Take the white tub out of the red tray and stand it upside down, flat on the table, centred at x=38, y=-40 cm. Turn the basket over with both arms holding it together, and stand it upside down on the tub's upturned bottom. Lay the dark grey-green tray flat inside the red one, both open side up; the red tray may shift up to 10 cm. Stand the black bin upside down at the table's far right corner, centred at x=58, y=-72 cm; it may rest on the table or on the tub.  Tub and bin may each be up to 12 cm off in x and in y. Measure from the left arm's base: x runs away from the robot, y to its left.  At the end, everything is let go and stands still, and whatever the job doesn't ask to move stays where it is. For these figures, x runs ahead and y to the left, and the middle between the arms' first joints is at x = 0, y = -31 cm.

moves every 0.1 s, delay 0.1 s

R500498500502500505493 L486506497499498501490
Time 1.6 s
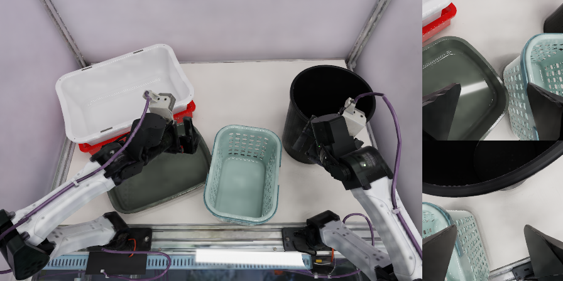C561 R570678345520570569587520455089 L479676358542549577590471469090

R500496499505501510493 L472511494497496502490
R500495499507501514494 L460516491496494503492
R498494501507500512500 L466510493497495502500
R495490503509499513493 L467510492497495502490
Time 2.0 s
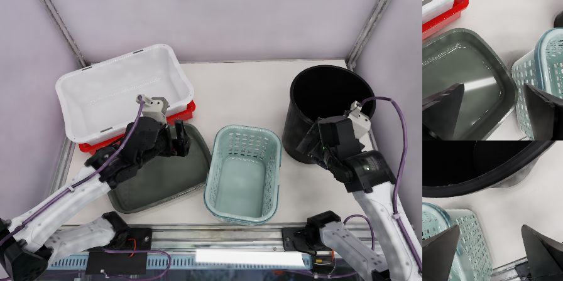C561 R571679344516571569584527452082 L472680357537551577592471475080

R493490506510498513493 L467514491497495503490
R494491506510499515495 L459519489496494505493
R495491506509499512500 L467515491497495504500
R493487506511498513493 L468513490497495504490
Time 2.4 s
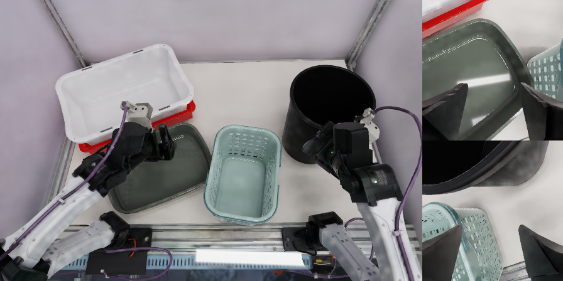C561 R571677343510568573578541452076 L461683355530554579595473483071

R492487507512497513493 L468515490496495505490
R494487506513498515495 L460520488495493506492
R494487506512498511500 L468515489496495505500
R492485507513497511493 L469515488497494505490
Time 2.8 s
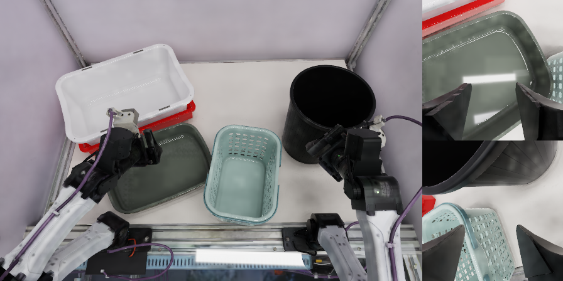C561 R571676342504563577570553453069 L450687353521557579597476492061

R491484507514497512493 L468517487497494506490
R493484507515498514495 L461520486496491506493
R496484507513499512500 L469517489496493506500
R493483507514498512493 L470516488496493506500
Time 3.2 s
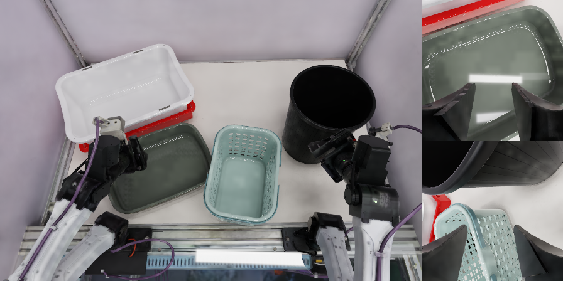C561 R571675342500557582563564456063 L439691349511559580598479502051

R492482507515497513493 L470517487496493507500
R493481506516498514495 L461520485496489508500
R494482506514498511500 L469515488497491506500
R492480506515497511493 L470515487497491507500
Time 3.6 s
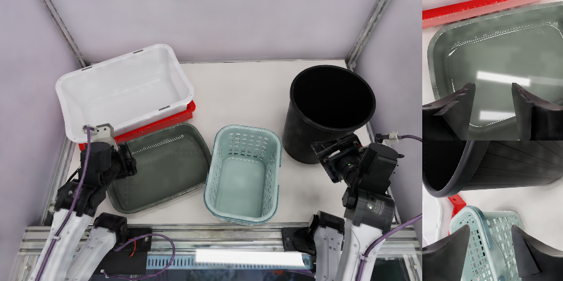C561 R572674343496550587553575460056 L429696346498562579598485514051

R493480505516497512493 L468516486497490508500
R495480505517499513495 L464517485497488508500
R498479504518499514500 L459519483496486509500
R496477504520497515500 L459519482495485510500
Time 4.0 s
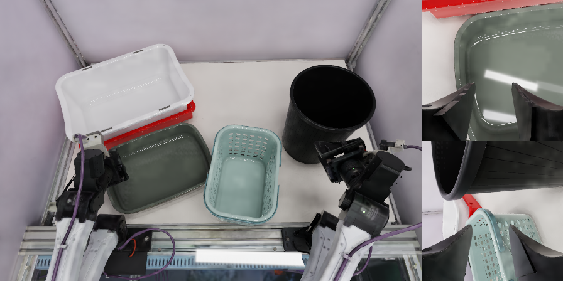C561 R572672343494540591542584466050 L420701343485563576596491526051

R495477503519496513500 L464516484496488510500
R499476502520496515500 L477510489497493508500
R500475501522495516500 L487504494498497505500
R509476502522496518500 L494500498499500504500
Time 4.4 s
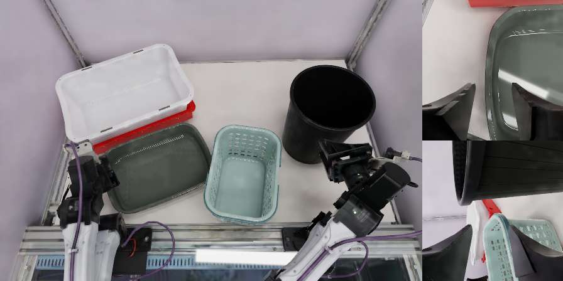C561 R574670344494526596526594477050 L410706338472564571592498539051

R513478501520497516500 L496500499
R508477500517494511500 L496500499
R506478501513494506500 L497500499
R505481502510494503500 L497499499
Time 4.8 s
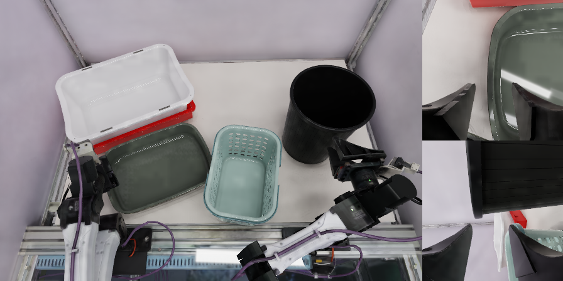C561 R581667345495509599507599491050 L410706338471564571593500538051

R506486503507496502500 L498500499
R509491503505498502500
R509493503504499501500
R509493502504499501500
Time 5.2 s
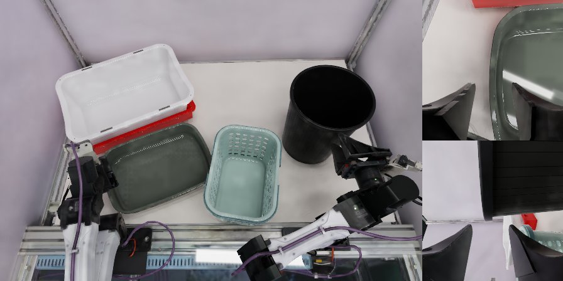C561 R583665346493503600502600497050 L409706338470564571592501538051

R509494503503499501500
R509495503503500501500
R506495502
R503496500
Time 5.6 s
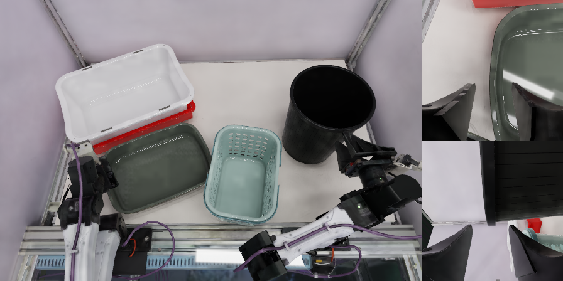C561 R586664347493501600499600499050 L409706338470564571592501538051

R501496500
R501497500
R501498500
hold
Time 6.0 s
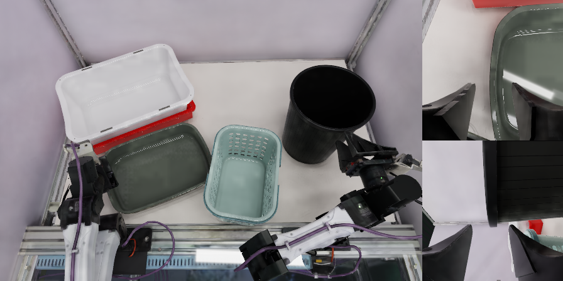C561 R586664347493500600499600500050 L409706338470564571592501538051

hold
hold
hold
hold
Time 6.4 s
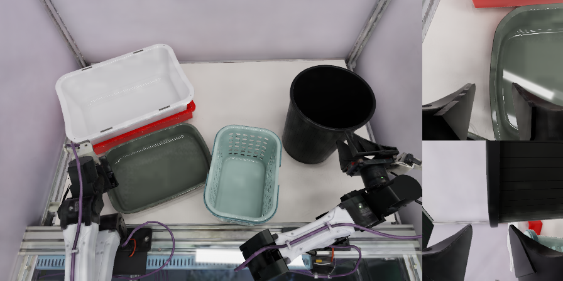C561 R586663347493499600500600501050 L409706338470564571592501538051

hold
R499502505 L498513508
R499504511 L495525515
R499504513 L494528518
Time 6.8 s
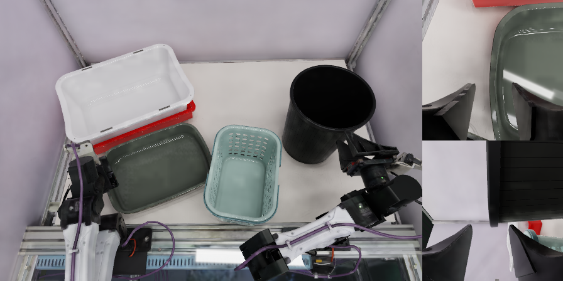C561 R586663347492499600500600501050 L409708338469564570592502539051

R500502515 L493527523
R504500515500504499500 L493520527505502501500
R505499514500504499500 L495515528507503501500
R505498512501504499500 L496510525507503501500
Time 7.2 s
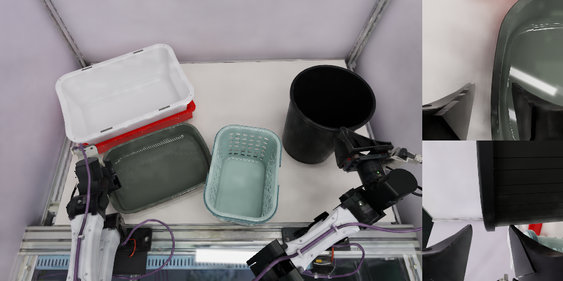C561 R584665351489500599499600500050 L407720341468568566591503541051

R506498508501505498500 L497499521508503501500
R505497504501504498500 L498493518508503501500
R504497502501503498500 L499491514507503501500
R503497502501503498500 L501493510505503500500
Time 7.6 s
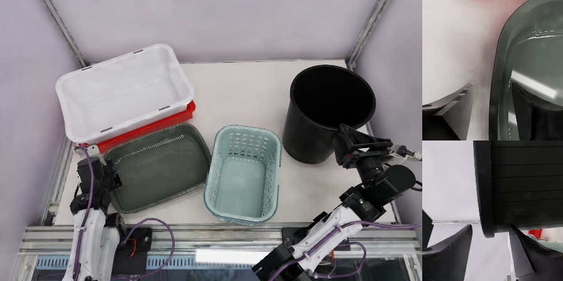C561 R585665353490500600499600499050 L406723344468566568591503541051

R502497502501502498500 L501495508503503500460
R502497501 L501496506503502500460
R501498501 L501497505502502500460
R500498500 L500498503501501500487
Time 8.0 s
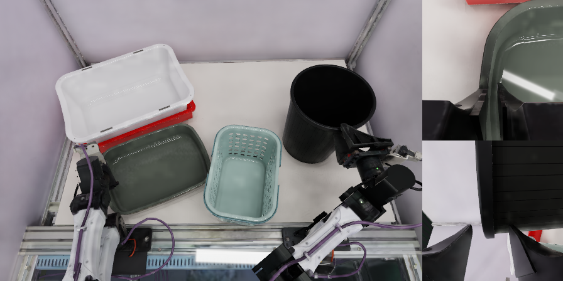C561 R586665354492500600499600500050 L406722346470565570592501539013

R500498500 L499498502501500501489
L498499500500500502490
L498499500500500502490
L498499500
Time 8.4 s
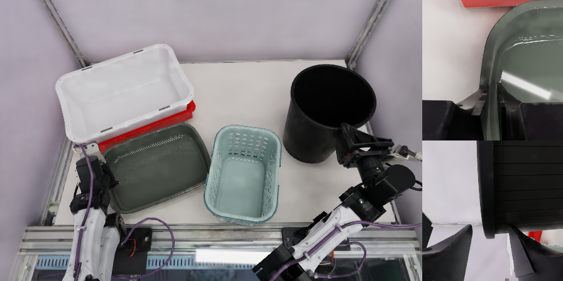C561 R586665354493500600500600500050 L407722346471564571593499538012

L498500499
L498500500
L498499500
L498493500501500497490
L498488500503500492490
L489487498503501493490
L481486496503502495490
L474486495503504496491
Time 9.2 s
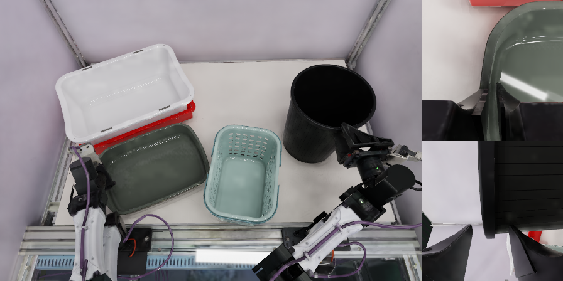C561 R586665354493500600500600500050 L403722345471565571591496541011

L470486495503506496491
L469486497503508496491
L468486499505509497491
L468485500506510499490
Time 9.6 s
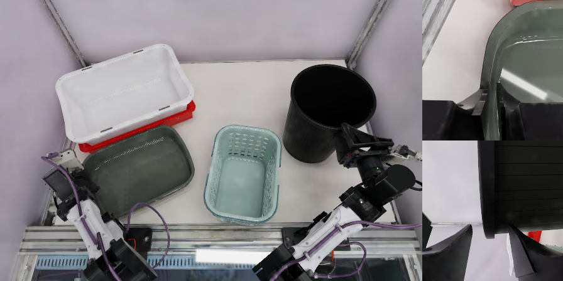C561 R586665354493500600500600500050 L391722340469567567589495546011

L468484500507509500491
L479484504507509500491
L482486505507508500491
L484488505506507500491
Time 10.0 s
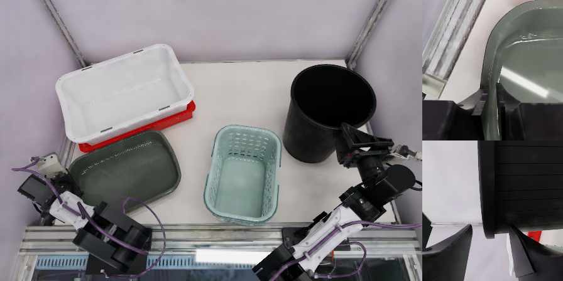C561 R586665354493500600500600500050 L381722337472568568590494543011

L483489503506505499491
L483489502506504499491
L485490502505503499491
L489491502505502499491
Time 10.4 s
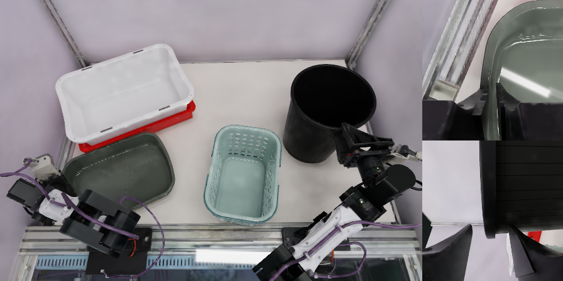C561 R586664354493500600500600500050 L376722336474567570591494540011

L490491503505502498491
L490491502504501498491
L490492502504501498491
L493494502504500498491
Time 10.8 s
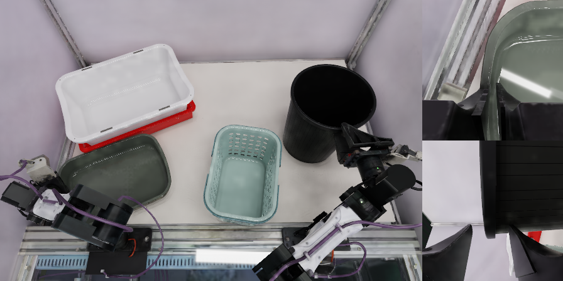C561 R586664354493500600500600500050 L373722335475566571592494539011

L496496503504500498491
L498496503503500498526
L499496503503500497526
L500496502503500497523
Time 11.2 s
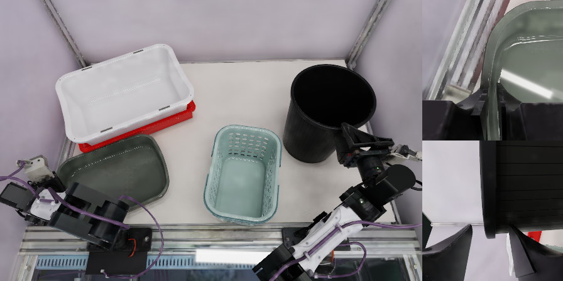C561 R586664354493500600500600500050 L371722335474565571592495538023

L501495503504500496500
L502494503504499496500
L502494504504499495500
L503494504504500495500
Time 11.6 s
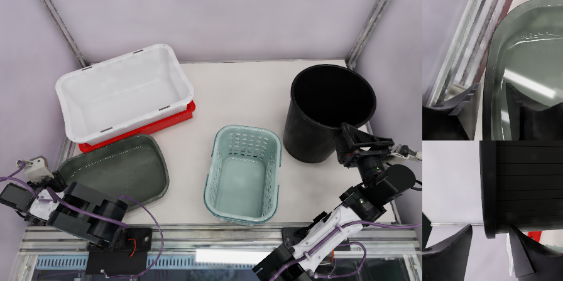C561 R586664354493500600500600500050 L371723335474566571592496538035

L503494505504500496500
L503494504504500496500
L504495504503500497500
L504497503502500498500
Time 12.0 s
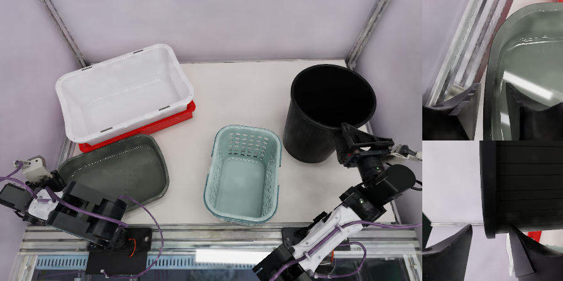C561 R586664354493500600500600500050 L371722335475565572592493538035

L503498501
L501499501
hold
hold
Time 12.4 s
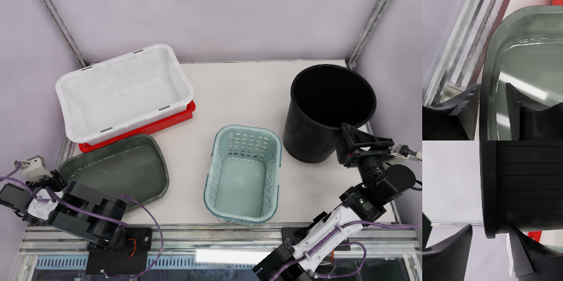C561 R586664354493500600500600500050 L372722336476564573592491539035

hold
hold
hold
hold
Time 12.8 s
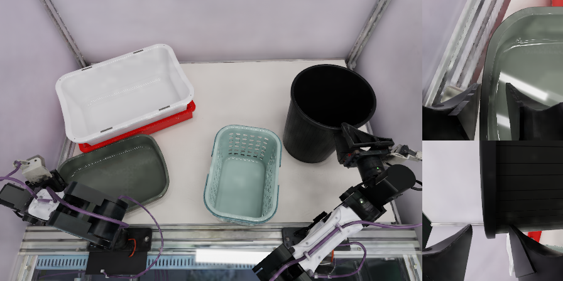C561 R586664354493500600500600500050 L371721336476564573592491539035

hold
R499500500500500500460 L502488493
R499500500500500500460 L504474486
R500500500500501500461 L506462480
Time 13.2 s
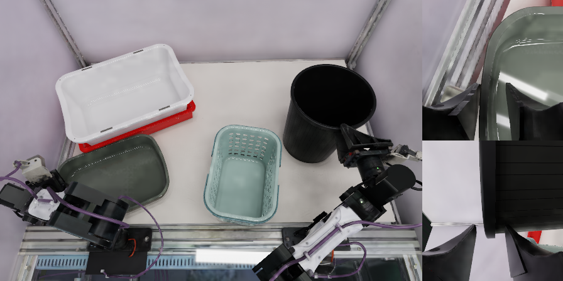C561 R586664354493500600501600500026 L372720335475564573592491539035

R500501500500501500487 L513457481500504501500
R500503500499500501491 L525462485501508498500
R500503500499500501491 L535468489501511496500
R500503500499500501491 L544476498503515497500
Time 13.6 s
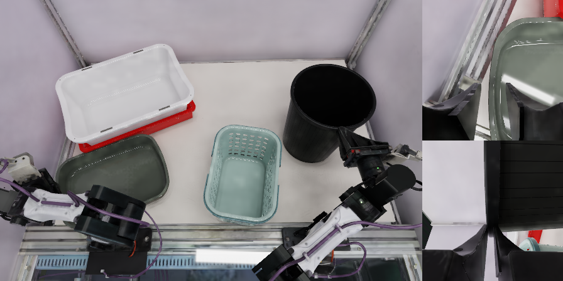C561 R586663354493499600501600501009 L372705330472561574592496539035

R500503500 L549480507504519498500
R500503500 L547487511505520499500
R500494500501500501491 L547489516506522500500
R500484501503500501491 L547490520508524501500
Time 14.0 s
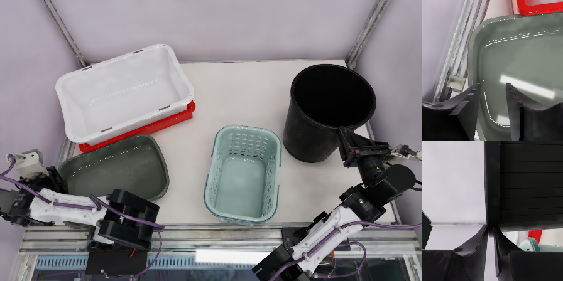C561 R586663353493499600501600501009 L384698331483558580597497524035

R500483501 L539493517507520501500
R500470500504500501491 L540494517508521501500
R500459500505500500491 L542497517508522500500
R500460500506500499491 L548499520509526501500
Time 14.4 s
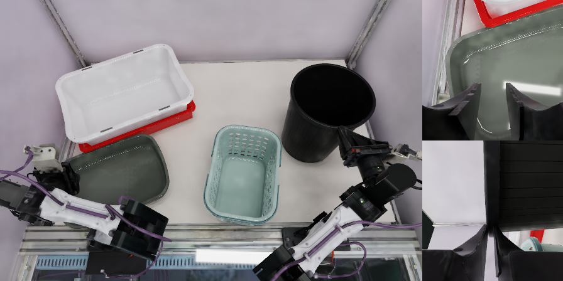C561 R586662354493500600498600500009 L393694336494552585600502506035

R500467499506500497491 L551502520510528500500
R500479499505500497491 L550505517510527500500
R500483499505500497491 L547506515510527499500
R500483499505501496491 L545505514511527500500
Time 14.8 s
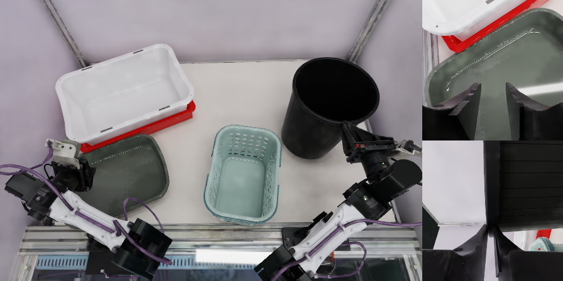C561 R586657354493499600497600501009 L406692341514544588598507480035

R500483499505501496491 L543504514512527501500
R500484499505501495491 L540503512512526503505
R499485499505500495491 L539502511513526503505
R500489499504500495491 L537502510513526504505
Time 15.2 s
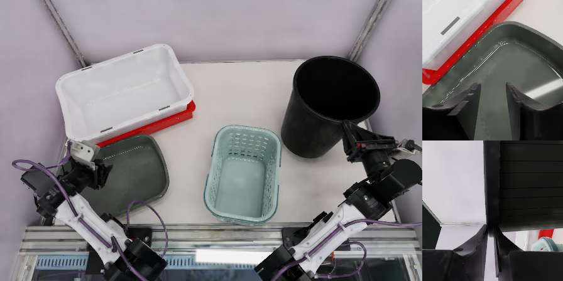C561 R586655354493497600497600503009 L420691345539535585587515454040

R500493500503500497491 L536503510513526504500
R500497500 L535504508514526504500
L535503507514525504500
R501502500 L534503506515524504500
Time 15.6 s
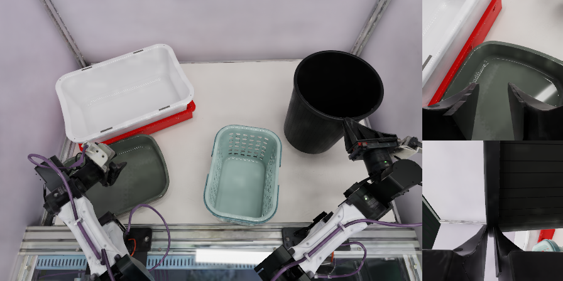C561 R585652354492494600500600506009 L429691347557529577574524437041

R501503500 L534503505515524505500
R500503500 L533502505516524505500
R500503500 L532503504516524505500
R500503500 L532504503516523505505
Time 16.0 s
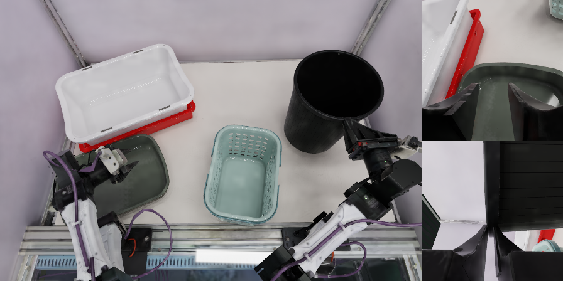C561 R585652354492494600500600506009 L440690349573522565555538425041

R500503500 L532506503516523504505
R500503501 L531506502517522504500
R500503501 L531505502518522504500
R501503500 L531505501519521504500
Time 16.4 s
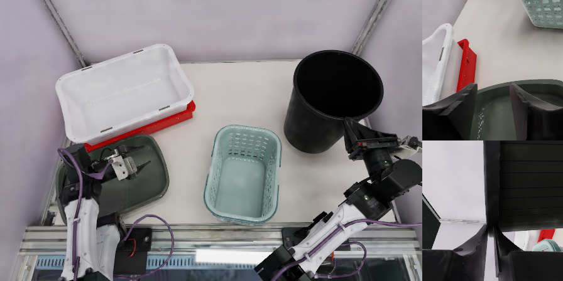C561 R585652354492494599500600506009 L451689349587516547532554422046

R501502500 L531505500520521504500
R501502500 L531505499521520504500
R500502500 L531505498521519503500
R500502500 L531505497522518503500
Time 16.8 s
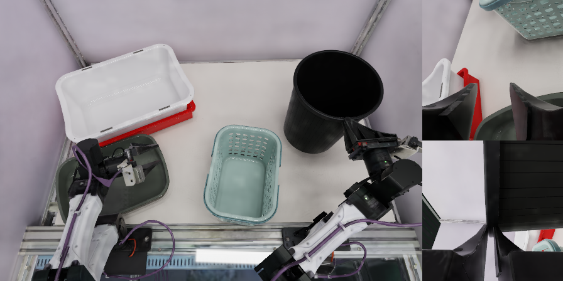C561 R585652354492494599500600506009 L459689349594512532516567428046

R500502500 L530505496523518502500
R500502501 L529504496524517501500
R500502500 L529505495525516500500
R501502500 L529505493525515499500
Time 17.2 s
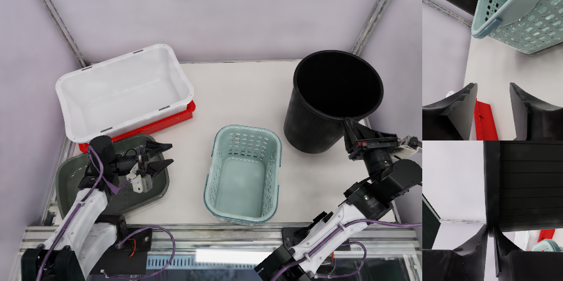C561 R585652354492494599500600506009 L469689347598509515502581441046

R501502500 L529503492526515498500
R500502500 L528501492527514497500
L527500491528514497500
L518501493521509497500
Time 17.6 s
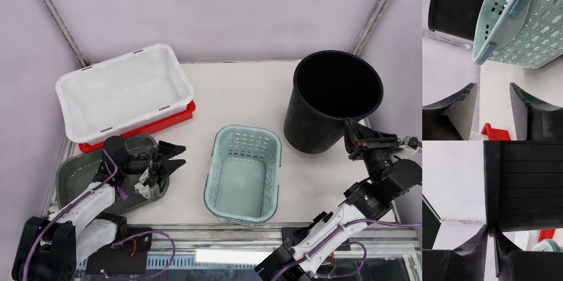C561 R585653354492494600500600506009 L480689345600505497494592462046

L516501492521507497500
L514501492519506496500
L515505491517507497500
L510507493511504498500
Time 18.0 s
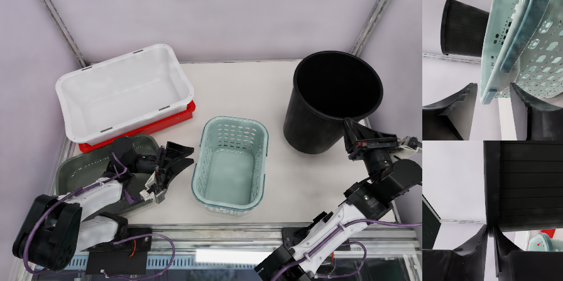C561 R585653354492494600499600506009 L484688343599503490495598479046

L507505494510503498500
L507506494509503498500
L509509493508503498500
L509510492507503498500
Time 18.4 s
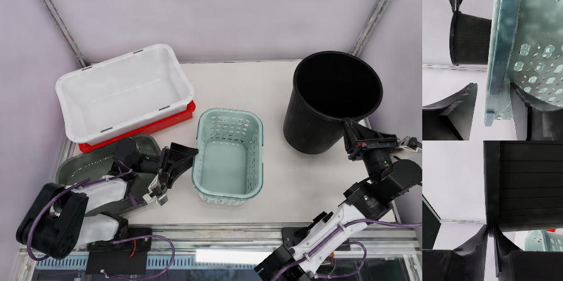C561 R585653354492495600499600505009 L488687342599501485498600492046

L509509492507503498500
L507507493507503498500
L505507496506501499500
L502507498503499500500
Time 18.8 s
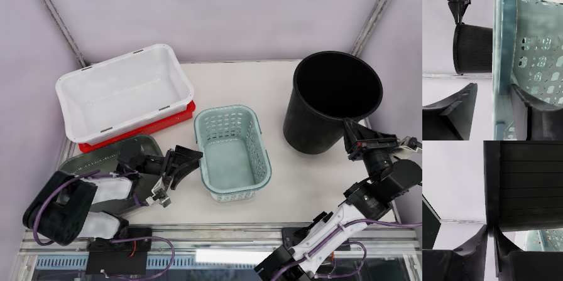C561 R585653354492495600499600505009 L490687340598500480500600497046

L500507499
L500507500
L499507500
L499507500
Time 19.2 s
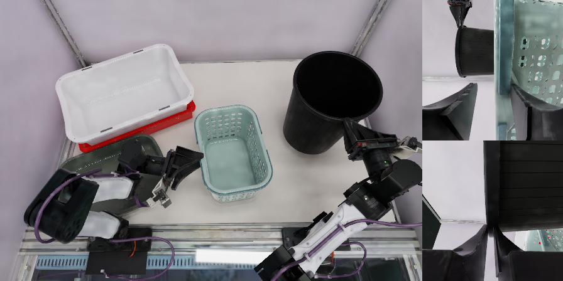C561 R585653354492495600499600505009 L491687340598500479500600500046

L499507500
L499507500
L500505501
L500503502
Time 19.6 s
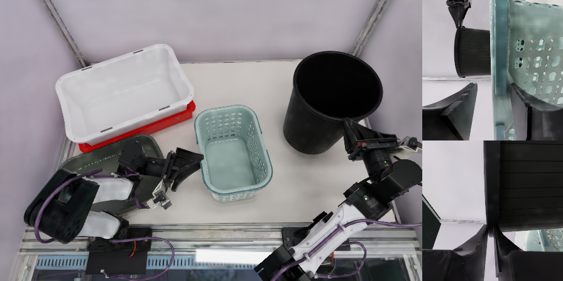C561 R585653354492495600499600505009 L491688339598500480500600500046

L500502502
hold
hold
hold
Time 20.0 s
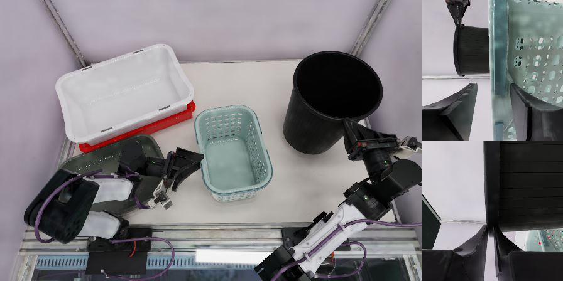C561 R585653354492495600499600505009 L491689340598500481500600500046

hold
R499498504502500494491 L487503508498495501500
R497495507504499489491 L475505517497490501500
R497493510505499485491 L467506523496487502500
R495491513508498479491 L474499531500483500500
R496490515510498475491 L486493533503482499500
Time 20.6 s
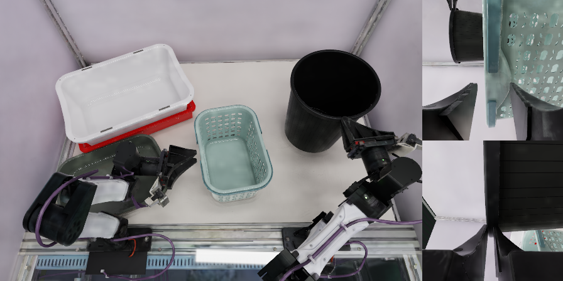C561 R584653355490494599505600506009 L484690345600501492499600497046

R495489517512498470491 L504493525504487499500
R494489517513499468491 L515493520504490499500
R494491518514499466491 L521493513504494499500
R494491518514499465491 L522489511505496498500
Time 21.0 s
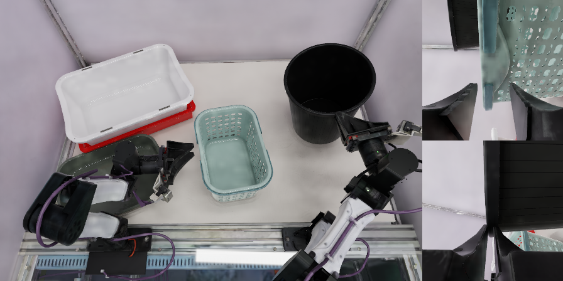C561 R582655360483492598525596512009 L484692350600503504497600494046

R495493518515499464491 L515484514507496497500
R495494518515500464491 L511482514507497497500
R494494518516500464491 L507482512507498497500
R494494518517500463491 L505482509506499497500
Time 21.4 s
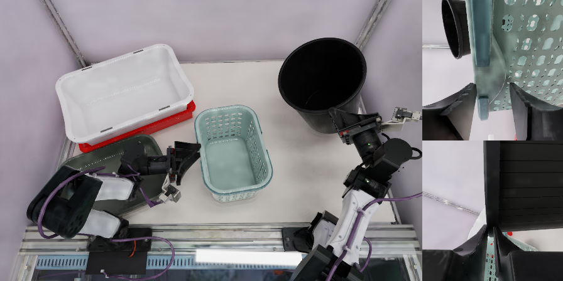C561 R580659366477492597547586518009 L489693351600504506497600494046

R494494518518499463491 L504484507506499497500
R496496519517499463491 L503484506506500497500
R496497520517500463491 L504484506506500497500
R496497520518499463491 L503484506506500497500
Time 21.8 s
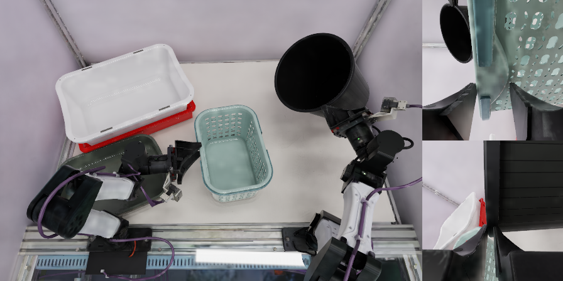C561 R577663372472493596567570525009 L489693352600504507497600495046

R496496520519500462491 L503485505505500497500
R498495521519500462491 L502490503504500498500
R499495521520500462491 L501495501
R500494521520500462491
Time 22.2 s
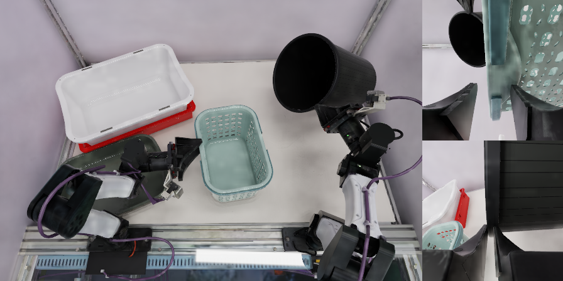C561 R576669378467496594582548531009 L490689354600501507499600499046

R501494522520500462491
R502492522521500462491
R502491523521500461491
R503489524522501461491
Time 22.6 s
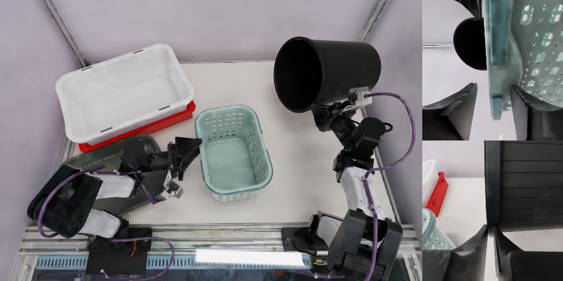C561 R575677383464501593591522535009 L490689354600501507499600500046

R504488525522501461491
R505486525523501462491
R507485526523501462491
R508483527523501462491
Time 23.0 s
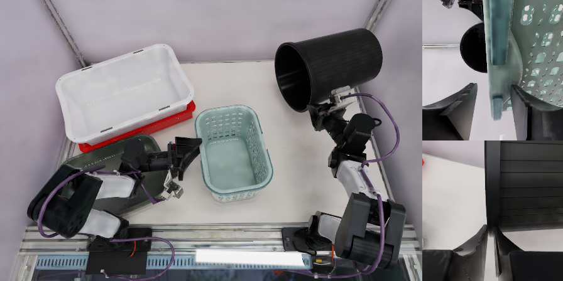C561 R576685389464507593593491536009 L490689354600501507499600500046

R509482528522502462491
R509481529522502462491
R511479530522503462491
R513476532523504462491
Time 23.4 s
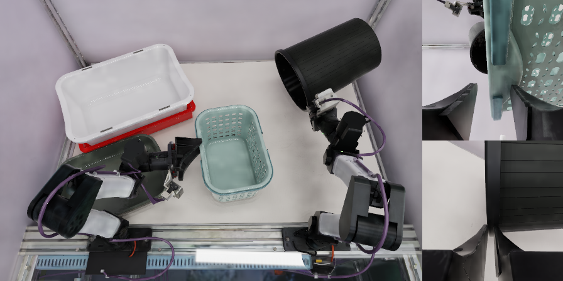C561 R578692394466513593587467536009 L490689354600501507499600500046

R516473534523505462491
R517472535523505463491
R519471536523506463491
R520471536522507464491
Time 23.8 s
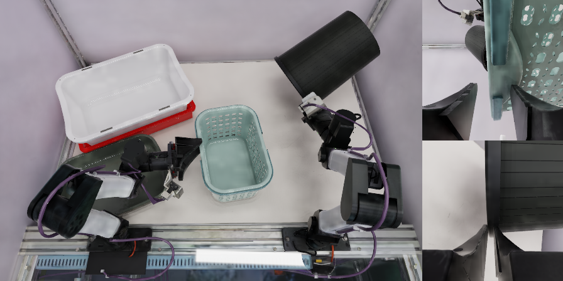C561 R581700400473519595575442532009 L490689354600501507499600500046

R522471536521508464491
R523470536520509465491
R524469536520510466491
R525469536519510466491
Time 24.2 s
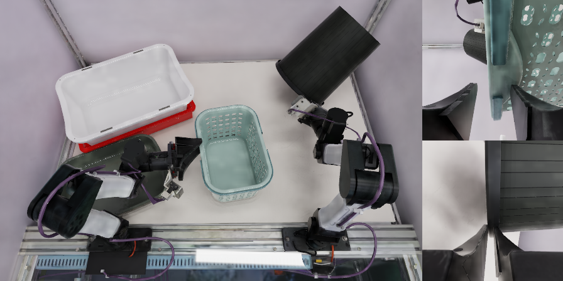C561 R587706406485523596557422527009 L490689354600501507499600500046

R525470535518511467491
R525470535518511467491
R518464528518508475491
R517465526516508477491
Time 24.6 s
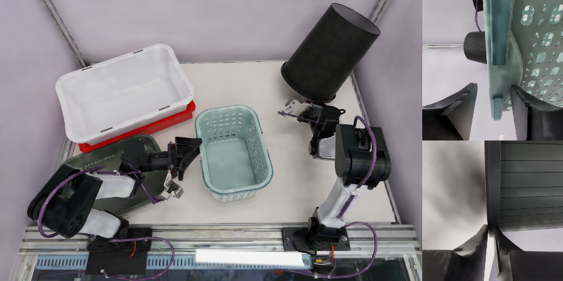C561 R594711412499524597535409522009 L490689354600501507499600500046

R515464523516507479491
R514462526517507480491
R509463523516505484491
R508464520515504486491
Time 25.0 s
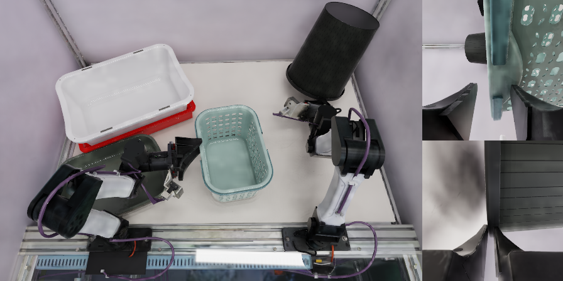C561 R599714416510523597520404521009 L490689354600501507499600500046

R506463518515503488491
R506463519515503489491
R506465519515503489491
R505466519514503490491
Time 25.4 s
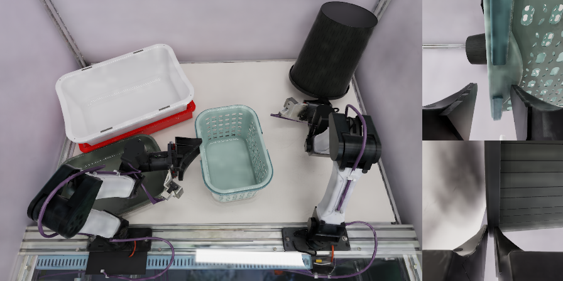C561 R602715418515522596511403520009 L490689354600501507499600500046

R504466519514503490491
R503465517514502491491
R501463516515501493491
R500462514515500496491
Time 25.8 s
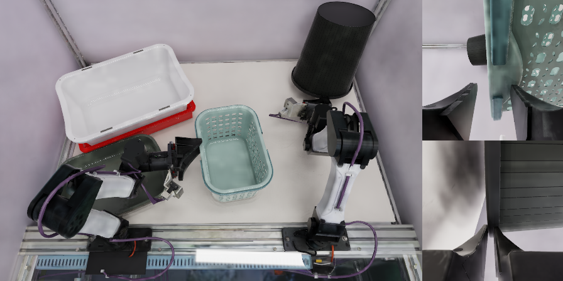C561 R604716419520521596503402521009 L490689354600501507499600500046

R499462513515500497491
R498462513515499498491
R498462513515499498491
R497463513514499498491
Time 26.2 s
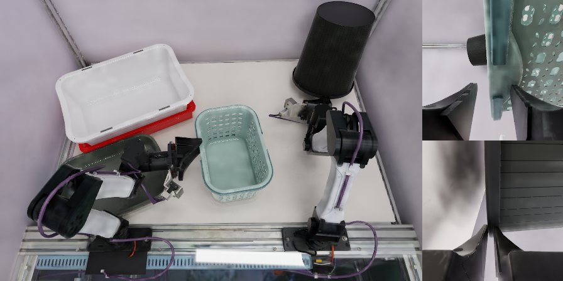C561 R604715420521520596502402520009 L490689354600501507499600500046

R497465512514499499491
R497473508511499499491
R499482503507499500491
R500491500504500500491
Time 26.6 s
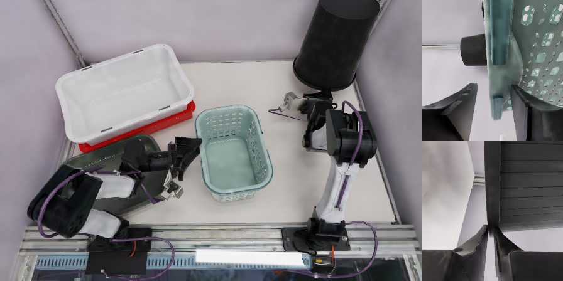C561 R603708423520510597501401510009 L490689354600501507499600500046

R500498500
R501500500
hold
R500503499
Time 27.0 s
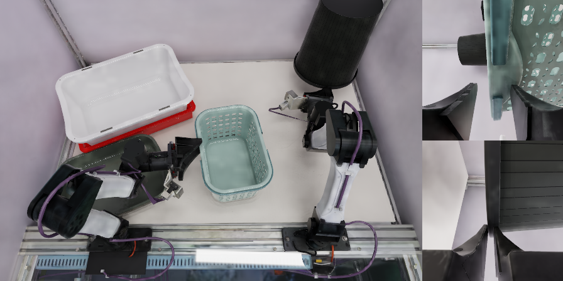C561 R603706423520507598500400507009 L490689354600501507499600500046

R500503499
R501503499
R500503499
R500503499
R500503499
R500503499
R500518499497500500491 L500500500500500500460
R500533500495500501491 L500500500500500500460
R500534499495500501491 L500500500500500500467
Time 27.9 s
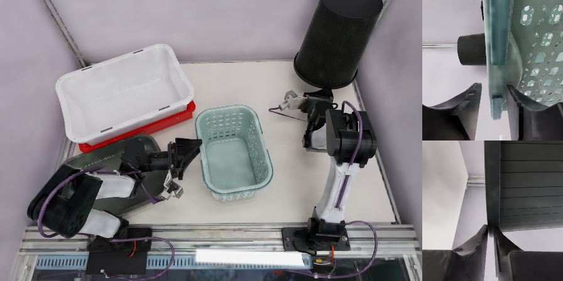C561 R603707423520507598500400507009 L490689354600501507499600500020

R500538499494500501491 L500501500499500500495
R500531500495500501491
R500524501495500502491 L500501500499500500496
R500522502495500502491
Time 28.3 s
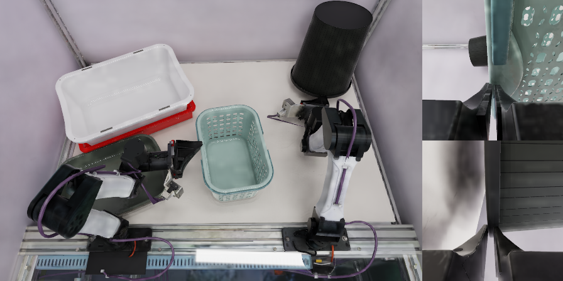C561 R603720422520516597501401516009 L490689354600500507500600500006

R501515503494500502491 L500486500499500498496
R501518502491500503491 L500471500500500496496
R500520500489500503491 L500456500500500494496
R500521499489500503491 L500458500502500494496
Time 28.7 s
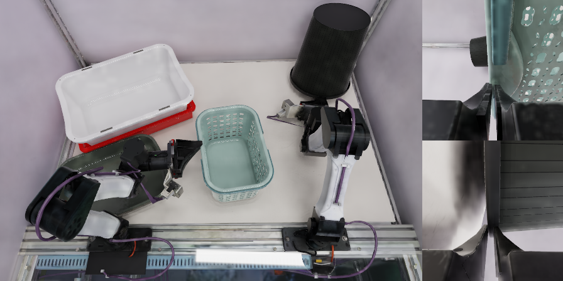C561 R603721423520517596501401517009 L490687353600500507500600497006

R499523497488500504491 L496450502505500494496
R500525496486500504491 L492448503505501496496
R499526495485500504491 L488443503505501497496
R499526494485500504491 L489451502506501497496
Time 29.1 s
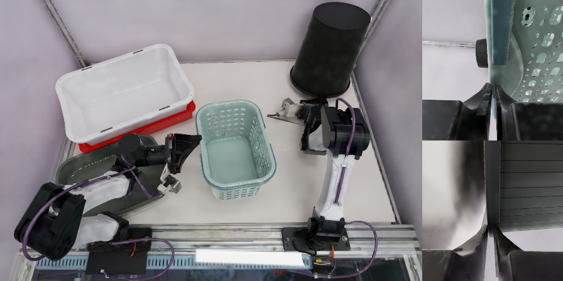C561 R604721424520517596502402517009 L490677353600497506503600494006

R499527493486500504514 L477469505506503500496
R499528492486500504507 L467490507504506504496
R499529492486500504506 L460499510503508506496
R497522483488500503500 L472494505505507504496
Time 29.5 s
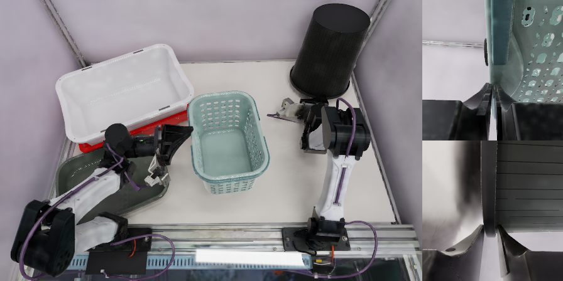C561 R604723424520521596502402521017 L482669356600498505502600494006

R495514475491500503500 L488491497507508502496
R492501465493499502500 L499492492508507501496
R490489459494498502500 L501493493507505500496
R488480459496497501500 L501490496508503500496
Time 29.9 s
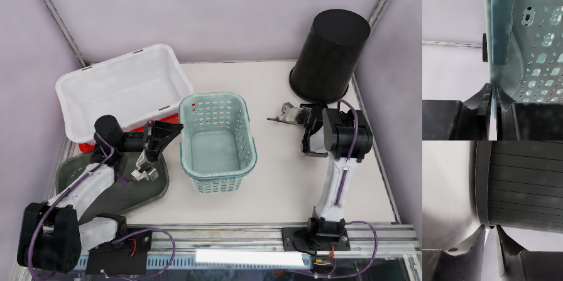C561 R603723418520526594504404526016 L477670357600501501499600491006

R481480461496492502500 L500489498509502499496
R475489463494488502500 L499489499509501499496
R470499464491485502500 L499492499507501499496
R465504466489481502500 L500494500505500499496
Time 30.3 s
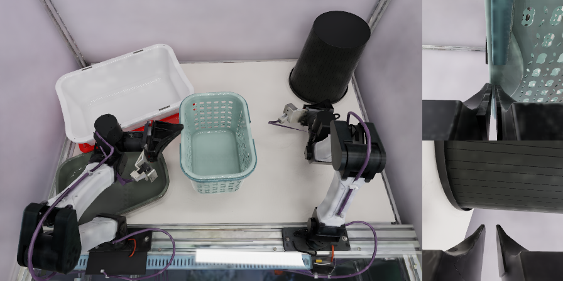C561 R599707408514519597503402518016 L478669356600500498500600496006

R461505468489477502500 L499496501503500500496
R465511473489479501500 L499497502
R463514474489477501509
R461517473488476501509 L499502502
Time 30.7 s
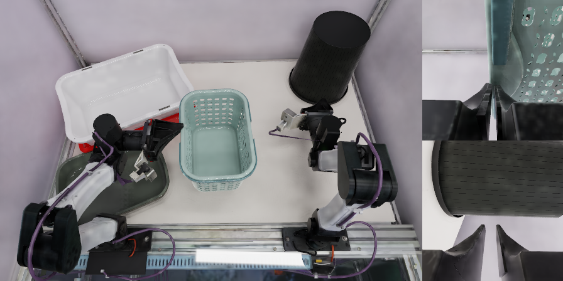C561 R591698402498515599501401515016 L478667356600500497500600501006

R468524476487480501507 L499504501497499500496
R465519475489478501507 L499504501497499500496
R463519475489477501507 L499504501
R470527477487481501505 L499503501
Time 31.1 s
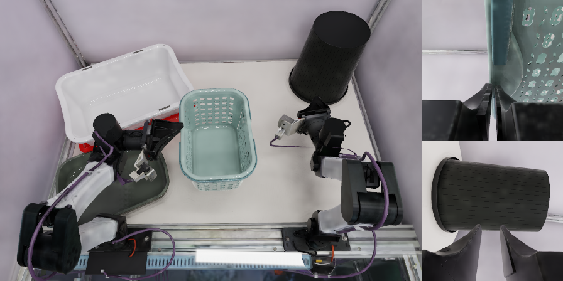C561 R582692398479512597499401512028 L478666356600500497500600501006

R468522474489479502508 L499504501
R466521473489477502507 L499504501
R472527476488481501505 L500503500
R469523474489479501507 L500503500
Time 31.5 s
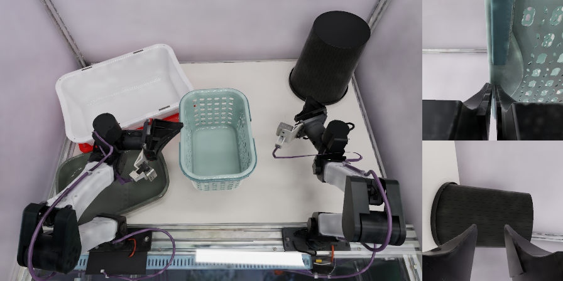C561 R572685393459509591497400508037 L478666356600500497500600500006

R466522473489478502507 L500504500
R473528476488482502505 L500504500
R470524474489480502506 L500504500
R468523472489478502506 L500503500
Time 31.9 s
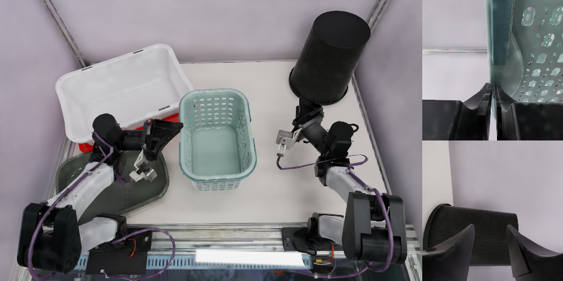C561 R565681388446506584496400504044 L477667356600500497500600500006

R473527476487481502500
R471523473489479502500
R469521471489477502500
R474524476488481502500
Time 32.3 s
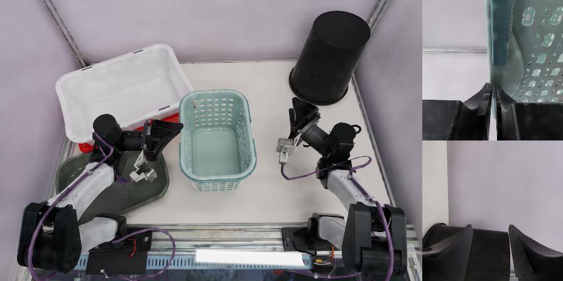C561 R558677383432503573496400500049 L477667356600500497500600499006

R472519473489479502500
R469516471490478502500
R475518476489482502500
R473513474490479502500
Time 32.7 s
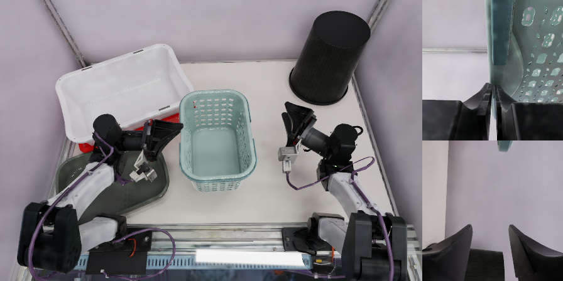C561 R551674376420501560497400497049 L477667356600500497500600499006

R471511472489477502500
R475515477488481501500
R475510476489480501500
R478510478489481501500
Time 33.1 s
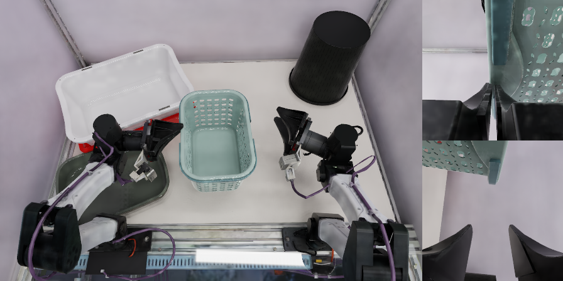C561 R544670369411499545497400493049 L477667356600500497500600499006

R479510479489482501500
R484514484488486501500
R486514486487487501500
R488514488487489500500
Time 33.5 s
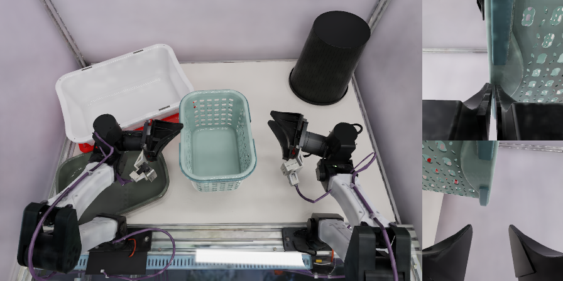C561 R539667364405499532498400490049 L477667356600500497500600499006

R489513489487489500500
R490514491487490500500
R491516492487491500500
R491517493487492500500
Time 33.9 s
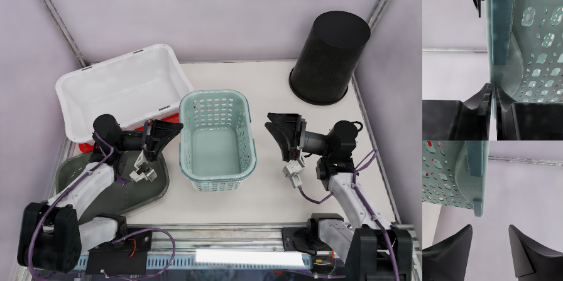C561 R536665361403499523499401489049 L477667356600500497500600499006

R491517493487492500500
R492517494487493500500
R494517496486494500500
R496518499486496500500
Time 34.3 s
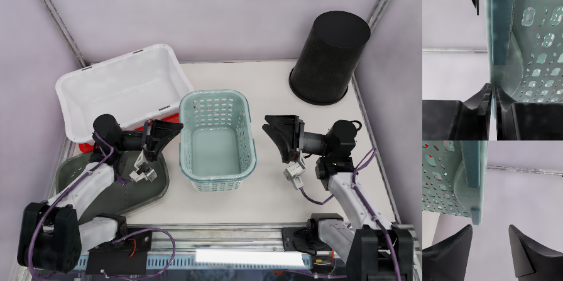C561 R534664358402499518499401488049 L477667356600500497500600499006

R497518501486497500500
R498519502486498500500
R498519502486498500500
R498519502486498500500
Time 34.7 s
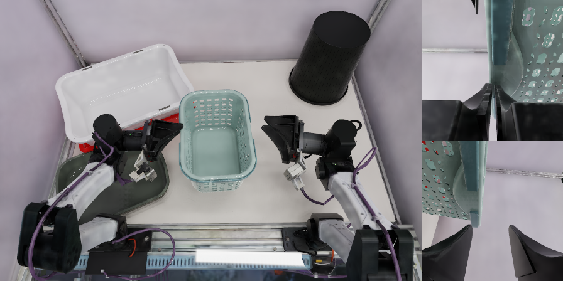C561 R534664358401499516499401488049 L477667356600500497500600499006

R498518502486499500500
R499516501488499500500
R499511501491500500500
R500508501493500500500
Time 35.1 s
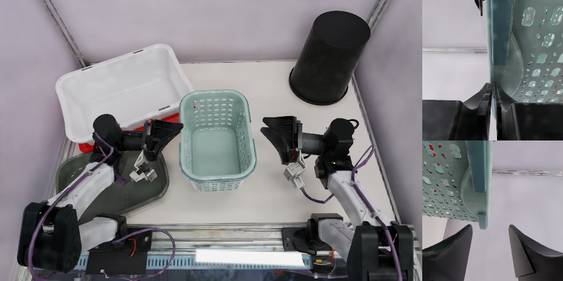C561 R533667358401500515499400496049 L477667356600500497500600499006

R500505500496500500500
R500502500
hold
hold
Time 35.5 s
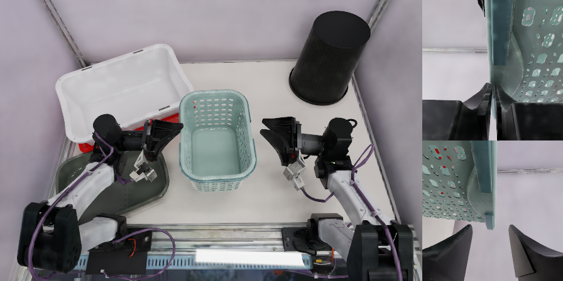C561 R533669358401501515499400501049 L477667356600500497500600499006

hold
R492498500501497500500
R486497500501495500500
R482496500501493500500
R486496501502495500500
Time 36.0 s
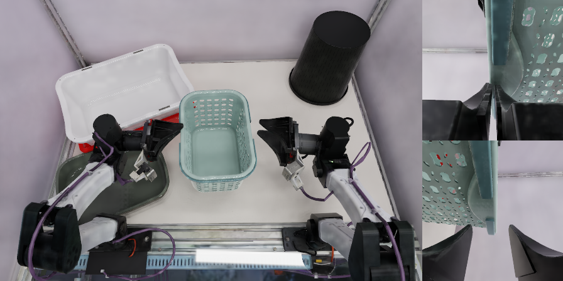C561 R530670358401501510499400503049 L477667356600500497500600499006

R489495501503496500500
R491495501504497500500
R491495502504497500500
R491495502504497500500
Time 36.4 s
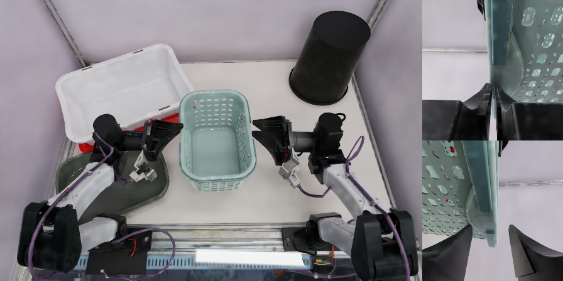C561 R526669357400501504499400504049 L477667356600500497500600499006

R494496502504498500500
R494496502505499501500
R494496502505499501500
R496497502505499501500
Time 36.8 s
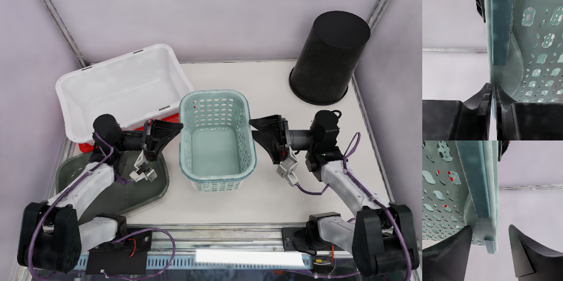C561 R524669357400501501499400504049 L477667356600500497500600499006

R498497502504500500500
R500497502504501500500
R500497501503501500500
R500497501503501500500
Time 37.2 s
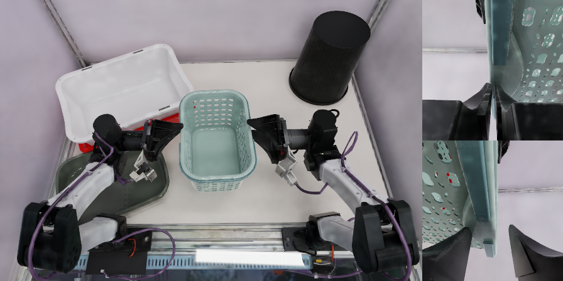C561 R523669358400501500499400503049 L477667356600500497500600499006

R500497501503501500500
R501497501
R501498501
R501498500
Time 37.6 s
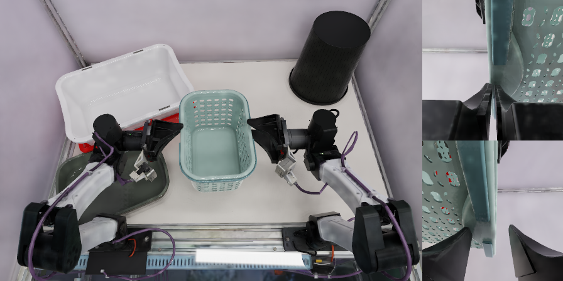C561 R523669358400501500499400501049 L477667356600500497500600499006

hold
hold
hold
hold
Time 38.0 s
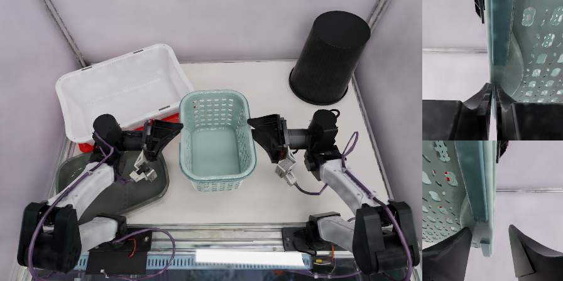C561 R523668358400501500499400500049 L477667356600500497500600499006

hold
R500501501499500500460
R500501501499500500460
R500501501500500500460
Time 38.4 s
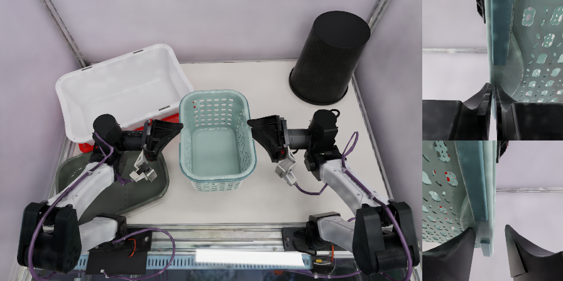C561 R523668358400501501499400500026 L477667356600500498500600499006

R500500500500499500488
R499500500500499500494
R499500500500499500494
R499500500500499500494
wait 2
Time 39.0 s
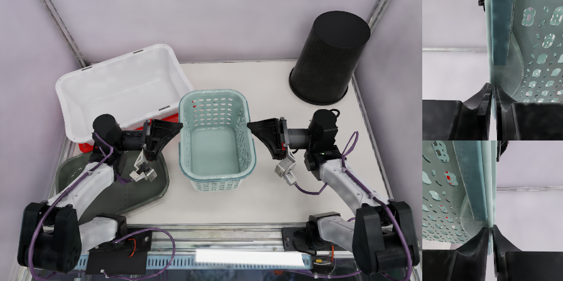C561 R523668358400501501499400500006 L477667357600500498500600499006

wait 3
R500497499
R500493499
R500493499485500500494 L500500500485500500496
R500494498470500500494 L500500500470500500496
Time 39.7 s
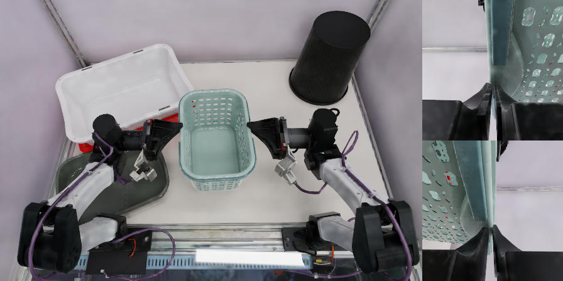C561 R523668359400501501499400501006 L477667357600500499500600499006

R500495498457500500494 L500500499456500500495
R500496497449500501494 L500497499449500500495
R500495496446500501494 L501495499446501500495
R501495496444500501494 L501495499443501500495
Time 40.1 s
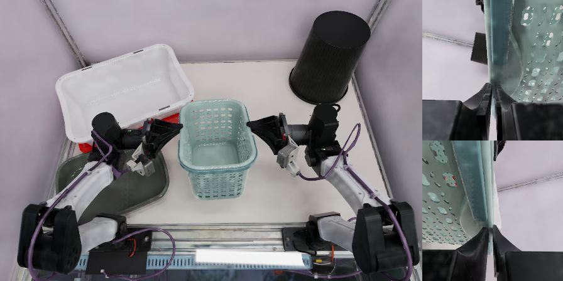C561 R523668359400501501499407536006 L477668357600499500500594465006

R500495496443500500494 L501496499442501500496
R500496497442500500494 L500497499442501500496
R500498496441500500494 L501499498441501500496
R500500495441500500494 L501500497440501500496
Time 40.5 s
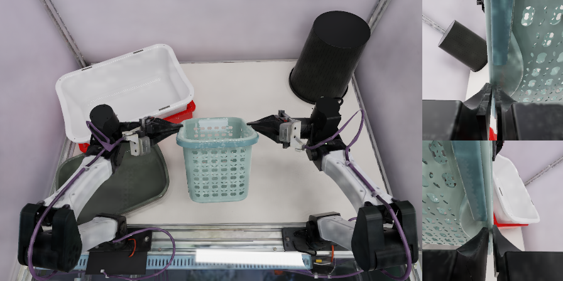C561 R523667359400501501500434576006 L477667357600499500501566425006

R500499495440500500494 L501500497439501500496
R500497495440500500494 L500498497440501499496
R500496495441500500494 L500497497440501499496
R500495495441500501494 L500496497440501499496
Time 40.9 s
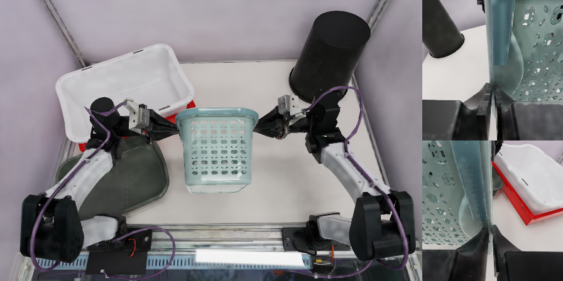C561 R523669358400501501501482598006 L477668357600499501501518402006

R500494495442500501494 L501494497441501499496
R500491496443500501494 L501492498442501499496
R500489496445500501494 L501490498444501499496
R500488497446500501494 L501489499445501499496
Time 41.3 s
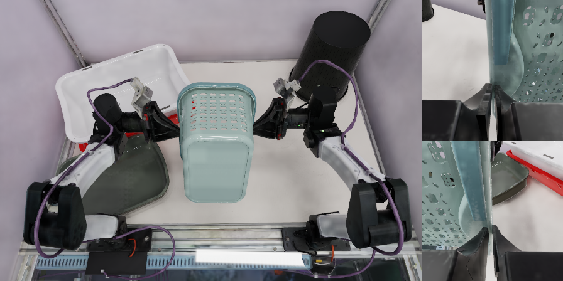C561 R523670357400501501501538593006 L477669356600499502501463407006

R500488497446500501494 L500489500445501499496
R499488498447500501494 L500489500446501499496
R499488499447500501494 L500489501446501499496
R500487499448500501494 L501489501447501499496
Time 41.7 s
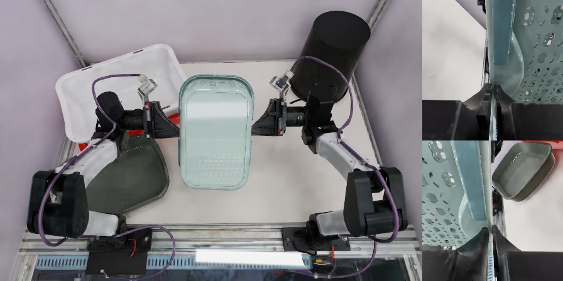C561 R523670356400501500501580560006 L477669356600500502501421439006

R500488500448501500494 L501489501447500499496
R500489499447501500494 L501490501446500500496
R500491499462501500494 L501492501461500500496
R500494499475501500494 L500495501474500500496
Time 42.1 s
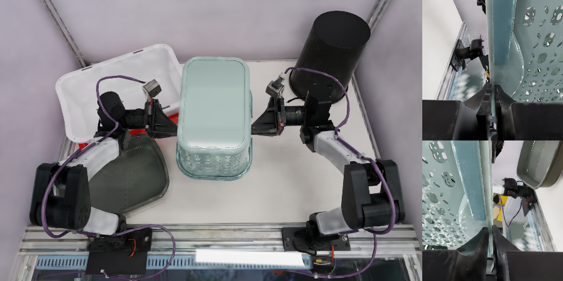C561 R523667356400500500500599516006 L477667356600500502501401484006

R500497500487501500494 L500498501486500500528
R500498499494502500494 L500499501493500500528
R500499500497502500494 L501500501496500500524
L501500501497500500500
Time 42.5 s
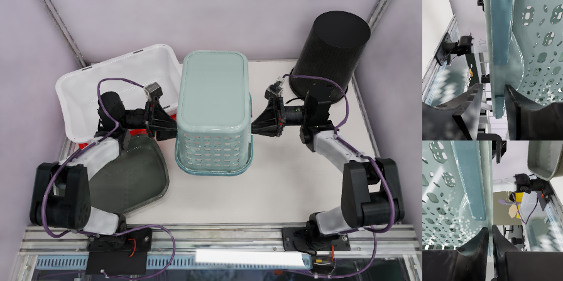C561 R523666356400500500500600499006 L477666356600501502501400499033

hold
hold
R500500498
R506499498503504501494 L490500501500494500500
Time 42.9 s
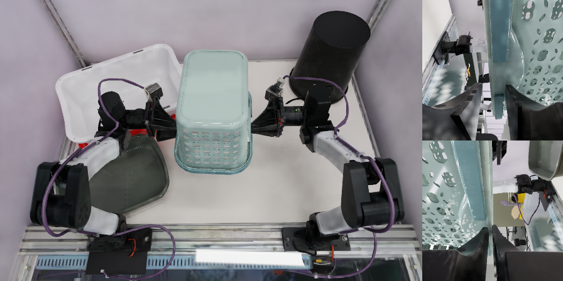C561 R523666357400500501500600496006 L477666357600501502501400502033

R512498499503508501494 L480500501501488500500
R522487502503515500494 L476502506496483501500
R530475507504522500494 L475501511493479502500
R536466510504526500494 L480502515489478503500
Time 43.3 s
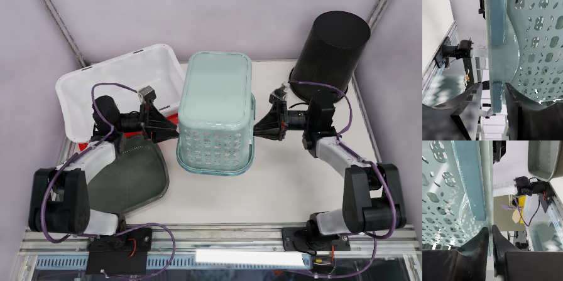C561 R526666356400500508500600497006 L473667357599501511501400504033

R537467510501527500494 L483509516486478504500
R527481509496520500494 L487511512488483503500
R527485511493520501494 L487514512488483504500
R530483512492520501494 L487514512488483505500
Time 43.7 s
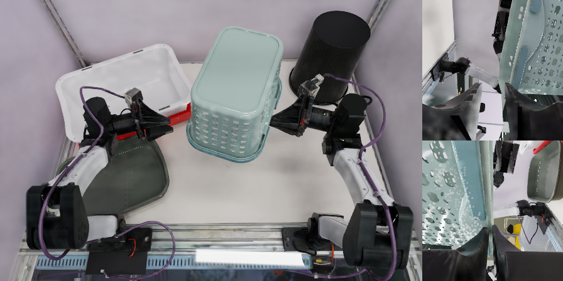C561 R536655357405498531500600505006 L469667362595506529501401515033

R529482511494519501494 L487512510490485505500
R533475510497520501494 L486511509490485507505
R533469508499520500494 L486511510490485507505
R531469507499518500494 L487509509491486507500
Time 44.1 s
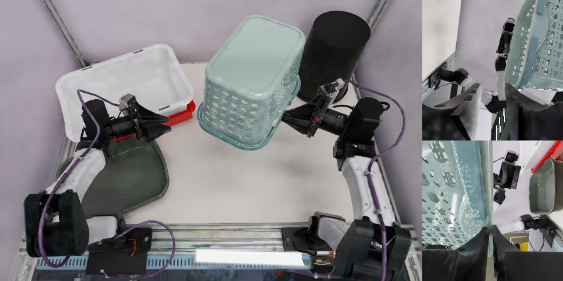C561 R544652359413500549499600500006 L466671365590515541503404528035

R535466506500520500494 L486506510492485508505
R536467504500519500494 L485503511492485509505
R534470504499518500494 L485499511494486509500
R536468504499519500494 L484499511493486509505
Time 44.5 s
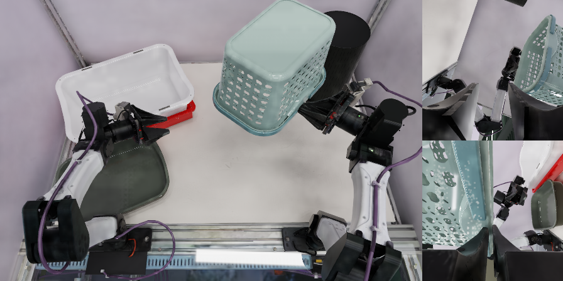C561 R555644360424499565499600500006 L464675368583526549504409542042

R536467502499519500494 L484500510492486510505
R534469501500518500494 L485501509493487509500
R536468500500519499494 L484500508493487510506
R536468499500519499494 L484500508492487510505
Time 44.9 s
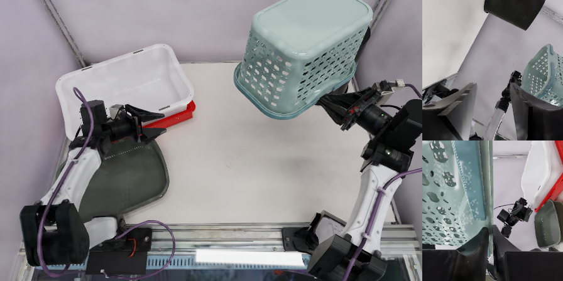C561 R566636361438500578499600500006 L460678371574538556505415552047

R534470498500517500494 L484498507493488510500
R536470498500518499494 L484497507492488510505
R536470497500519499494 L484499506491487510505
R534471497500518500494 L486500505491488510500
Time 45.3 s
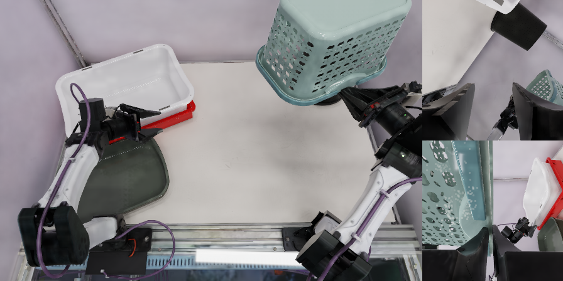C561 R576628360454500589499600500006 L457680373563550559506421561054

R537470498500519499494 L486501505490488510506
R539472498499519500494 L485501505489487510505
R538473498499518500494 L487501505489488509500
R540472497500519500494 L486503505489487509500
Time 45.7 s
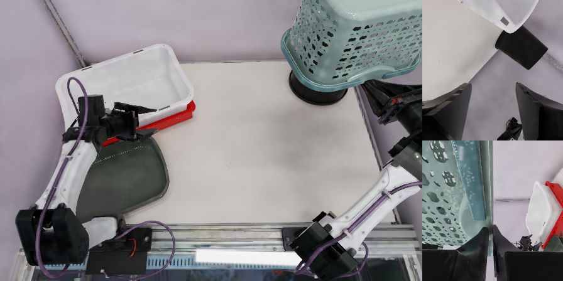C561 R587620359471500596499600500006 L452681375550561561505428569061

R540473495500519500494 L485503504488487509500
R538473495500518499494 L485503504489487508500
R527479497500513499494 L483502505488485509500
R515487499500508500494 L482503505486483510500
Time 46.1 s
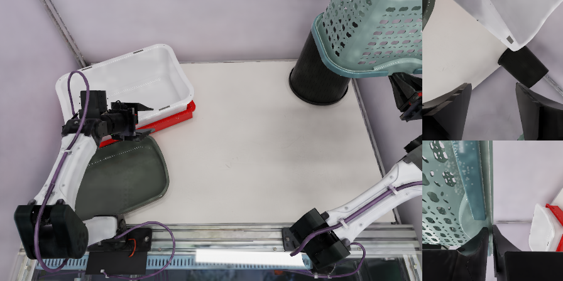C561 R598613358489500599499600500006 L449683377538572558502436577061

R506493500500503500494 L480504505485481512500
R503494500 L478504505484480512500
R503493499 L476506504484478512500
R503493499 L476507503484477512500
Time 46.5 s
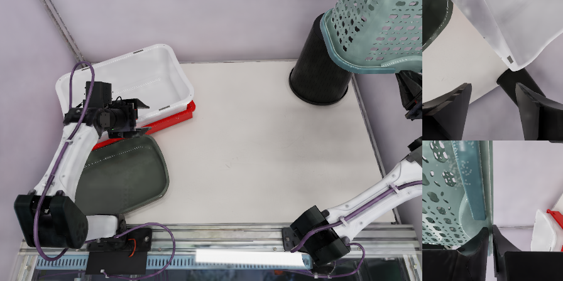C561 R600613358493500600497600499006 L445685379521582552496447585061

R502493499 L481504500488482509500
R502494500 L482503499490483509500
R501497500 L483502498491484508500
L484500500492485508500
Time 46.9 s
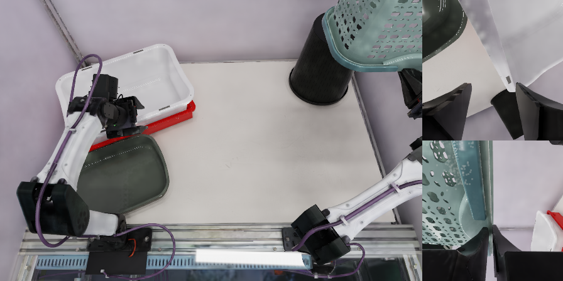C561 R601611358494500600499600500006 L440688381504590543484458589061

L487499500494488506500
L487499499495489506500
L487499498495488506500
L488499499495487507500
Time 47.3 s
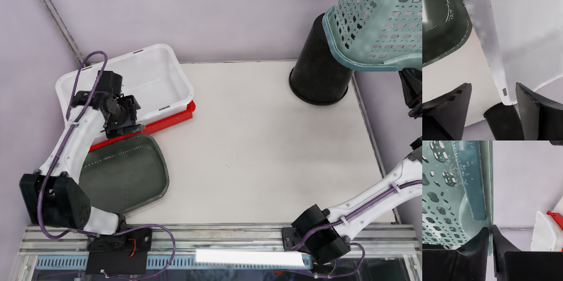C561 R601611358494500600499600500006 L437689381496592539478461590061

L488499500494487507500
L489498499496490505500
L491497498497493504500
L493496496498496503500
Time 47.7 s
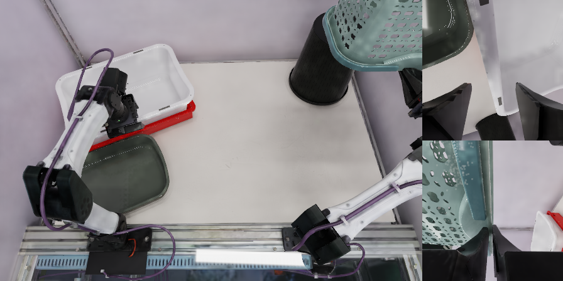C561 R601611358494500600499600500006 L436690383489593534471464589061

L494495496499498502500
L495494497
L496494497
L496495498
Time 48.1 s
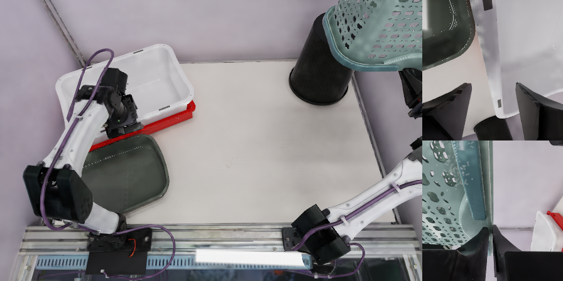C561 R601611358494500600499600500006 L435690382488594533469465588061

L498496498
L498498498
hold
hold
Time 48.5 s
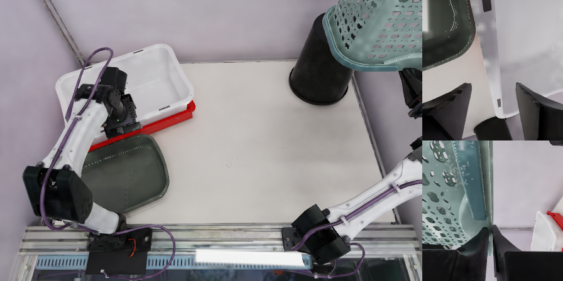C561 R601611358494500600499600500006 L434689382486594532469465588061

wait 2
L499511507501502500500
L497524514501503500500
L496536518501503500500
L495547518499503500500
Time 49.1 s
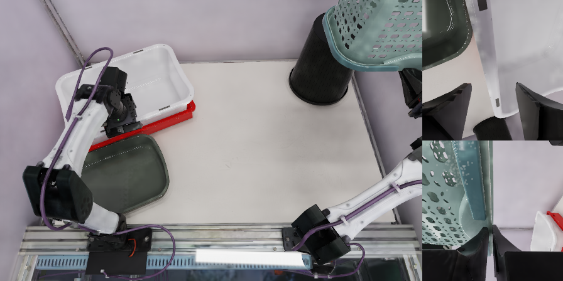C561 R601611358494500600499600500006 L434690383486593534470463588061

L495545516
L497537514
L498525511
L499520508
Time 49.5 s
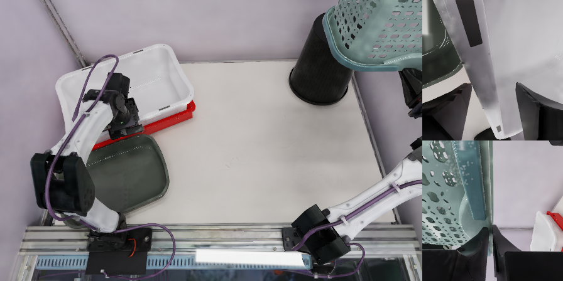C561 R601611358494500600499600500006 L433700387485593533471464589061

L499516504500502499460
L499515502499502499460
L499515499498502499460
L499513500499502499477
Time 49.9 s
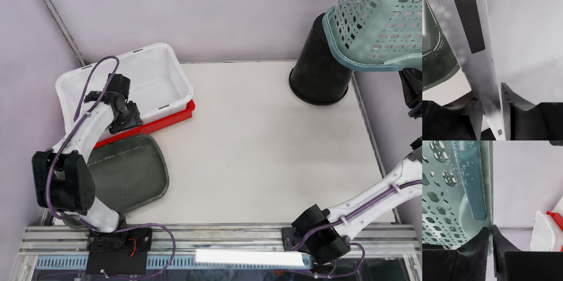C561 R601611358494500600499600500006 L433702388486593535471463588023

L500513500498502499479
L502514498498504500481
L503514495496504500483
L502513495496504500483
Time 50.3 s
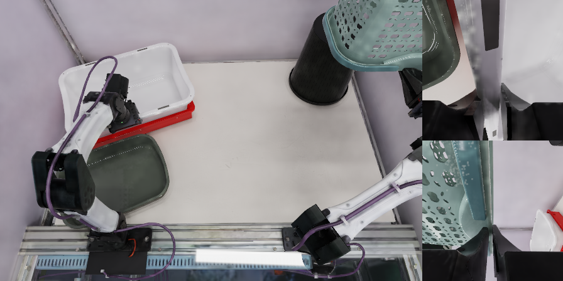C561 R601611358494500600499600500006 L432702390486592536469461587019

L502512494496504500483
L502512494496504500490
L502512494496504500490
L502512494496504500490
L502512494496504500490
L502506495501503502490
L501499496507503504490
L500493500510503505490
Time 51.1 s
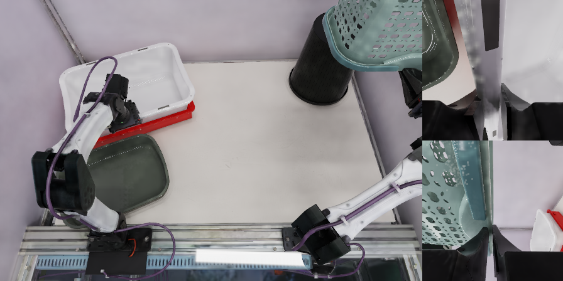C561 R601611358494500600499600500006 L432702390486591538469459586019

L497486504511502507490
L497472505509502506490
L498459506509501506490
L500440505508501505490
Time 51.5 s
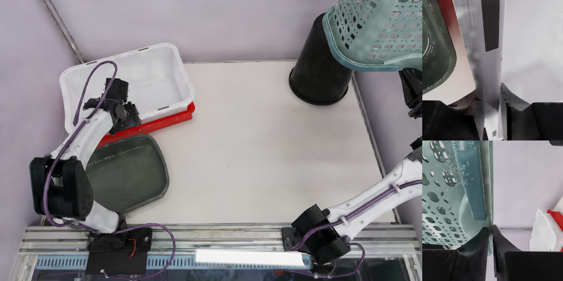C561 R601611358494500600499600500006 L431701390484589543471454584019

L501421505508501504490
L501427506509500503490
L502426507510499502490
L502430507509498501490
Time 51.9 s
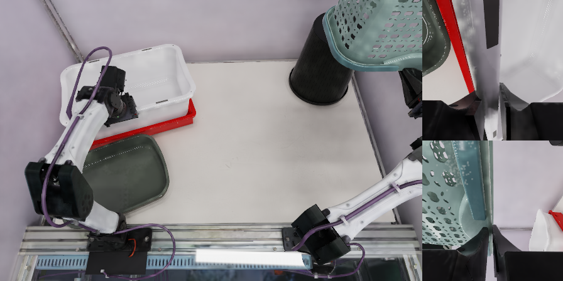C561 R601611358494500600499600500006 L432688389483589542476455586018

L501438508510497501490
L500448512512497500490
L498463512512496500490
L497470511511496500490
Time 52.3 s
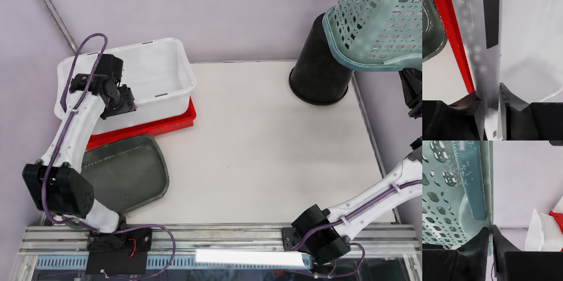C561 R601611358494500600499600500006 L433680388483590541477456587018

L498469514513496500490
L498467517515496500490
L498468517514496500490
L498470516513496500490
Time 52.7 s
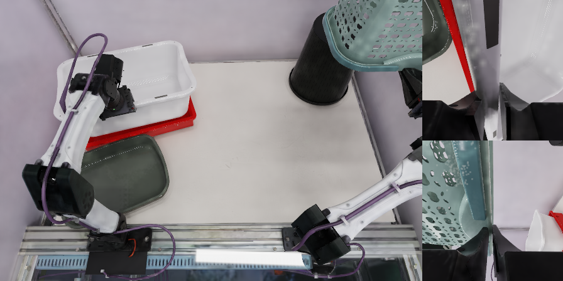C561 R601611358494500600499600500006 L433680388483590540477457587018

L498476513511497499490
L499484508508497499490
L499493503504498499490
L500497499
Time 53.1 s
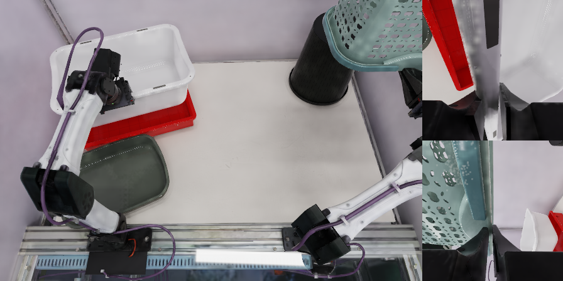C561 R601611358494500600499600500006 L433673392481585549475448582018

hold
L500502498
L501502499
L501502498
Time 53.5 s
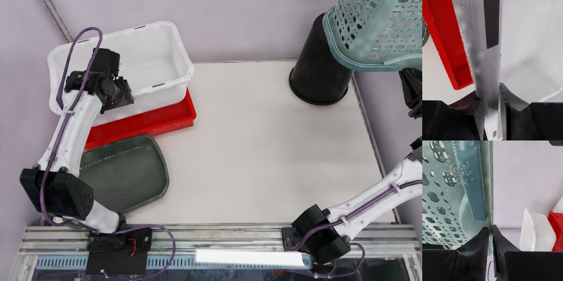C561 R601611358494500600499600500006 L432673392481585549474447581018

L500502498
L500502499
L500502499
L500502499
L500502499
L506482499500503502490
L511462499500506504490
L515455499502512509490
L516461502503517514490
L514483500500520519490
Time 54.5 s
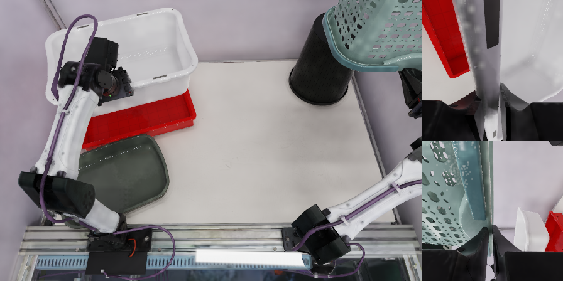C561 R601611358494500600499600500006 L436659392483581556480441578018

L512499497495521522490
L512501498495521523490
L512498502498522524490
L512494504501522524490
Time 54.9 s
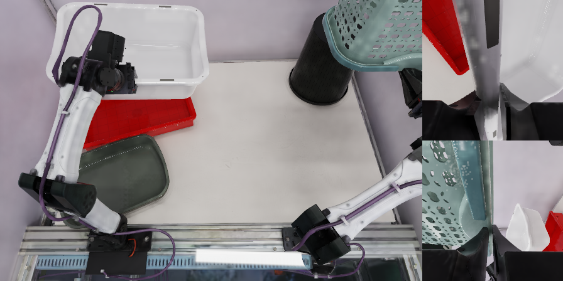C561 R601611358494500600499600500006 L442654390482577561505439579018

L512491505502522524490
L513489507504521523490
L514486509506521523490
L514486510506520523490
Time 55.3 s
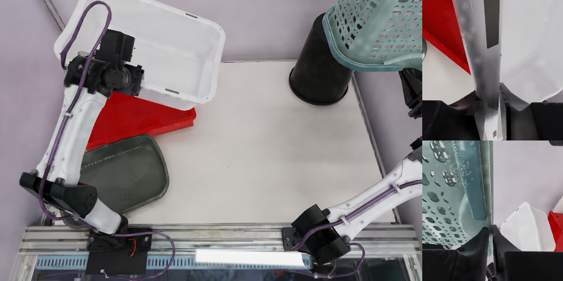C561 R601611358494500600499600500006 L446651388482573566535442573018

L515485511507521522490
L516483512508520522490
L516483513508520521490
L517482512509520522490
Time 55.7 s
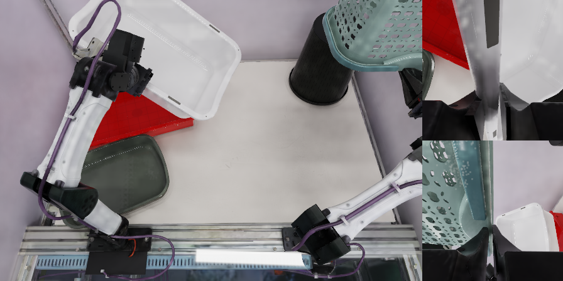C561 R601611358494500600499600500006 L451649387483567572561449561018

L518481512509520521490
L519482513509519521490
L520481512509519521490
L520481512509519521490
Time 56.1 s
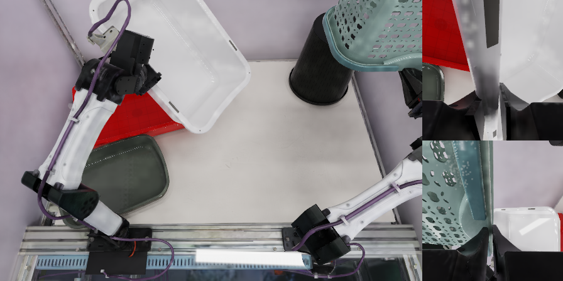C561 R601611358494500600499600500006 L457645386487561578582462543018

L521482513509519521490
L522485513509518522490
L523486513509518522490
L524487512509518522490
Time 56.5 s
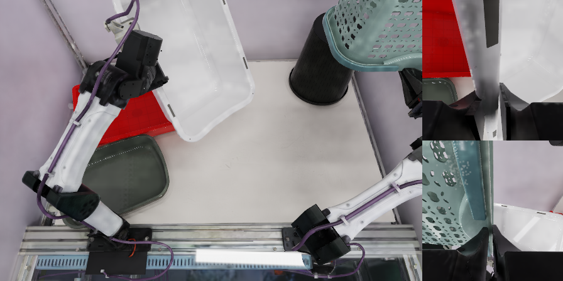C561 R601611358494500600499600500006 L462641385493554584595478523018

L525487512509518521490
L525487512509518521490
L525487511509517521490
L526488510508517521490
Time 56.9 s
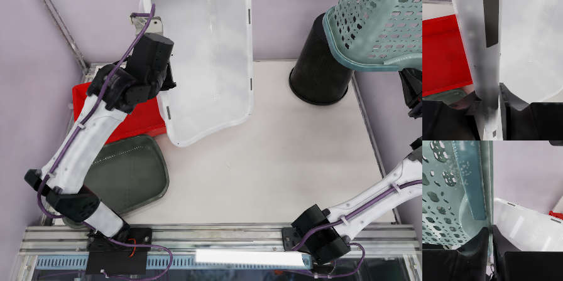C561 R601611358494500600499600500006 L468639383499549587600498502018

L527488509508517521490
L527489508508517521490
L527489507508518521490
L528490506508518521490
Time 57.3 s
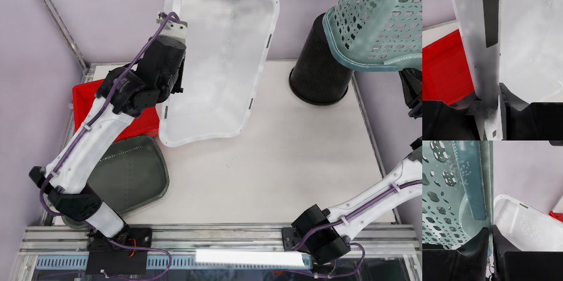C561 R601611358494500600499600500006 L474637381507546588596522481018

L528491505508518521490
L530492504508518520490
L530493503507518520490
L532494502507519520490
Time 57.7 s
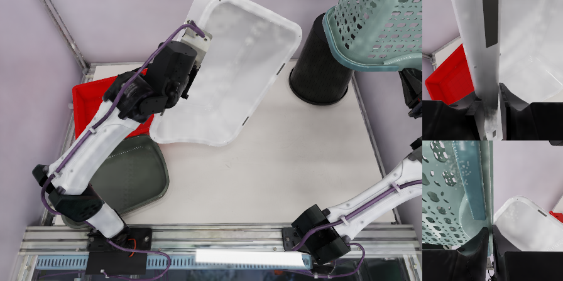C561 R601611358494500600499600500006 L480636379515545588583542464018

L533495501507519520490
L535496499507520519490
L537497497506521519490
L540498497506522518490
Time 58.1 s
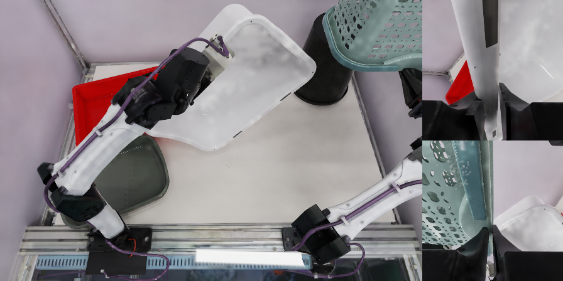C561 R601611358494500600499600500006 L486636376522545587567557454018

L542500496506522518490
L546504495506522519490
L549507495507522520490
L554509497509522519490
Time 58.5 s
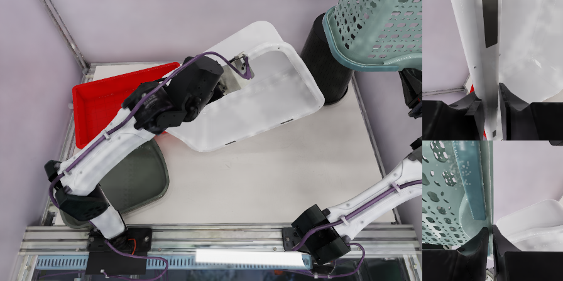C561 R601611358494500600499600500006 L495635372530546584545570445018

L556511499511522519490
L558511502513519517490
L561514505514517515490
L556519507513514513490
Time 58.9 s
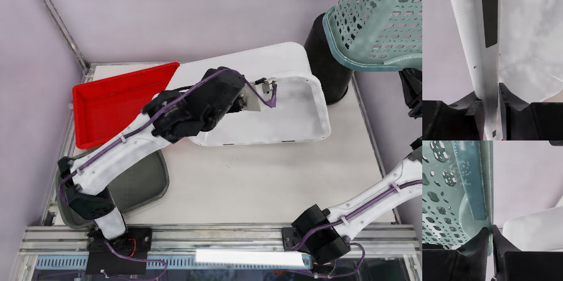C561 R601611358494500600499600500006 L508636369540543581522581446018

L555524512515511513490
L552525515517509512490
L548520516517507510490
L548520518520506509490
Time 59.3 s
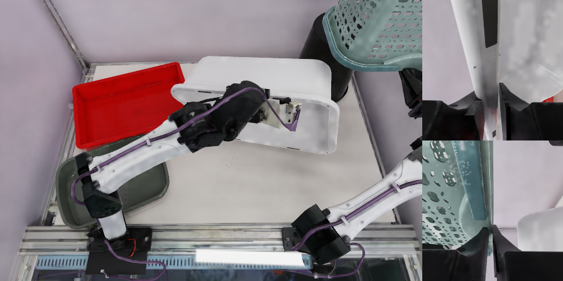C561 R601611358494500600499600500006 L521642370546539580505588454018

L547519518520505507490
L543518518520504506490
L533514515516503504490
L527512513514502503490
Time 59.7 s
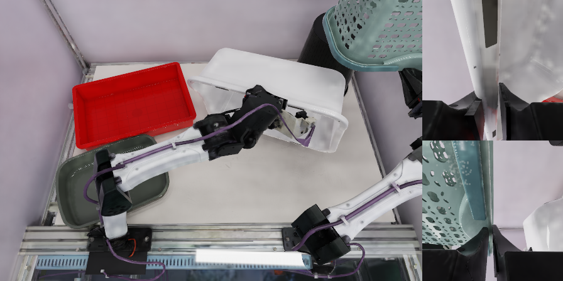C561 R601611358494500600499600500006 L533647373548530582496594467018

L522510511513502502490
L522510510512501502490
L522513509511501502490
L521516508509502503490
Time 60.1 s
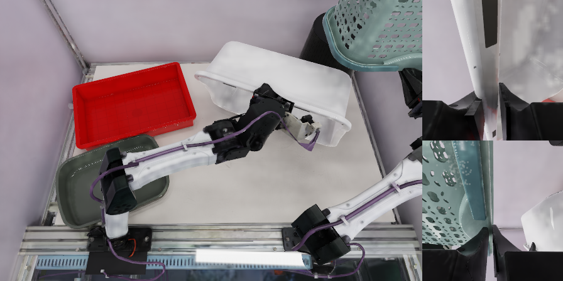C561 R601611358494500600499600500006 L537648376549522584495597477018

L519517506508502503490
L517516506507502503490
L516515506507502502490
L516515505506502502490
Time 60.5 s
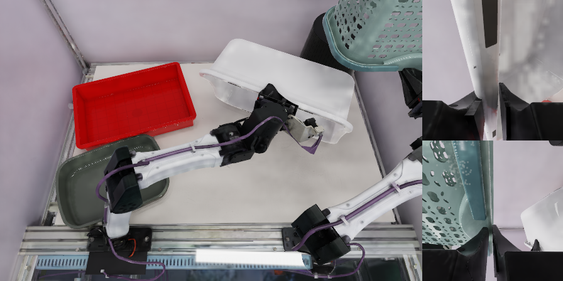C561 R601611358494500600499600500006 L540650377549518585493598483018

L515514504505502502490
L513514504504502502490
L511513503503502502490
L509512502502501502490
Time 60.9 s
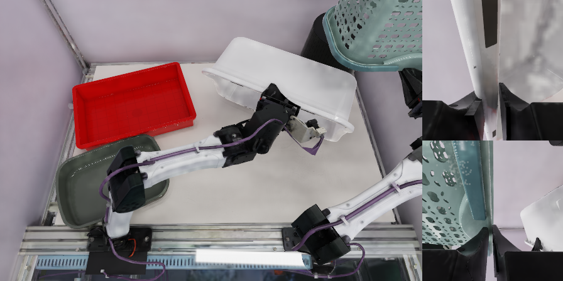C561 R601611358494500600499600500006 L542651378550516585493599486018

L509512502502501502490
L509513502
L508512502
L506510500
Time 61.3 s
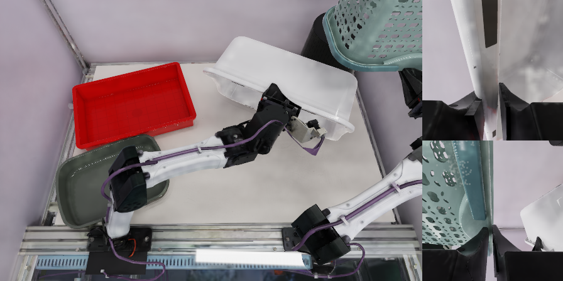C561 R601611358494500600499600500006 L543653378550514585492599488018

L503505500
L502499499
L501495499
L500495499
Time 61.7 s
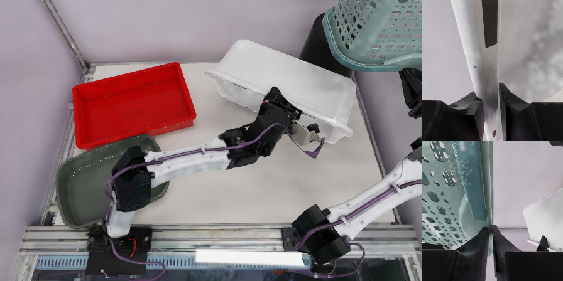C561 R601611358494500600499600500006 L544655378550515585490599488018

L500496499
L500497499
L500497500
L500497500
L500497500
L500497500
L500497500
L500497500
L499498500
L499497500
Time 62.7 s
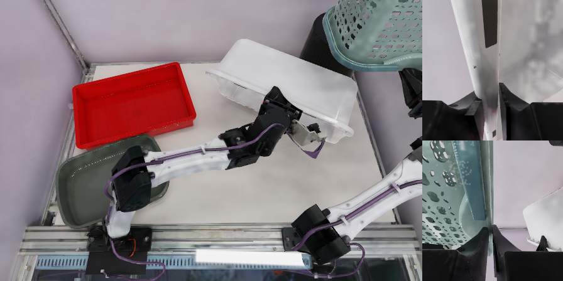C561 R601611358494500600499600500006 L544655378550515585490599488018

L499498500
L500512502503500497490
L501526504507500495490
L501531504508500494490
L502536504509500494490
L504533505510500493490
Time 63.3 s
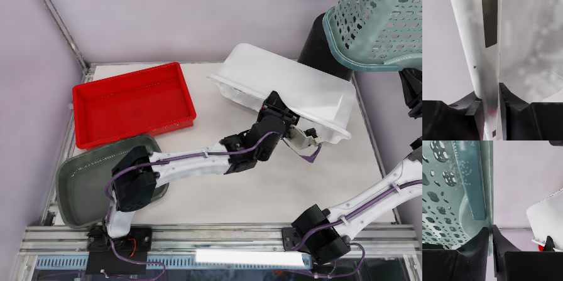C561 R601611358494500600499600500006 L544661378551511585493599492018

L504524505509500492490
L503521505507500494490
L496520496508500495490
L490523487510500494490
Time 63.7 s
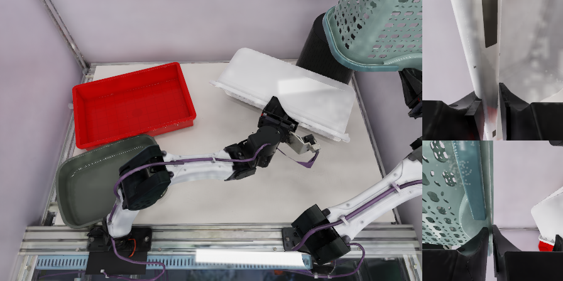C561 R601611358494500600499600500006 L546667379552501585500600499018

L485528480512499494490
L484529476513499493490
L483531470505499497516
L480533467497499503516
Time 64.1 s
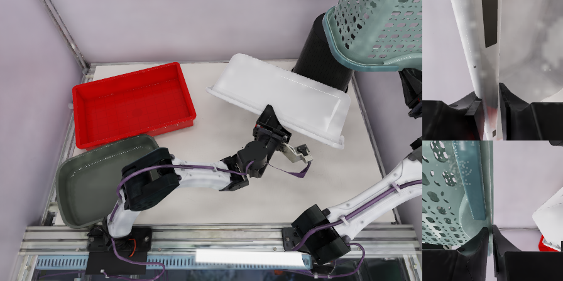C561 R601611358494500600499600500006 L542671374551489585505599510018

L482530473493499505515
L481537474488500510506
L481543476486499511500
L481549478485499513500
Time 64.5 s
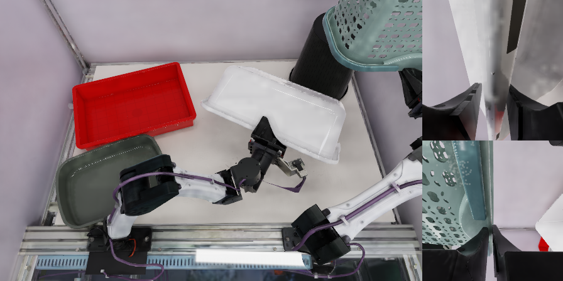C561 R601611358494500600499600500006 L538675366551489585507599508035

L482559475484500516500
L481566474483500518500
L481564477484500518500
L480565478484499517508
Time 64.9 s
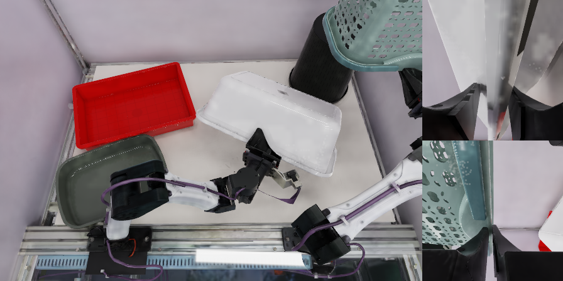C561 R601611358494500600499600500006 L533683358551501586502600497038

L480570478484500517506
L481569479486500517500
L479574480486500519500
L479579480485501519500
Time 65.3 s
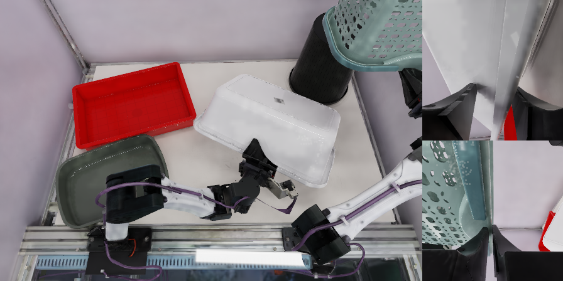C561 R601611358494500600499600500006 L531689353551508586500600491047

L480573484486501518500
L482570486487502518500
L482577485487502518514
L482574486488503518500
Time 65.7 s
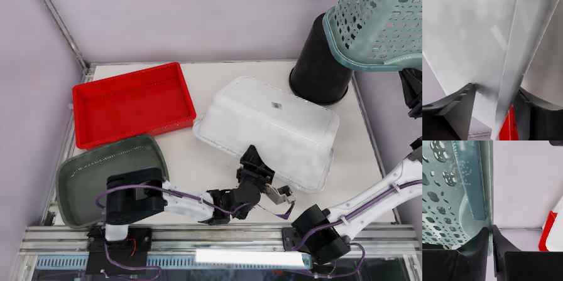C561 R601611358494500600499600500006 L530693350549512586500599487050

L483571488489503519500
L482572488490502519491
L482574488490501518490
L481572490491501519492
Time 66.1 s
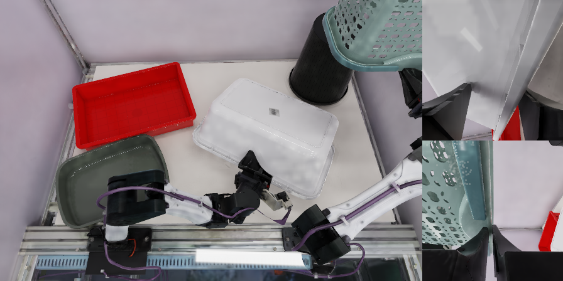C561 R601611358494500600499600500006 L529700348550517585498598482059

L480578488490502520500
L480570491491502519500
L480565492492501518500
L480560492493501518500
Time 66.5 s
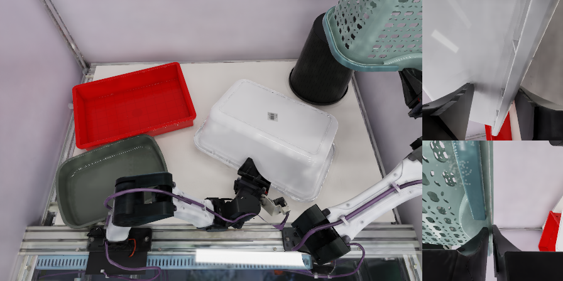C561 R601611358494500600499600500006 L528708346551521584496597478054

L479557493494501517500
L479555494495501517500
R490511500500497499494 L477551491495501517500
R480523501500494499494 L476545489494500516500
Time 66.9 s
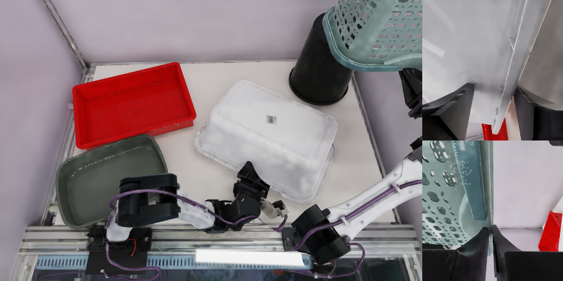C561 R601611358494500600499600500006 L528712345551524583493597476054

R471533502500491498494 L475541486494500515500
R465535502500488497494 L473539483494500516500
R465533501502487495494 L469536481493500517500
R468532501503487495494 L467532480493499517500
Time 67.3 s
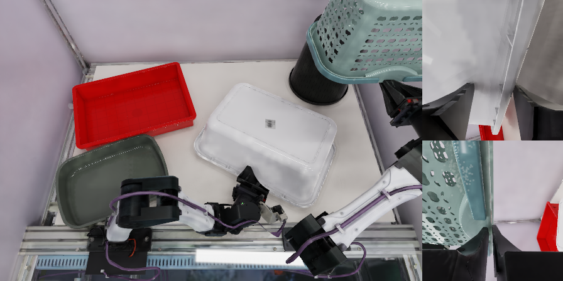C561 R594622358487502599496600498006 L528716341552528581491596473054

R469534500503487496494 L466519481492498516500
R468534500503486496494 L465507483492498516500
R467533499503486496494 L464501485491497516500
R466532498503485496494 L460501489490494514500
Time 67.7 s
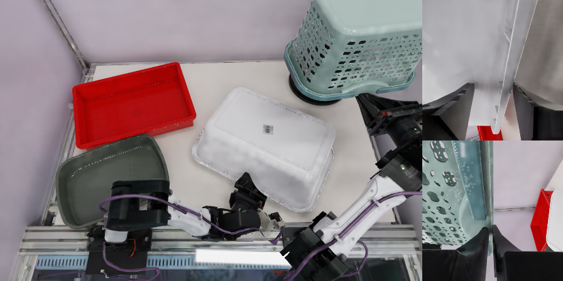C561 R586634359476502597497600497006 L525714336552534578488594468054

R466532498503485496494 L458504491488492512500
R467533497504485496494 L458506493487490510500
R468534497504485496494 L457508497487488508500
R469535496504485496494 L456511499487487506500
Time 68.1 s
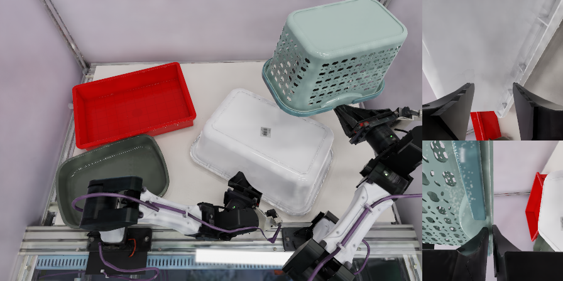C561 R577646359463502593497600497006 L520707333550540577493591458053

R469533496504486496494 L455518501488487507500
R469533496503486496494 L454524502488486507500
R469534495503486495494 L455524504489486506500
R471534495503487495494 L454523507489485505500
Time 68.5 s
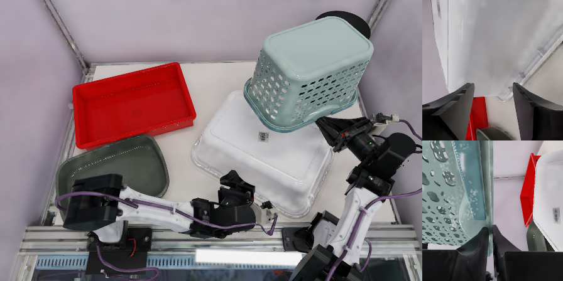C561 R568658359451502587497600496006 L515703332547543577505586449053

R472536496501488495494 L454522509490484504500
R473538497500488495494 L454522509490483504500
R474539498499489495494 L454524508490484504500
R483528499500493495494 L451525509490482503500
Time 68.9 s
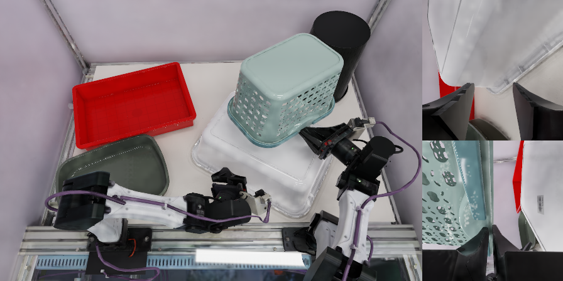C561 R559670357440505580500600494006 L510701335543544579521580444053

R491515499501496496494 L447523511490480501500
R497502499503499496494 L444524512490478500500
R498499499503499497494 L442527512490476500500
R498499499503499498494 L440531511490476501500
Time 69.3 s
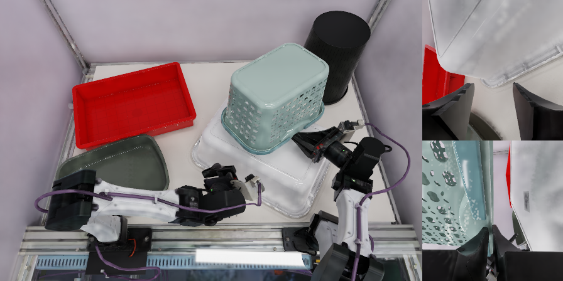C561 R556676357437508577503600492006 L505698338538544581542570442053

R497498499 L438533510490475502500
R497498499 L436533510491475502500
R498499499 L436532510491474501500
R498499499 L436532509492474501500
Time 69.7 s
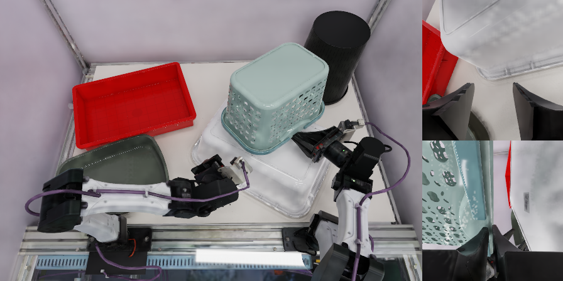C561 R556676357437508577504600493006 L498698342529546584564556447053

L436531509493474502500
L436532508493474502500
L435532507493474502500
L435531507493473502500
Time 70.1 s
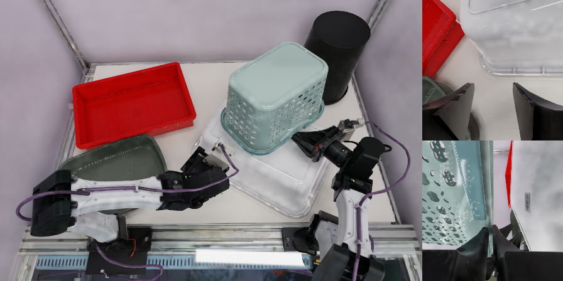C561 R556675357437507577505600495006 L490698346520546586582540459053

L435531506493473502500
L436531505493473503500
L436532503493473503500
L436533501493473503500
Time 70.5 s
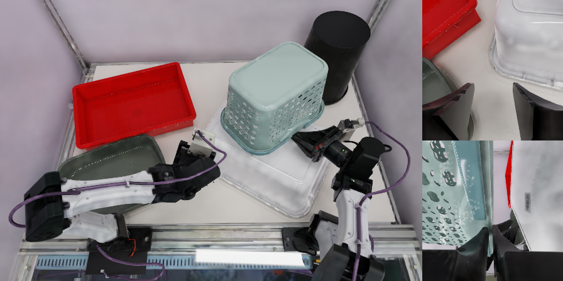C561 R556675357437507577505600495006 L482697351509547588594524478053

L436533500493473503500
L436533499492473503500
L436533498492473503500
L444533494492479508500
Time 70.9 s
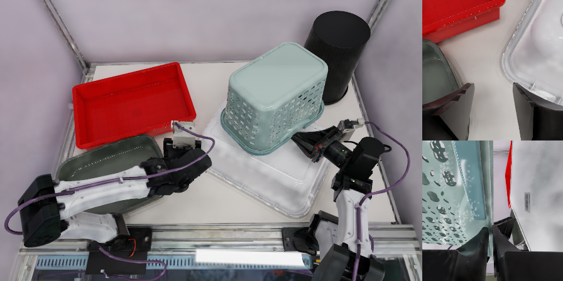C561 R556675357437507577504600495006 L473697356496548587600506502053

L447534492491481509500
L449534490491482510500
L448534490491482510500
L452533488491486512500
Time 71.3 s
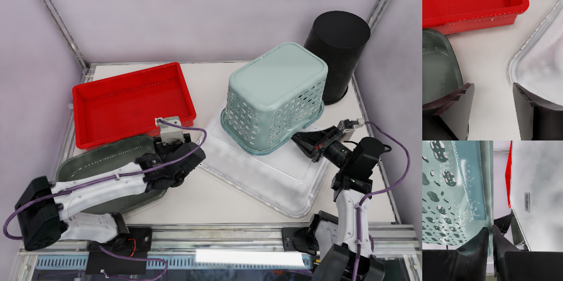C561 R556675357437507577504600495006 L469698358489549586599497515053

L455532486490487512500
L456532485490488513500
L455533486490487513500
L455532486489487512500
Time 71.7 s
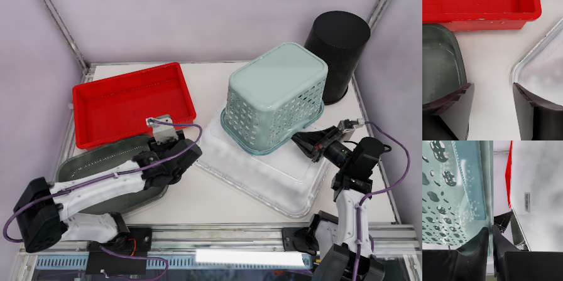C561 R556675357437507577504600495006 L466698360484550585597491524053

L455532486489487512500
L457532485489489513500
L461532483489492515500
L465531481488495516500
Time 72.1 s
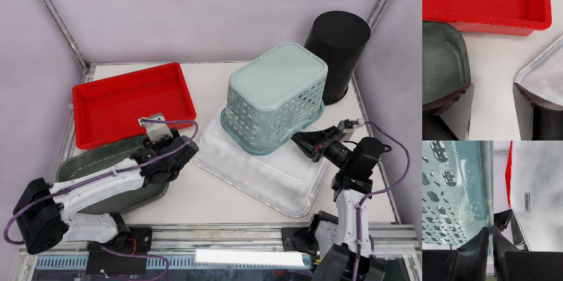C561 R556675357436507577504600495006 L463699362479551584594486532053

L465531480488496517500
L465531480488496517500
L465531480488496517500
L467529481488497516500
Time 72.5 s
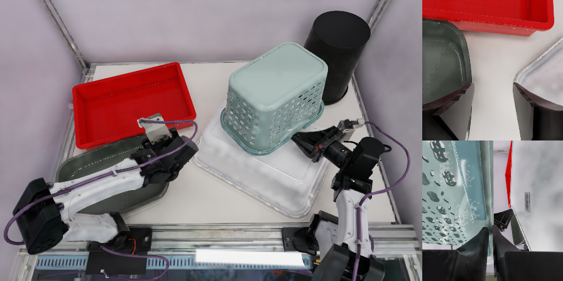C561 R556675357436507577504600494006 L461700361478552583593487533053

L473521484490498514500
L481514488493499512500
L487509491495499509500
L490506494496500507500
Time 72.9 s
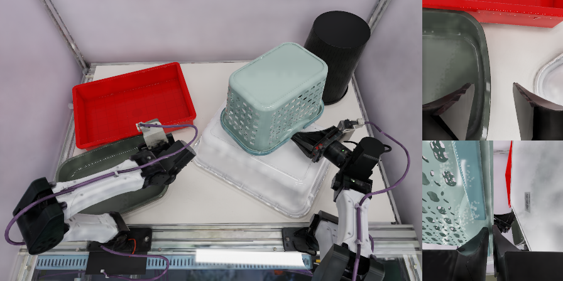C561 R556675357436507577504600494006 L456705358472555579593497536053

L493503495498500505500
L496500497
L498499499
hold
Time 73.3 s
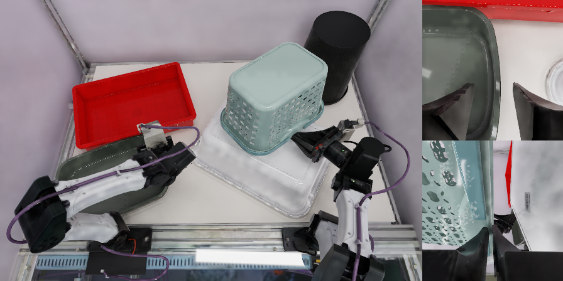C561 R556675357436507577504600494006 L453707357468556577593503536053

L502498501
L502499501
L502499501
L502499501
L502499501
L502499501
L502499501
L502499501
R493500487499504500494 L500511509500499499495
R486500474499508500494 L499524517500499499495
R484500468499510500494 L499530519
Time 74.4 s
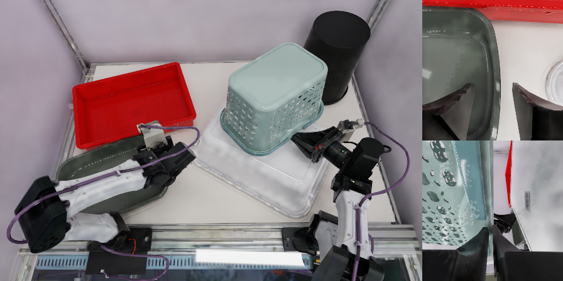C561 R555675355437507577504600495006 L453708357468555577593502537051

R491514479496508499494 L497535522
R501533497489508499494 L501532523
R509548510481508498494 L503527521500502496500
R509550510481508495494 L505522517500503496500
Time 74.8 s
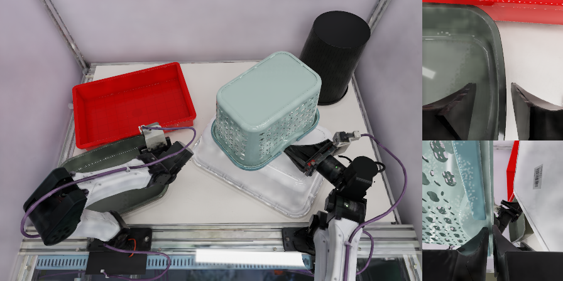C561 R549676346438505578507600499006 L450718362464554576592506540049

R507536506485506492494 L508513512500503496500
R505527503488504490494 L509506508500503496500
R504519502491503490494 L508504505499503496500
R504518502490503491494 L506504503498502497500
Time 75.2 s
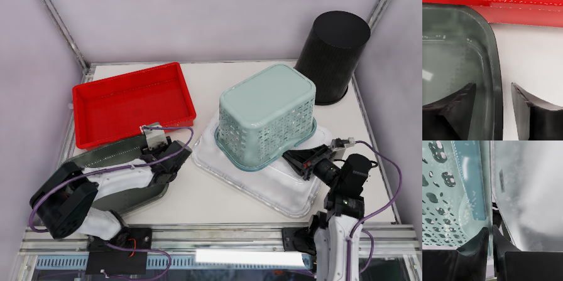C561 R550686348441519579511598484006 L450721365465553577592504539049

R505515502492503492494 L504505502497502497460
R505513502494503494494 L503506501497502498460
R506512502495503494514 L503505501497501498463
R506511503495504495512 L504504500498501498489
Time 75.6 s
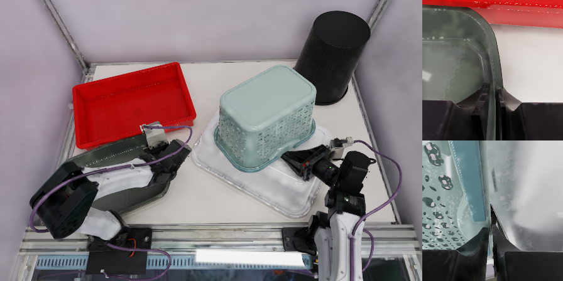C561 R550687348441523578513597481006 L450721366466554577592504538012

R506509503496504495511 L504504500498500498490
R505508502496503496500 L504504500498500497490
R505507502497503496500 L504504500
R504506502497502497500 L503503500
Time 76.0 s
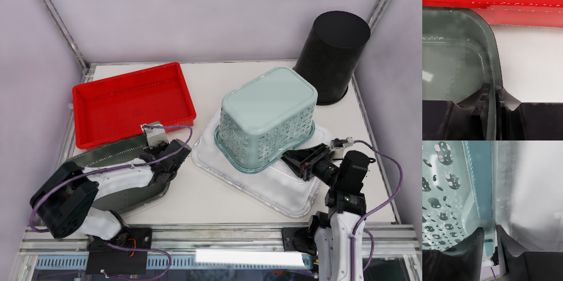C561 R550688348443526578515597479018 L450721366466554577593505537011

R503505501498502498500 L503503500
R502505501 L503503500
R506504494 L503492499496500503490
R510504488498501499500 L503480500494500509490
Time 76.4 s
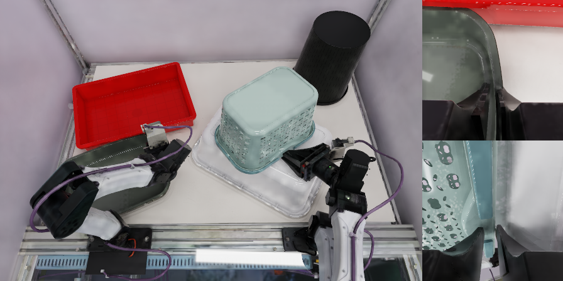C561 R551689348444528578517596477018 L450721366466554577593505537011

R512502482496500498500 L503465499495500508490
R510501477495498499500 L500452499497499507490
R504498474495495500500 L495443496500499506490
R497495478497493502500 L491452495501499507490
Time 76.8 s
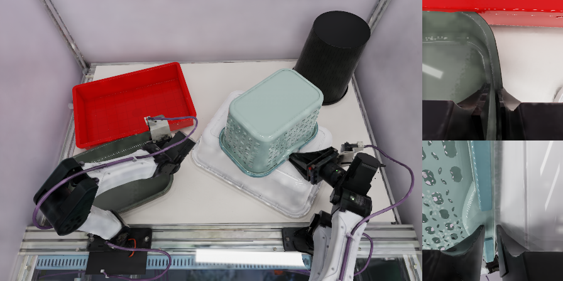C561 R557690346452534581521594473017 L453716367466559573593508537011

R496488478497492503510 L490446499503502509490
R496481477498492504510 L490442503503504512490
R500475475497494504508 L490435507503507514490
R499467476498494504518 L494424517504510511490
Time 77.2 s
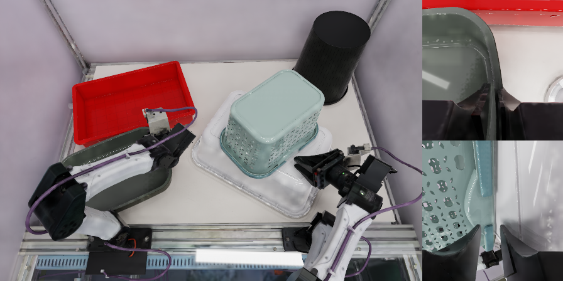C561 R561689341453540578525591468027 L454707367466560572593509536011

R494458476500493505518 L493420524504511509490
R489464481503492506513 L492431531503508508490
R486473487504494507500 L493443534502507507490
R484483492505495508500 L496458534501506507490
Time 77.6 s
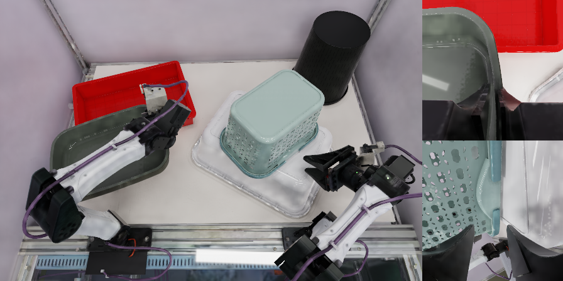C561 R564682336452546575528589463044 L456688376472557577595506530011

R486485496506497508500 L498473537499504508490
R490484500506499507500 L499479540499502508490
R492484501506500507500 L500478543501501507490
R493485502506500507500 L499480545502500507490
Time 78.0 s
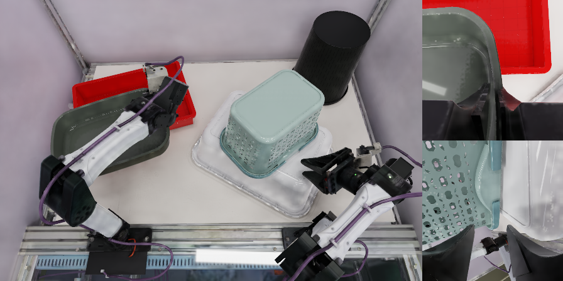C561 R562681334449545573529589465044 L457684390473559576596508528011

R495487503505501507500 L498481545503500506490
R497490503503500505500 L498482546504499506490
R498493502502500503500 L498484547505499505490
R500496502 L498484548505499505490
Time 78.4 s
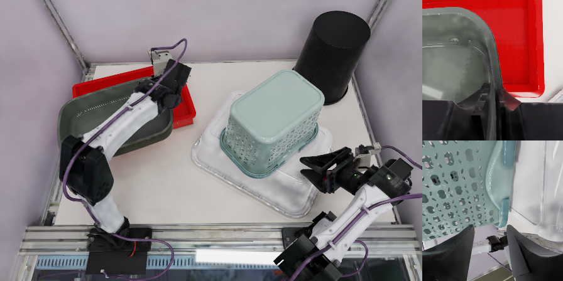C561 R560678334447540575524591468044 L458685402471561574595510529011

R501499501 L499484549506499505490
L498485549506500505490
R502501501 L498487548506501505490
R502501500 L497488544506501505490
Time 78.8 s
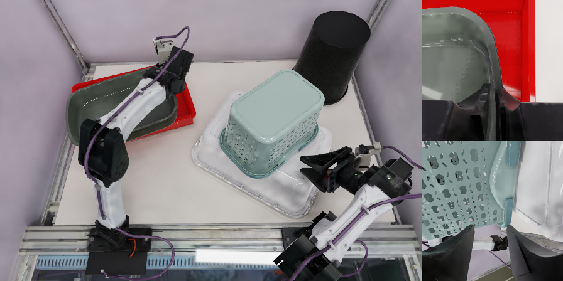C561 R560677335447539575522592468044 L460689417470561573595510530011

R502501500 L497484533506501505490
R502502500 L497482528506502505490
R500502500 L497480523506502505490
R500502500 L497479524507502504490
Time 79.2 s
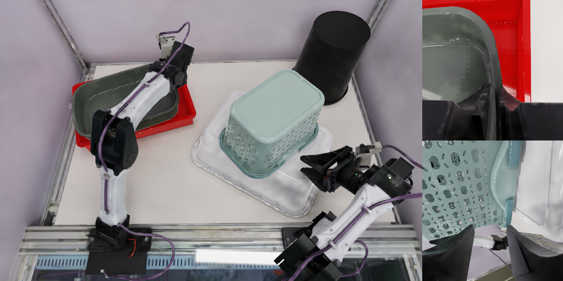C561 R560677335447539575523592468044 L460694426470562573595511529011

L496480522507501504490
R501502500 L495480519506501505490
R501502500 L495478517506501505490
L496476515507501505490
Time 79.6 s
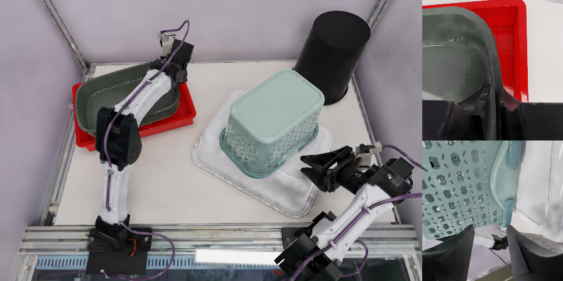C561 R560677335447539575523592468044 L460697431472562573595511528011

L496475514507501505490
L495476514507501505490
L496476515507501505490
L495475512507500504490
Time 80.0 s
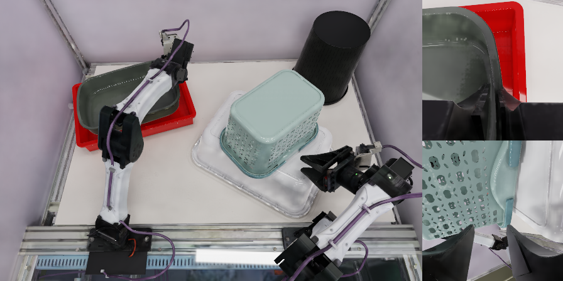C561 R560677335447539575523592469044 L460698434473562574596511527011

L495473510507500504490
L496470508507500504490
L496469507508500505490
L496470507507500505490
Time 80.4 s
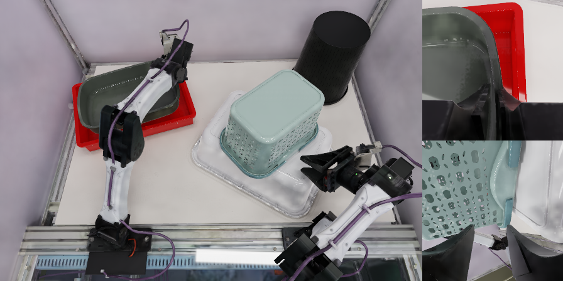C561 R560677335447539575523592469044 L460699435473562574596510526011

L495471506507500505490
L495473505507499504490
L495478504506498504490
L495484501504498503490
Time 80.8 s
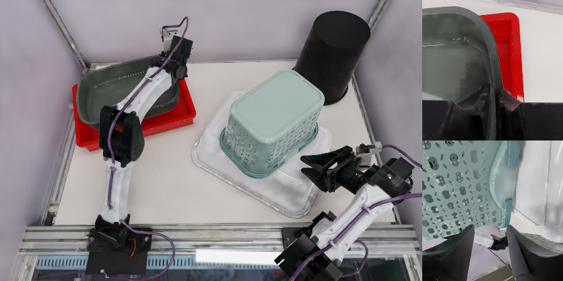C561 R560677335447540575524592468044 L460696437473559576596512525011

L497486500503498502490
L499489499
L501493498
L502496497
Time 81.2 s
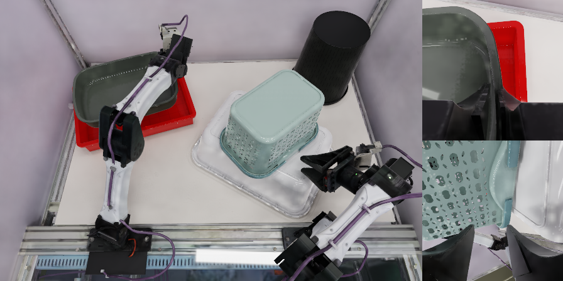C561 R560677335447540575524592468044 L459693437470556577595514527011

L502497497
L501497498
L501497498
L501497498
L501498498
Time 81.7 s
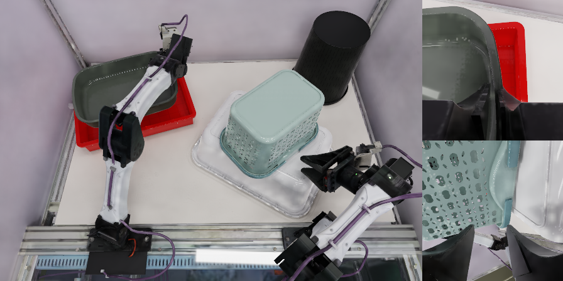C561 R560677335447540575524592468044 L459692437469556577595514528011

hold
L500502499
L500504499
L501505499
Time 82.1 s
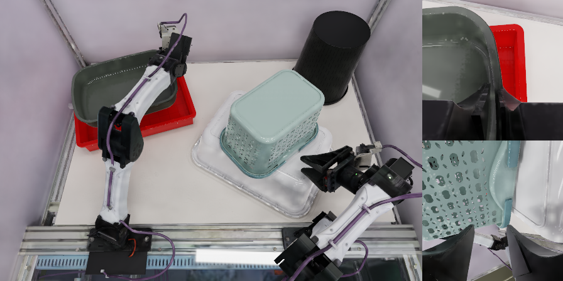C561 R560677335447540575524592468044 L458691437470555578595513528011

L501505499
L495517504503501502490
L489529510508501505490
L488530511508501506490
L491530516513501506490
L493521520517500505490
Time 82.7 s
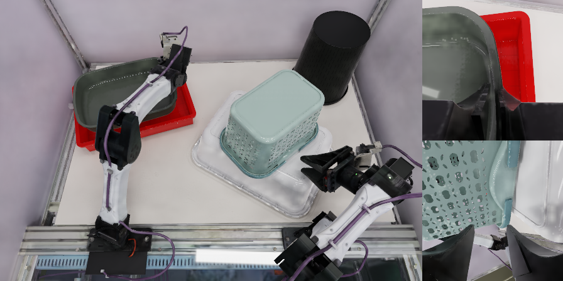C561 R560677335447540575524592468044 L457701436469553579595516526011

L493517519517500504490
L494515514513499504490
L495508514511499502490
L496510512508499502490
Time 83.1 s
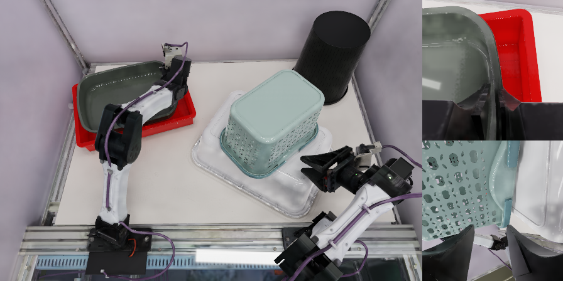C561 R560678335447540575524592468044 L457707438469545584595515527011

L495516508504499502490
L495521504501499503490
L495525503500499503490
L495529501499499504490
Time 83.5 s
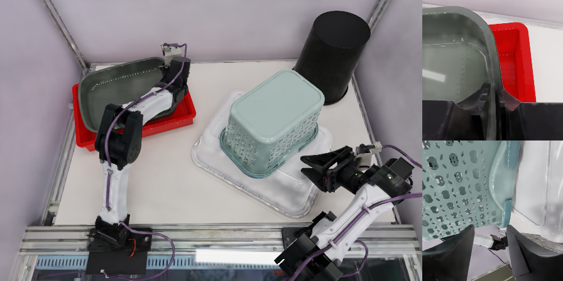C561 R560678335447540575524592468044 L457706440469540587595512528011

L495531501498500504490
L495532501498500504490
L496532502497500504490
L496531502497500504490
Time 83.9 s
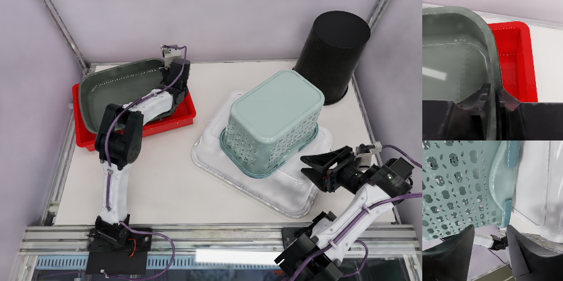C561 R560678335447540575524592468044 L457707440469538587595511529011

L496530502497500504490
L496529501497500504490
L496528501497500504490
L495529500496500504490
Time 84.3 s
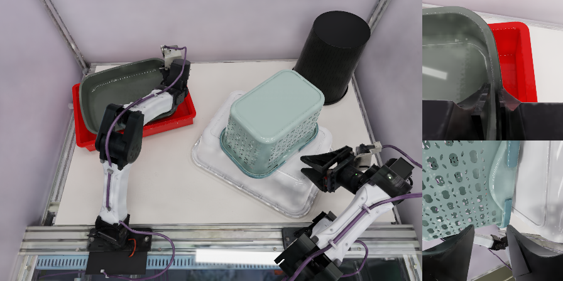C561 R560678335447540575524592468044 L457707441469538587595511529011

L495529500496500504490
L496528500496500504490
L497520500497500503490
L498507501
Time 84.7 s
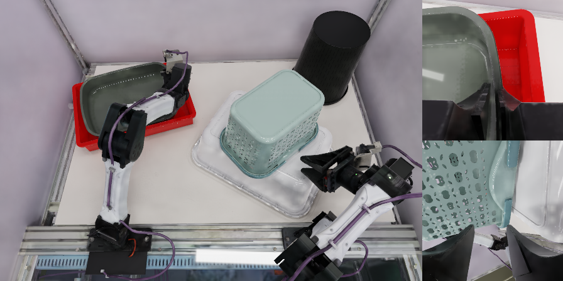C561 R560678335447540575524592468044 L456715440468540586595517528011

L499496502
L499495501
L499496501
L499496501
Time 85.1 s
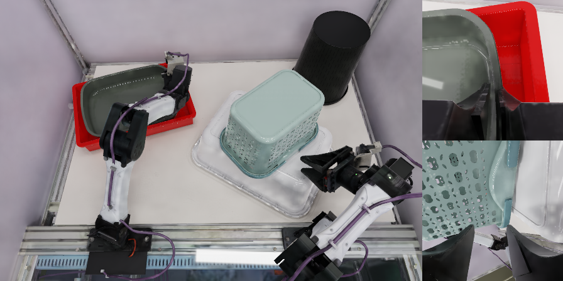C561 R560678335447540575524592468044 L456716440468540586595517528011

L499496501
L499496501
L499497500
L500496500
L500497500
L501497500
L501497500
L502498494
L504499489
L505501484499500498490
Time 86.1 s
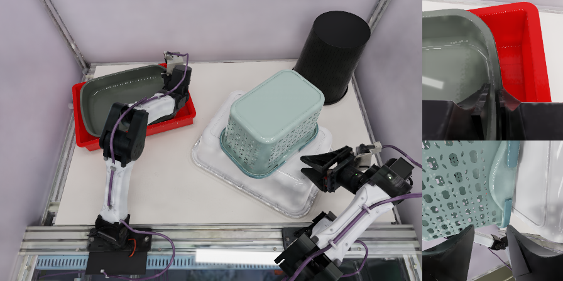C561 R560678335447540575524592468044 L455716440467540586594517529011

L508501482496500497490
L510501485494501496490
L510503486491501495490
L510507488488501494490
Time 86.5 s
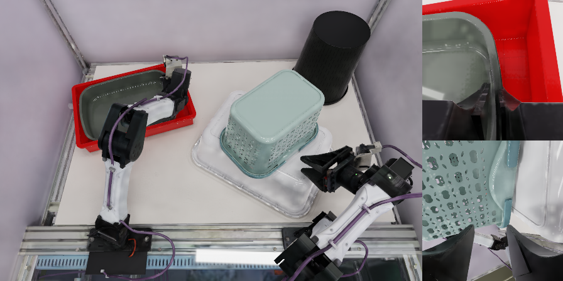C561 R560678335447540575524592468044 L454719437466543583594518530011

L511509491486501493490
L511504495489502494514
L512504496492502495514
L509509495493503497513
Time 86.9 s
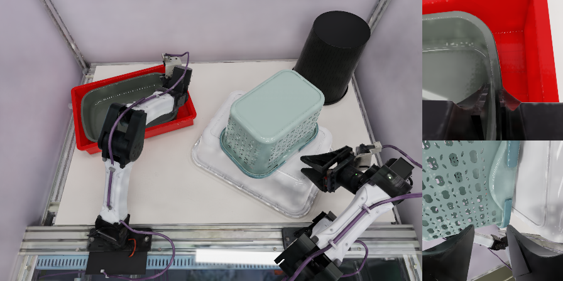C561 R560678335447540575524592468044 L455718436466550580594516529017

L509511494494503497500
L510510496495503497500
L510509497496503497500
L509508498496503497500
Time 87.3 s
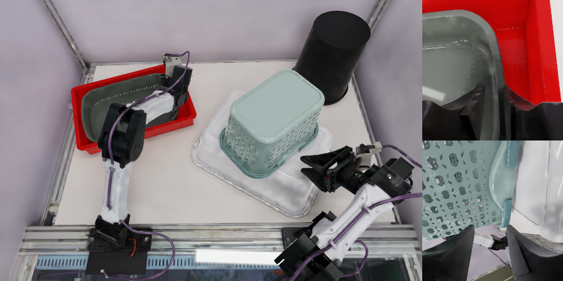C561 R560678335447540575524592468044 L455719435467552579594517528024

L508506499498502497500
L506505500
L505494498
L503482496
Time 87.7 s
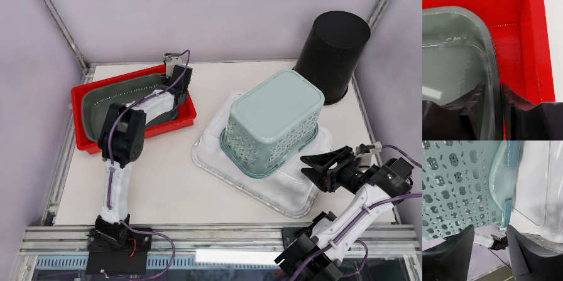C561 R560678335447540575524592468044 L457719434470554578595515527024

L503461493499500501507
L504442490500500501507
L507423482501500500515
L505430483503500500510
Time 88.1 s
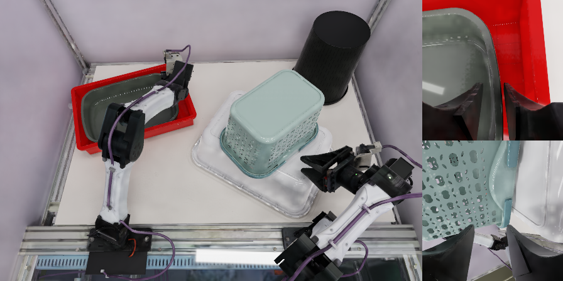C561 R560678335447540575524592468044 L457715433469557576595517526032

L505424478504499500507
L504427472503499501506
L504428465501498502505
L505426460501498503500
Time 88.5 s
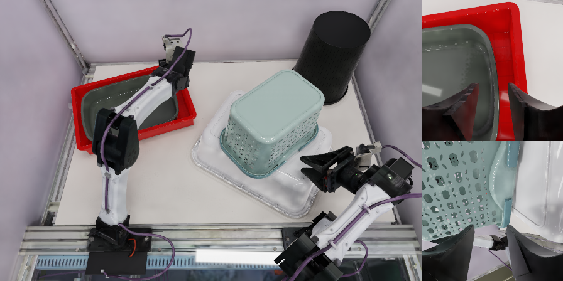C561 R560678335447540575524592468044 L462696429472557578596514524043

L505423457502497503500
L498441467502496503500
L492463476501496503500
L486484485500496504500
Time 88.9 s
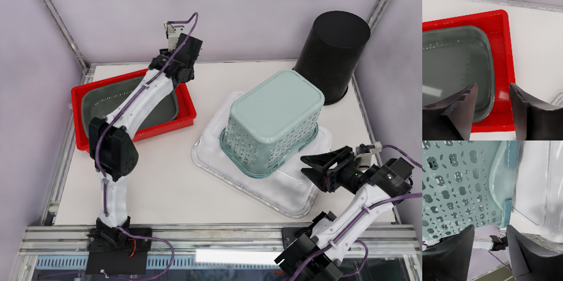C561 R560678335447540575524592468044 L468677420474555579597512523045

L485494491499496504500
L487492494501496503500
L488491496502496503500
L489490497502497502500
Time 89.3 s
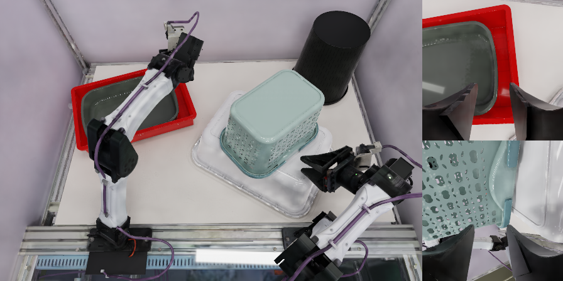C561 R560678335447540575524592468044 L467676418472557577596515523045

L492491498502498501500
L494492498
L496496499
L497501500
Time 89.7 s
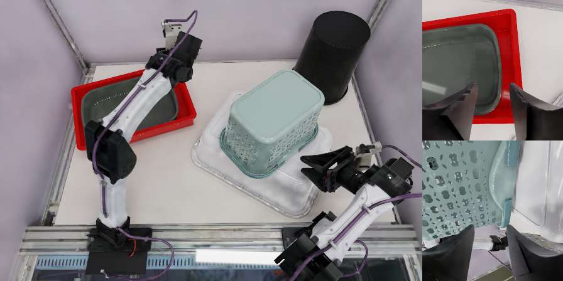C561 R560678335447540575524592468044 L465673417470555578595515526045

L499506501
L500507501
L502506501
L502504501
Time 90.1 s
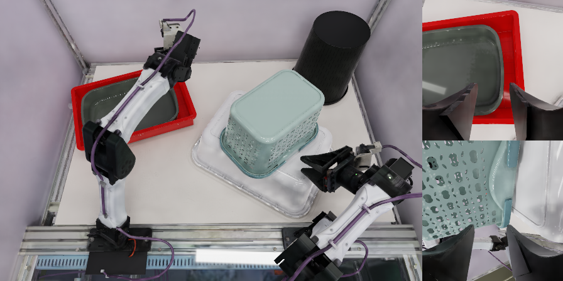C561 R560678335447540575524592468044 L464673417469554578595515527045

L502504501
L502504501
L502504501
L502503501
L502502501
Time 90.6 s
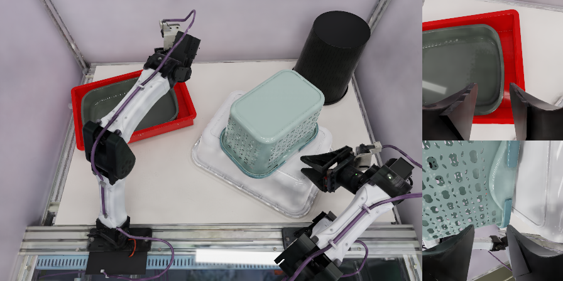C561 R560678335447540575524592468044 L464673417469555578595515527045

L502502501
L503502502
L502502502
L502501502
L502502501
L502502501
L502502501
L501502501
L501502501
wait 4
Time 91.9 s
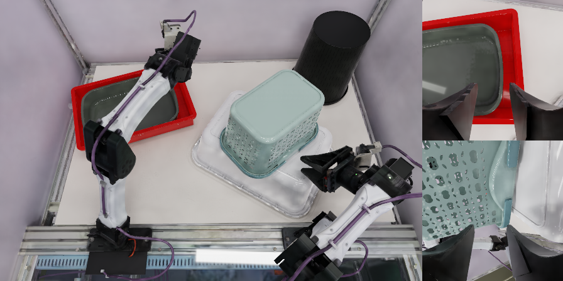C561 R560678335447540575524592468044 L464674417470555578595515526045

done
